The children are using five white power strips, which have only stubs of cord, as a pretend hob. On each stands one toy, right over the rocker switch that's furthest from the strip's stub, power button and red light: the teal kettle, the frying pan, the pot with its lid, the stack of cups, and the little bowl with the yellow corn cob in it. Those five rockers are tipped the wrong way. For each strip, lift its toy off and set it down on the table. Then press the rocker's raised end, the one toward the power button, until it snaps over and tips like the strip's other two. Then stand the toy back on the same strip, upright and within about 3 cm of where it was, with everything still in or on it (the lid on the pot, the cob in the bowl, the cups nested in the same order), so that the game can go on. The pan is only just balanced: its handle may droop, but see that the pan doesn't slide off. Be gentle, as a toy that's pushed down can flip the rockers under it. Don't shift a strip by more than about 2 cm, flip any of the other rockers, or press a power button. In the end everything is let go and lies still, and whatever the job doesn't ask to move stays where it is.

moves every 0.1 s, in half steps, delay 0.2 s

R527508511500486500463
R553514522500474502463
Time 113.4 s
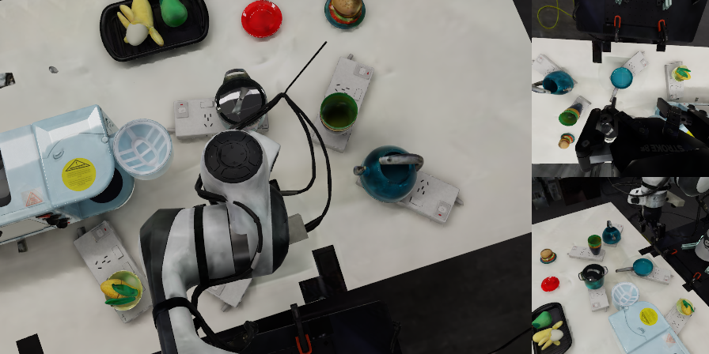C577 R486748290497600495406495466087e506641183

R547512521500482502466
R543510522500482502476
R545512522502472500487
R549514521502480500500
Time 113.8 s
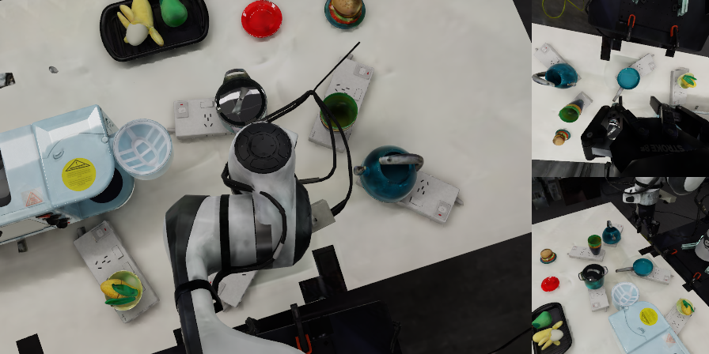C577 R495750293497600495413494451054e506641186

R549516523500480500500
R548512525500472502500
R547510521500480502500
R549514521502480502500
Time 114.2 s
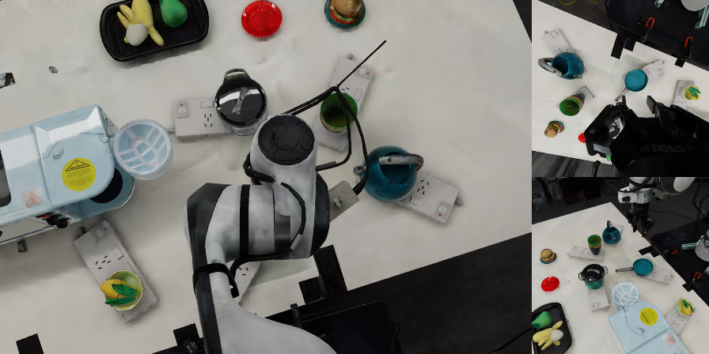C577 R505753298498600494424495436050e507641190

R547512523502472502500
R549514521500480500500
R549514523500480500500
R546512526502472502500
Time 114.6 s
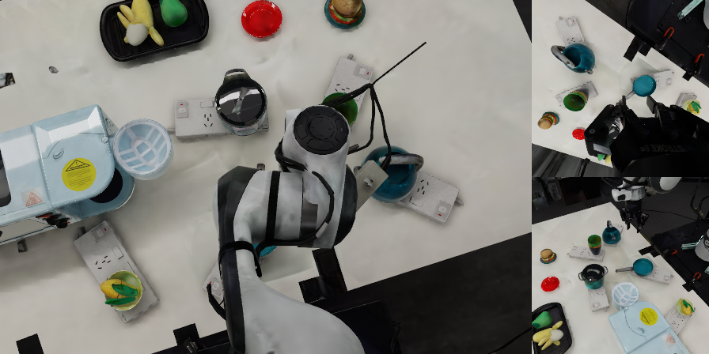C577 R517756302497600495434494425050e507642196

R547512519500480502500
R551516521500480502500
R548514525500472502500
R545512522500480502500
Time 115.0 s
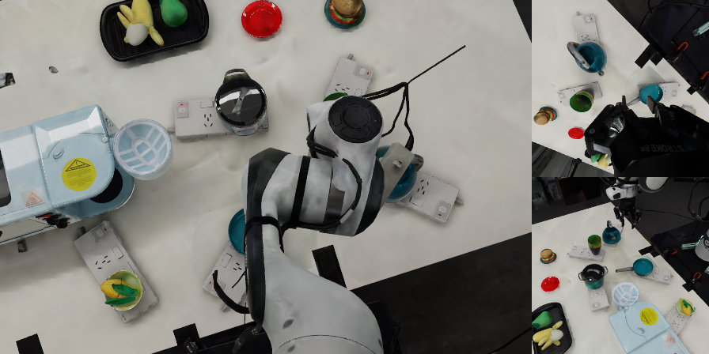C577 R525759306498600495449494414050e507643202

R549514521500480502500
R546514526500472502500
R545512522500480502500
R549516523500480502500
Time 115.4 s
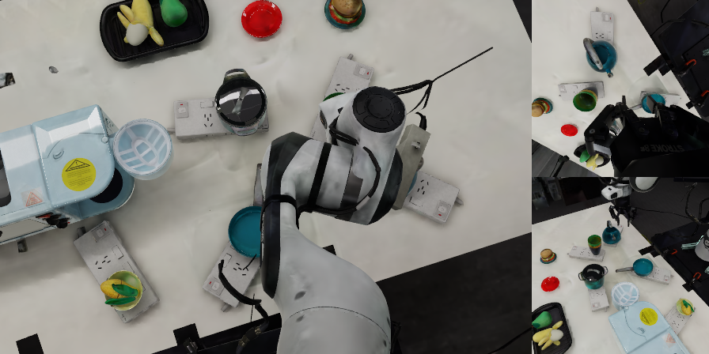C577 R535761310498600495465494406050e507645209

R547514523502472502500
R547512519502480502500
R549516521500480502500
R548514527500472502500
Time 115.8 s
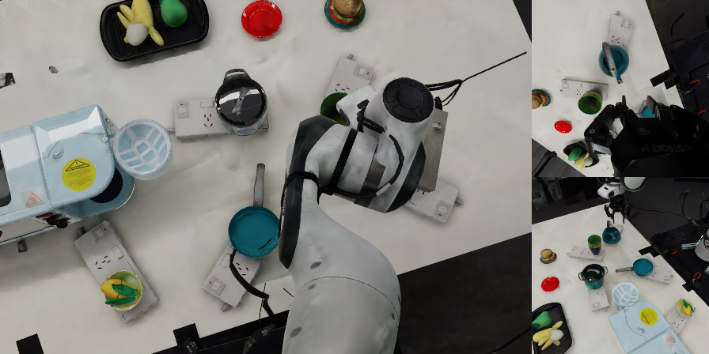C577 R546765314498600495480495402050e507647217

R545512522500480502500
R544516518500482502500
R534510520500480502500
R543514520500482502500
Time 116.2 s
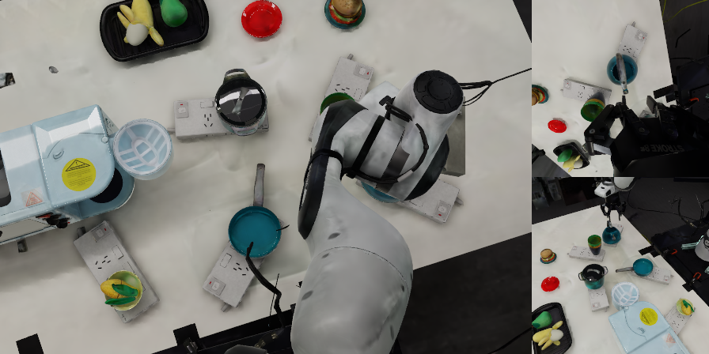C577 R555768318498600495497495400050e509651224

R529512513500488500500
R516508511500490500500
R514506511500490500500
R522510510500492502500
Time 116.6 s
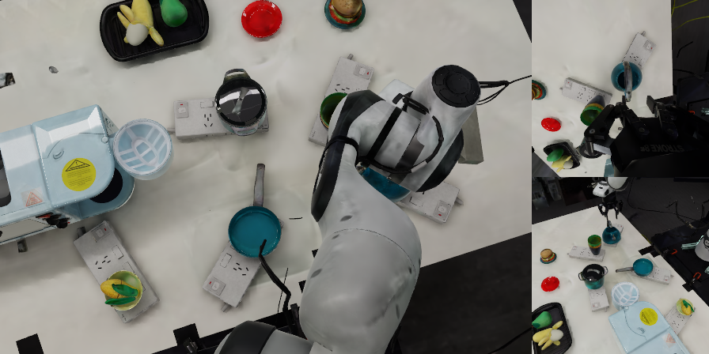C577 R561770321498600495507495400050e511654229

R518508509500494502500
R511504506500494502500
R509504506500494500500
R512508508500494500500
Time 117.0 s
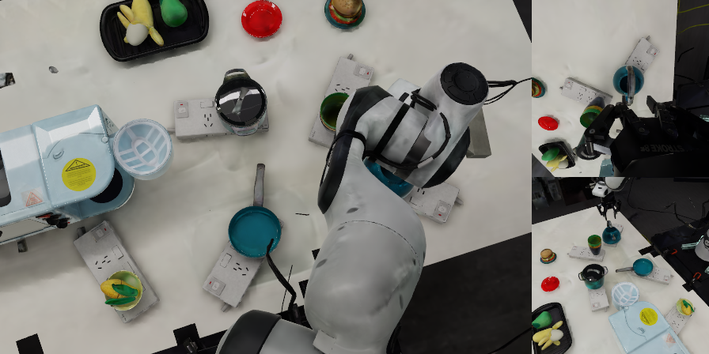C577 R564772322498600495513495401050e512656232

R514508507502494500500
R509504506
R505500503
hold
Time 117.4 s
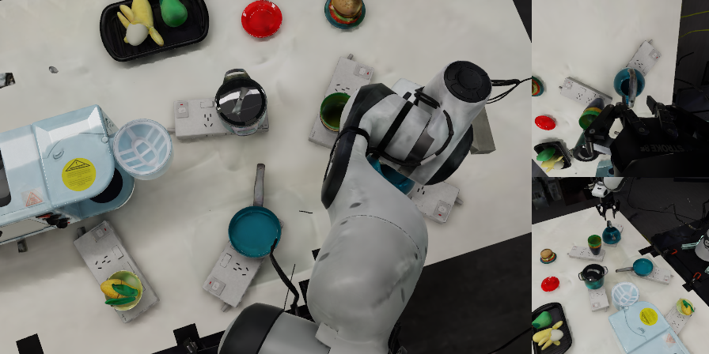C577 R567773323498600495516495401050e512657233

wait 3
R500520502500502500500
R502538502500504500500
R502548502
R502540500
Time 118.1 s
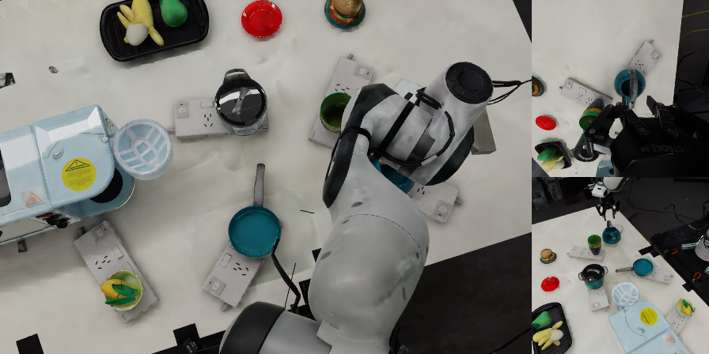C577 R567776324498600495515495401050e513657234

R498522498
R500516500
R500510500500500500460
R500506502500500500460
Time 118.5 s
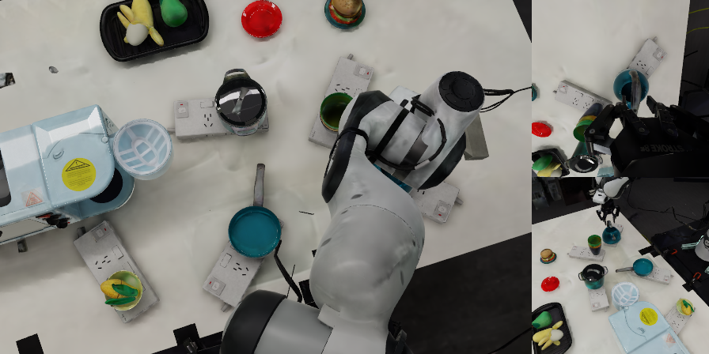C577 R567782323498600495514495401050e513660237

R502500502500500500460
R502500502500500500464
R500500500500500500474
R500500500500500500479
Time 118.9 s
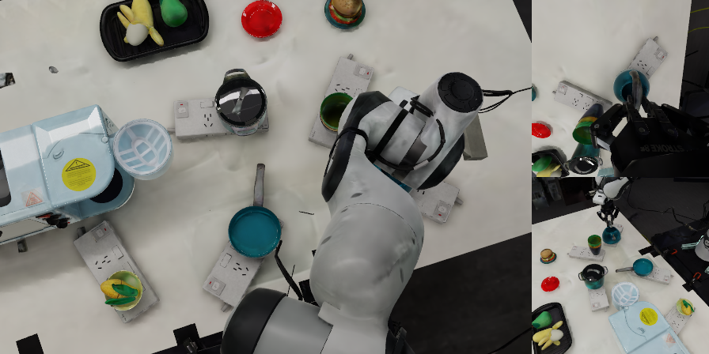C577 R567783323498600495514495401022e513660237

R500492500500500500479
R500482500500500500479
R500466500
R500454498
R501470496
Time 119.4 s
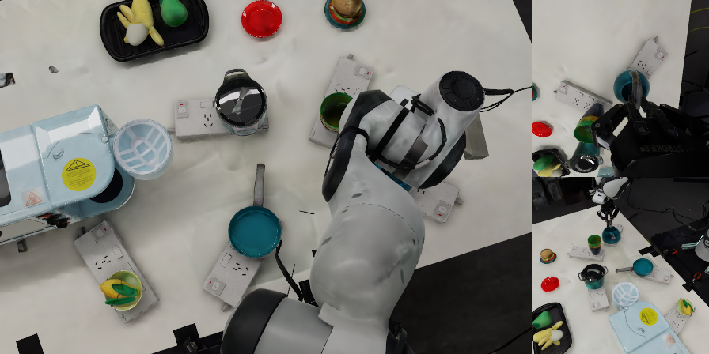C577 R567780324498600495515496401022e513659236

R501490496
R502504498
hold
hold
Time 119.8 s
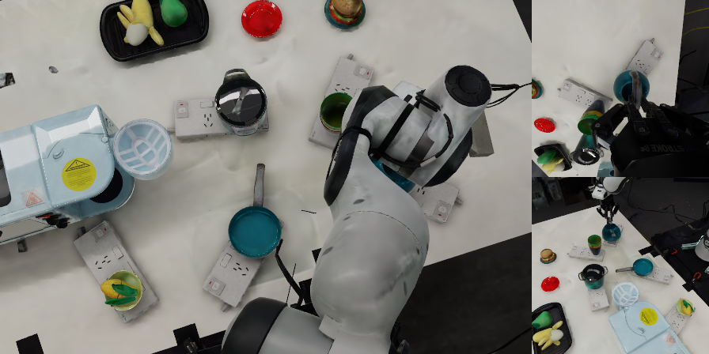C577 R567777323497600495515495401022e513658234

hold
hold
hold
hold
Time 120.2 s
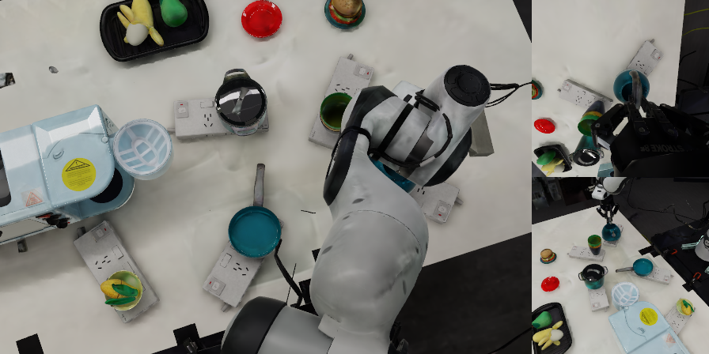C577 R567776323498600495514495401022e513657233

hold
R494498479
R488498458
R483498436504500499490
R482500432
R489502455
R488504460504500497490
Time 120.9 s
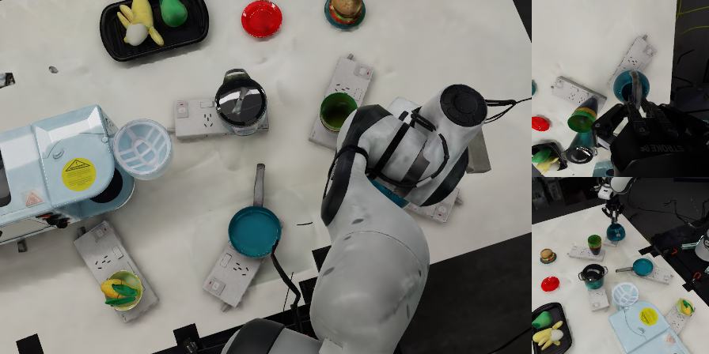C577 R564776312498600496514496401022e512653227

R486508450
R486508452
R489506453
R489512455504500499490
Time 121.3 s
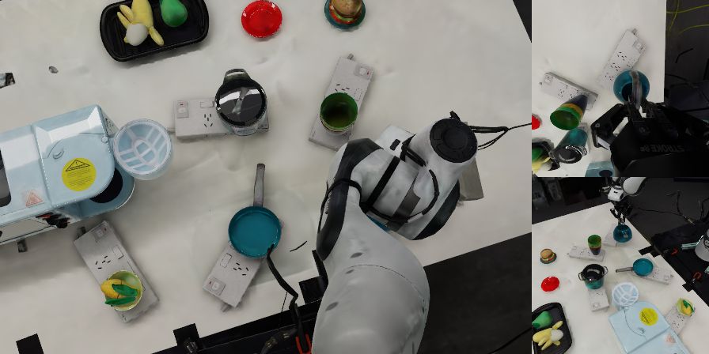C577 R561777302499600497514498401022e511648218

R487516456
R491516465
R495520474
R495528473
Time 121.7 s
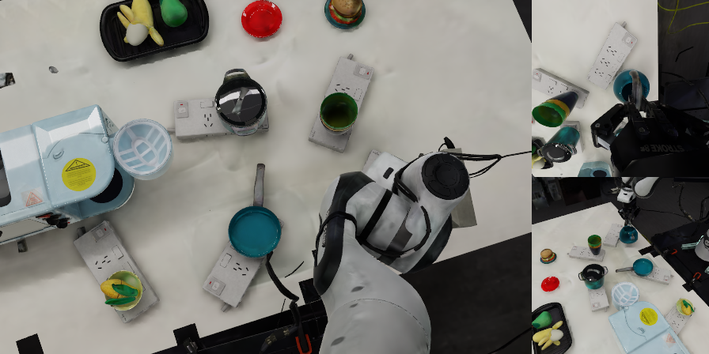C577 R559780294499600499514499401022e511646211

R496518480502500498490
R498512490
R501514494
R501518494
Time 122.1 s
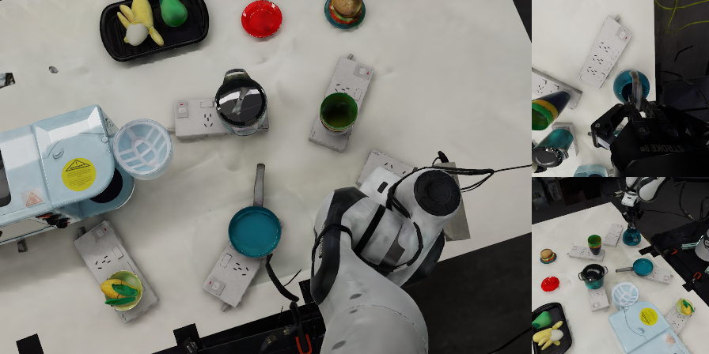C577 R558784290499600499514499401022e511645211

R502518498
R502512500
R500512502
R500514502
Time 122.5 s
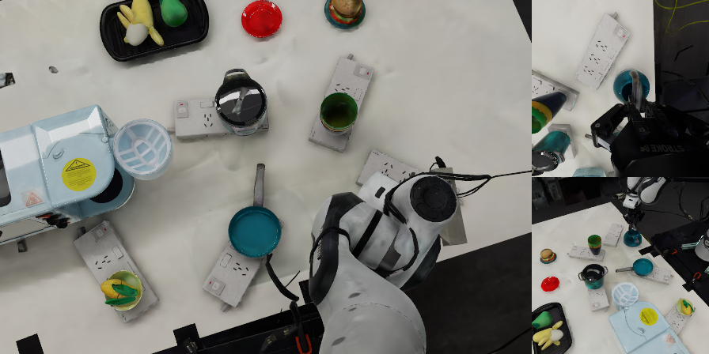C577 R557787288500600499514499401022e511646212

R500516502
R502510502
R503502504
R503500504
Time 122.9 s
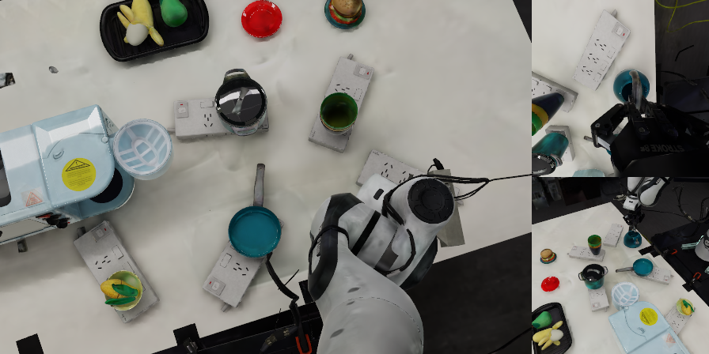C577 R557789288500600499514499401022e511646213

hold
hold
hold
R500500502502500500529
R500500502502500500529
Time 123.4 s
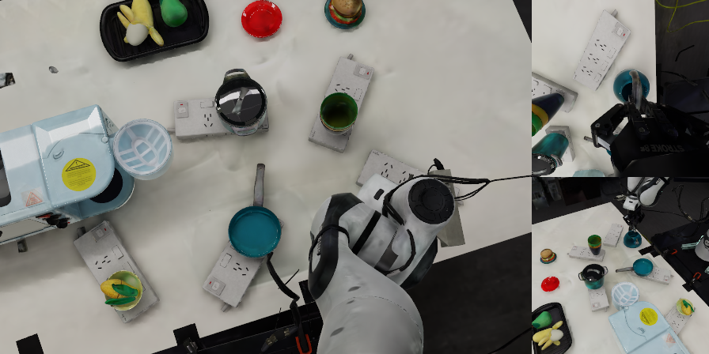C577 R558789288500600499514499401022e512646213

R500500500500500500529
R500498498500500500519
R500474500500500500509
R500452500
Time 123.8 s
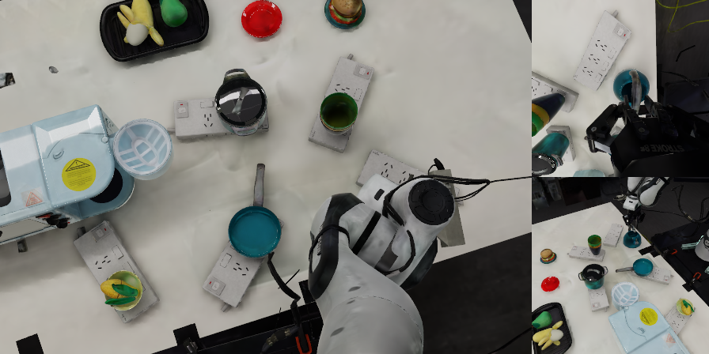C577 R558789288500600500514500401050e512646212

R503448526501500504460
R510466551504500509460
R509492545502500508460
R509506547502500508464
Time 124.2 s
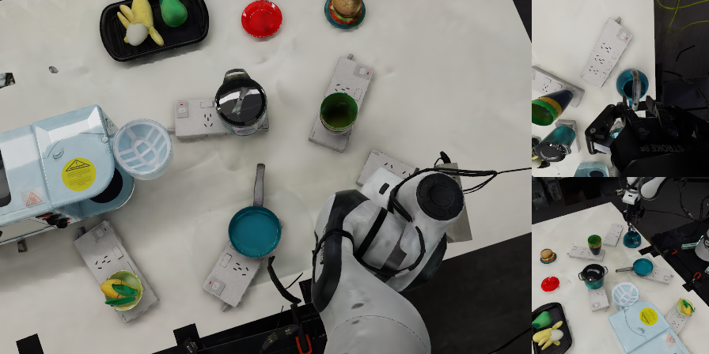C577 R558780294497600502514502401037e512645210

R509508553504500509474
R508506551505500507484
R509526545503500505494
R505536546504500507500
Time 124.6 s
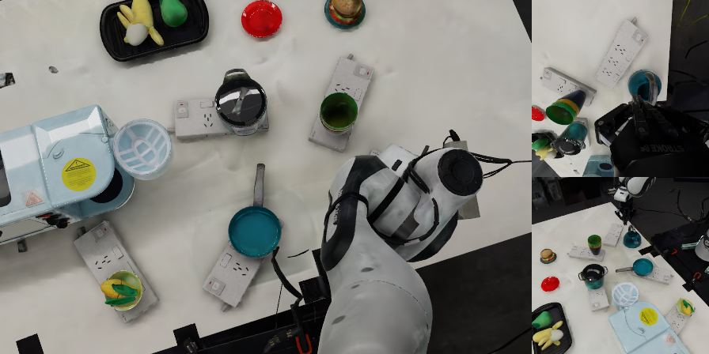C577 R560782304491600504514505401000e512649219

R508530541504500507500
R509540535501500506500
R502546528503500505500
R505542524
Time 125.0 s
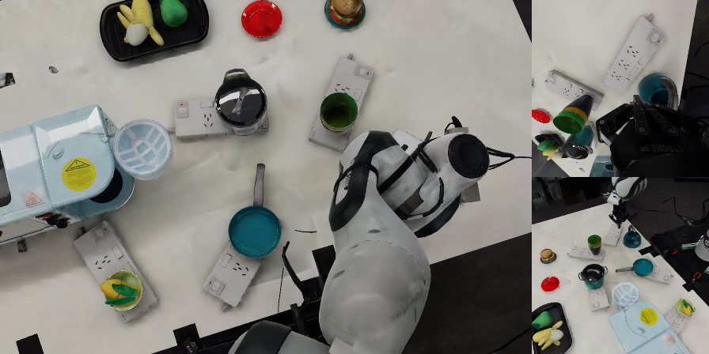C577 R561788311487599506514508401000e514655230

R508552519
R501552516502500502500
R500544512
R505542507
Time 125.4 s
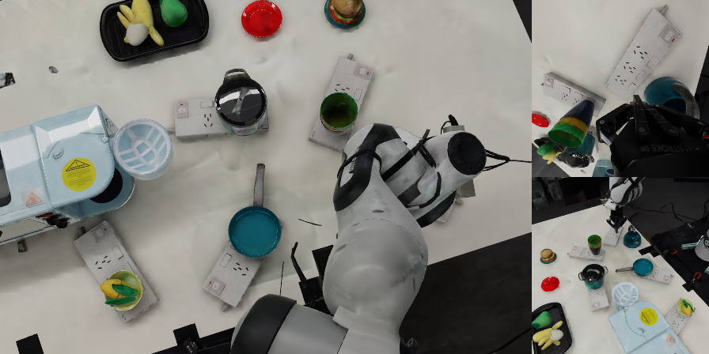C577 R561799315485599507514509401000e516660236

R501532506
R500534502e520516510
R502532502e522516510
R504514501
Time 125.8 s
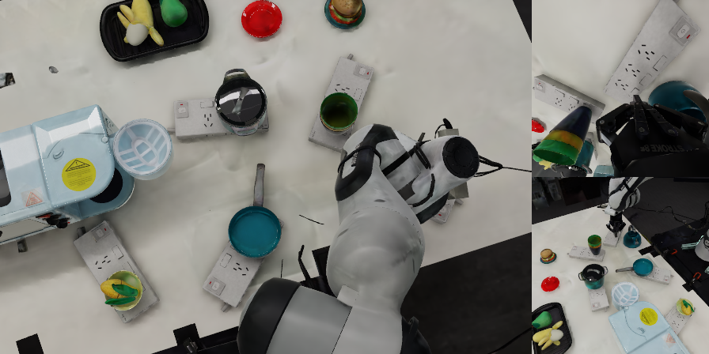C577 R561808316485599507514509401000e518664240

R502506502
R498508502
R500508502
R502506502
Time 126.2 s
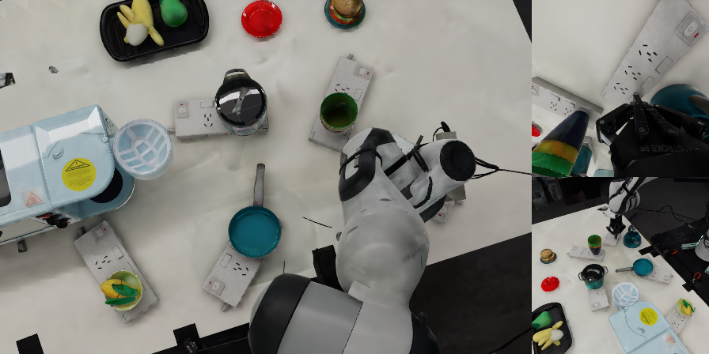C577 R562810316485599507514509401000e520666241

R500506502e516502497
R500506502e518502497
R502506500
R502508498
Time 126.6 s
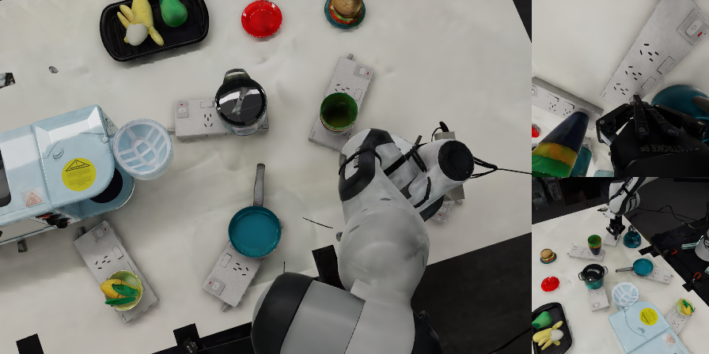C577 R562810316484598508514510401000e521666241

R500508498
R500508498
R500508498
R500496498
R500482498
R487462496
R474448493e487464464
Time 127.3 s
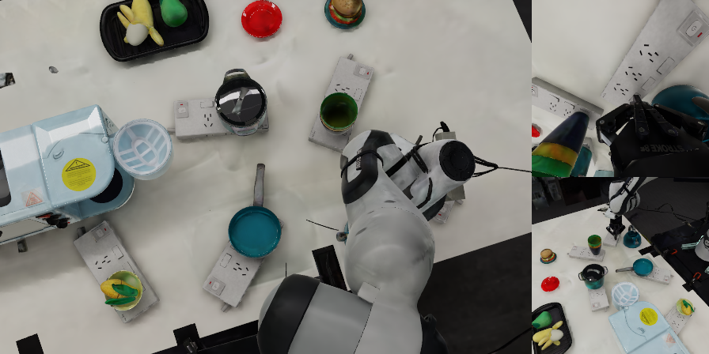C577 R562810316485598508514510401000e522665240

R480468492e493476475
R495492495
R508508498
R502502502
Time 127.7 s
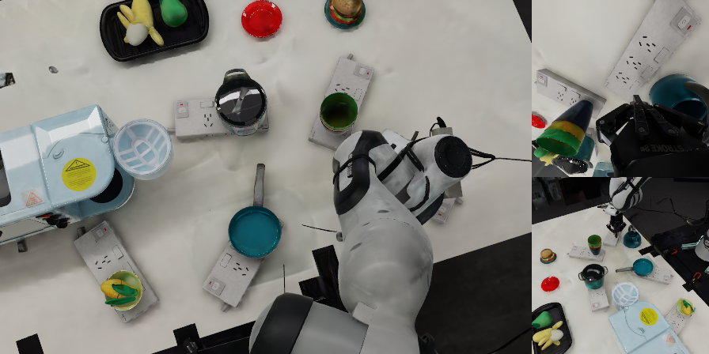C577 R558803315484599507513509401000e521661236

hold
hold
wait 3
R501470496500500500540
R500440490500500498540
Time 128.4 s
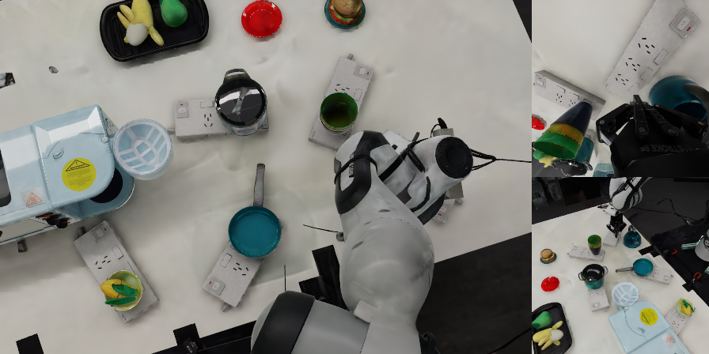C577 R559803315485599507514509401000e520660235

R498412468497500496540
R494412448495500493537
R496434438494500491527
R496450438494500489518
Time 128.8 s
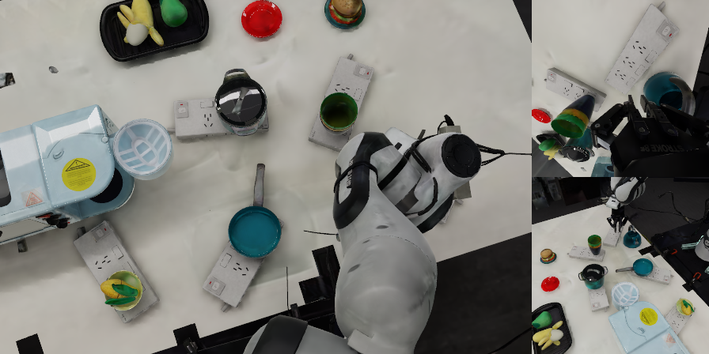C577 R559788310488599506514508401033e517653226

R497470442494500491508
R498478449496502491500
R498484460497502495500
R501490473497500495500
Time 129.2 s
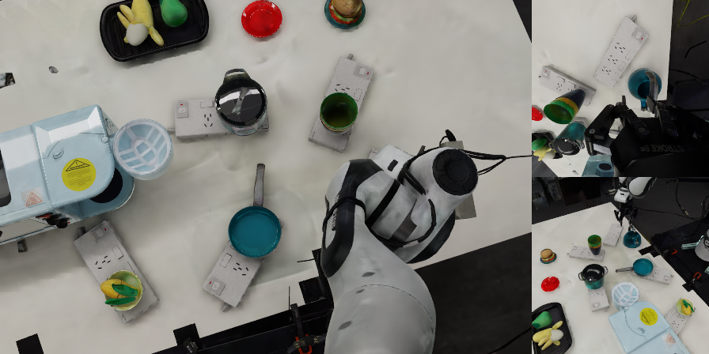C577 R558780298494600503514504401050e513647214

R500498480
R500502480497500496500
R500502478
R499498484499500496500
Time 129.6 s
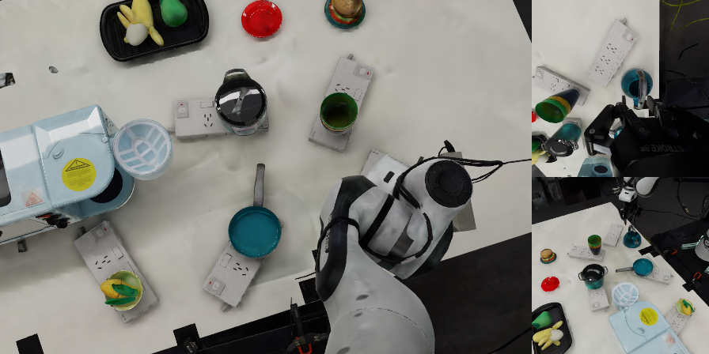C577 R558779293497600501514501401050e512645209

R499500486
R499502486499500496500
R501502485
R502500487
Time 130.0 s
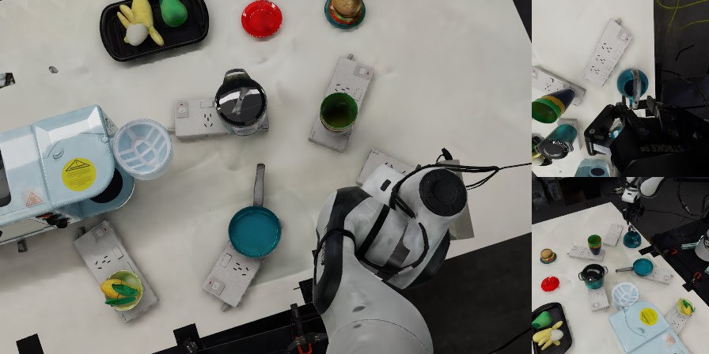C577 R557779290499600500514500401050e512644206

R501498494
hold
hold
hold
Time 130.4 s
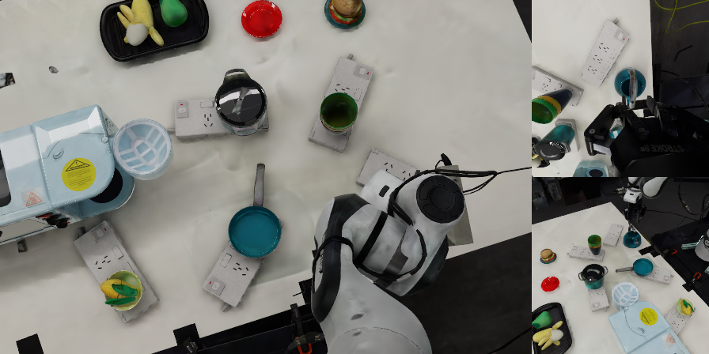C577 R557779288499600500514500401050e511644205

hold
R500520502500506498500
R500540502500512498500
R500552502500508498500
R500544502
R500524502
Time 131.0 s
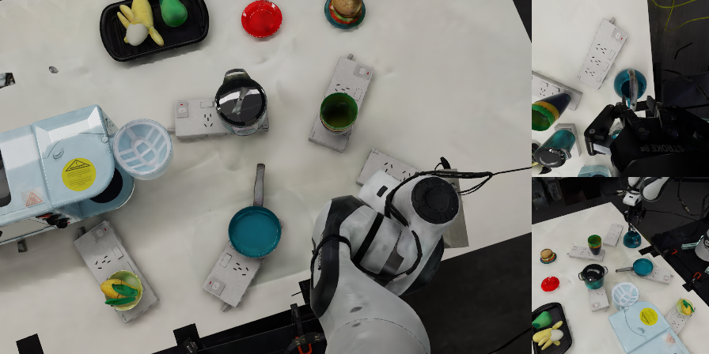C577 R557786288501600500509500400050e512645208

R500516502
R500510502500500502460
R500506502500500502460
R500502502500500500460
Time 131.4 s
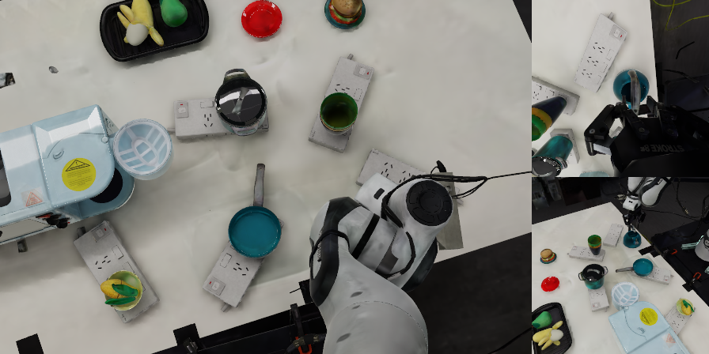C577 R557790288500600500509500400047e513646212

R500502502500500500464
R500502502500500500474
R500502500500500500479
R500488500500500500479
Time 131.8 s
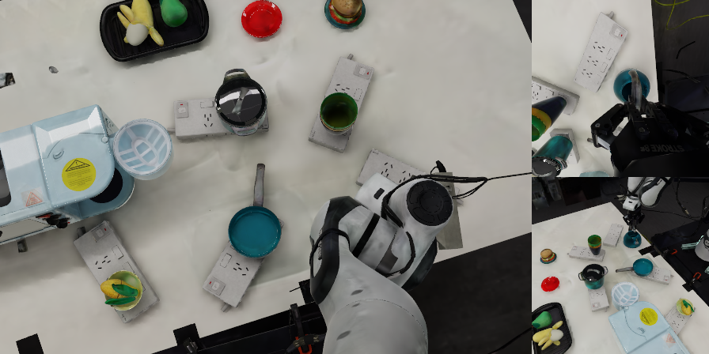C577 R557790288500600500509500400022e513646212

R500474500500500500479
R500448500
R502430498
R501454496
R501484496
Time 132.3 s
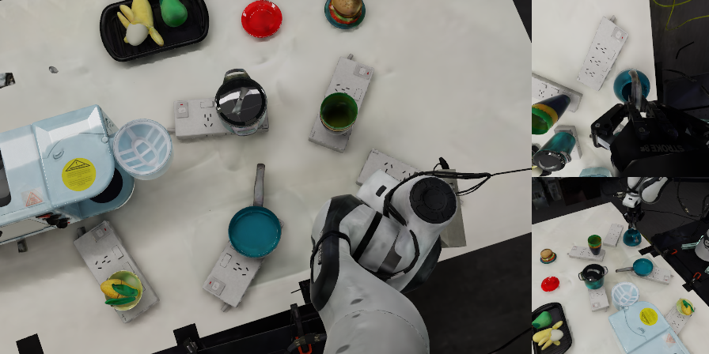C577 R557781289500600500509500400022e512645208

R500508498
hold
R500496502
R500496500
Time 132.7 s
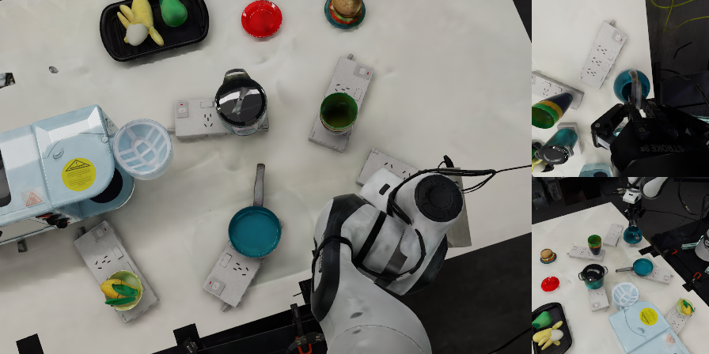C577 R558780288500600500509500400022e511644205

hold
hold
hold
hold
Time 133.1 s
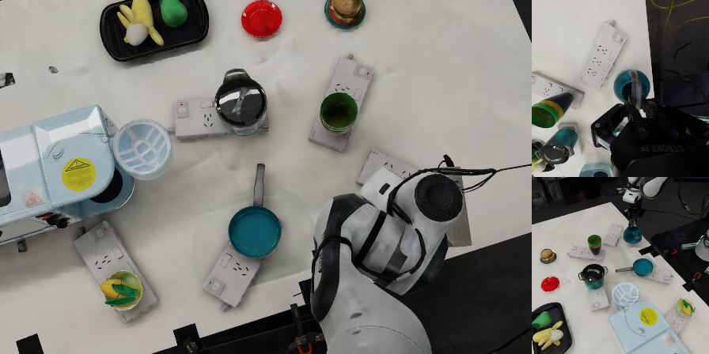C577 R558779289500600500509500400022e511644206

hold
R504496522
R510494541
R515494564498498500490
R518498572
R512498549
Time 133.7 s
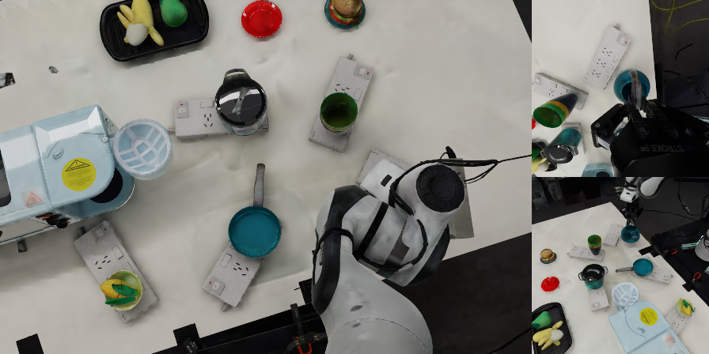C577 R559778295501600500509500400022e512645209

R511498545500496502490
R512498553
R512500551
R511508545
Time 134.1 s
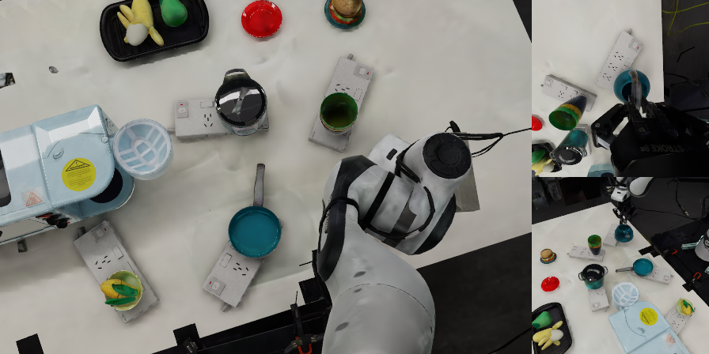C577 R562777306501600500511500401022e513648217

R509506537500498502490
R509504543
R506506531
R504508522500498500490
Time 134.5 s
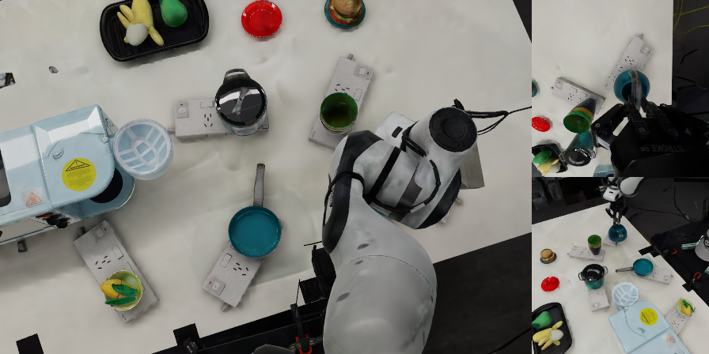C577 R564778314500600500512500401022e515651223

R503508518
R503510518
R505512517
R503508514
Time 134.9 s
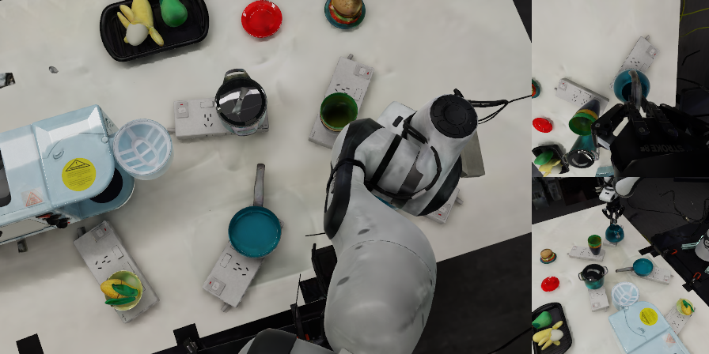C577 R565779318501600500513500401022e516653227

R502510510
R502514508
R502514508
R500510508
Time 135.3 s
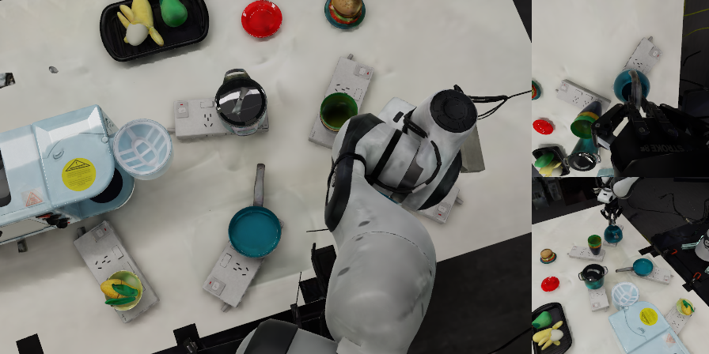C577 R565780319501600499513499401022e516655229

R499504504
hold
hold
R500502502500498502529
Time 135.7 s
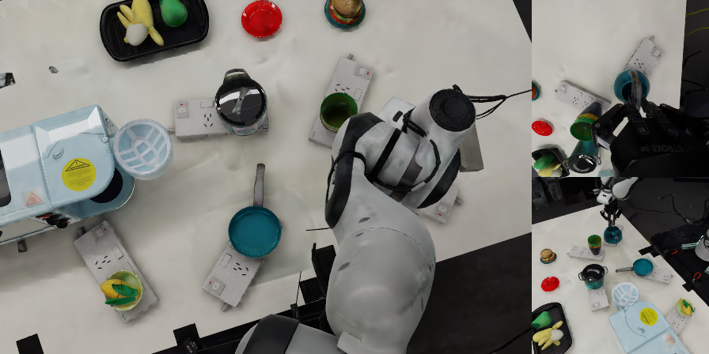C577 R566781320501600499513499401022e516655230

R500502502500498502529
R500500502500500502529
R498500500500500500519
R496480503500502500540
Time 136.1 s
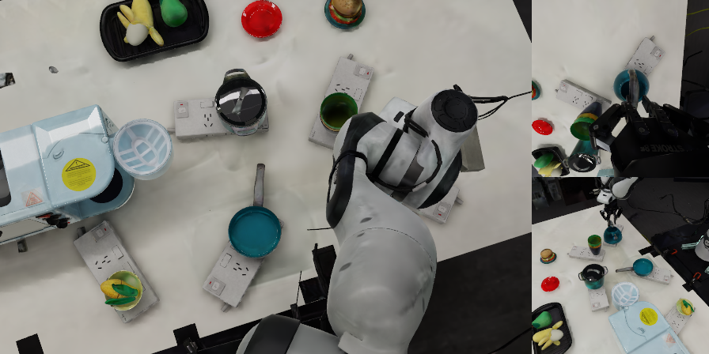C577 R566781320500600500513500401041e516655230

R495460505500502500538
R481444518500512498537
R467444529500520498527
R455468541502524498518
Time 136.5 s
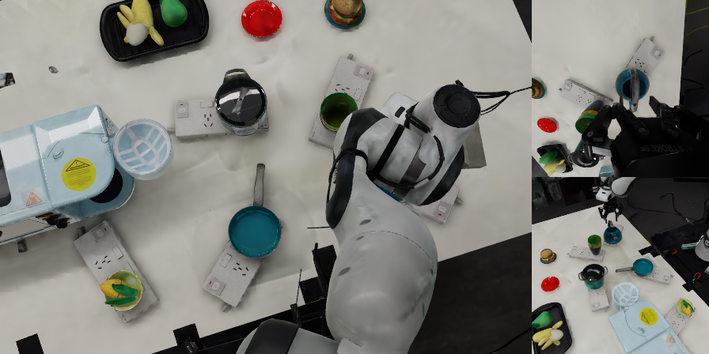C577 R564775322500600501509501400070e515654229

R454482546502528498508
R475496527502518498500
R474502532502518498500
R467504537502528498500
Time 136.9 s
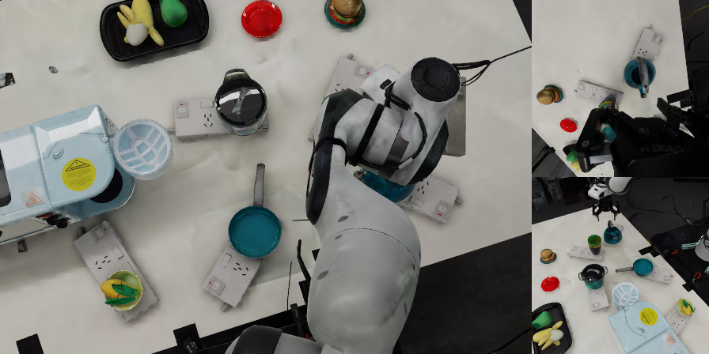C577 R555770331501600502493502400088e512654229

R470502532502518498500
R466508533502518498500
R472510534502526498500
R472508532502516498500
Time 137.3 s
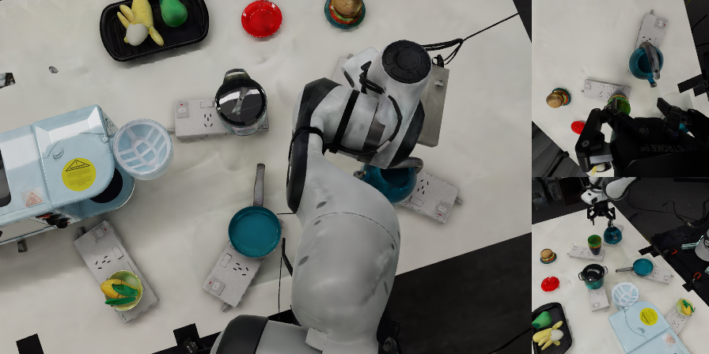C577 R549771337503600503476503403088e510656233

R471514530502514498500
R484510523502520500500
R475512529502518500500
R478512523500510498500
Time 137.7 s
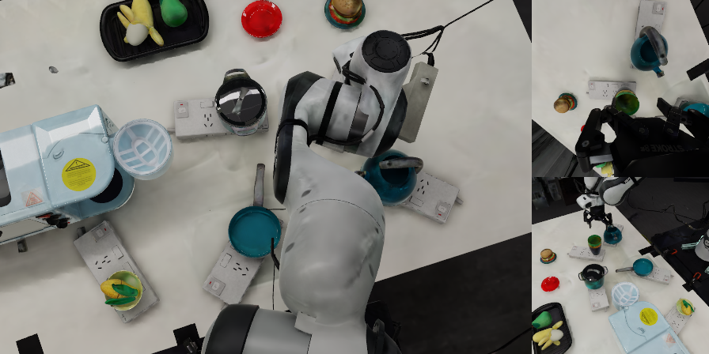C577 R543773343504600504463505407088e508659237

R491510514502508498500
R496508509502508500500
R490510510502506500500
R490510510500506500500
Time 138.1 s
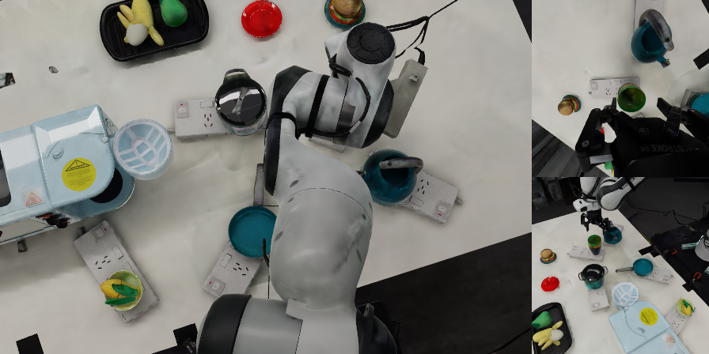C577 R539776347505600504457506410088e507661239

R492506512500506500500
R494506509500506500500
R492508510502506498500
R491506508
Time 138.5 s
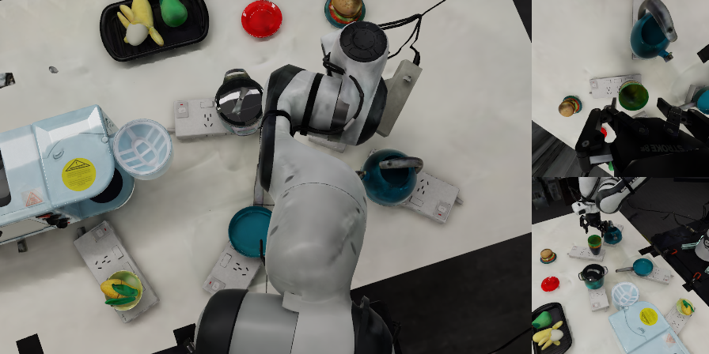C577 R537778349505600504453506412088e506662241

R497504505
hold
R506498501
hold
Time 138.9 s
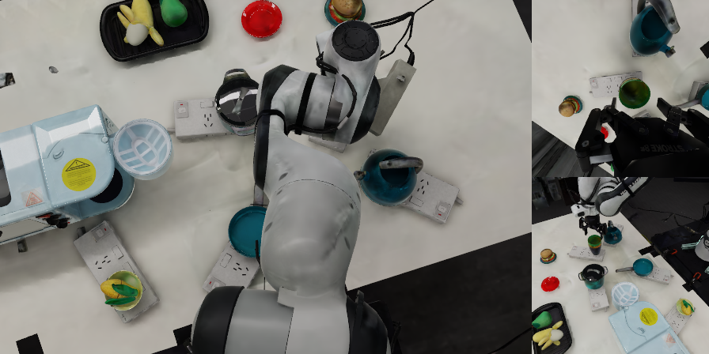C577 R536779350506600505451507413088e505663242

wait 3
R502510500
R502520500502500502500
R502536502
R500542502
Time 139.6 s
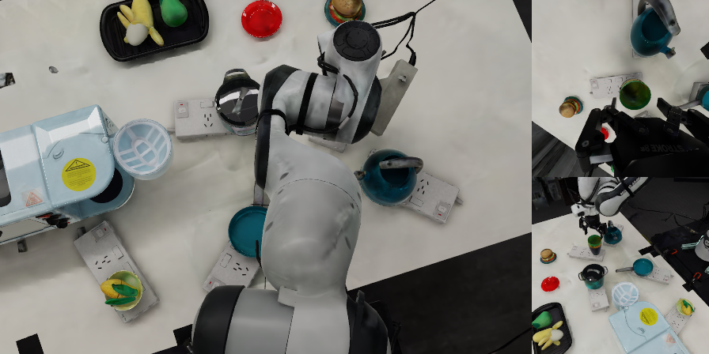C577 R536780350506600505452507413088e505664243

R501546504
R499546504
R501538504
R501530504
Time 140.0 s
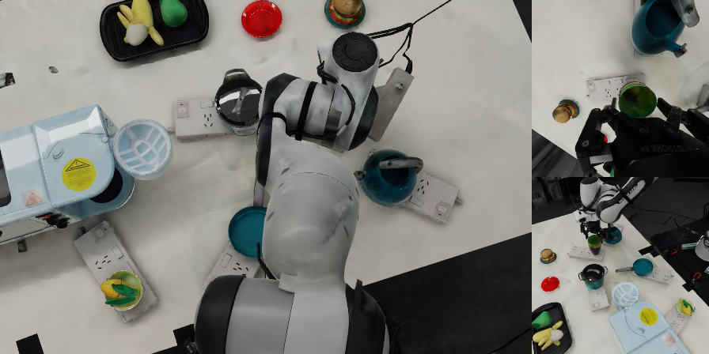C577 R537790350506600505452507413088e506667246

R499516504
R498510502
hold
hold
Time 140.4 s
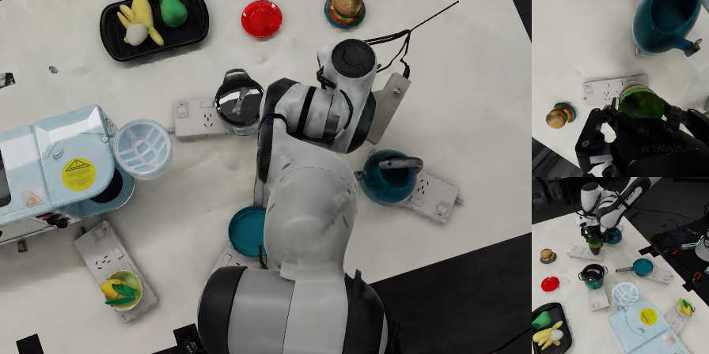C577 R537794351506600506452508413088e506669248

R500500500500500502460
R500500500500500502460
R500500500500500500460
R498498500500500500460
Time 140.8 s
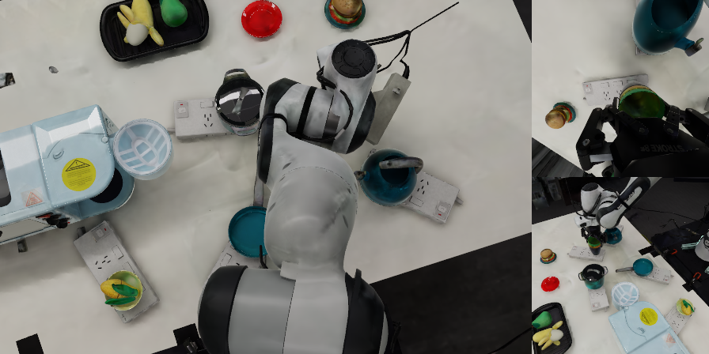C577 R537794351505600506452507413077e506669248

R498490500500500500460
R502480500500502500460
R502466498
R502458498
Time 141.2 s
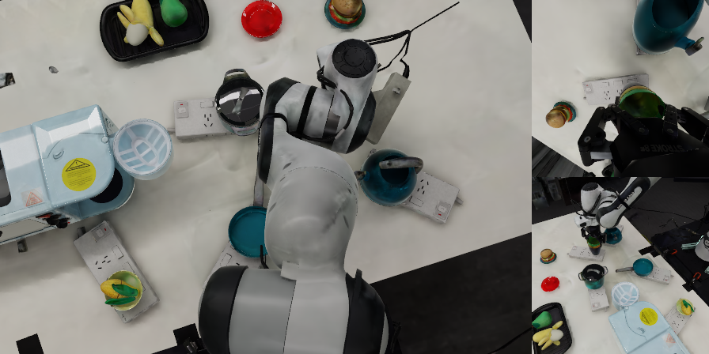C577 R537793351505600506451508413077e506669247

R500472498
R500492498
R502504498
hold
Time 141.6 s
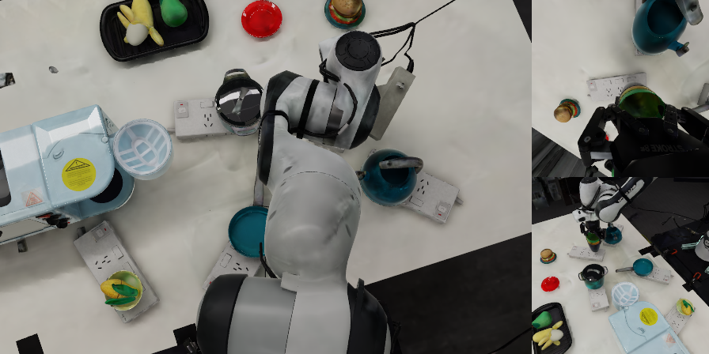C577 R536787351504600506451507413077e506667245

hold
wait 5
R486502480498500500490
R474502462496500503490
R461504447
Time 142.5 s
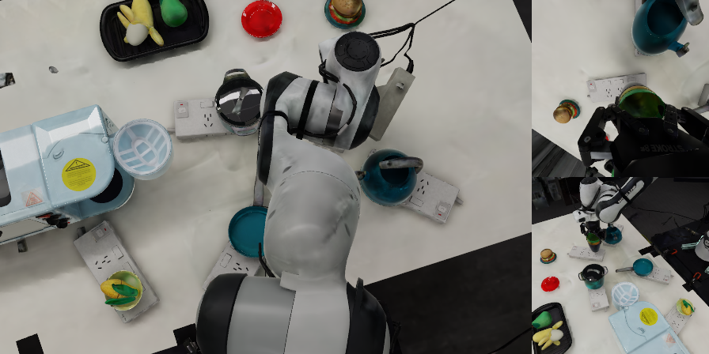C577 R536788350505600505451507413077e505665244

R461506445498500502490
R474508460
R475512464498500502490
R471514457496500503490
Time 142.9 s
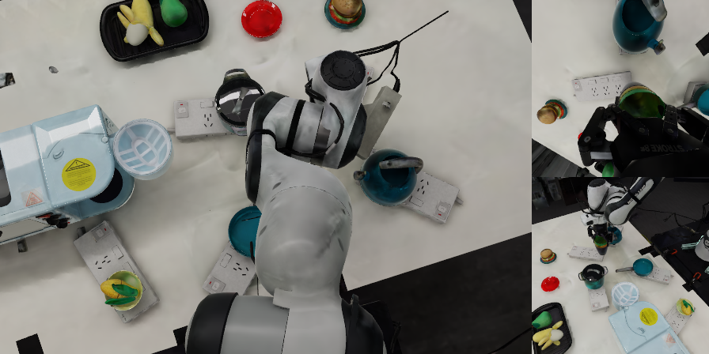C577 R528789339503600503451504413077e504661239

R472514461
R474514471
R483518475498500502490
R478522470
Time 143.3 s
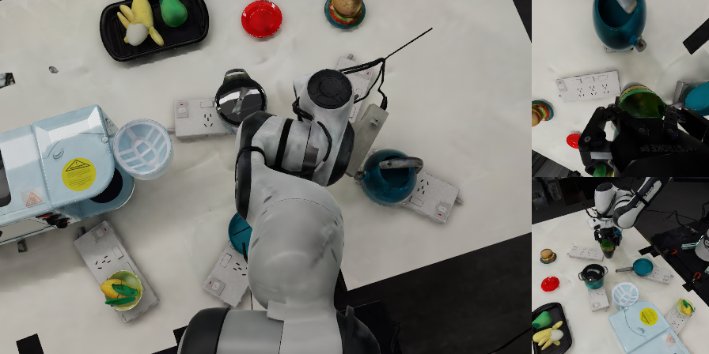C577 R523791332502600501451502413077e502658236

R482512483
R490512490
R495516493
R493518495
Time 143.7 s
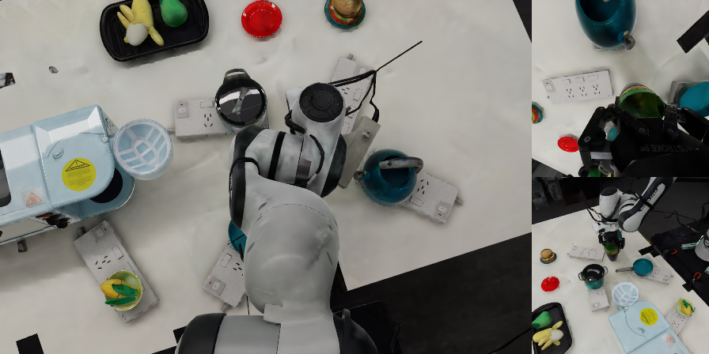C577 R520795327501600500451500413077e502658236

R493518497
R493514497500500502490
R498514500
R498514502
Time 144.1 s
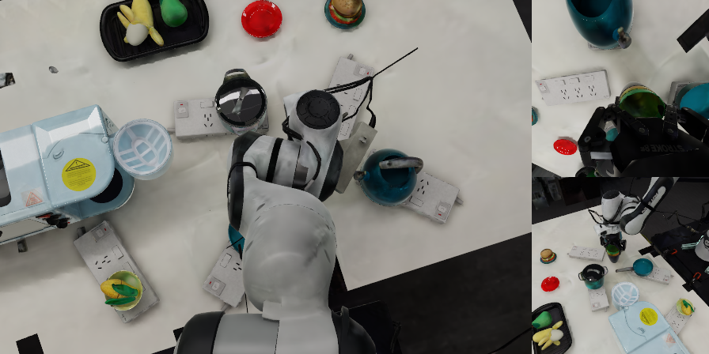C577 R519798325501600500451500413077e502658236

R501516504
R499510504
R499504504
R499500504
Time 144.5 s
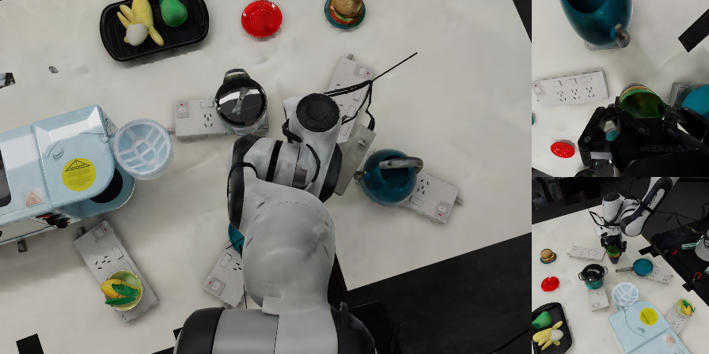C577 R519800325501600500451500413077e501659237

hold
hold
hold
hold
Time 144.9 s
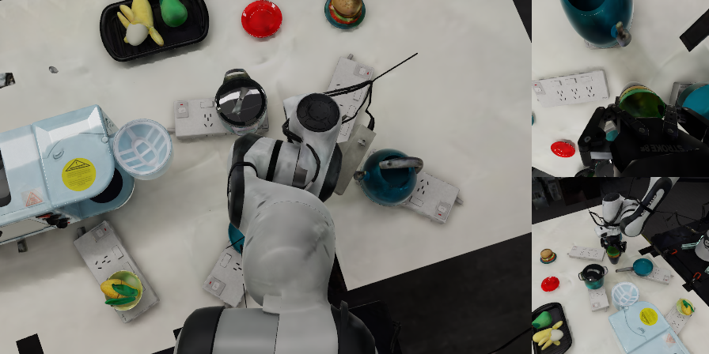C577 R519800326500600500451500413077e502659238

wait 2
R500500500500500500514
R500500500500500500512
R500498500500500500512
R500498500500500500505
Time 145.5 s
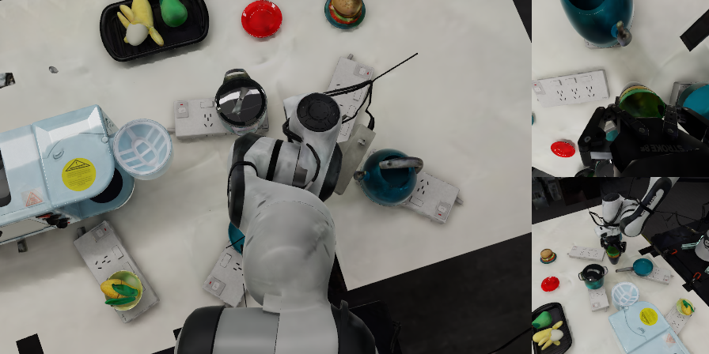C577 R519800326500600500451500413083e502659238

R500474498
R500452498
R504422501
R509412502498500500500
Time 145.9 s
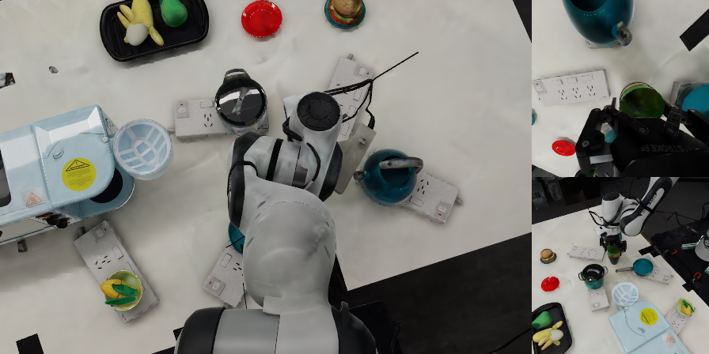C577 R519796326500600500451500413088e502658235

R529444523494500501460
R547476540490500502460
R542504537492500502460
R534510538493500504460
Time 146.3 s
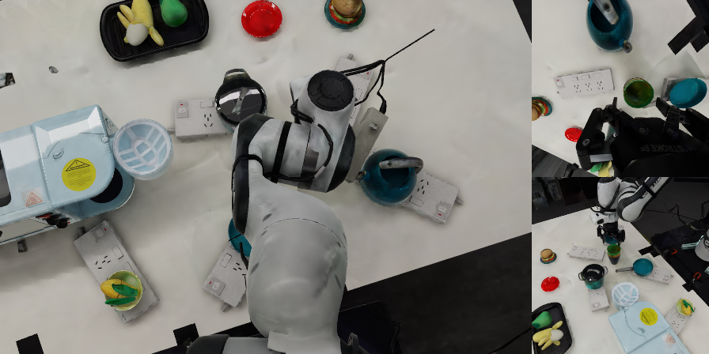C577 R524783330499600497451497413074e503655232

R534504538493500504460
R538506535492500502460
R540518537492500502460
R534522538492500502467
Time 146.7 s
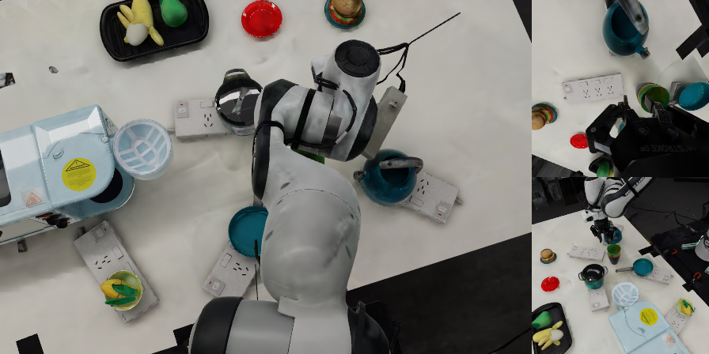C577 R533785338497600492451491413033e506663241

R531518535495500503478
R533530532495500503488
R529536531495500503500
R524532528
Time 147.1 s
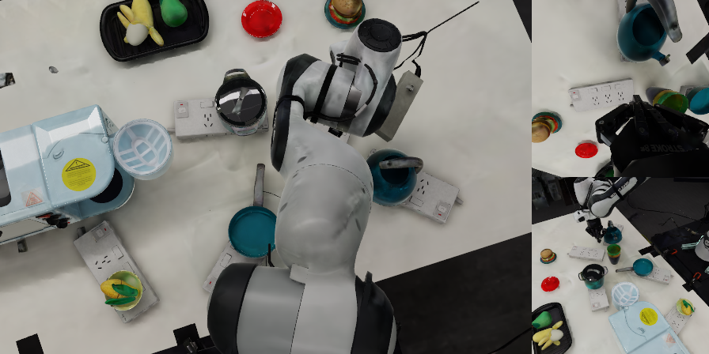C577 R539790344495599488451487414000e509672250

R523542522496500501500
R516546517496500501500
R511542516
R511542512
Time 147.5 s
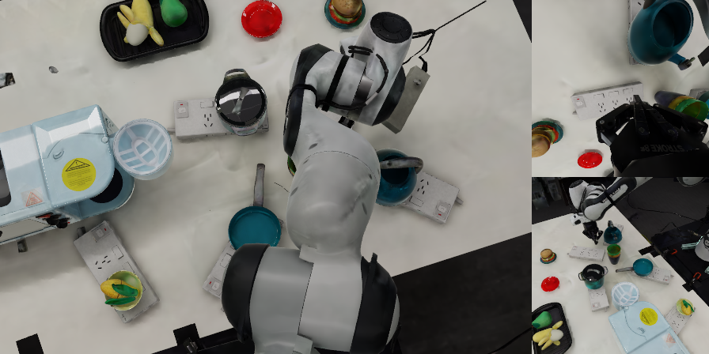C577 R543799349494599485452484414000e512681256

R503534505
R501532504
R502532502
R502514502
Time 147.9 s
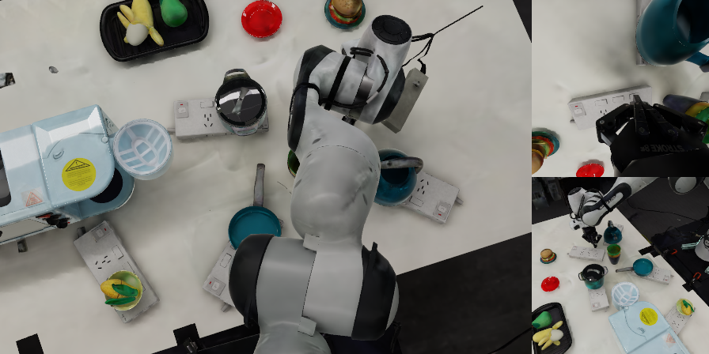C577 R544808350494599484452483414000e514687259

R500504502
R500504502
R500506502
R500506502
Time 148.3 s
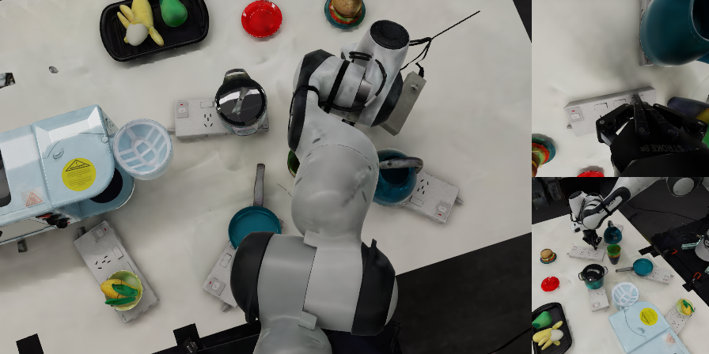C577 R544810350494599484452483414000e514689260

R500506502
R500508500
R500506500
R500506500
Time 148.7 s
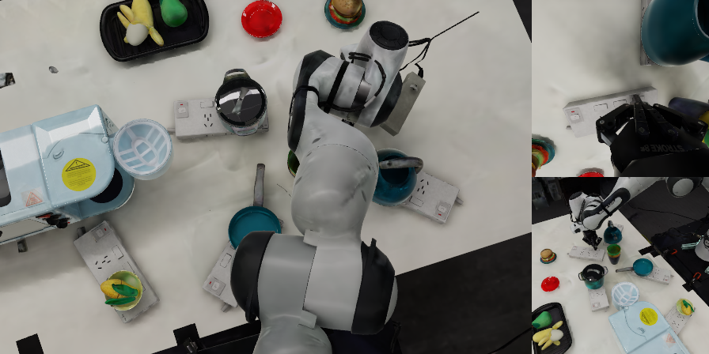C577 R544811350494599484452483414000e514690260

R500508500
R500508500
R500508500
R500494500
R500482500
R489462506
R478446511
R481462508
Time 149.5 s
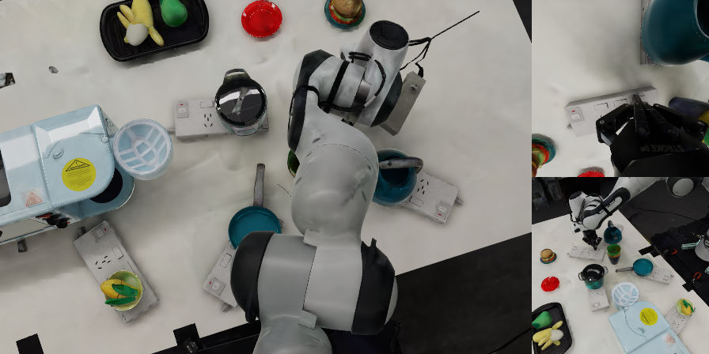C577 R544808351493599485452484414000e513689260

R496488501
R507504496
R506500499
R500494500
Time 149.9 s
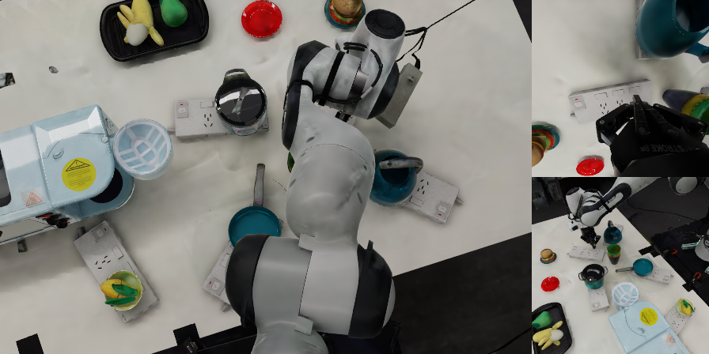C577 R542804352493599484452483414000e512687259

hold
hold
hold
hold
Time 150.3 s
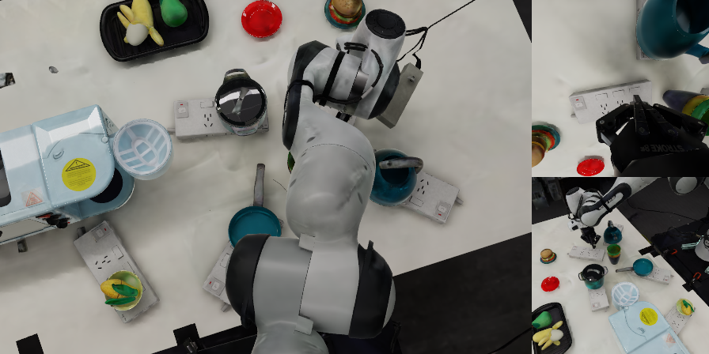C577 R542803352494599484452483414000e512687259

hold
R497472496500500500540
R492442491500500500540
R477424474504500499540
R466430460505500497540
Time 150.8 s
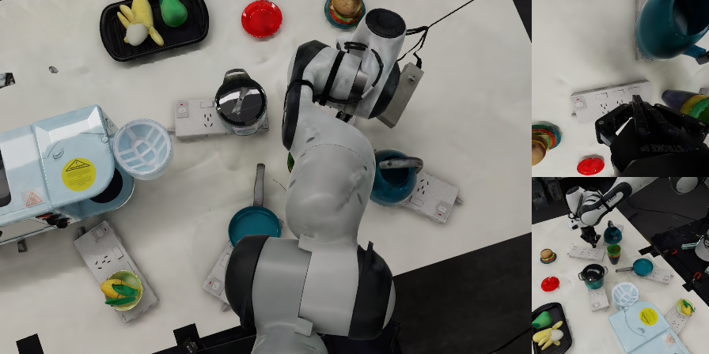C577 R541798351494599485452483414013e511682256

R459454449507500496540
R460466451509500496540
R480486471505500497540
R477490468505500497535
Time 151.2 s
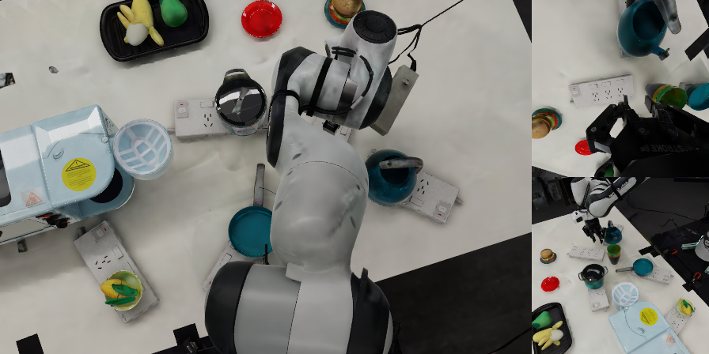C577 R533786343495599489451488413052e507669247

R468490463507500496526
R471488467506500499517
R473490469505500497507
R481500477505500497500
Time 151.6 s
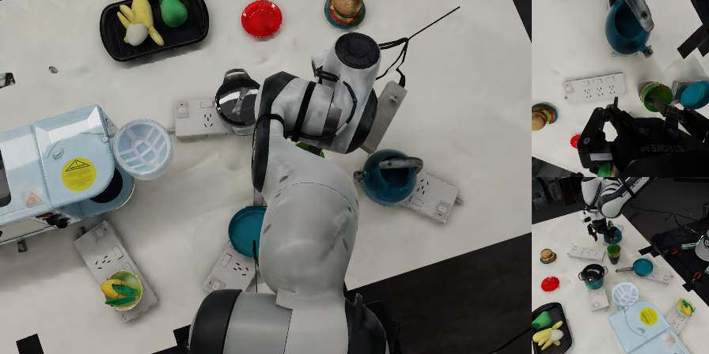C577 R527783335497600493451493413088e504661239

R473502467505500497500
R479496476
R491500485504500499500
R492508489
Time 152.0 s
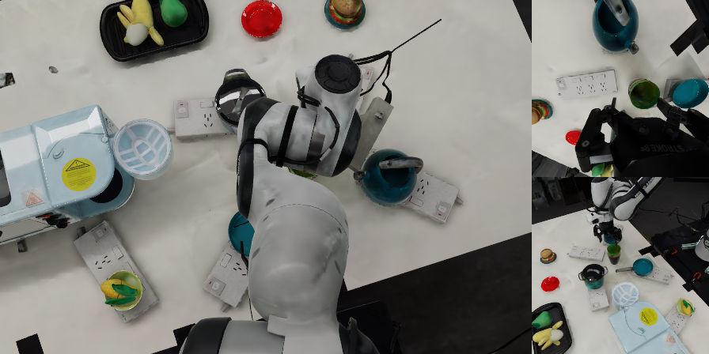C577 R523783330499600496451496413088e503656233

R485508487
R488502490504500499500
R493502493
R492504489
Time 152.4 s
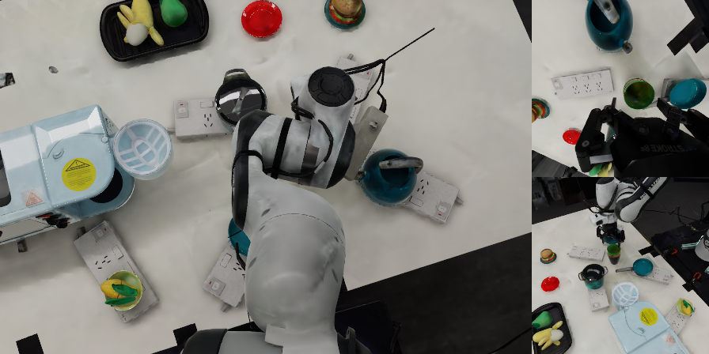C577 R521784328499600498451498413088e502654231

R490504492
R493502495502500498500
R495502497
hold
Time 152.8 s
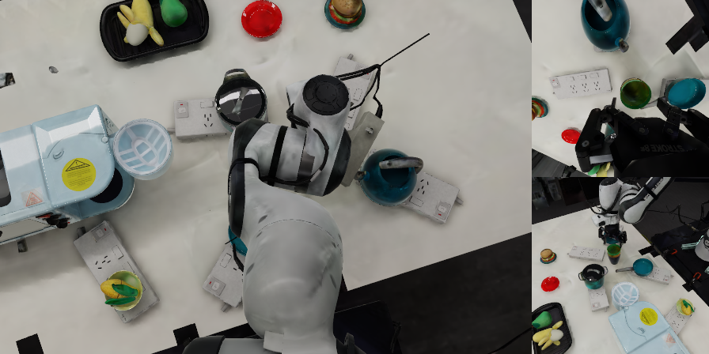C577 R519785326500600499451499413088e502653229

hold
R503498504
hold
hold
hold
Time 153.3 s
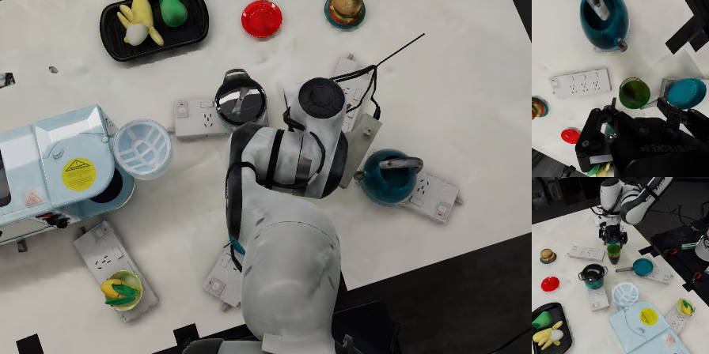C577 R519785326500600499451500413088e502653229

hold
R502512498
R504522497502500502500
R502536500
R500542500
R498548502
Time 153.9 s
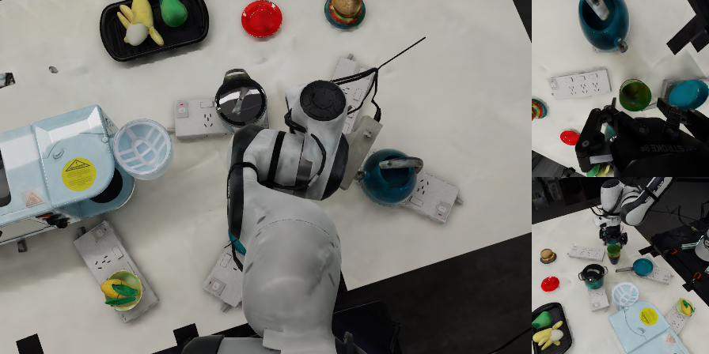C577 R520789325500600500451500413088e502655231

R498548502
R498540502
R499528504
R499516504
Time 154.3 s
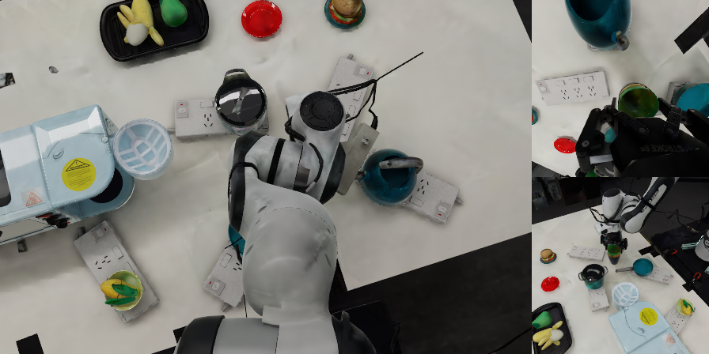C577 R520798325500600500451500413088e501658236

R498512502
R498506502
hold
R500500502500500500460
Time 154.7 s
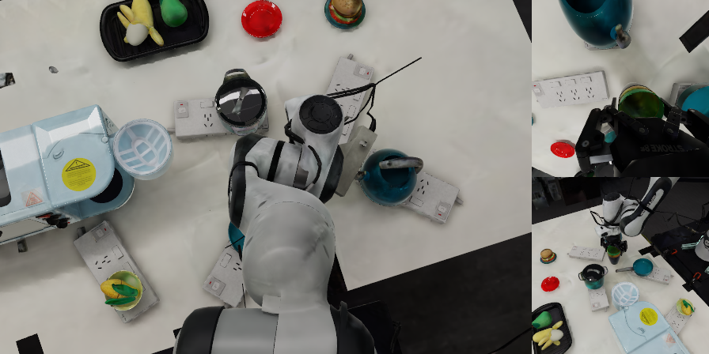C577 R519801325500600500451500413088e501659237

R498500502500500500460
R498500500500500500460
R498500500500500500460
R500486500500500500460
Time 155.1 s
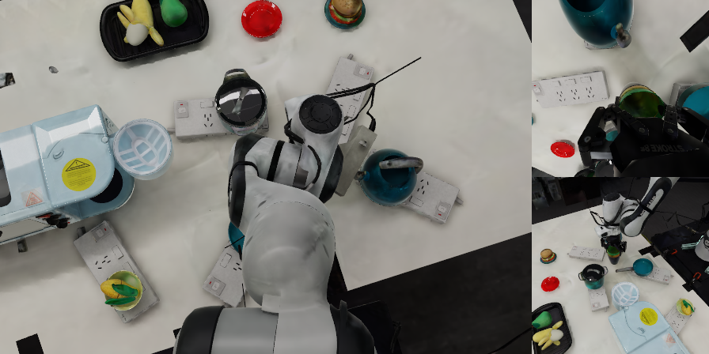C577 R519801325500600500451500413076e501659237

R500474500500500500460
R500448498
R502432498
R501454496
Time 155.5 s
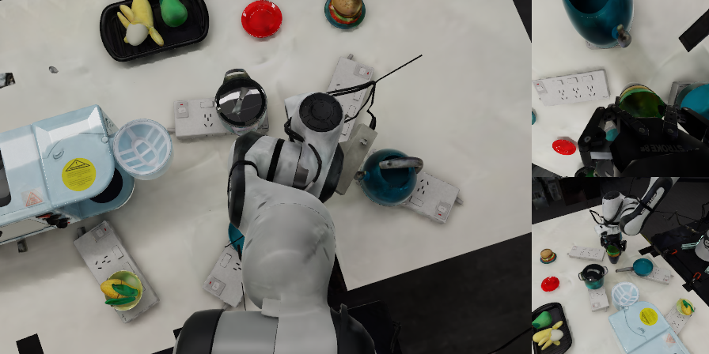C577 R519796326499600500451500413076e501658235

R501486496
R502510498
hold
R500496502
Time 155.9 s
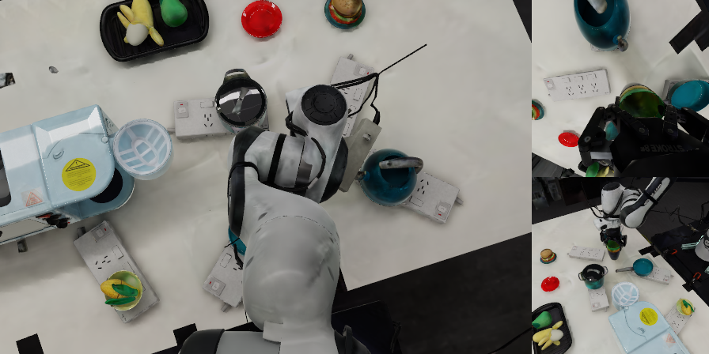C577 R519791325500600500451500413076e502655232

R500496498
hold
hold
hold
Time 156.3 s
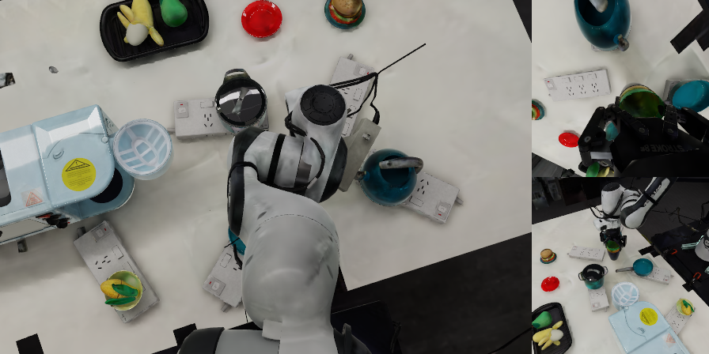C577 R519790325500600500451500413076e502655232

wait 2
R512496518
R523494536
R536494556
R537498562
R521500543
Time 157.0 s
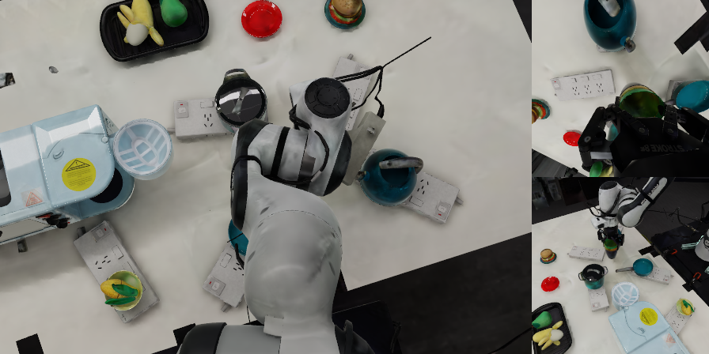C577 R523789331500600500451501413076e502657234

R521500543
R526500548
R525500544
R521506537
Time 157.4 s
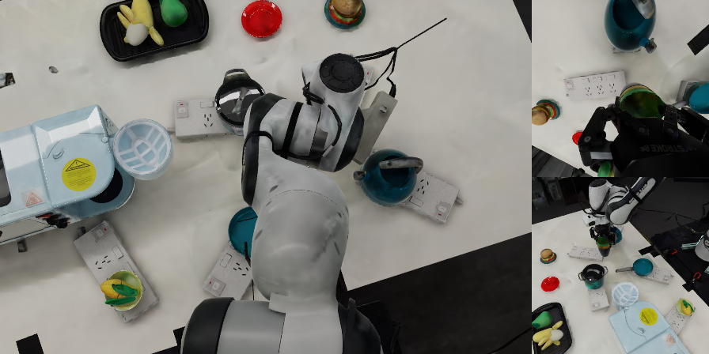C577 R529788341501600501451501413076e503662240

R513506534
R518506537
R516508527
R508510519
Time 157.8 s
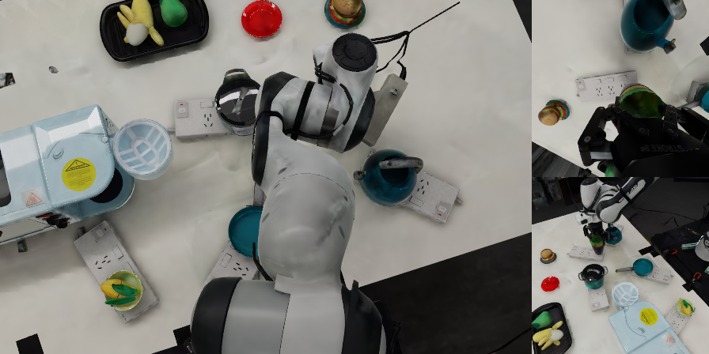C577 R534789348501600500451500413076e505667245

R503512516
R505514515
R505512513
R502508510
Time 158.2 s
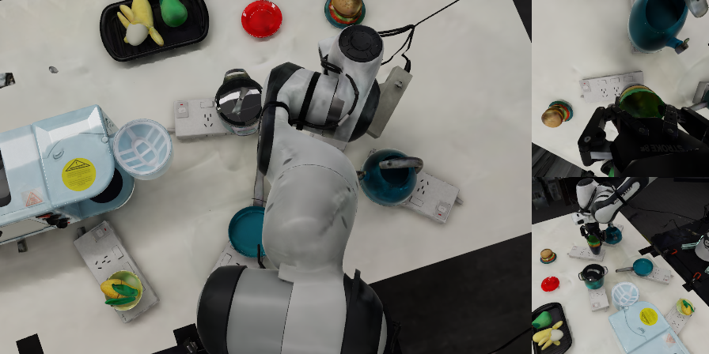C577 R535791351501600500451500413076e506670248

R499510506
R501516504
R501516504
R499510504
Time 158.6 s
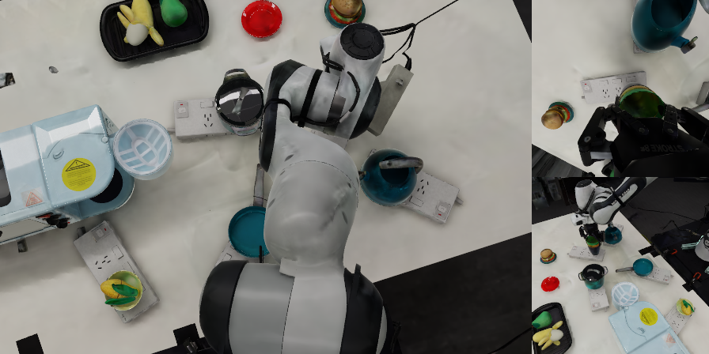C577 R536793352501600500451500413076e506672250

R497504505
hold
hold
hold
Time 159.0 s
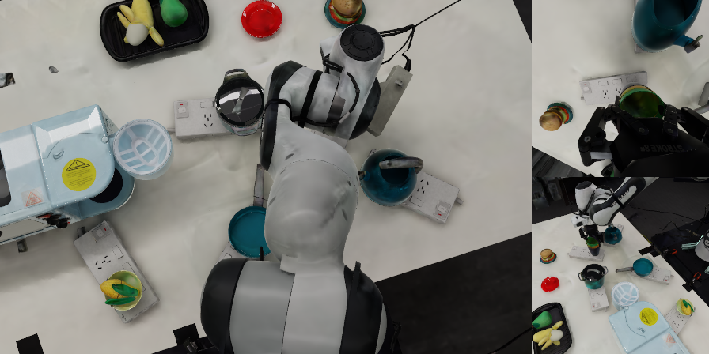C577 R536794352500600500451500413076e506673250

R498502502498500502514
R500500502500500500512
R500500500500500500512
R500500498500500500505
R500476498
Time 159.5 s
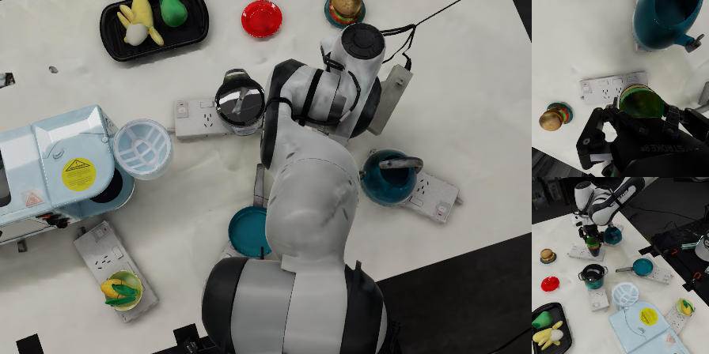C577 R536794352500600500451500413088e507672250

R500450500
R485432499500508500500
R473436497500516500500
R447466498500524498494
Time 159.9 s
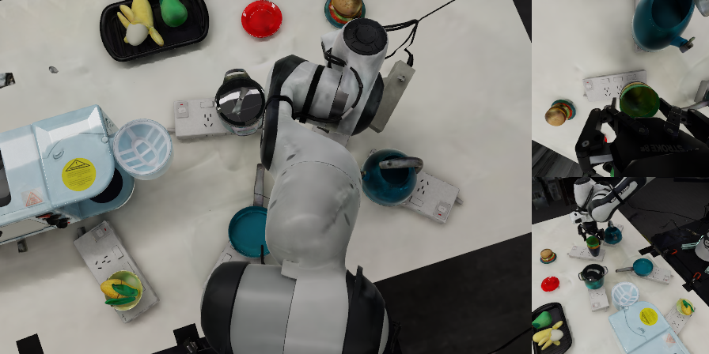C577 R535785353499600500449500414088e506670248

R436488498500532498494
R455502499500522498500
R459500500502522500500
R451496500502530500500
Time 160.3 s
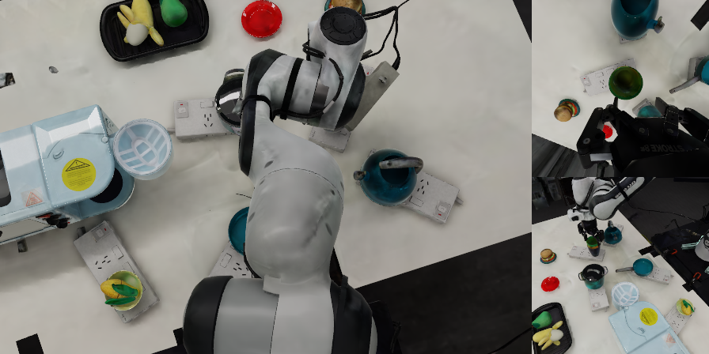C577 R523781353499600501435500424082e501666245

R453496499502520500500
R447500500502522500500
R453504499502532500500
R457502500502522500500
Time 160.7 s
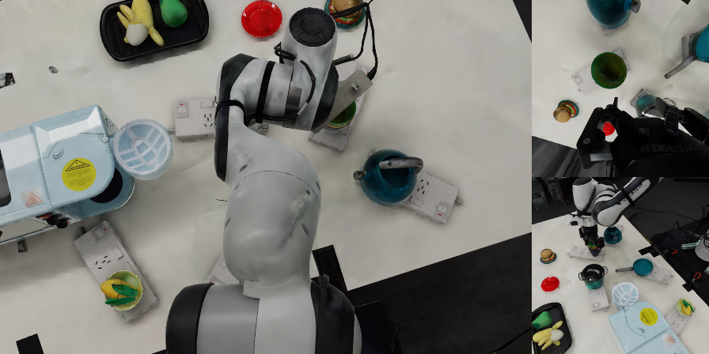C577 R514780353499600502422501437082e497665244

R447502500502520500500
R453504501500530500500
R457502500500522500500
R453504501502520500500
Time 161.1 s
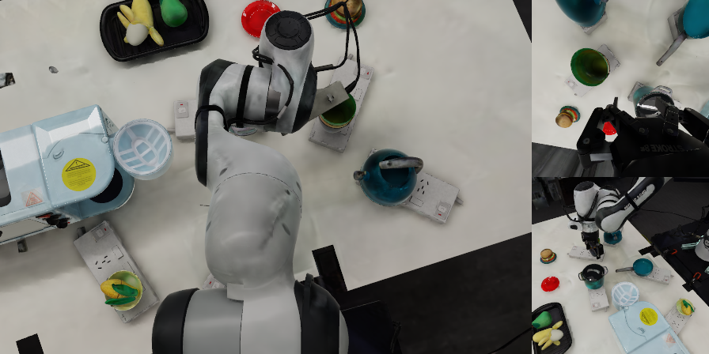C577 R503781353499600503411500454082e493665243

R466506503502524500500
R460508502502522500500
R470506502500512500500
R484506501500510500500
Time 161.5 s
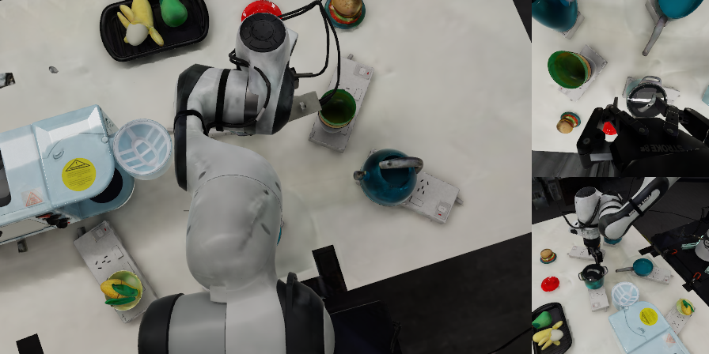C577 R493782354499600504405500468082e490665243

R488508502500512500500
R480508502500510500500
R480508502502508500500
R490506502502508500500
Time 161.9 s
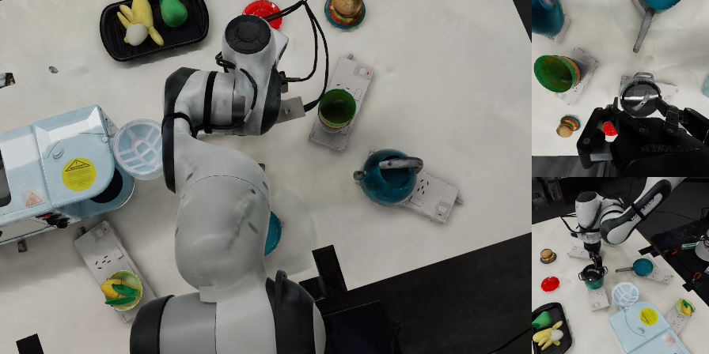C577 R489783354499600504403500474082e488666243

R490504502500508500500
R486506501500506500500
R486506503500506500500
R494504501
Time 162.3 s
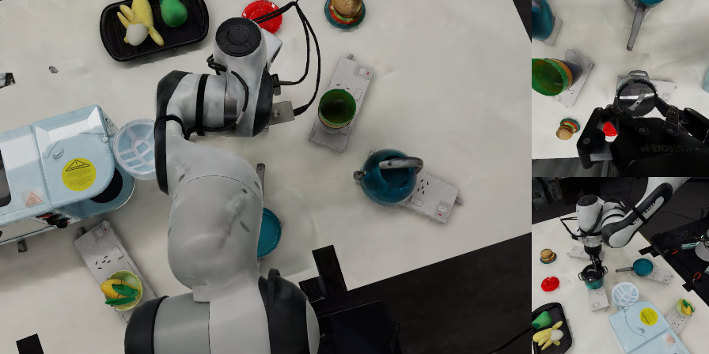C577 R486784354499600505402500479082e486666243

hold
hold
hold
hold
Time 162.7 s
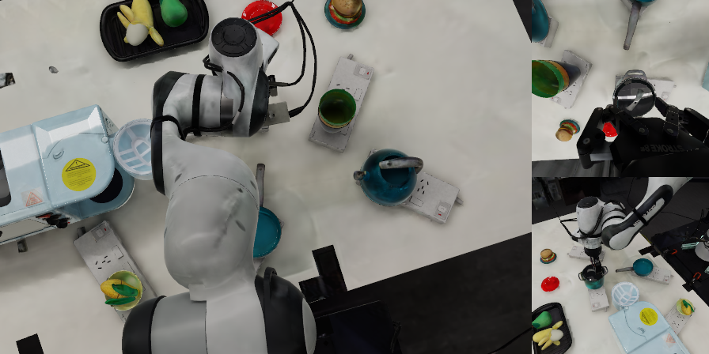C577 R485784354499600505402500481082e486666243

hold
R506504476
R509508451500498500500
R511508433
R512504435502496500500
R507512464
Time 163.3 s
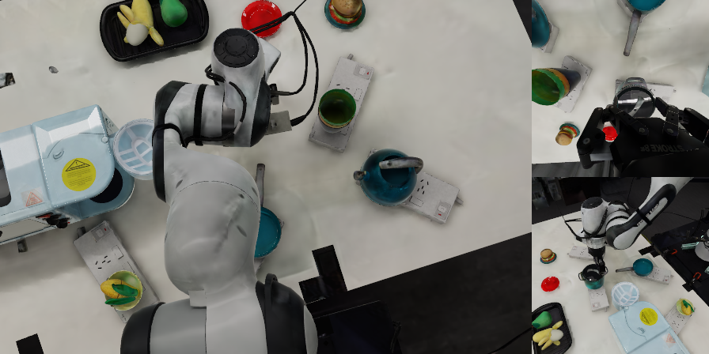C577 R486786346499600505402499480082e486664240

R502520489
R501534504
R499546504
R498544502
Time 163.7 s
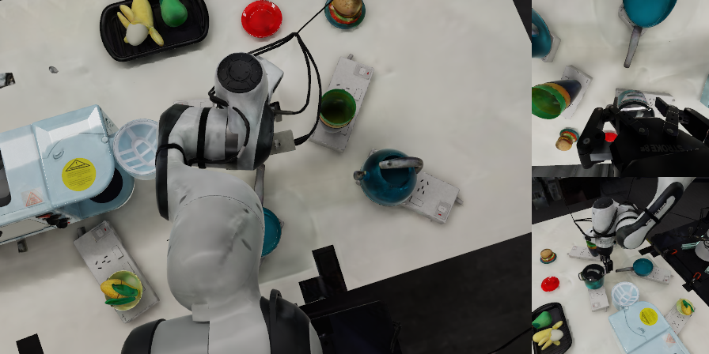C577 R487790342499600505402500479082e486662238

R499536504
R498520502
R500514502
R498508502500500500460
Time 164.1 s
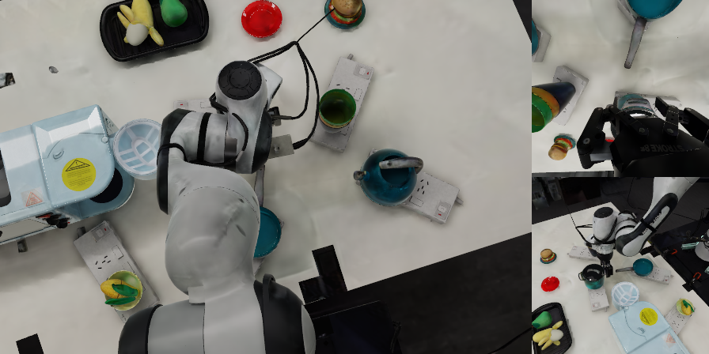C577 R488797342499600505402500479082e485665242

R498504502500500500460
R498502500500500500460
R500500498500500500460
R500500498500500500460
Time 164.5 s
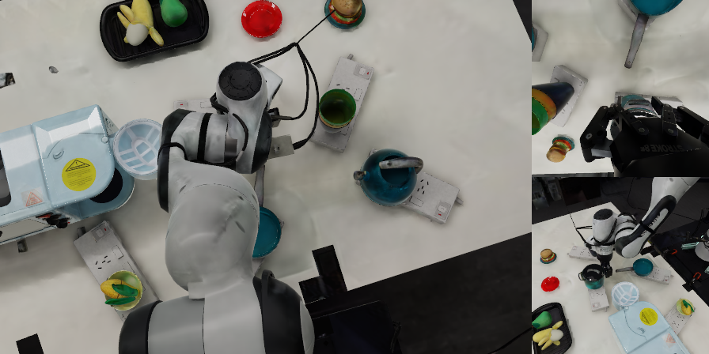C577 R488798342499600505402501479060e485666242

R500500498500500500460
R500490498500500500460
R500480498
R500464500
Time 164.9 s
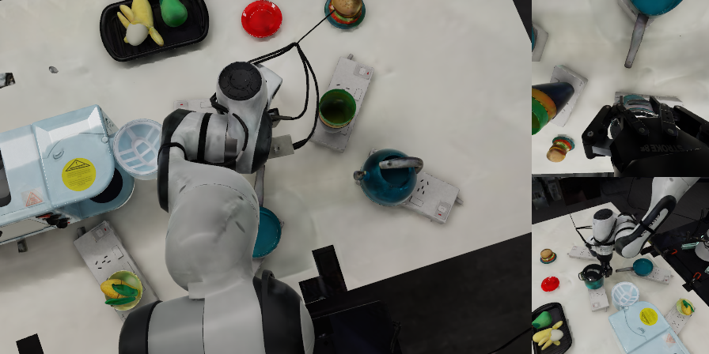C577 R487798342499600505402500479060e485665242

R500456500
R502472500
R502492498
R502504500
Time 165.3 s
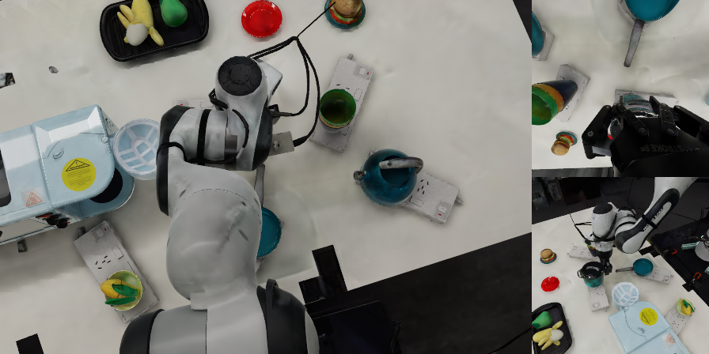C577 R487791342499600505402500479060e486663240

hold
R501496504
hold
hold
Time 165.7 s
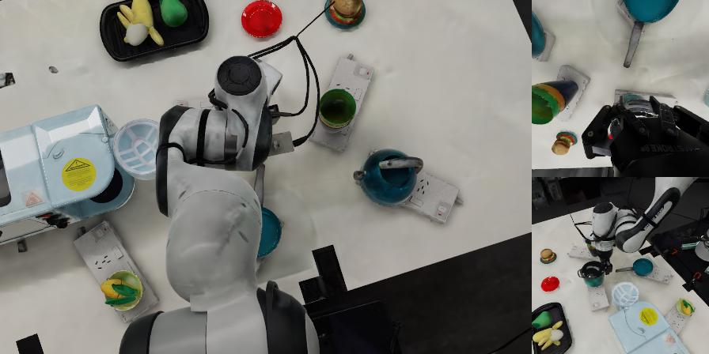C577 R487792342499600505402500479060e486663239

hold
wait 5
R489498478
R481494455498500500490
R471494434496500501490
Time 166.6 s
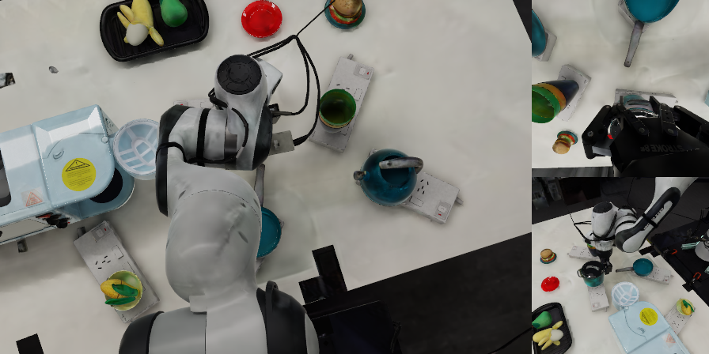C577 R487792341499600505402500479060e486661238

R472494432
R482500453
R482504453500500498490
R479510445
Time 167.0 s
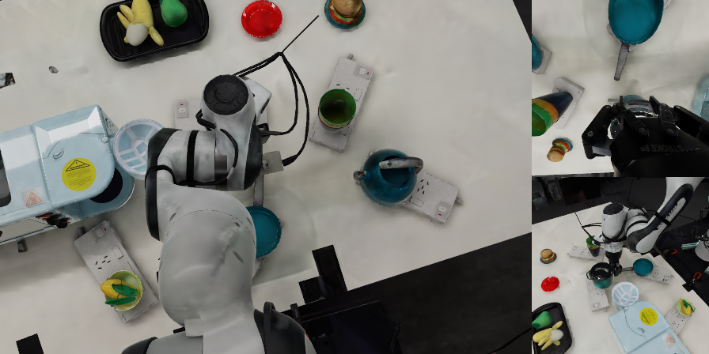C577 R481791329499600503402500479060e486657232

R480508451498500498490
R484516460
R490522469
R487528464498500500490
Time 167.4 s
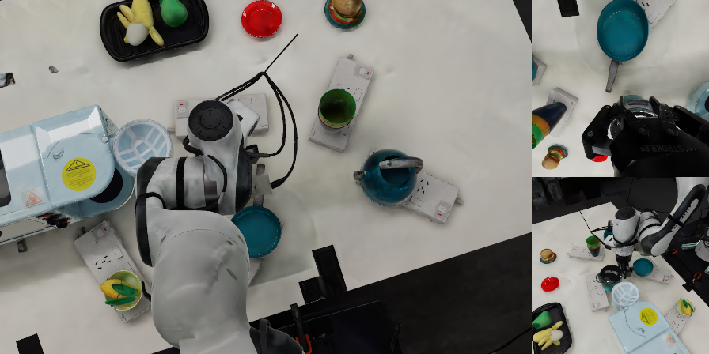C577 R477793320500600501402500479060e485654228

R485520474
R494516489
R497520496
R497524495
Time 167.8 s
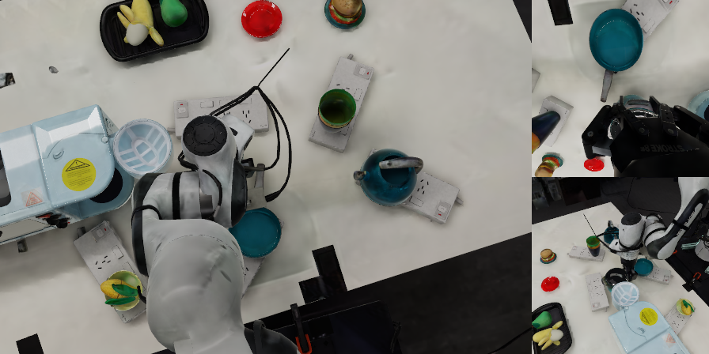C577 R475797315500600500402500479060e484655228

R495520497
R497512496
R497512496
R498516498
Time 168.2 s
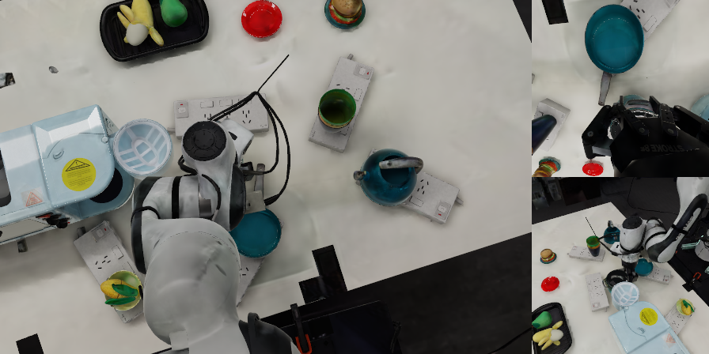C577 R475801314501600500402501479060e483656230

R498518500
R500512502
hold
hold
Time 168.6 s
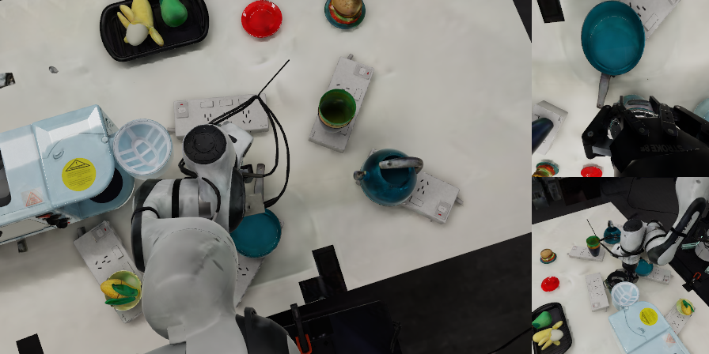C577 R475804313501600500402501479060e482657231

hold
hold
hold
hold
hold
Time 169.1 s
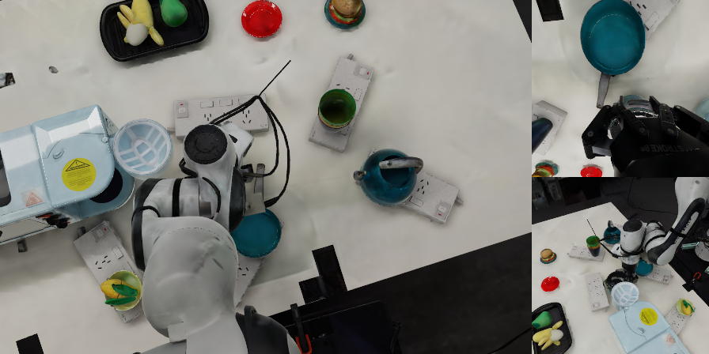C577 R475804313500600500402500479060e482657231

hold
R500498498500500500523
R500498498500500500523
R500498498500500500523
R500498500500500500514
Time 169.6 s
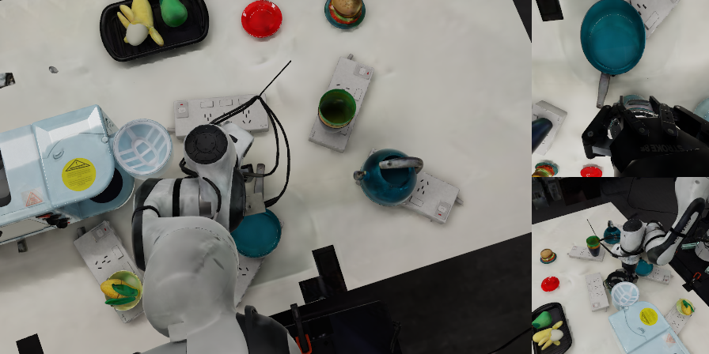C577 R475804313500600500402500479068e483657231

R500476500500500500505
R500454500
R502424500
R504412501
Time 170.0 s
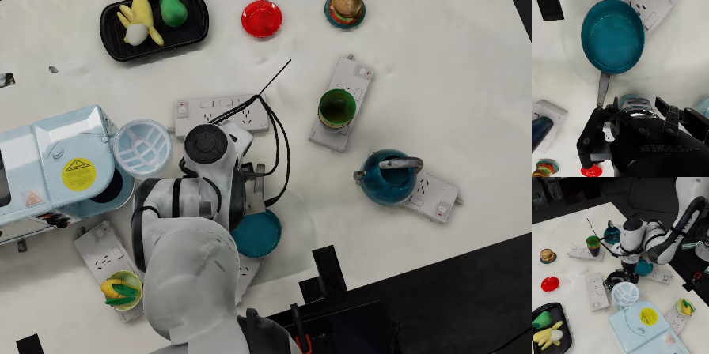C577 R474800314499600500402500479082e484655228

R508436529499500496500
R513466555498500492500
R510496549498502492500
R510500549499502494460
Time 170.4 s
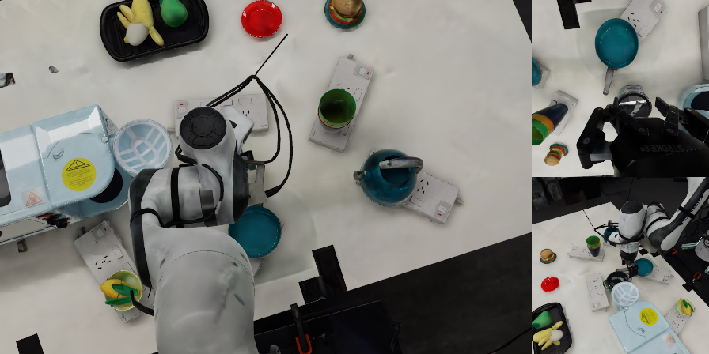C577 R476786319501600501402501478082e487651223

R511492557501500494460
R512494551499500494460
R510504551499500494460
R509506557501500494460
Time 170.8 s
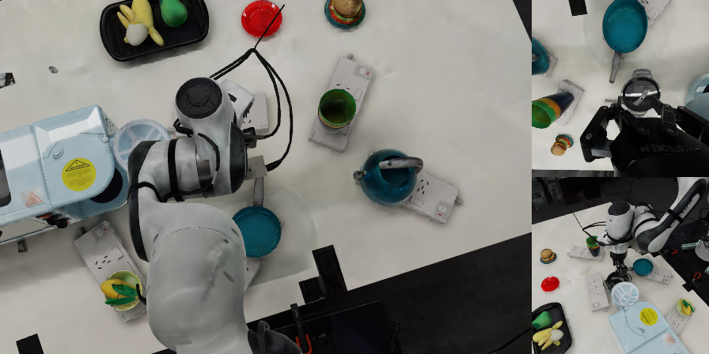C577 R478785330505600500402505479058e484656229

R510502551501500496460
R510508551499500494463
R509510557499500494473
R510508551499500494483
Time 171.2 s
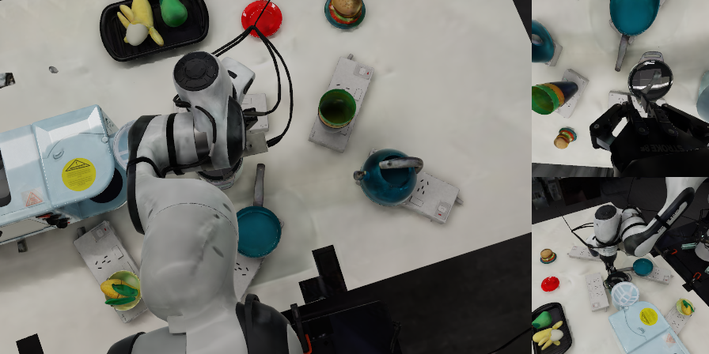C577 R479786339508600501403509479017e481662237

R510518551499500494494
R509518553501500496500
R507516547
R509528545499500496500
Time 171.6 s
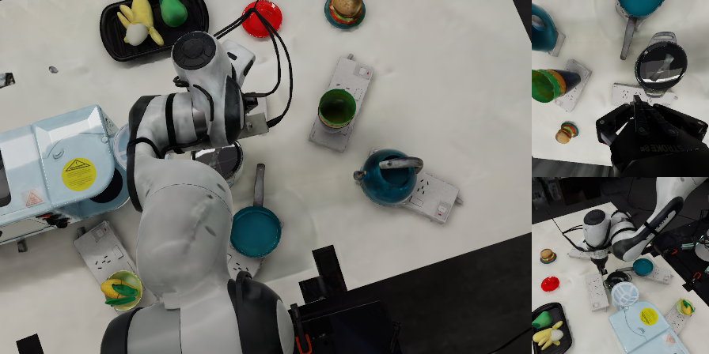C577 R482789350513599502403513479000e479669243

R507532547499500496500
R504528542
R505542534499500496500
R503548528
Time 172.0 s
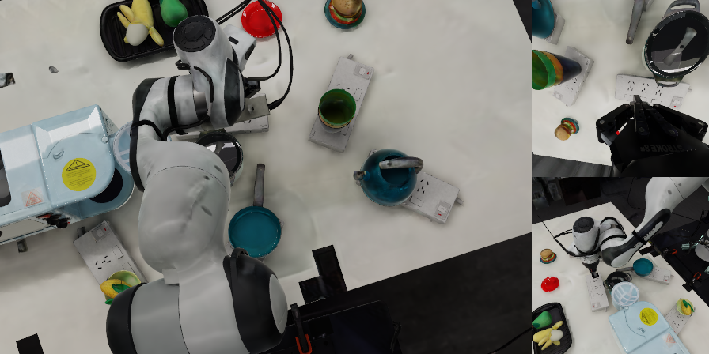C577 R483796360515599501403515479000e478678250

R503540524
R503540518
R500532508
R497534505
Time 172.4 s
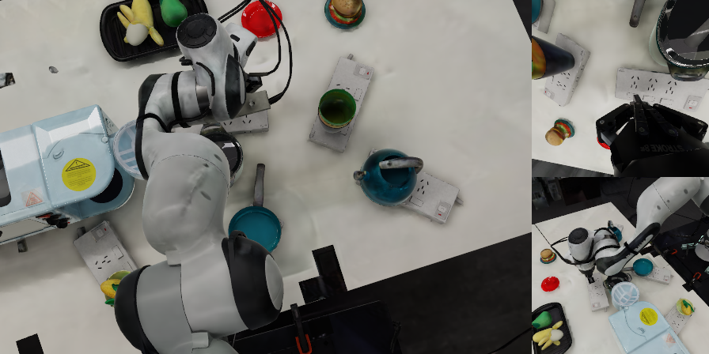C577 R484804364516599502404516479000e477686255

R499532504
R500514502
R500506502
R498508502
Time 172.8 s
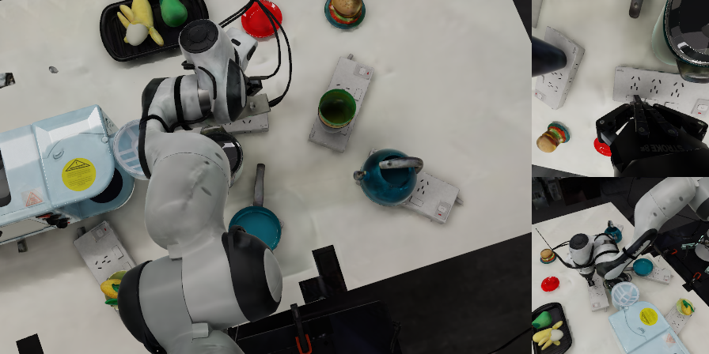C577 R484809364516599501404516479000e477690257

R498510502
R498508502
R500506502
R500506502
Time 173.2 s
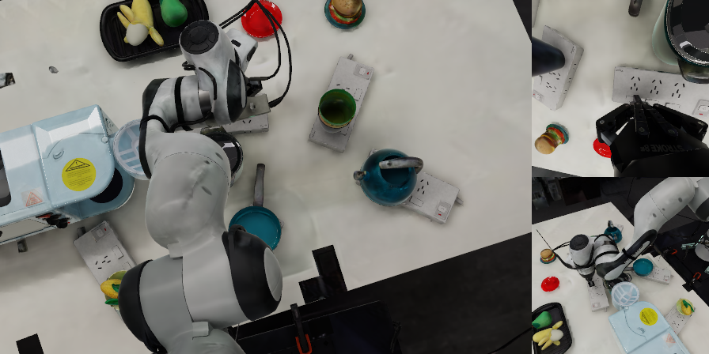C577 R484811364516599501404516479000e477690257

R500506502
R500508502
R500508502
R500508502
R500508502
R500494502
R500482502
R496462513
R494446524
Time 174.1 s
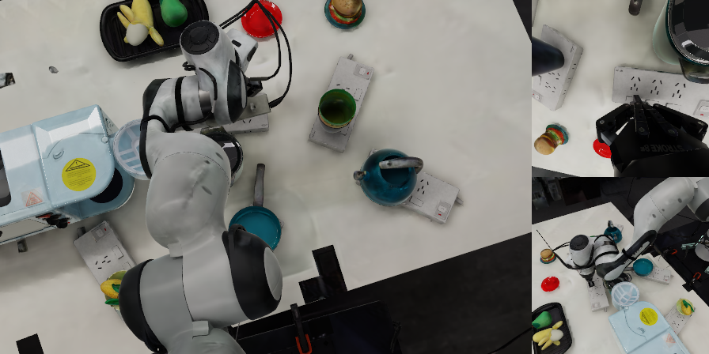C577 R484810364516599502404516479000e477690257

R495460517
R501488504
R504502497
hold
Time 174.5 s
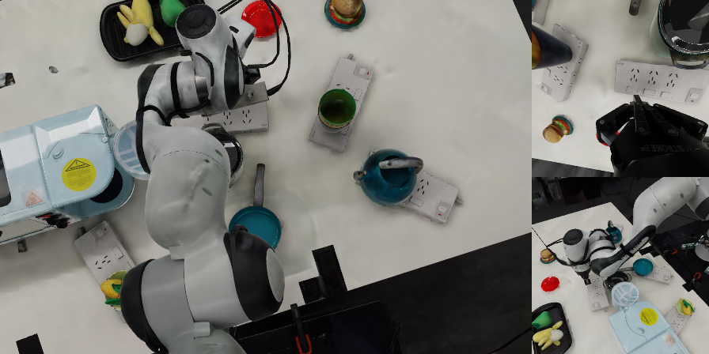C577 R483804367516599501403516479000e478690257

R500492500
R500492498
R500496498
hold
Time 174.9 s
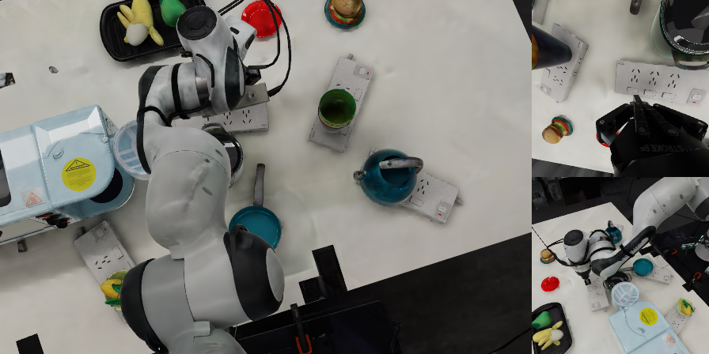C577 R483804367516599502404516479000e478690257

hold
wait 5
R495478476500500502540
R489458455499500504540
R483444436499500506540
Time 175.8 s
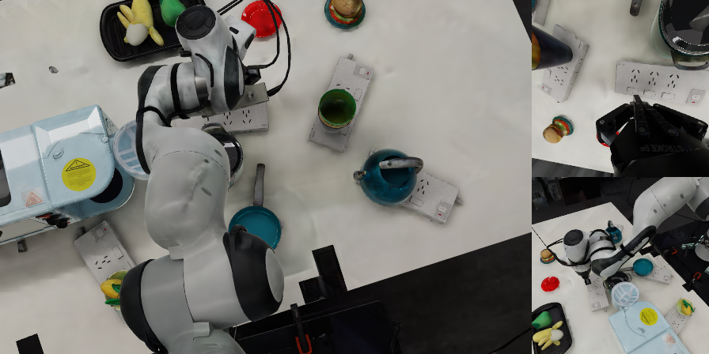C577 R483803366516599501404516479003e478686255

R483450434499500506540
R485460434501500506540
R485460434502500508540
R485460436500500508540
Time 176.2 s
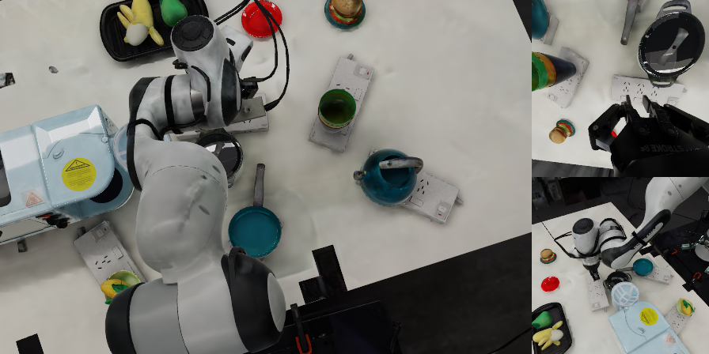C577 R479792353511599500403511479042e478673246

R486464438499500506531
R490478461501498504521
R488482458501500504511
R488480447501500506500
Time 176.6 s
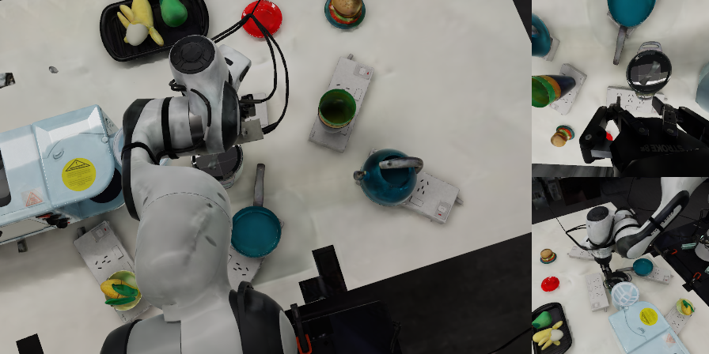C577 R476784341507600500403506479081e481662236

R489482453
R489494455501500506500
R492512461499500504500
R488512460501500506500
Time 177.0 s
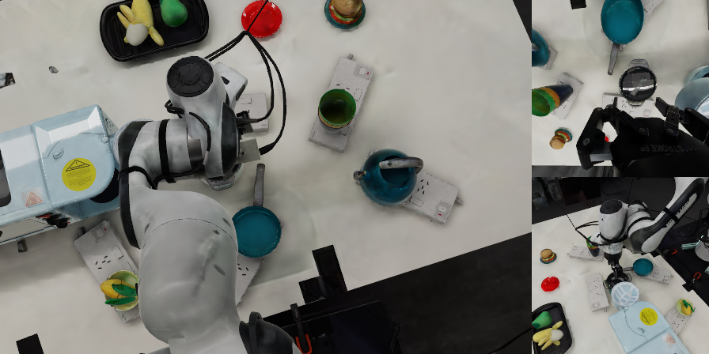C577 R474781331503600500402503479083e484656229

R489502476
R496510493
R498522502
R497528505
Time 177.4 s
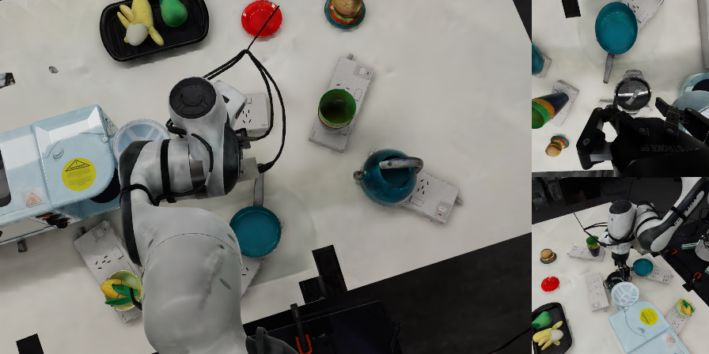C577 R473783325501600500402501479083e485654226

R496522503
R498514502
R500514502
R498516502
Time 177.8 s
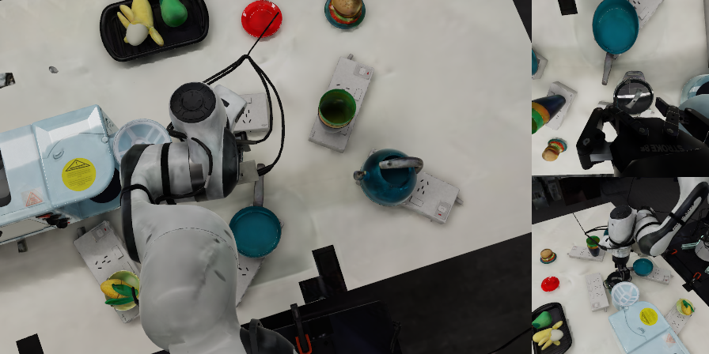C577 R472788325501600500402501479083e483655228

R498518502
R497512505
R499504504
R499500504
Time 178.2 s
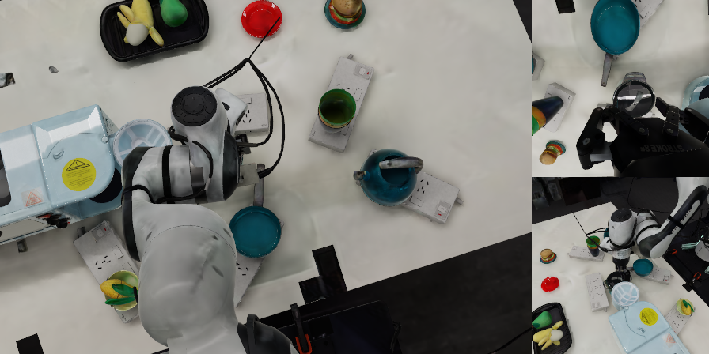C577 R472791324501600500402501479083e483656229

R499500504
R499500504
R499500504
hold
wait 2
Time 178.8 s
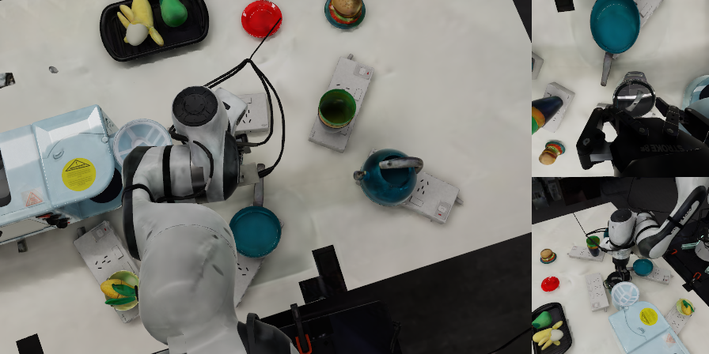C577 R472790325501600500402501479083e483656229

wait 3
R504504477
R509508453
R512508438
R513504440500500502500
R509510466
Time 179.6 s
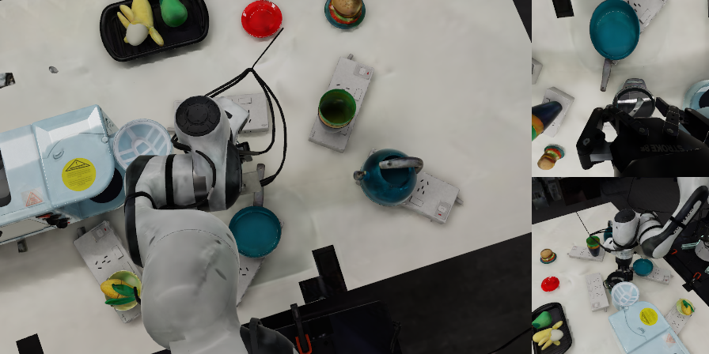C577 R474792318500600500402500479083e484654227

R504516489
R498532502
R498546500
R500546500
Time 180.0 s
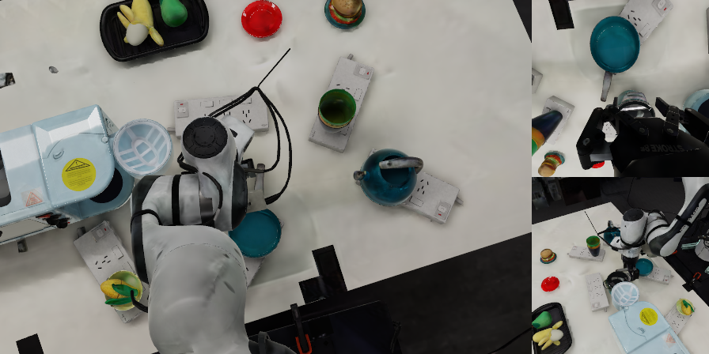C577 R475796313500600500402500479083e485653226

R500536502
R498520502
R500514500
R500506500500500500460
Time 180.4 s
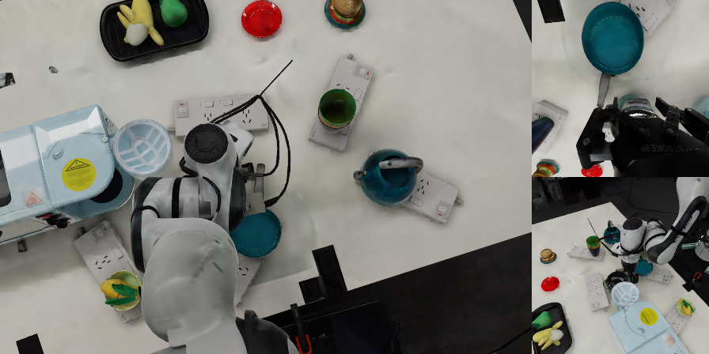C577 R475804313500600500402500479083e482657230

R500502500500500500460
R500500500500500500460
R500500500500500500460
R500500498500500500460
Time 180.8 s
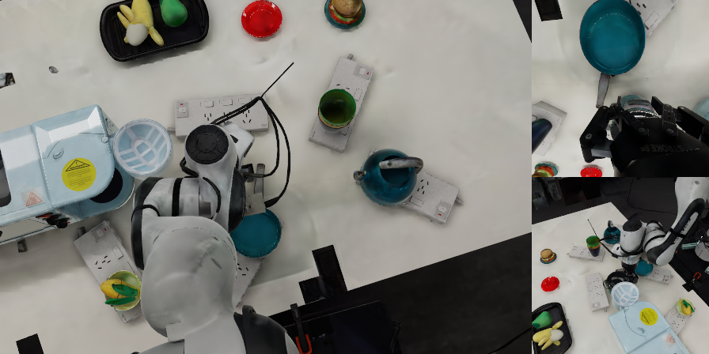C577 R475804314500600500402500479060e482657231

R500500498500500500460
R500486498500500500460
R500472498
R500446498
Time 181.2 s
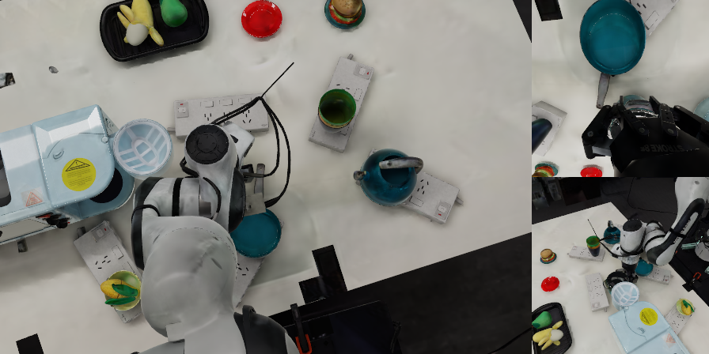C577 R475804314500600500402500479060e483656230

R502432498
R502456498
R503486495
R504508497
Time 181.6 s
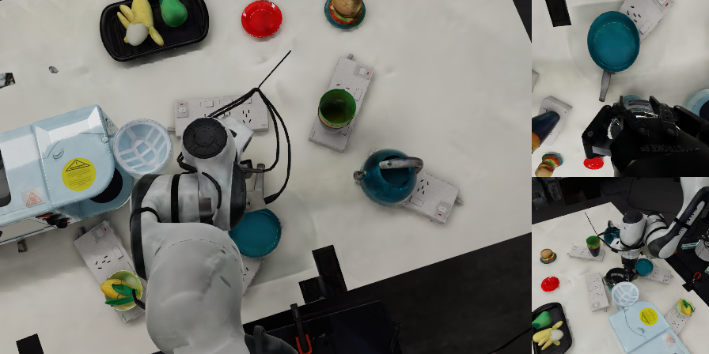C577 R474793314499600500402499479060e485653226

hold
R500496502
R500496500
hold
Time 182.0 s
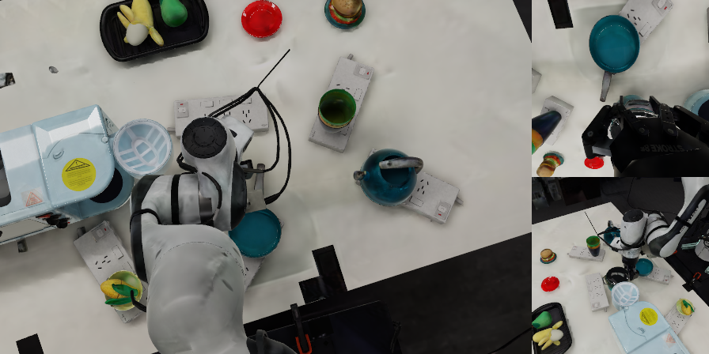C577 R475794314499600500402499479060e485653225

hold
hold
hold
hold
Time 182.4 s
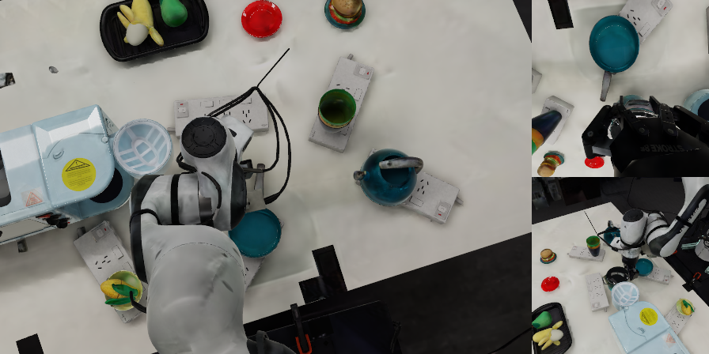C577 R475794313500600500402500479060e485653226

hold
R508496521
R516494542
R527494562
R525498566
R513500544
R513500544
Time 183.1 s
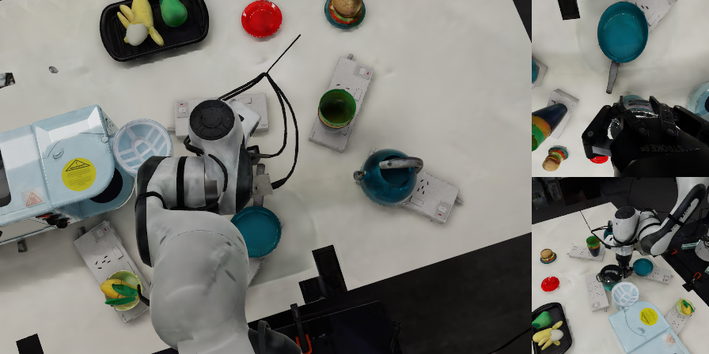C577 R480792324500600500402500479060e485655229

R516500552500498500490
R518500549
R512506540
R507506535
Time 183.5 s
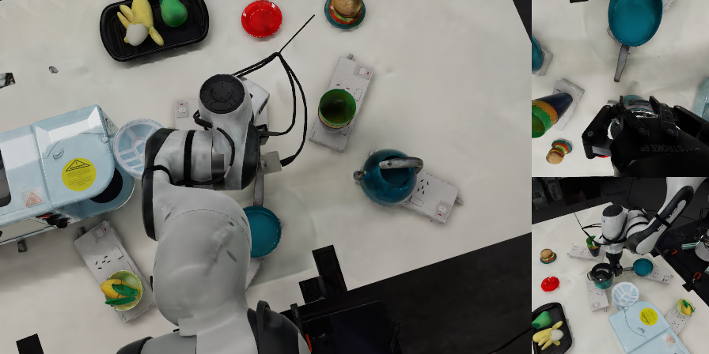C577 R484792333501600500402501479060e484659235

R512506540
R510506531
R504508522
R502510518
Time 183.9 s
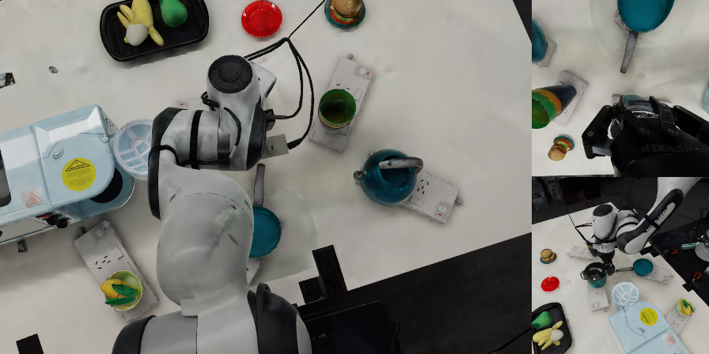C577 R486792340501600500402501479060e484663239

R505512517
R503510516
R500506512
R500510510
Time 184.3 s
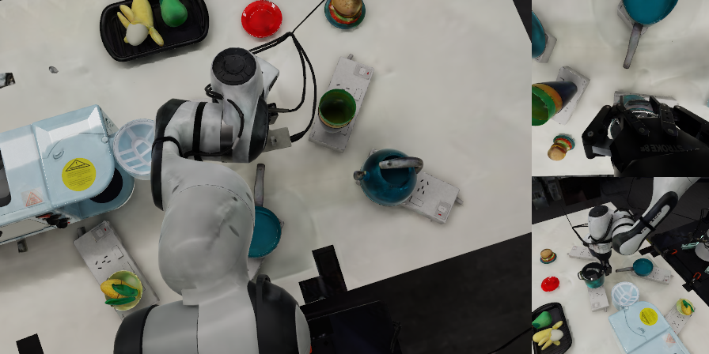C577 R487794343501600500402501479060e484665242

R500516508
R502516508
R499510506
R499504504
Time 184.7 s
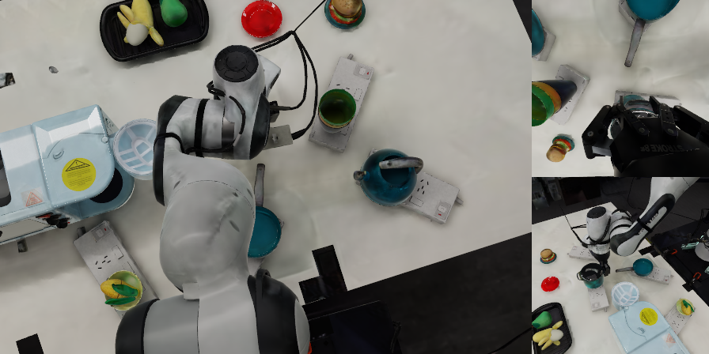C577 R487796344501600500402501479060e484667243

R496502503
R496502503
R498504502
R498504502
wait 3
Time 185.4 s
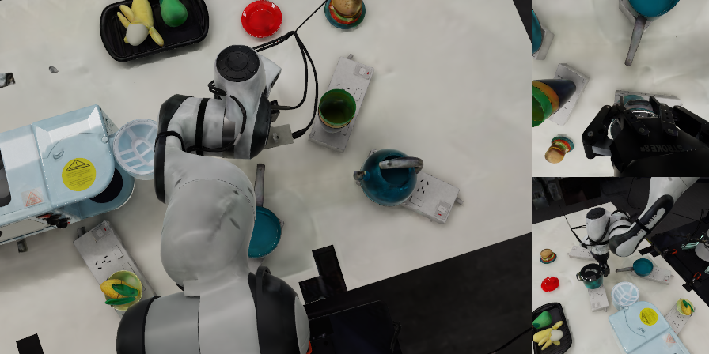C577 R487796344500600500402500479060e484667244

hold
hold
R500500500500500500523
R500498500500500500523
R500498500500500500523
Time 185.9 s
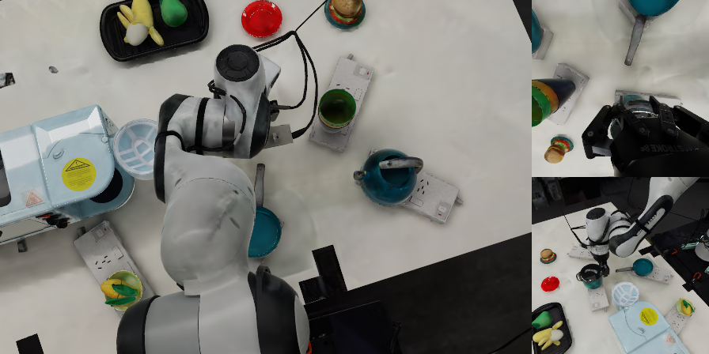C577 R487796344500600500402500478060e484668244

R500498498498500500514
R500476498498500500505
R500452500
R506442476500504500500
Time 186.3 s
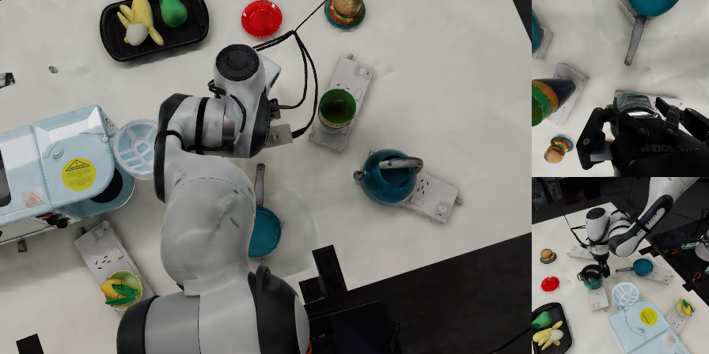C577 R487795345500600500402500478082e484666242

R509452453498510498500
R513486432496514499468
R513506432498514498468
R513514451498510498471
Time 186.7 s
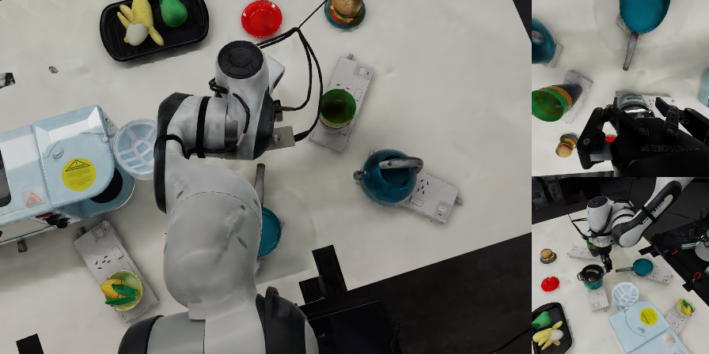C577 R488786337499600498401499485079e486660237

R508512449500512498482
R509512443498514498492
R510514447498510498500
R511514453498510498500
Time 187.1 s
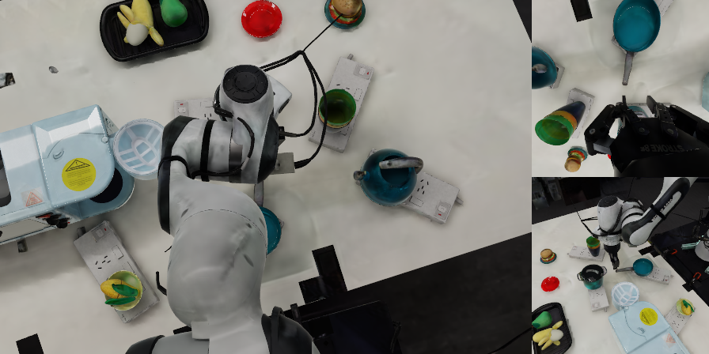C577 R490789326499600496400499494050e487656232

R508514458498512498500
R509516451498510498500
R504508471
R504508479500504498500
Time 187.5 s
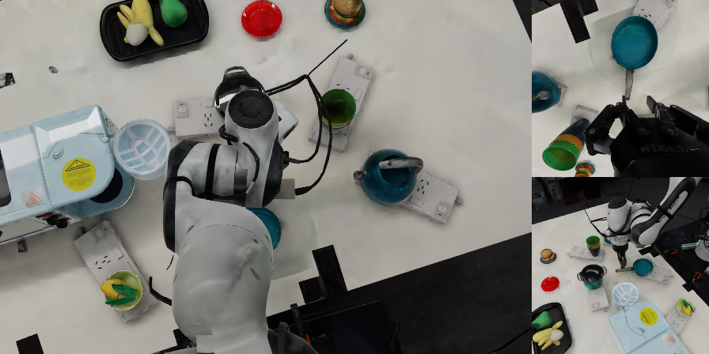C577 R492793317499600494400499501050e488654228

R504510481500506498500
R506514478
R503508483500502500500
R503506485500504500500
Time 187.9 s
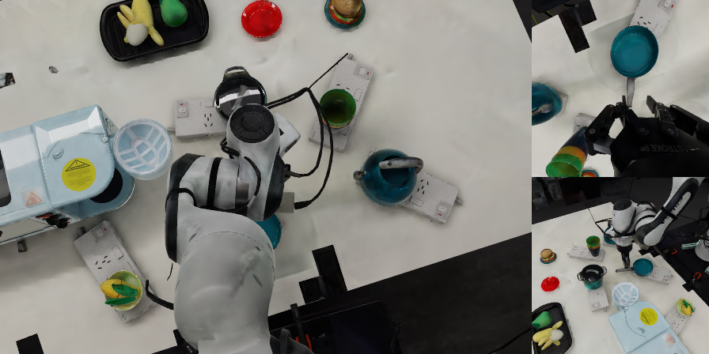C577 R493795313500600494400500504050e489653227

R501506485
R501508485
R502508487500502500500
R500504492
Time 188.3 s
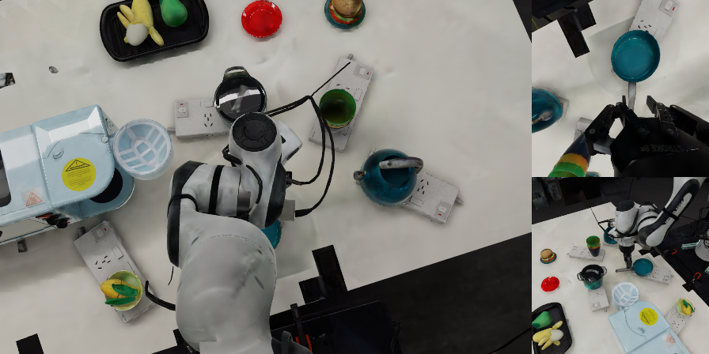C577 R494797310500600494400500506050e489653227

R501500496
hold
hold
hold
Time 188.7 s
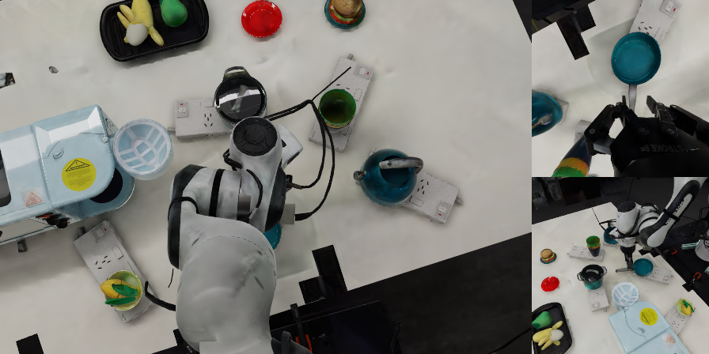C577 R494797309500600494400500507050e488654228

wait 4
R500526498496502501500
R500550498494504501500
R500544502
R499532506
R496522499
R499528496
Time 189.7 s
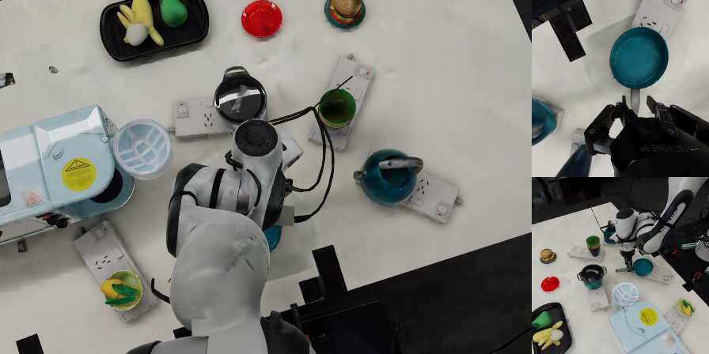C577 R494804309500600491400500509050e486657232

R500526500
R498510502500500502460
R499504504500500502460
R500502502500498502460
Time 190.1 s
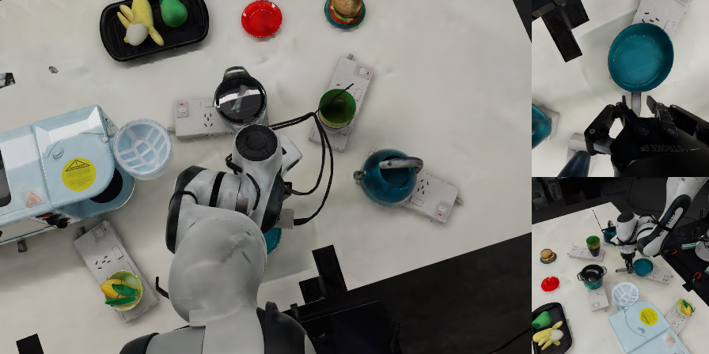C577 R494809308499600491400500509047e486658234

R498502502500498500464
R498502502500500500474
R498502500500500500478
R498492500500500500478
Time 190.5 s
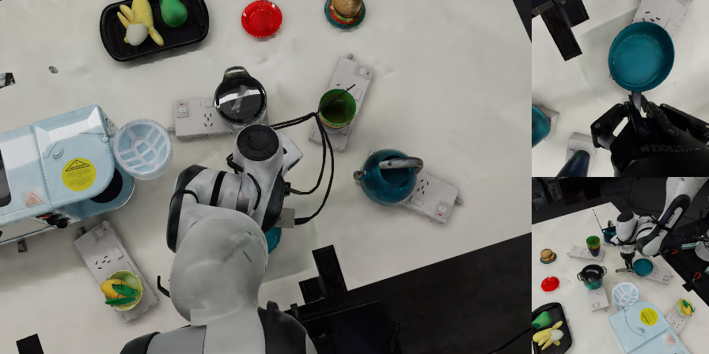C577 R494809308499600492400500508022e486658234

R498482500500500500478
R500466500
R502456498
R501472496
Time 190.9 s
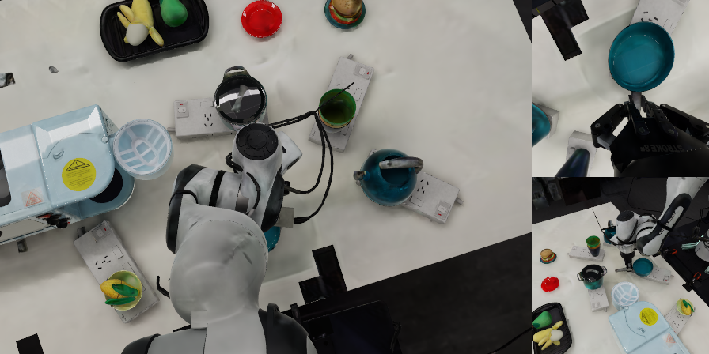C577 R493806309499600492400499508022e486657232

R501492496
R502504498
hold
hold
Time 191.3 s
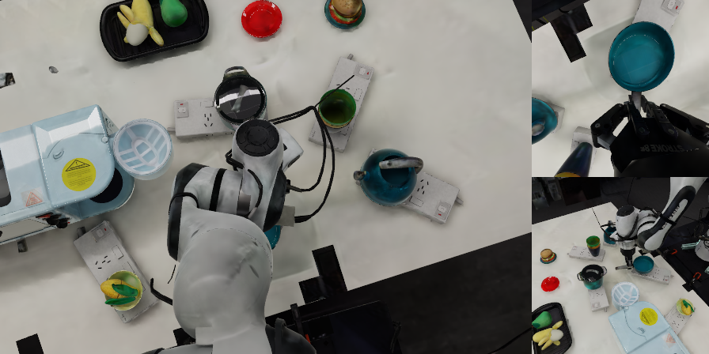C577 R494802308499600492400499508022e488655230

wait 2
R514494518
R528488537502500500490
R541492555504500499490
R544502557504500499490
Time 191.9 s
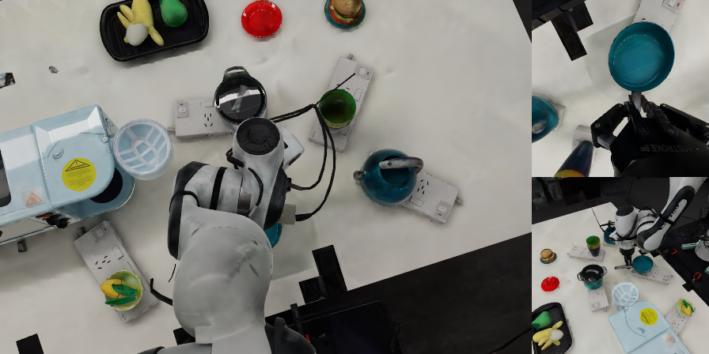C577 R496801312499600493400500508022e488656231

R529508541
R525510542504500501490
R530512549
R531514543504498501490
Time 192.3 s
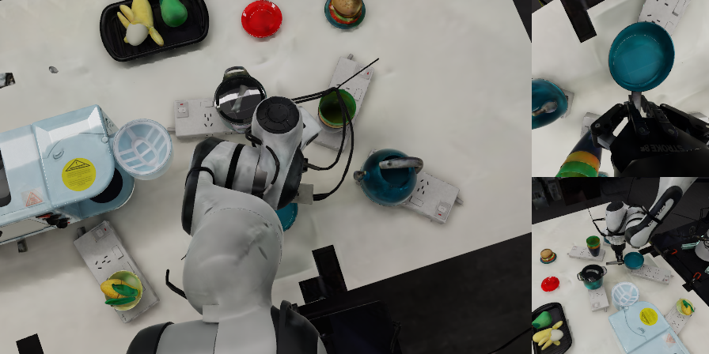C577 R503801322500600495400500509022e488660237

R526524538502498500490
R517526533504500501490
R519528535
R517522523
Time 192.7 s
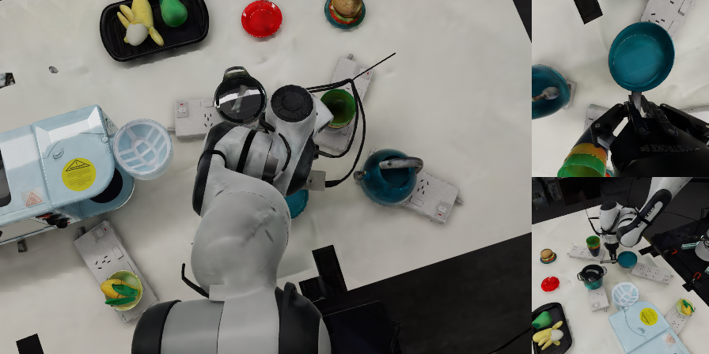C577 R509804330500600498400500508022e489664242

R507518515
R500520508
R504524507502500500490
R506520509
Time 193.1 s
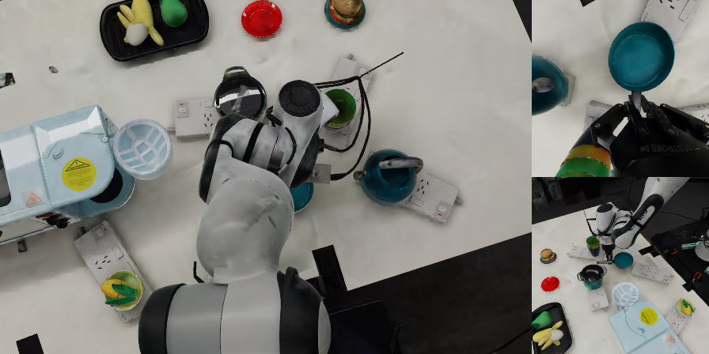C577 R512809333500600498400500508022e490668246

R502514508
R499514506
R501516504
R498518502
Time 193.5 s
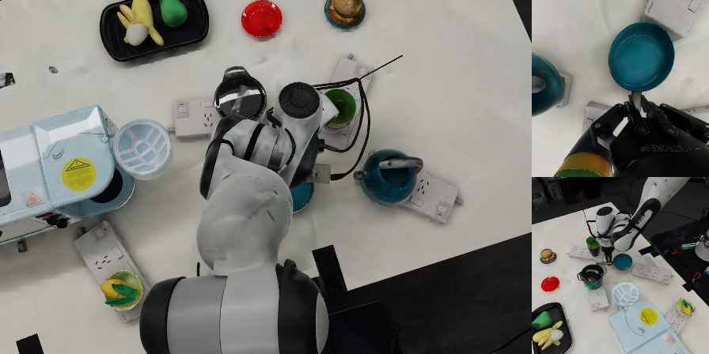C577 R513812334500600499400501509022e489670248

R498510502
R500506502
hold
hold
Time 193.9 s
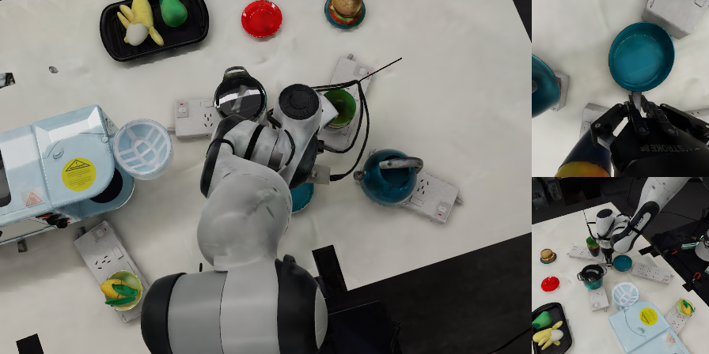C577 R512814334501600499400501509022e489672249

hold
hold
hold
hold
hold
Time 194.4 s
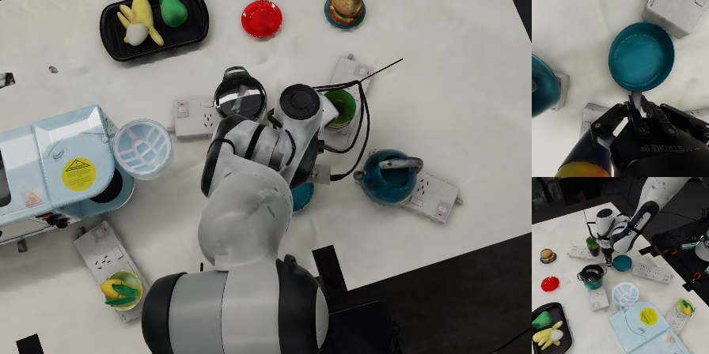C577 R513814334500600499400500508022e490672249

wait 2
R500500500500500500528
R500498500500500500528
R500498500500500500528
R500498500500500500518
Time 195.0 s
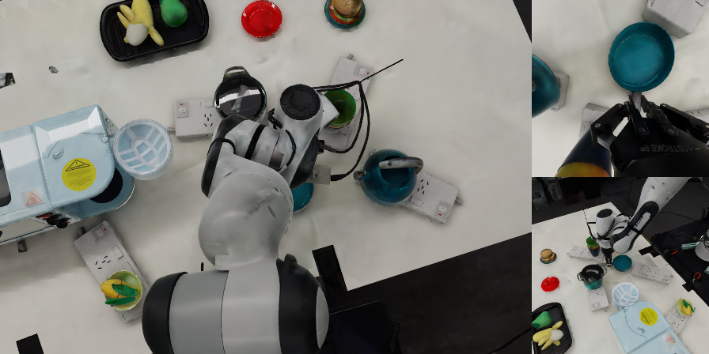C577 R512814334500600499400500508032e490672249

R500476500500500500508
R500454500
R487448474502500500500
R474460450504500497500
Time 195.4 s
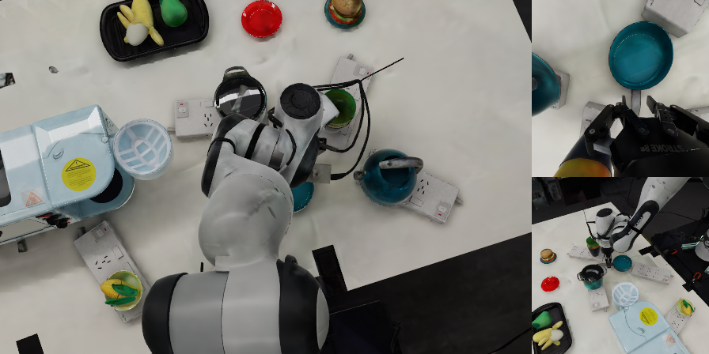C577 R512810335500600500400500508050e489669247

R462482434505500495460
R463486436507500495460
R480492461503500495460
R482494459503500495464
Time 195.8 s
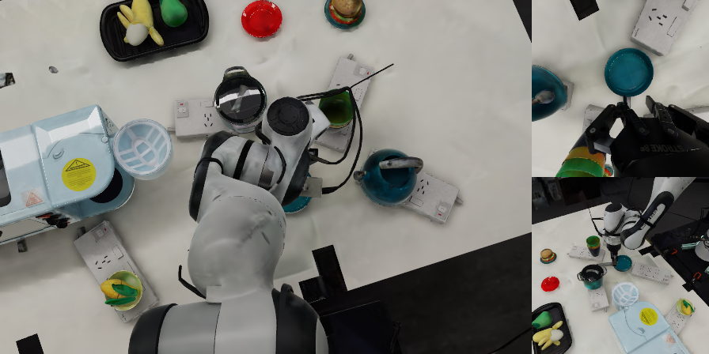C577 R505804324501600503400501508036e488661238

R474494452505500497474
R475494456505500497485
R475494454505502497495
R477498454504502497500
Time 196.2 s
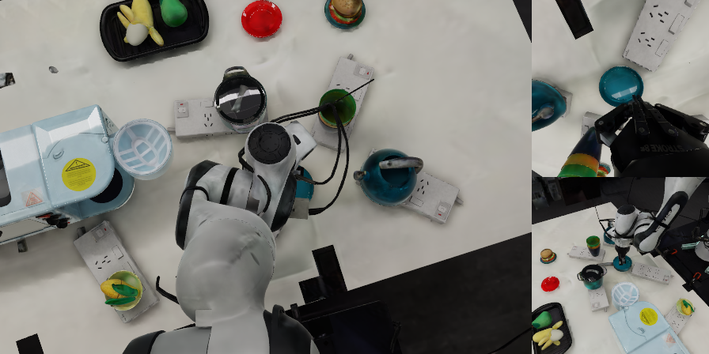C577 R500803315503600507400503508000e486657232

R475500458
R473498454505500497500
R477498454505500495500
R475500456
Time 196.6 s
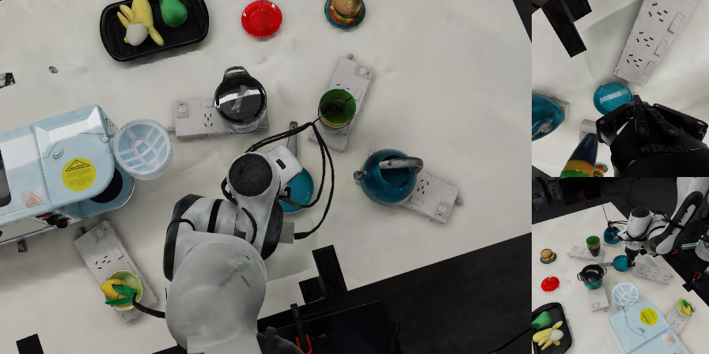C577 R496803308505599509400504509000e485653226

R473502454505500497500
R477504456505502497500
R477504458
R480508469504500499500
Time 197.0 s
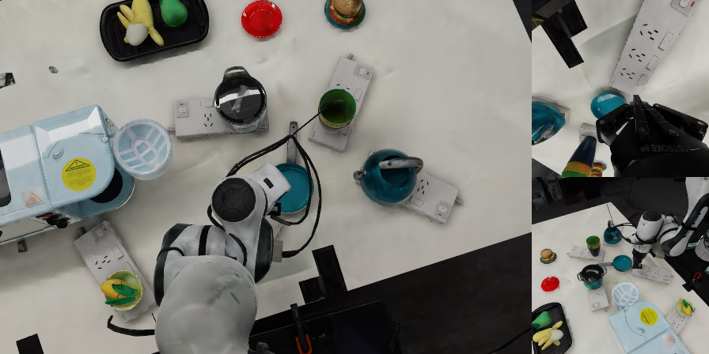C577 R490804299508599512401506509000e484651222

R492512481
R490522482
R492526491
R503518504
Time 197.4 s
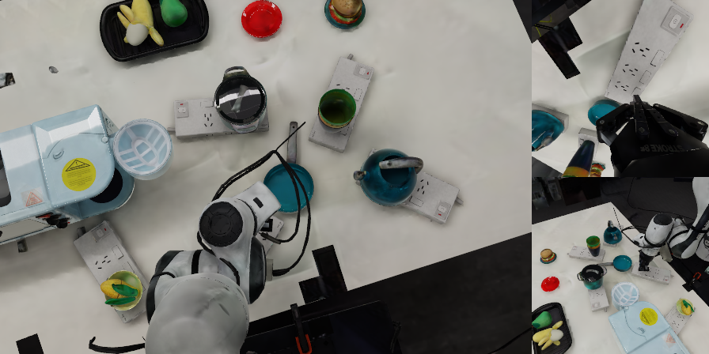C577 R486807293508599514401507509000e482651221

R503512504
R496506499
R498506498
R502506500
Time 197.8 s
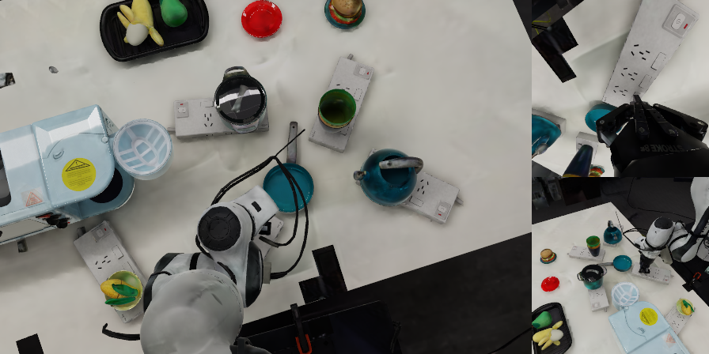C577 R487810293508599514401507509000e481653223

R500506500
R500508500
R500508500
R500506500
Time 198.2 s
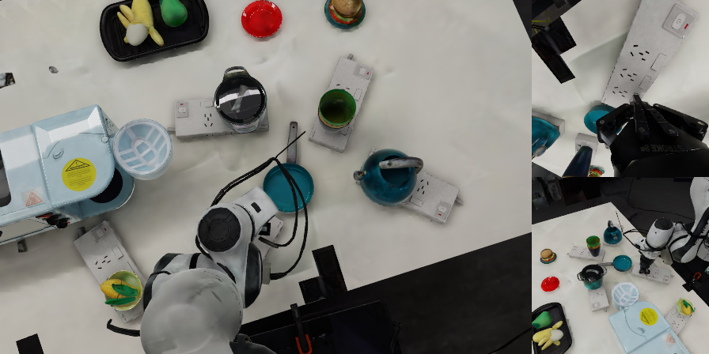C577 R487811293508599514401507509000e481653224

R500508500
R500508500
R502508500
R502494500
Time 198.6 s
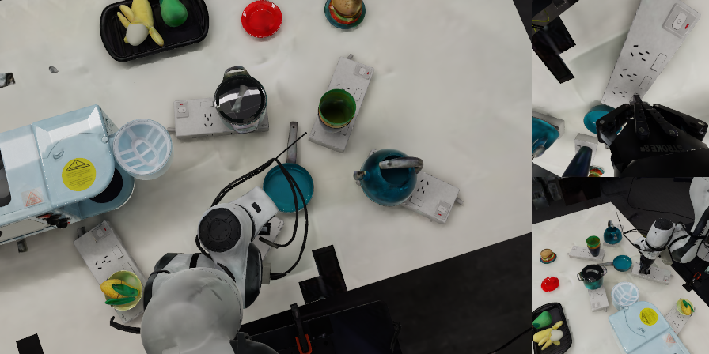C577 R487811293507599514401506509000e481653224

R502480500
R500462512
R498450521
R503470516
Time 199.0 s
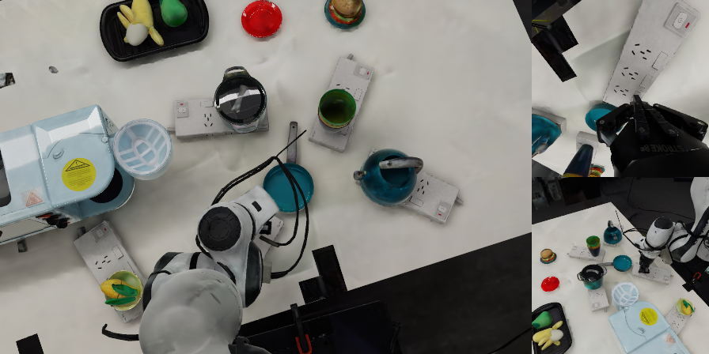C577 R487807294508599514401507509000e481652222

R503492504
R499504496
hold
hold
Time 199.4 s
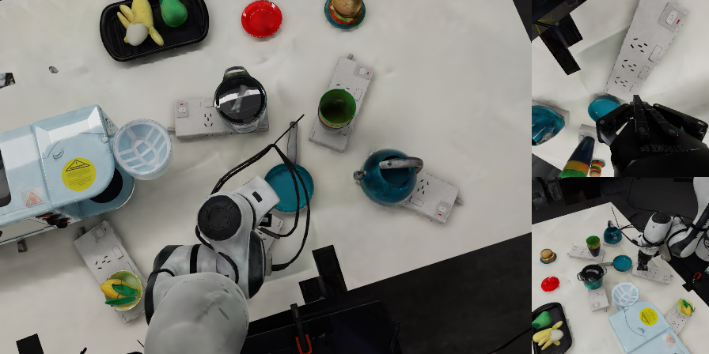C577 R487803296508599514401507509000e483650218

hold
hold
R517498523498500500540
R532496547496500503540
R543496565493500504540
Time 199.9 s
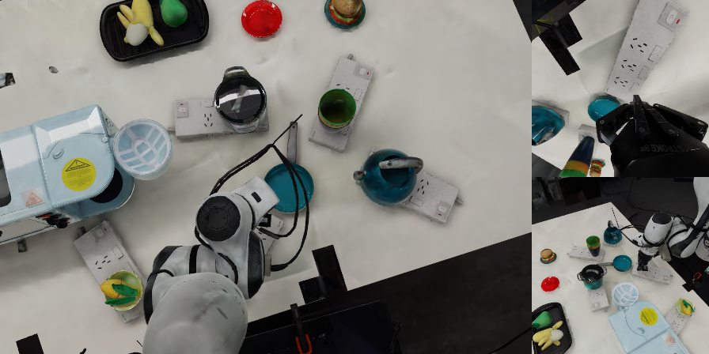C577 R488803297508599514401507509004e483651220

R539498564493498504537
R518500539495498503527
R522502538495500503518
R528500548495500503508
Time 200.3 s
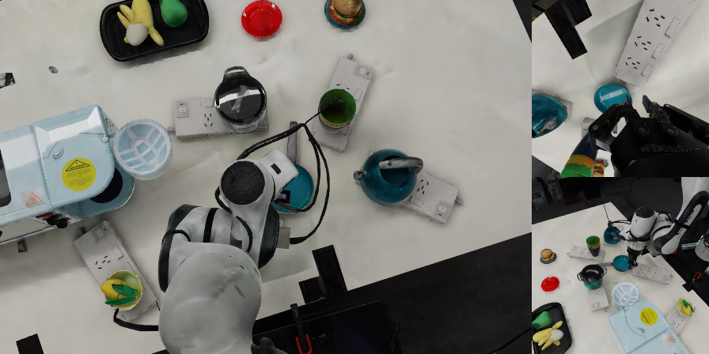C577 R496802309506599510400505508042e485653226

R525500544
R525502542495500503500
R523502544493500505500
R525500544495500505500
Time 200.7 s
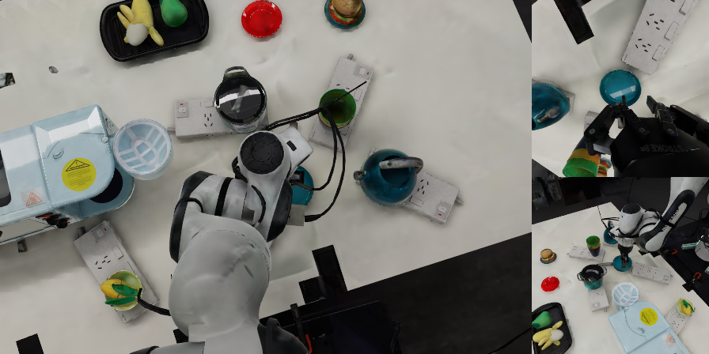C577 R501802317505600507400504508051e486656231

R526502540495500503500
R512504532496498503500
R520504539495498503500
R518502529
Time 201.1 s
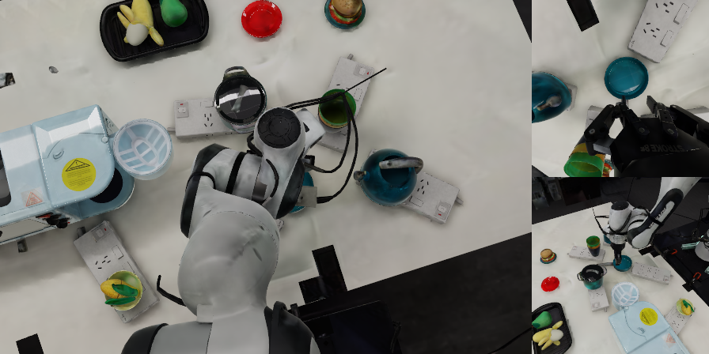C577 R506801325503600503400503508051e487660236

R510504518
R503506518498500502500
R508510519
R510506518
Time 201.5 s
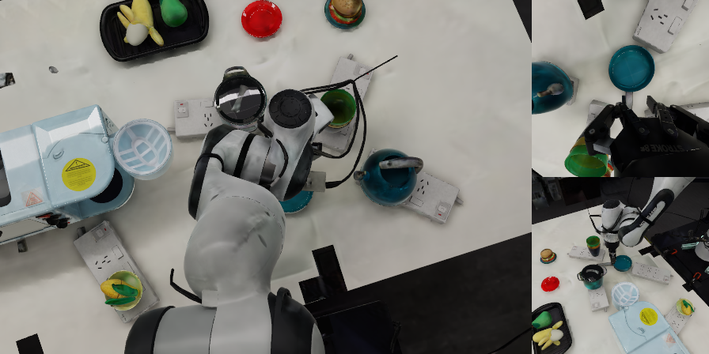C577 R510802330502600502400502508051e488663240

R505504513498500502500
R502504512
R505506513
R505506513498500502500
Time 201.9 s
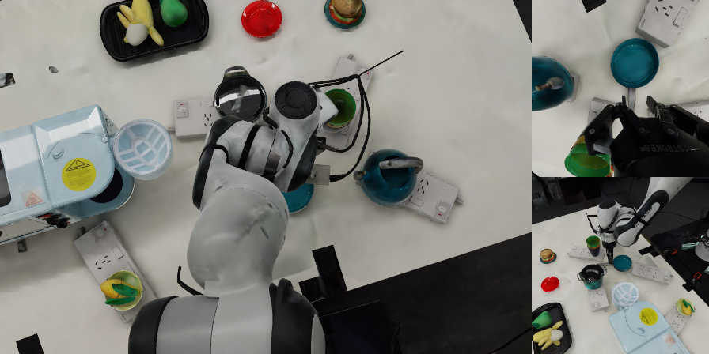C577 R512802333501600501400501508051e488665242

R502504508
R499502504
hold
R496502499
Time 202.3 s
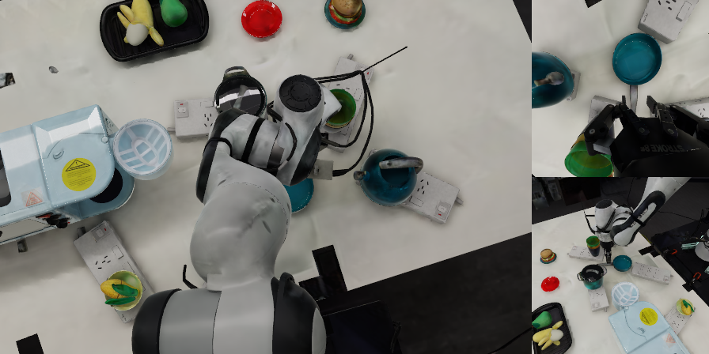C577 R513803334501600500400501509051e488666244

R500502500
hold
hold
hold
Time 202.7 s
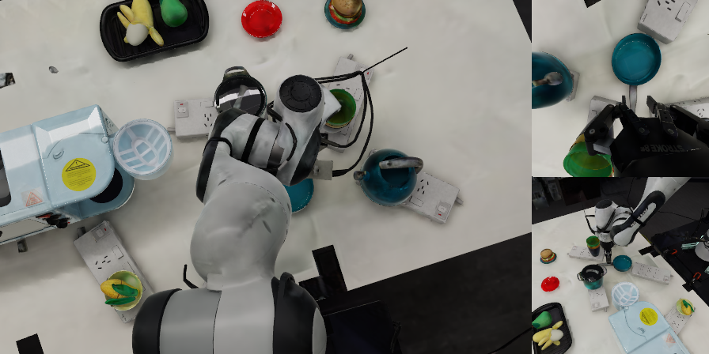C577 R512803334500600500400500508051e488667244

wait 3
R500524502
R498546502500502502500
R498554502
R498542502
R498520502
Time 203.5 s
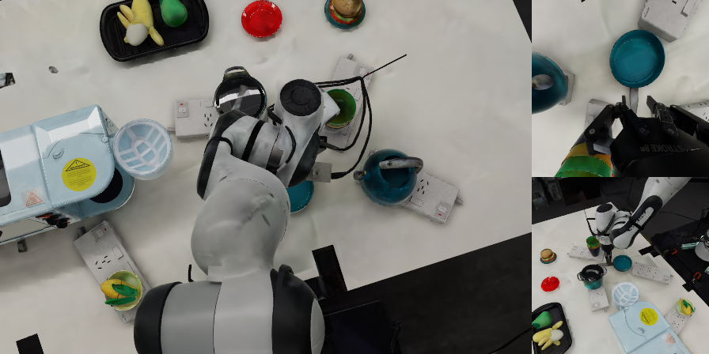C577 R512811334500600500400500509051e488669247

R500514502
R500508502500500500460
R498504500500500500460
R498500500500500500460
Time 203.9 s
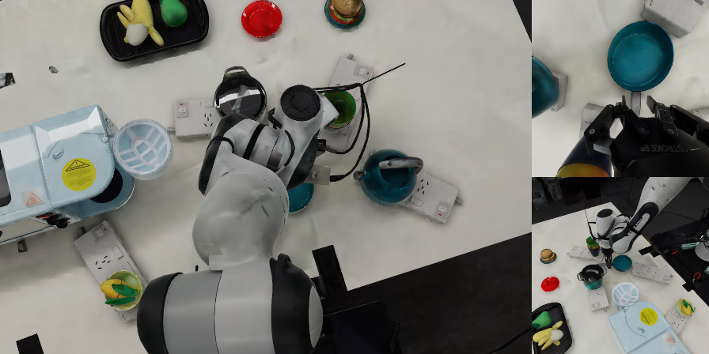C577 R512815334500600500400500509047e488672249

R500498500500500500464
R500498500500500500474
R500498500500500500477
R500484500500500500478
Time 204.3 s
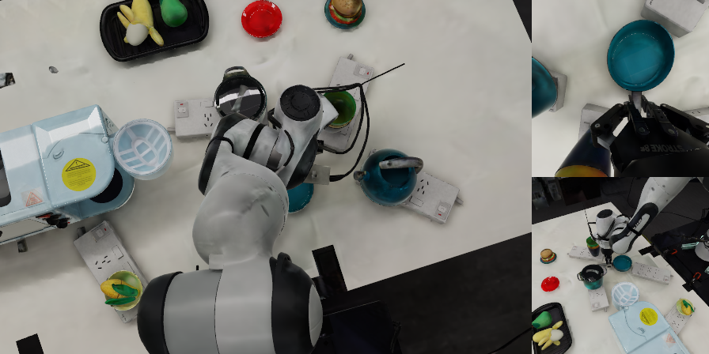C577 R512815334500600500400500509023e488672249

R500472500500500500478
R500448498
R501434494
R501456494
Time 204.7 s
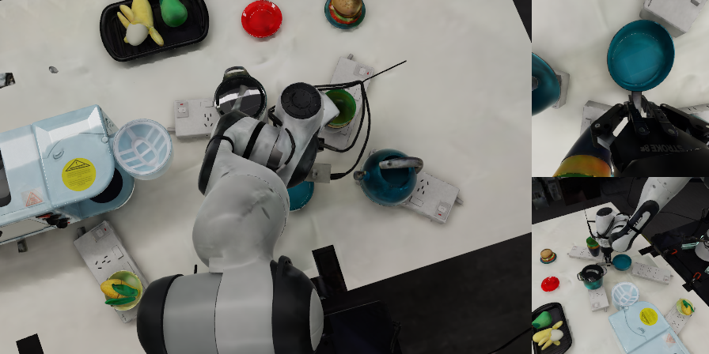C577 R512810335499600500400499509023e488670247

R501486494
R502510498
R500506500
hold
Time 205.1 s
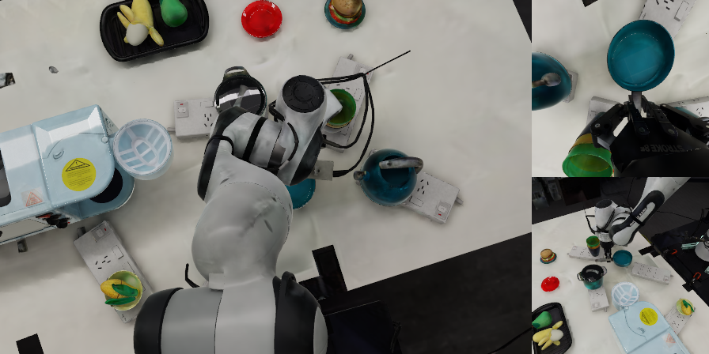C577 R512804334500600500400500509023e489666244

hold
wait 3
R488496480
R476494462
R464490444
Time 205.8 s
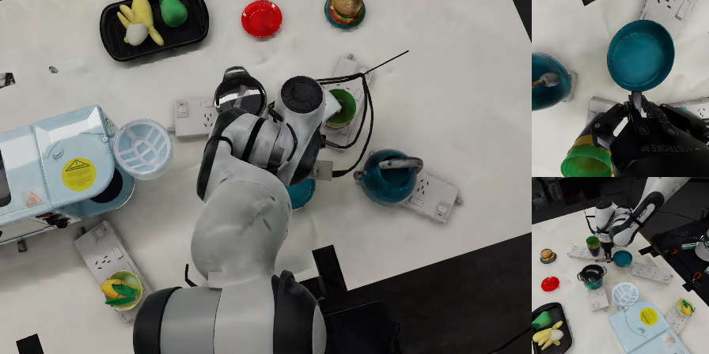C577 R512804333499600500400499509023e488665243

R464492440
R477496458
R477498458
R474498450
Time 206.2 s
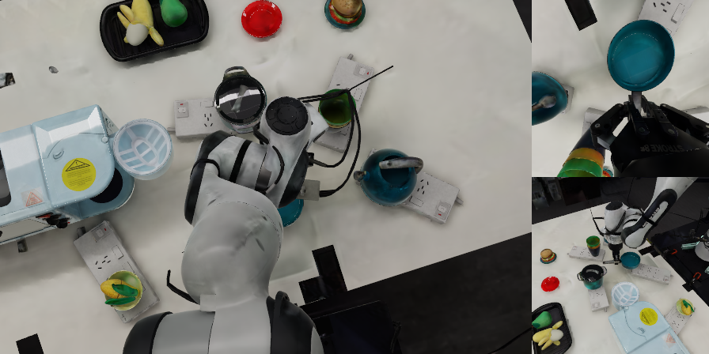C577 R504802322499600500400499509023e487660236

R475498456
R476498462
R484504469
R479504463
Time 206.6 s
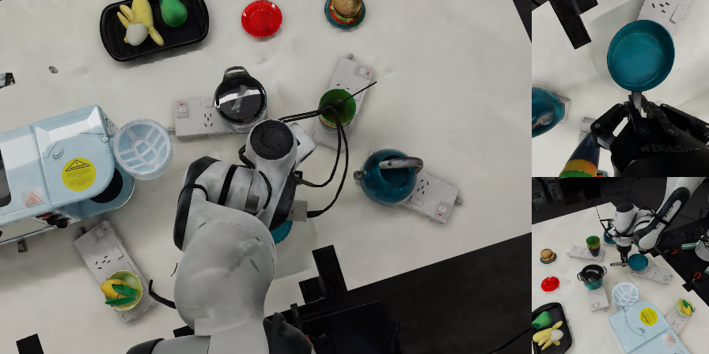C577 R500802314499600500400499509023e487656231

R483502475
R492504481
R495506485
R491506485
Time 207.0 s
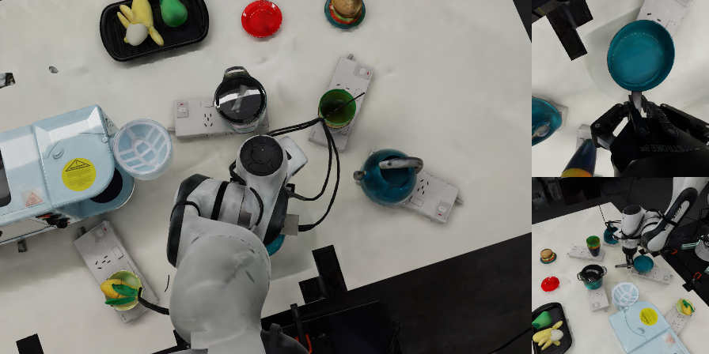C577 R496803308499600500400499509023e486654228

R490506490
R492506491
R495508493
R495512495
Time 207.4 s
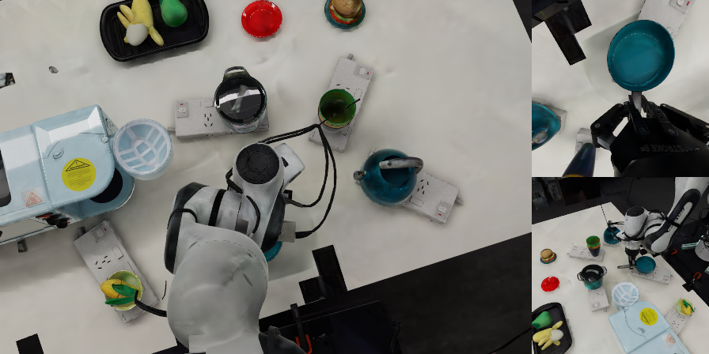C577 R495804305500600500400500509023e486654227

R496512499
R498510500
R500504502
hold
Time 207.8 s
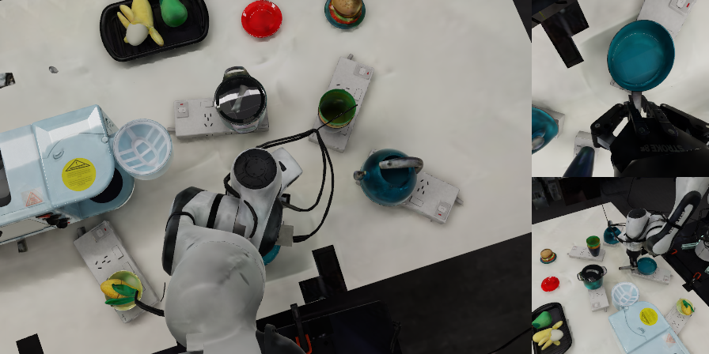C577 R494806304500600500400500509023e486654228

hold
hold
hold
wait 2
R500502502500498500528
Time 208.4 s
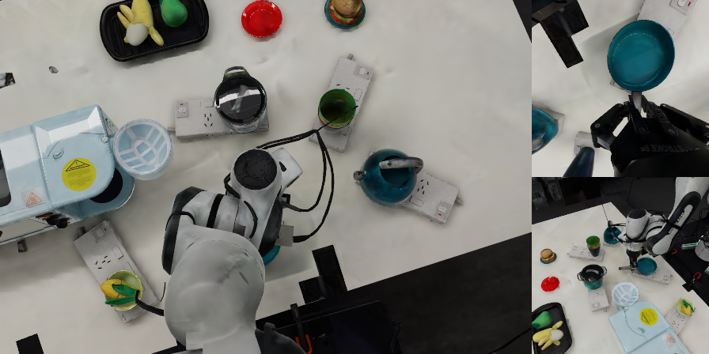C577 R494806304500600500400500509023e485654228

R500500502500498500528
R500500502500500500527
R500498500500500500518
R495478495500504498540
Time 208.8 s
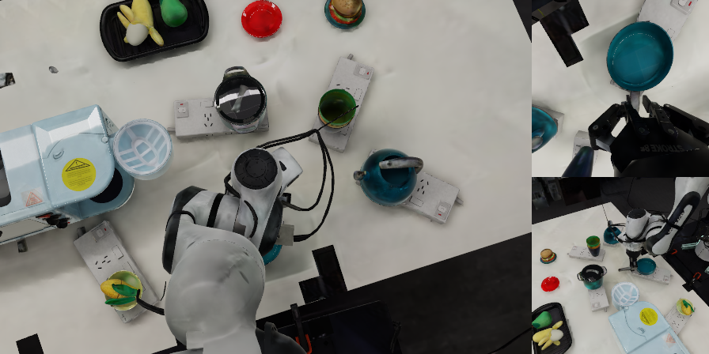C577 R494806304500600500400499509042e486654227

R488454492500506498537
R469438476498518500536
R458440461498530500526
R450458455500532498517
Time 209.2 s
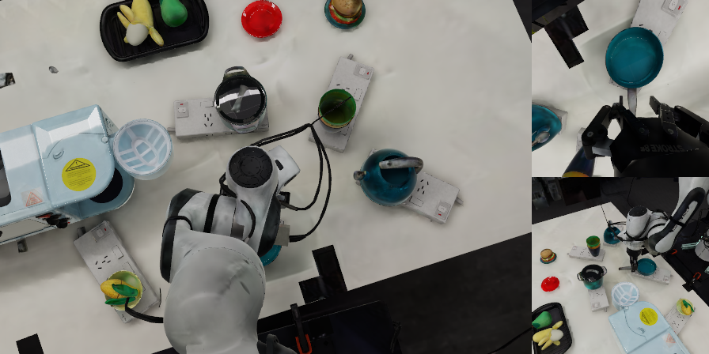C577 R491799303499600500401499516071e488651222

R446470456500534498507
R470484471500520500500
R471486475500520500500
R461486467500532498500
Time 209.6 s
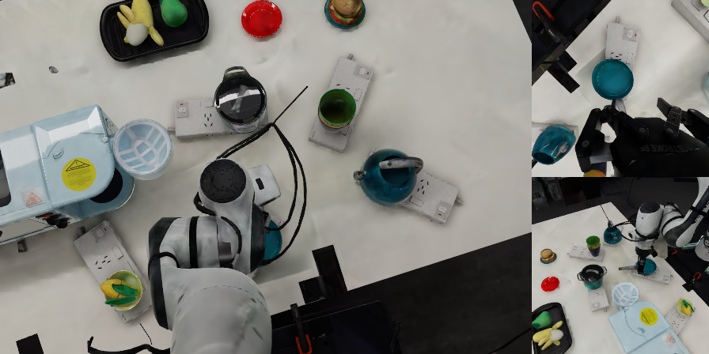C577 R480792295499600500407500537088e493646212

R440484453500536498500
R442484452500536500500
R449490457500536500500
R445492458500536498500
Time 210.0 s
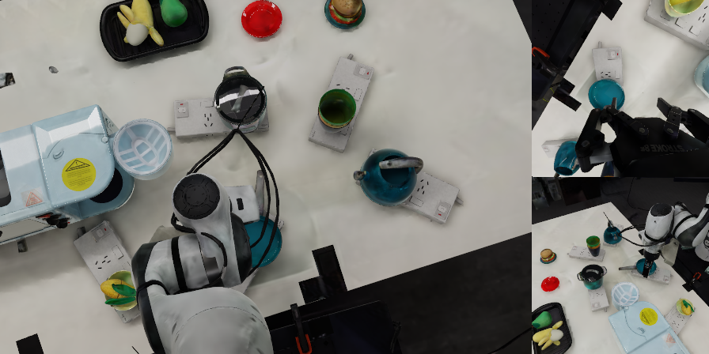C577 R471789288499600500420500559088e496644207

R442494456500536498500
R447494458500536500500
R447496458500536500500
R444498456500536500500
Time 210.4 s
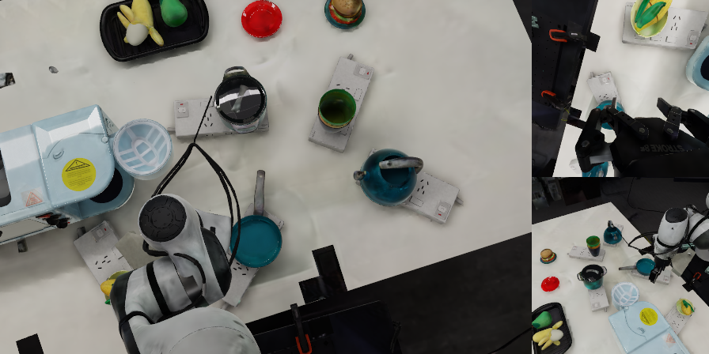C577 R459788280500600500439500579088e497643204

R442500456500536498500
R445500458502536500500
R447502458502536500500
R447504458500536500500
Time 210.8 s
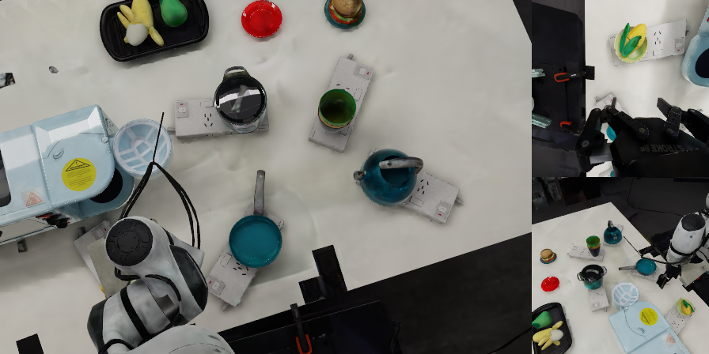C577 R447788271500600500463500593088e496643201

R468504474500520500500
R472504481500516500500
R472508481500522500500
R462508473500520500500
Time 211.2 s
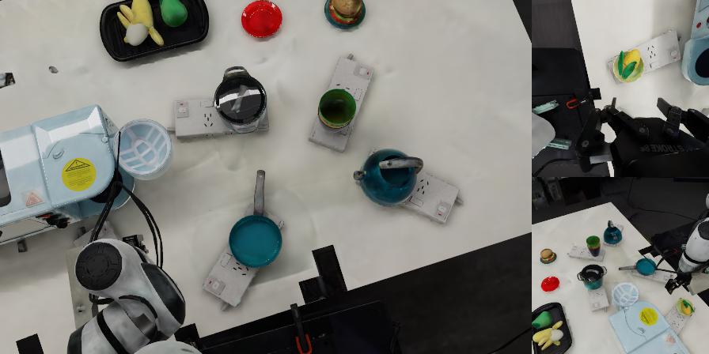C577 R439789265500600500482500598088e494643201

R476506482500512500500
R488506492500510500500
R488506492500510500500
R483508487500510498500
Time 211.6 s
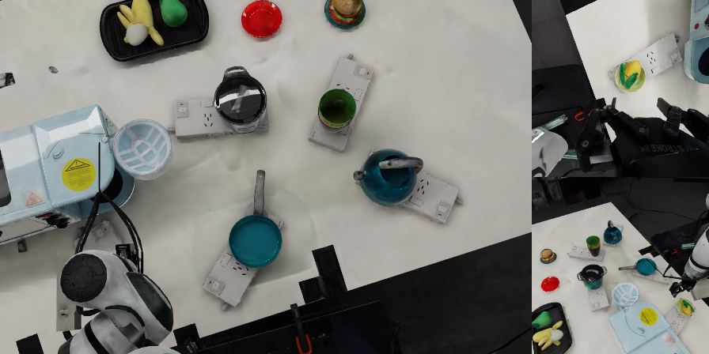C577 R434790261499600500493500600088e491643201

R484508489500508498500
R489506494500506500500
R491506494500506500500
R488506492500508500500
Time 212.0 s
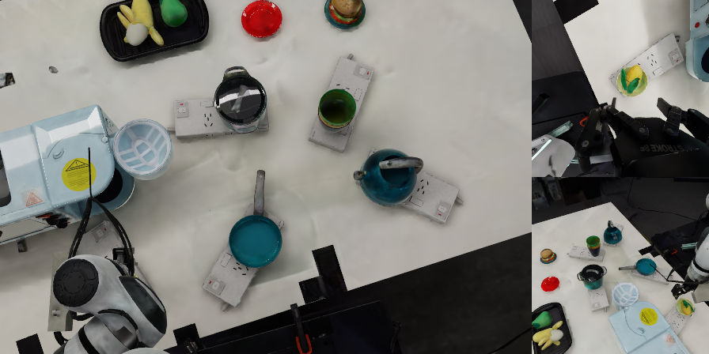C577 R431792259500600500500500600088e489643201

R488506490500506500500
R493504495
hold
hold
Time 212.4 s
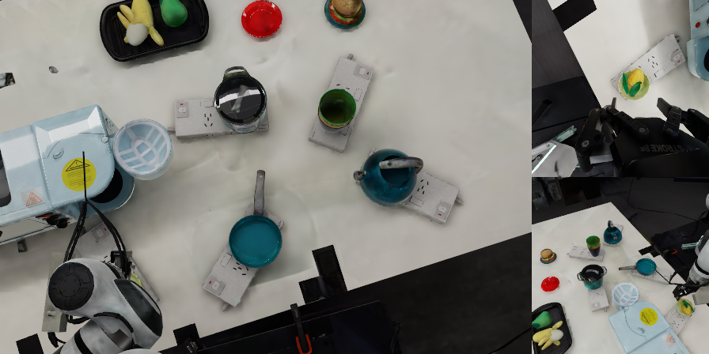C577 R429793258500600500503500600088e487644202

hold
R509524502
R515548503
R513562504
R505554503
R488536500
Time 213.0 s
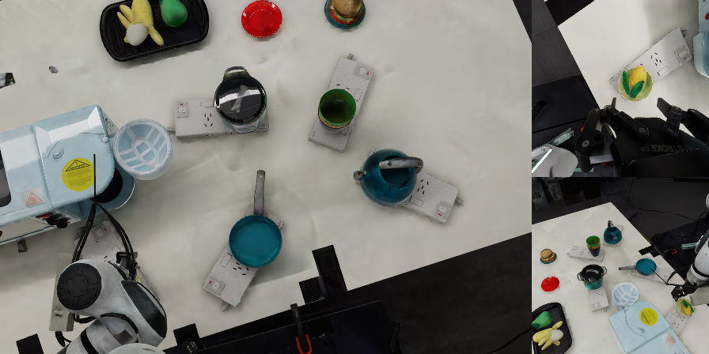C577 R432801258500600500504500600088e483646205

R480528502
R472516502
R472508502
R476500501
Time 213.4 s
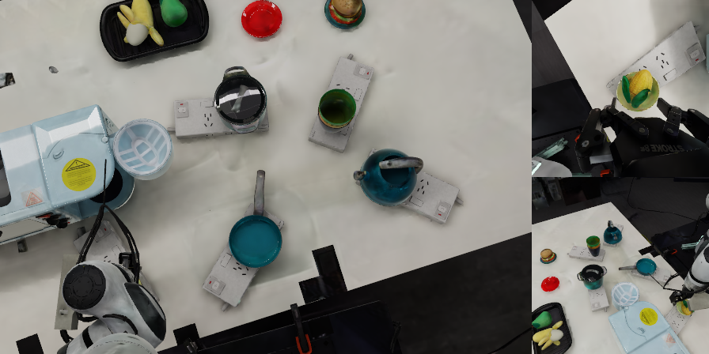C577 R428807258500600500503500600088e475649209

R480500500
R490502500500500500460
R496502499500500500460
R500500498500500500460
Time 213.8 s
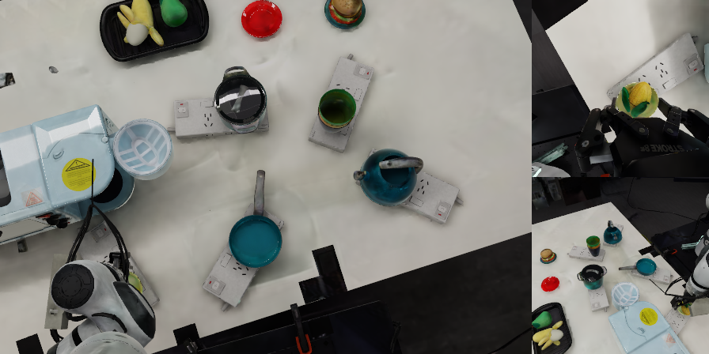C577 R424807259500600500503500600084e473650210

R500500498500500500460
R500490498500500500460
R500480498500500500460
R502464500
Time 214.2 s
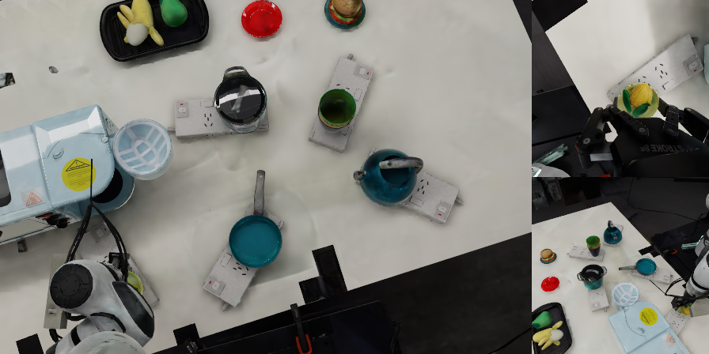C577 R424807258500600500504500600082e474649209

R504456499
R504472499
R502492498
R502504500
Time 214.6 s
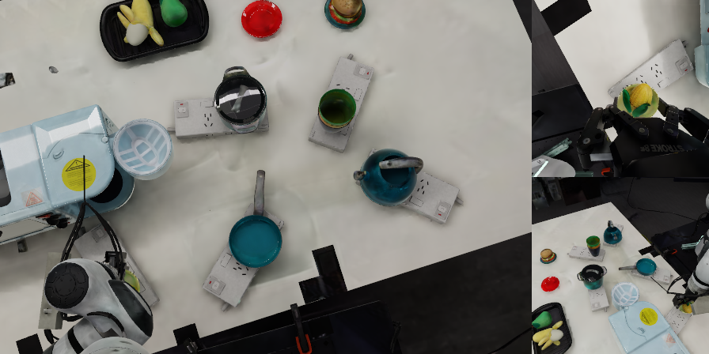C577 R424800258499600500504500600082e477647207

hold
hold
hold
hold
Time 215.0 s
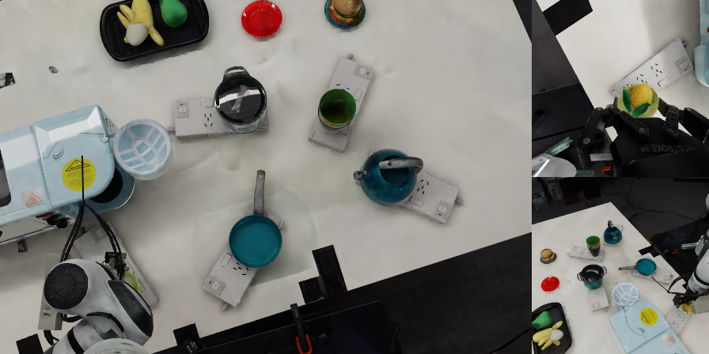C577 R424801258500600500503500600082e478647207

hold
R515498513
R530498527
R547504542
R554510544
R532510526
R528516529
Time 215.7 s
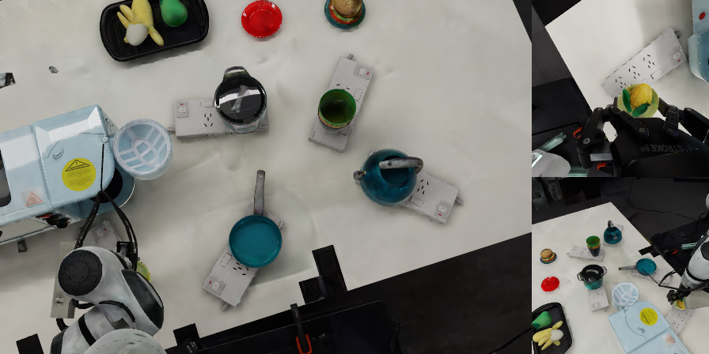C577 R433801266500600500504500600082e479647208

R531520533
R533518532
R526520528
R516520517
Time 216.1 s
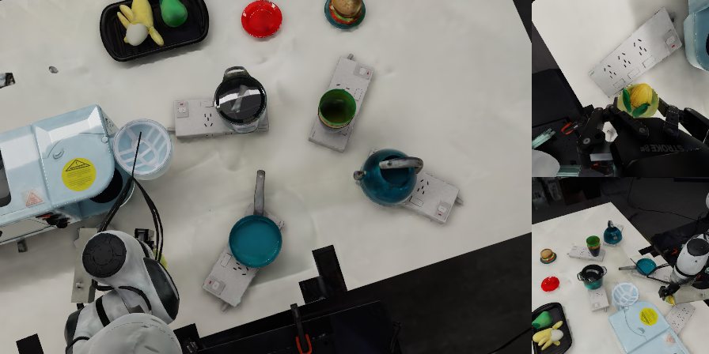C577 R440804272500600500504500600082e479649212

R523526522
R518518519
R506514509
R503516505
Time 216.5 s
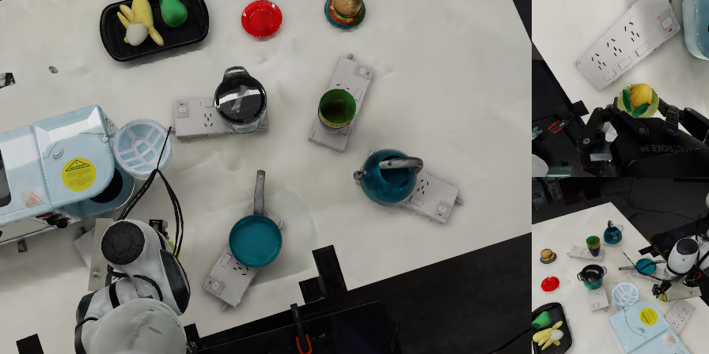C577 R444808276500600500504500600082e477651215

R505520507
R504518509
R501510506
R503512504
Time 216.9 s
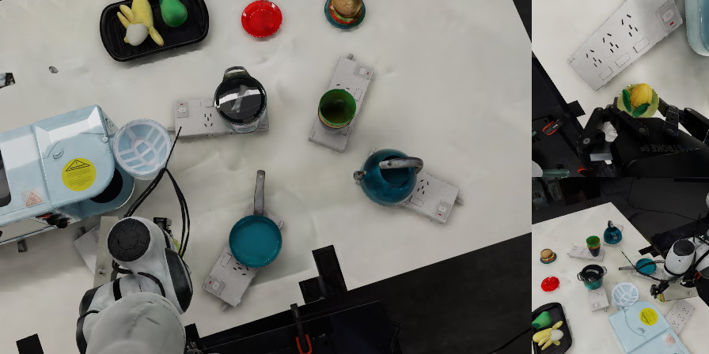C577 R445810277500600500504500600082e475652218

R500514500
R500516500
R498510502
R498504502
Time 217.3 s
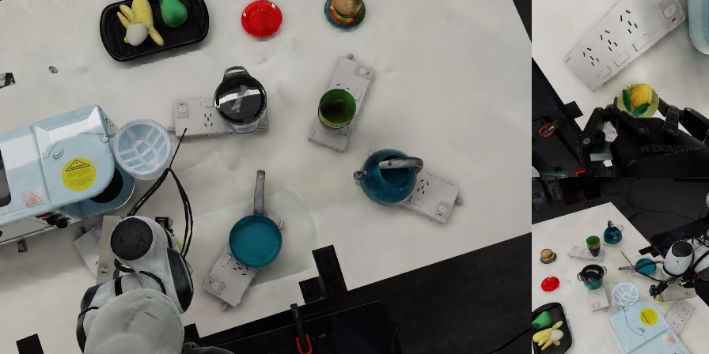C577 R445813277500600500504500600082e474653219

hold
hold
hold
hold
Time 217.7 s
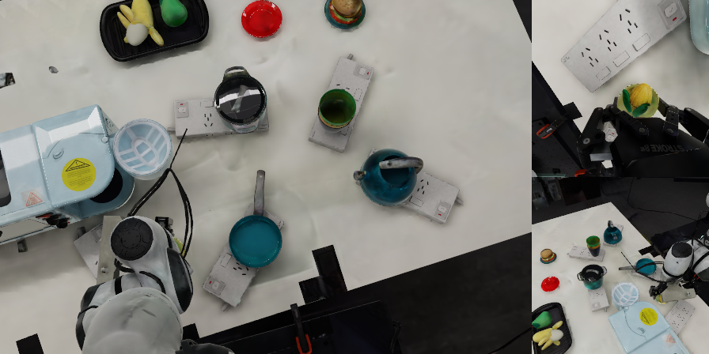C577 R445813277500600500504500600082e474654220

hold
hold
hold
R500500502500500500514
R500500500500500500507
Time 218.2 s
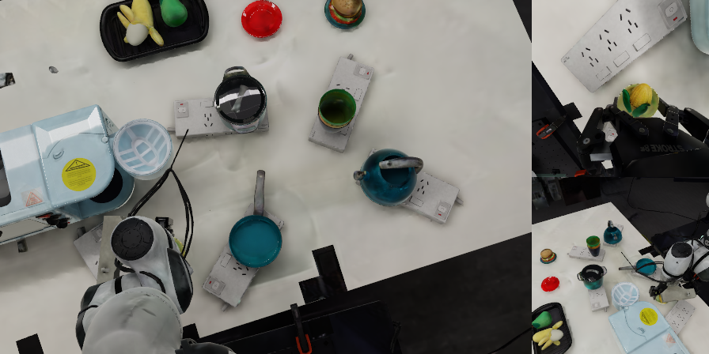C577 R445813277500600500503500600082e474654220

R500498500500500500507
hold
R500476500
R500456500
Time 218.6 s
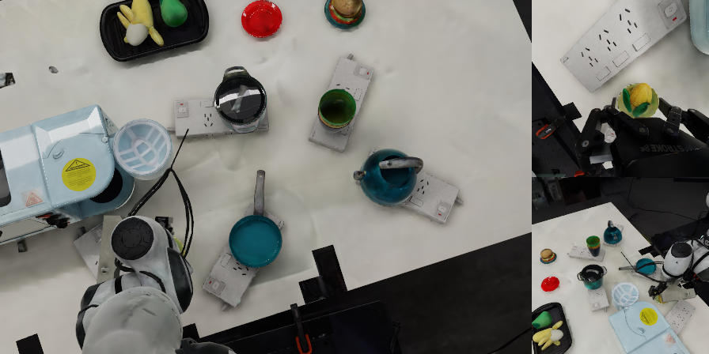C577 R445813277500600500503500600088e475653219

R501426496
R503414495
R487418478495492495460
R470430461490484492460
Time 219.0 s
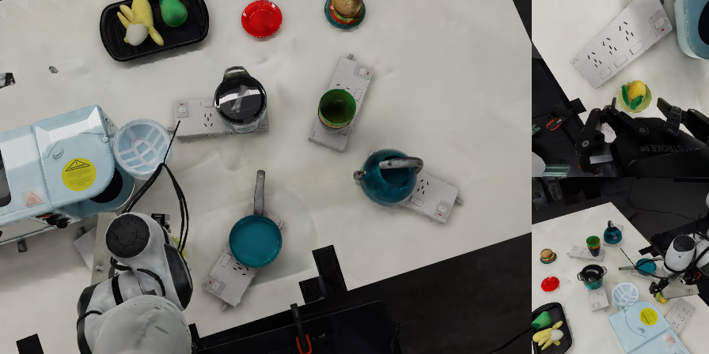C577 R445801277499600500503500600088e481648212

R454456452488480490460
R452472454486478491460
R477490474491486494460
R477518478493490495460
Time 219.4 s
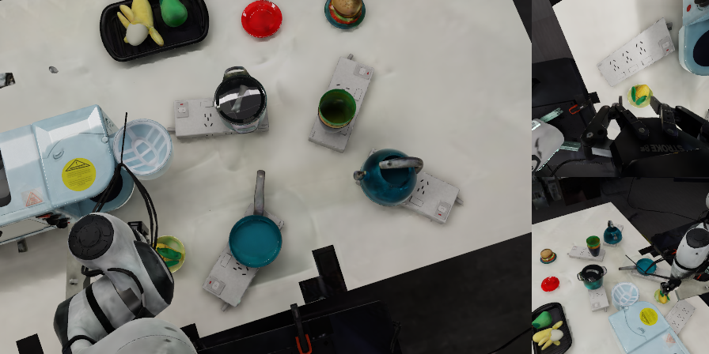C577 R437790268505600492489509599053e487645206

R478544474491486496460
R472566473491488496467
R480568490496494499478
R498540500500498500488
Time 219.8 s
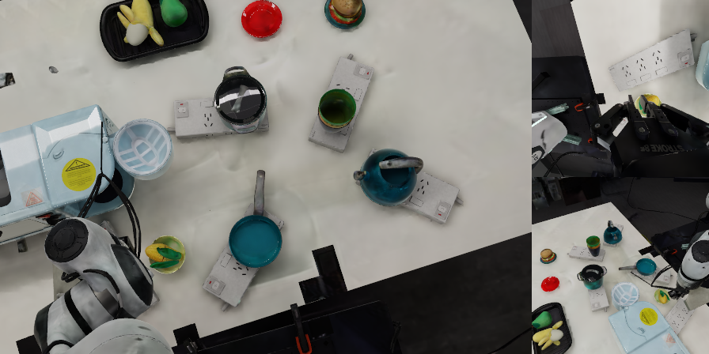C577 R431797263510599486481515597013e481647208

R500530500
R498528498
R500536500
R498532502
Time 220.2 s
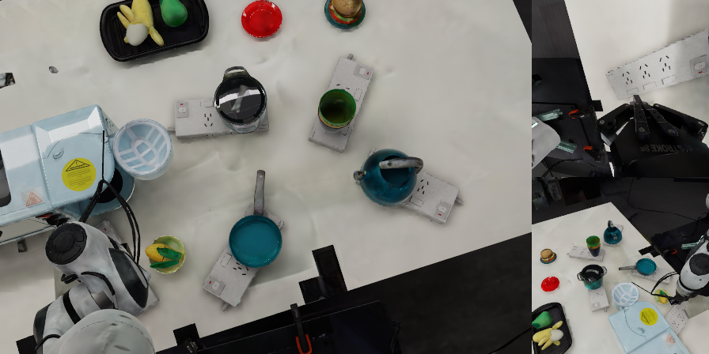C577 R431805262510599486480515597000e473651212

R496512503
R500506500
R502508500
R500508500
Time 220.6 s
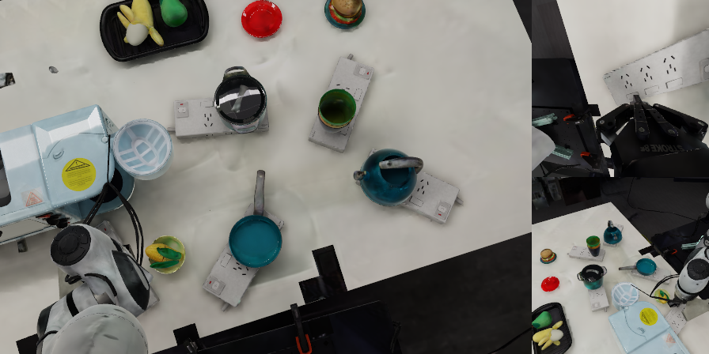C577 R431809262510599486480515597000e470653214

R500506500
R500506502
R500506502
R500508502
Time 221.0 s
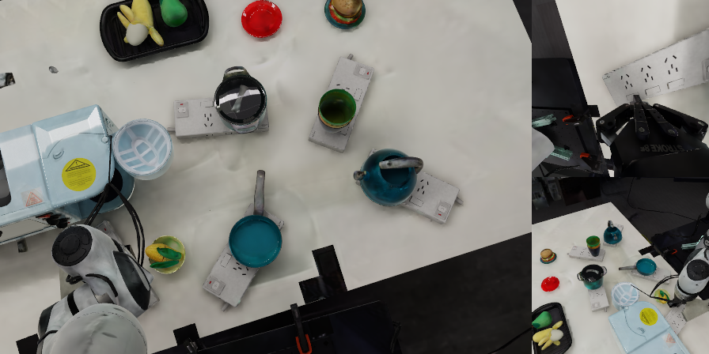C577 R431810262510599486480515597000e469653215

R500508500
R500510500
R500510500
R500510500
R500496500
R500484500
R515464503
R529448504
R525464503
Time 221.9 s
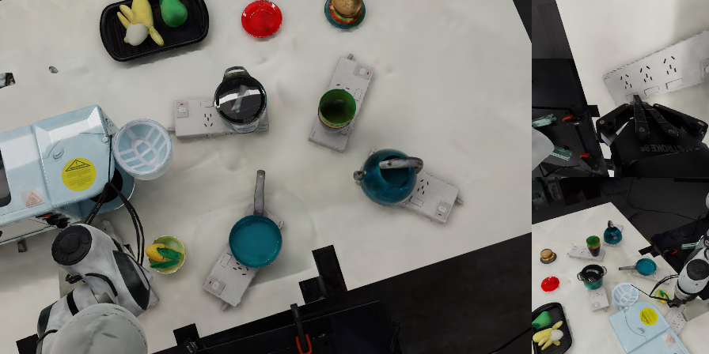C577 R431808263509599486479515597000e471652214

R510490498
R500508498
R498504502
R498496502
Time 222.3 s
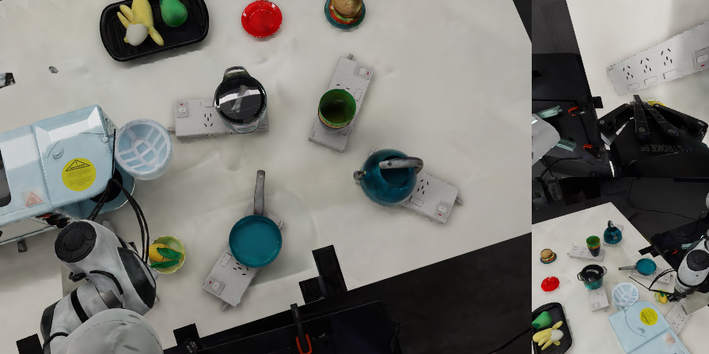C577 R434804263510599486479515597000e476649211

hold
hold
hold
hold
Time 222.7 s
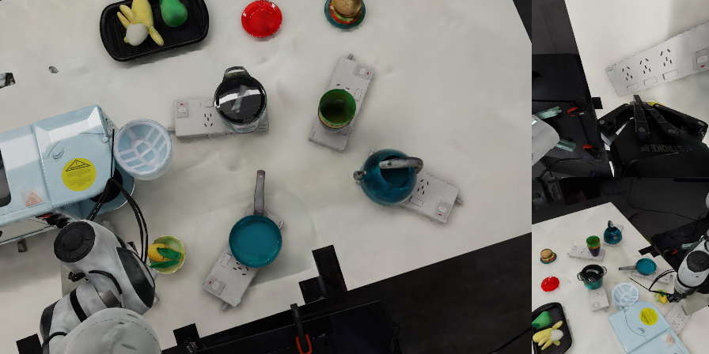C577 R434803263510599486480515597000e475650211

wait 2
R505474503500502500540
R509448506502504500540
R531450522507512503540
R548474535511518506540
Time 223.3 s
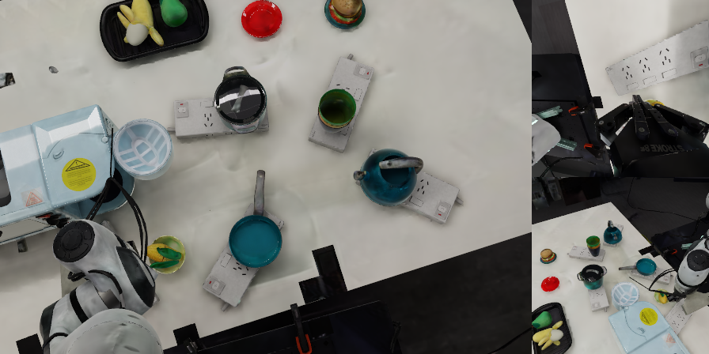C577 R435799264510599487481515597013e478648210

R538502527509512504540
R527502523509510504540
R520500520509512504540
R536502528509514504536
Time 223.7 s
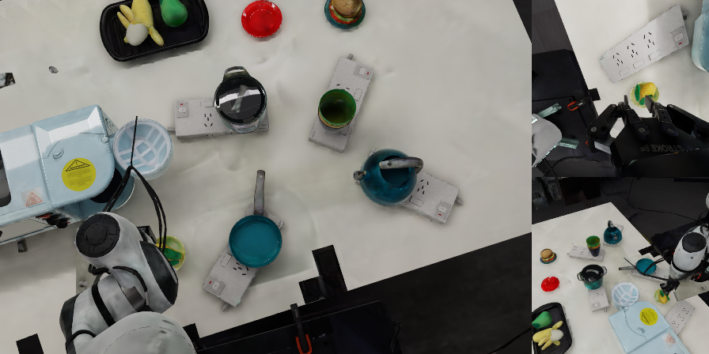C577 R442795270505600492491508599052e486646208

R526502517505510503526
R511506512505506503517
R508510511503504504507
R514514511502504502500
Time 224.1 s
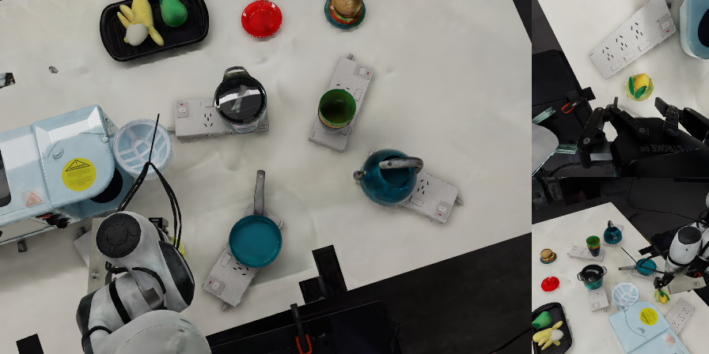C577 R447795274502600497499503600088e487645208

R511512512502504502500
R506510511502504502500
R508510509502504502500
R510510510502504502500
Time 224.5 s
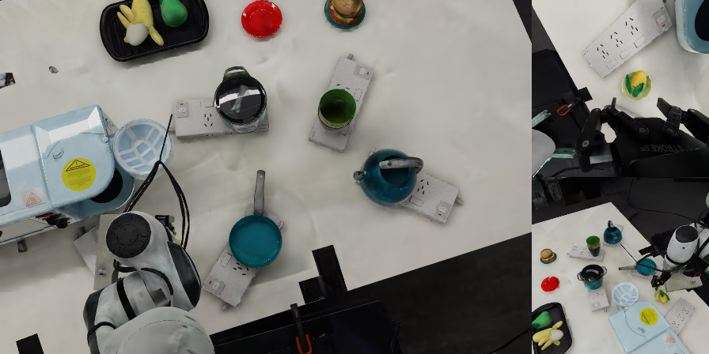C577 R449797275501600498502502600088e487646209

R505508507
R503506504
R500504502
hold
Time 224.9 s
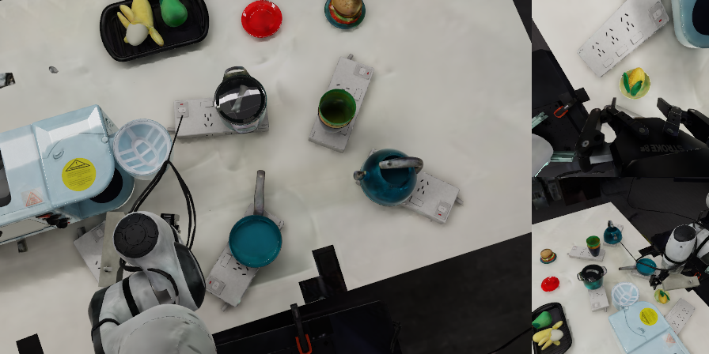C577 R451799276501600499504501600088e486646210

hold
hold
hold
hold
hold
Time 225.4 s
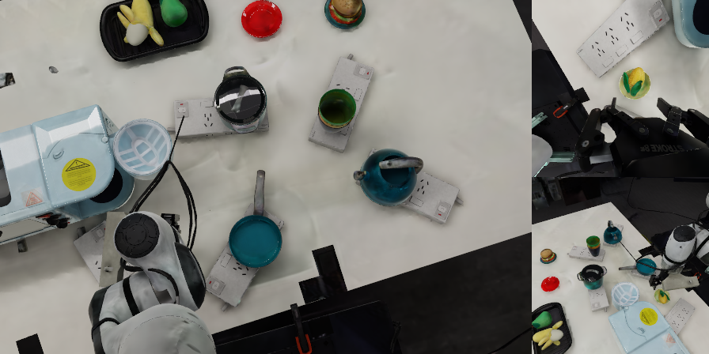C577 R451799277501600499504501600088e485647211

hold
R505524503
R509548504
R509562504
R500554502
R488534500
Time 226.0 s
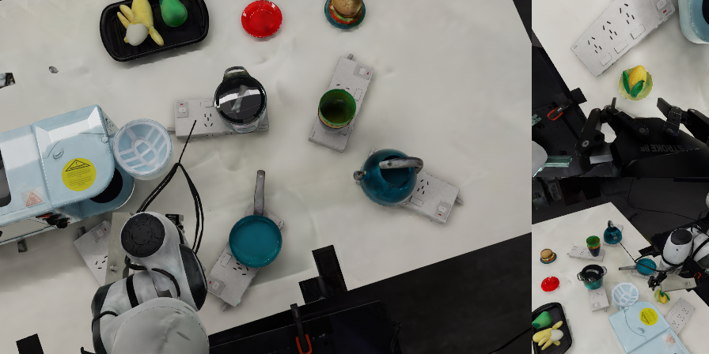C577 R453807277501600499504501600088e481649214

R482526502
R474514503
R470508504
R474500503
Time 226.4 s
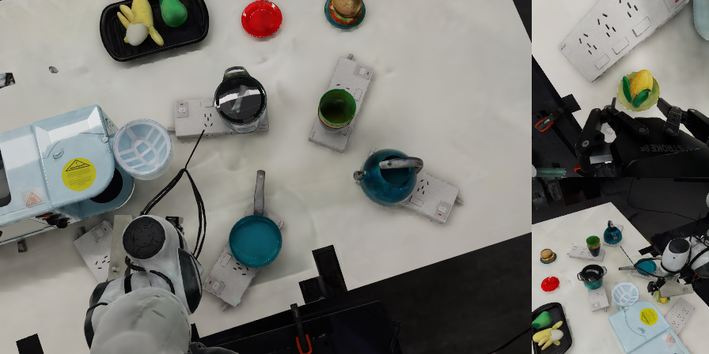C577 R449813277501600499503501600088e475653219

R479500498
R492500500500500500460
R498500500500500500460
R502500500500502500460
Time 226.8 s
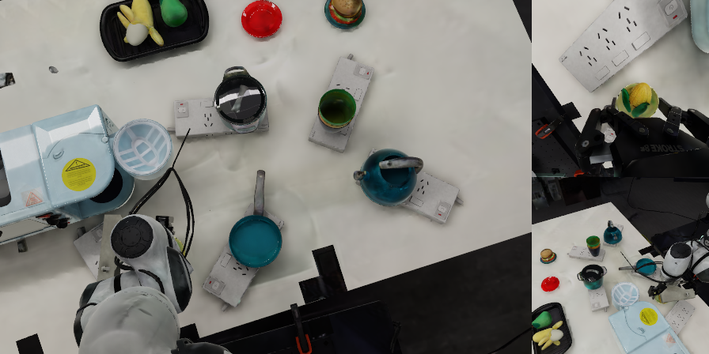C577 R445813277500600499503501600084e473654220

R502500500500500500460
R500486500500500500460
R500472500500500500460
R500446498
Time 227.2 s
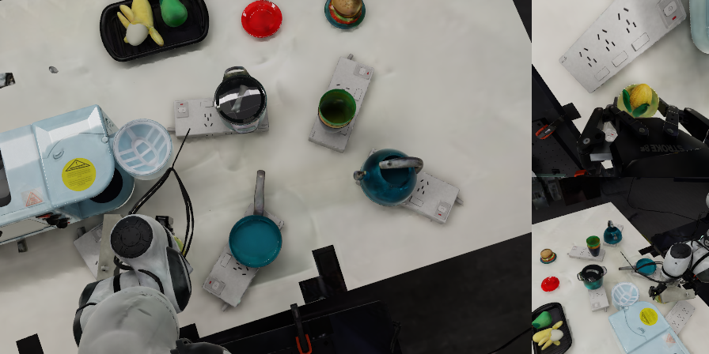C577 R445813278500600500504500600082e474653218

R501432496
R503456495
R504486497
R502506500
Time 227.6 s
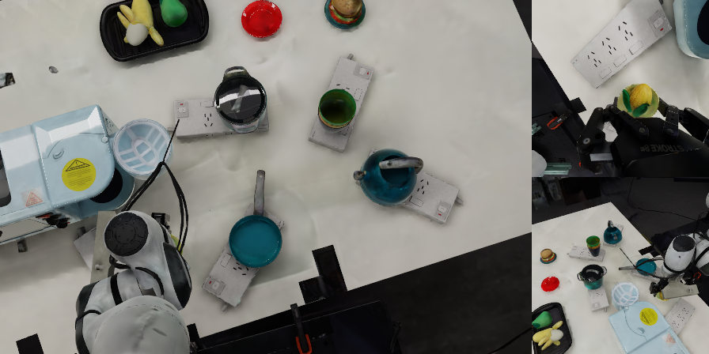C577 R445802278500600499504501600082e478649214

hold
R498496500
hold
hold
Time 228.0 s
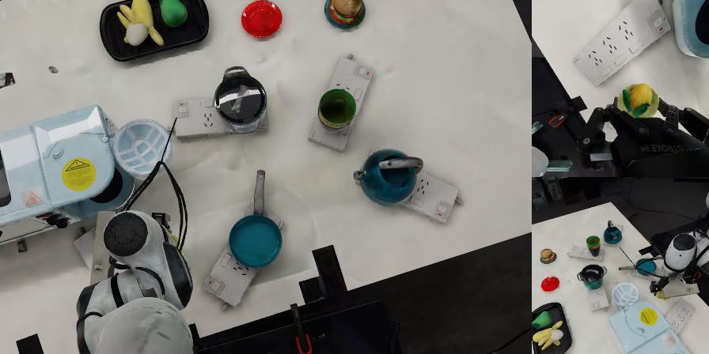C577 R445803278500600500504500600082e479649213

hold
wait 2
R485496487
R470494473
R453492456
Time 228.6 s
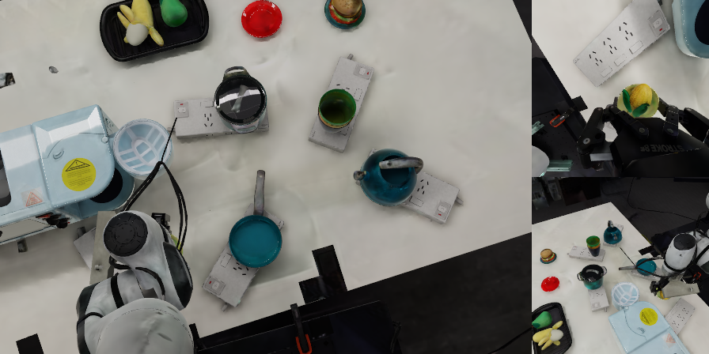C577 R445803277500600499504501600082e480648212

R450494453
R448494453
R453496456
R470498473
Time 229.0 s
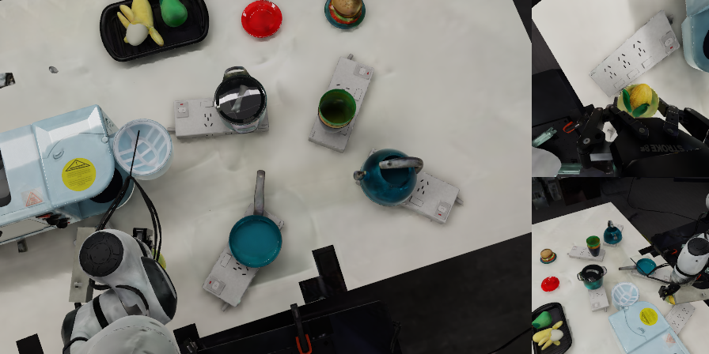C577 R434801267500600500504500600082e479648209

R477504478
R478506480
R471508475
R478508482
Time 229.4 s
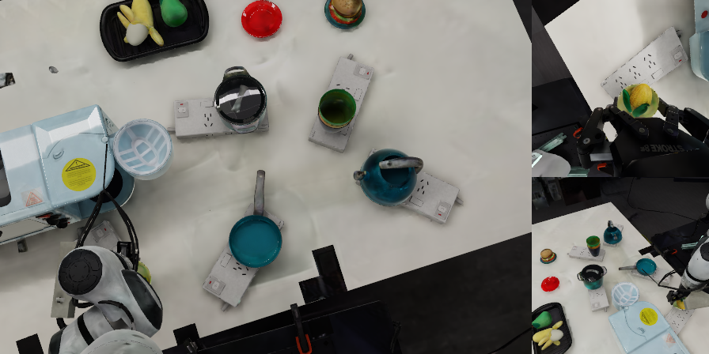C577 R428801262500600499504501600082e478647207

R486510493
R489512494
R489516494
R489514494
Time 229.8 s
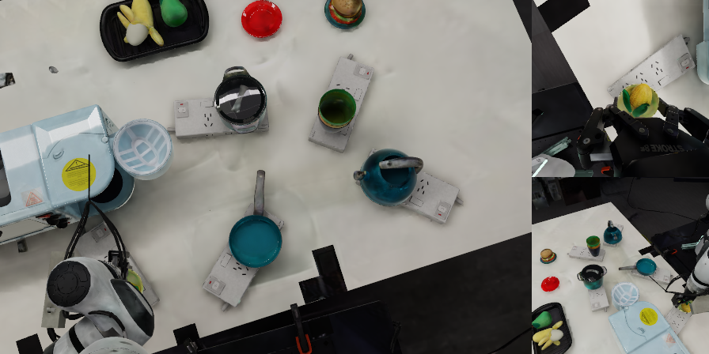C577 R425803259500600499504501600081e476648207

R491508498
R494510499
R498516500
R498516502
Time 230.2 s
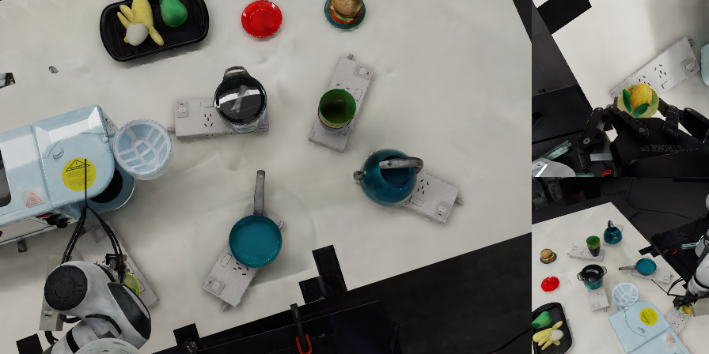C577 R424804257500600499504501600081e474649207

R496508503
R496502503
hold
hold
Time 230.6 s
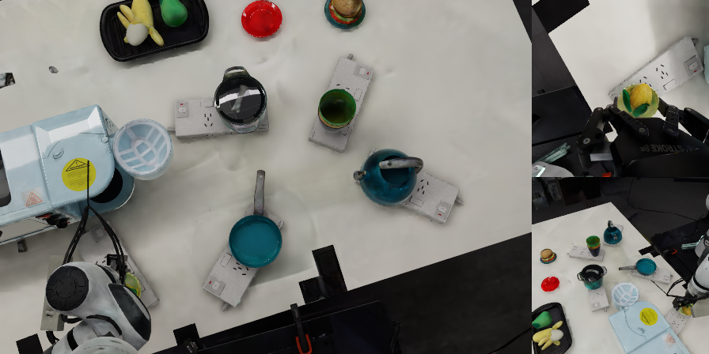C577 R424806258500600500504500600081e472650208

hold
hold
hold
hold
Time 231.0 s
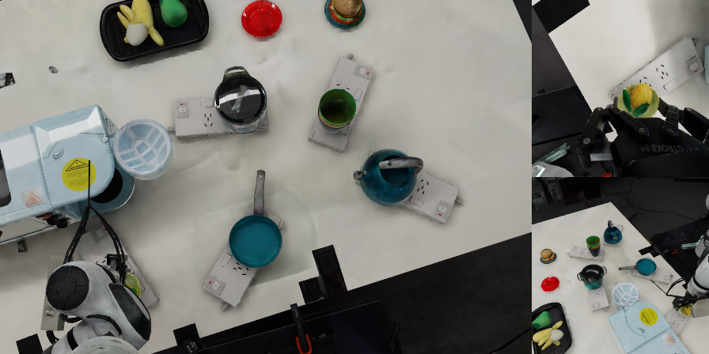C577 R424807258500600499504501600081e472650208

hold
R500500500502500500514
R500500500502500500507
R500498500500500500507
hold
R500476500
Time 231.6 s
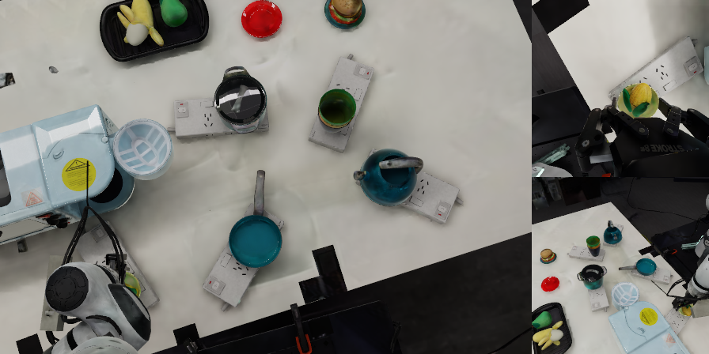C577 R423807258500600500504500600088e473649208

R500456498
R503430495
R507420495
R511408492
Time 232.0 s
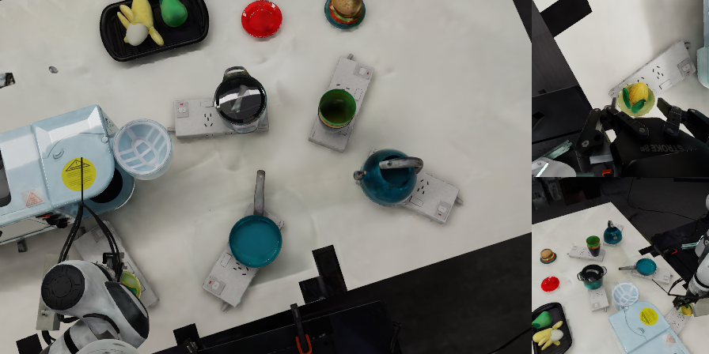C577 R423799258500600500504500600088e479647205

R512402489
R516398487
R518400488
R514414489
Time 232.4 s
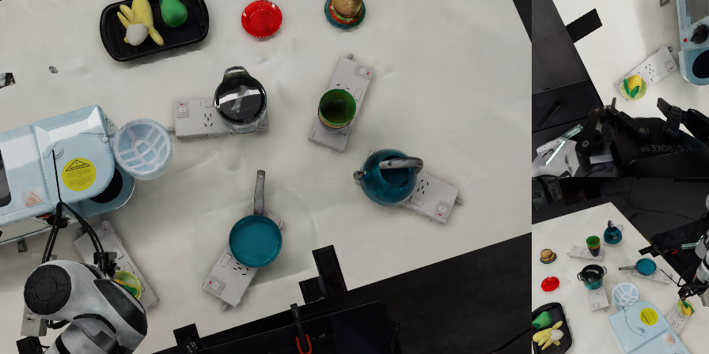C577 R425779256500600500504500600088e497642197

R512424489
R507462495
R504488497
R502506502
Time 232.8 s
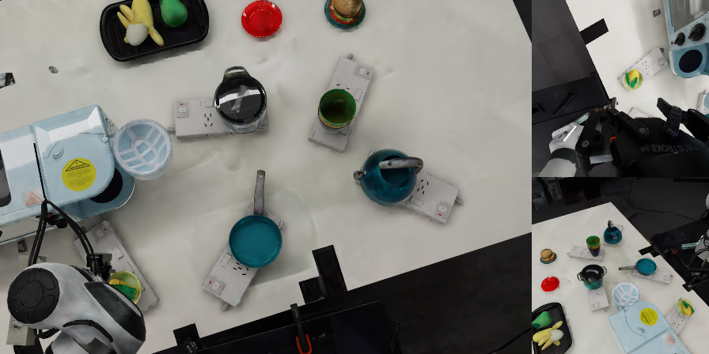C577 R427764254500600499504501600088e509642190

R500504502
hold
hold
hold
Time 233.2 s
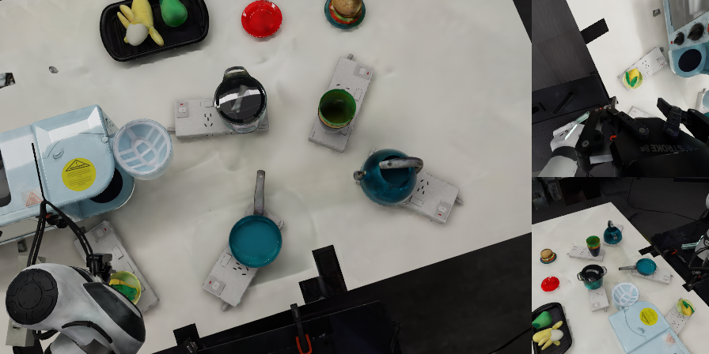C577 R427765254500600500504500600088e510642189

hold
hold
hold
hold
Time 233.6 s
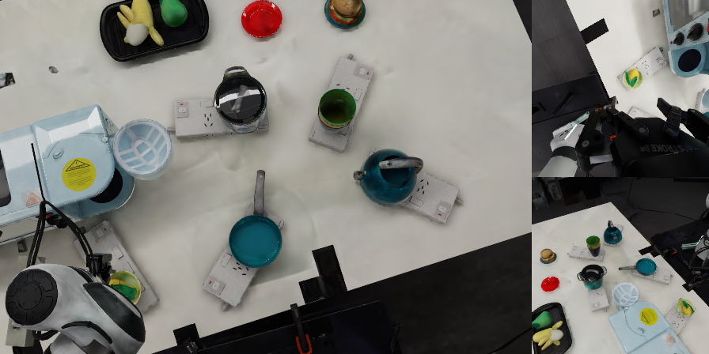C577 R427765254500600500504500600088e510642189

hold
hold
hold
hold
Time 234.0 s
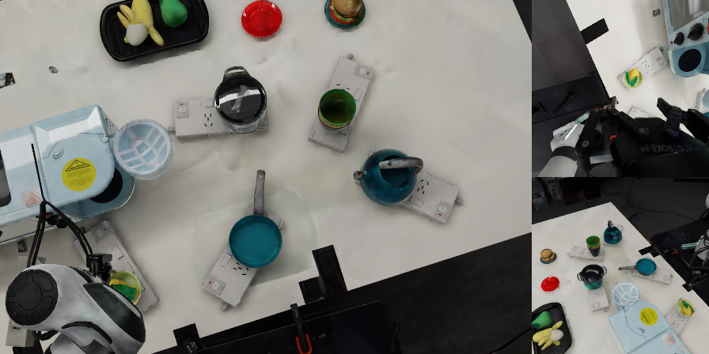C577 R427764254500600500504500600088e510642189

hold
hold
hold
hold
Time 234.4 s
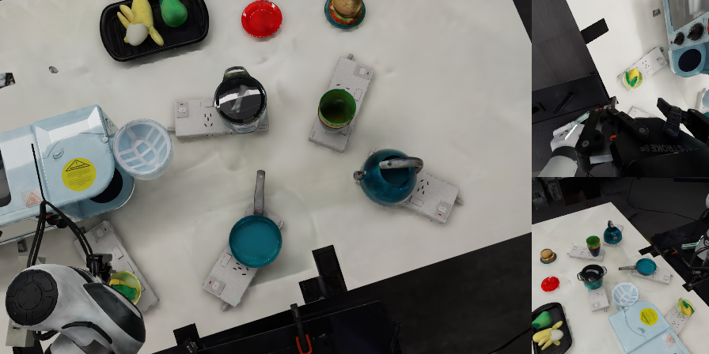C577 R427764254500600500504500600088e510642189

done
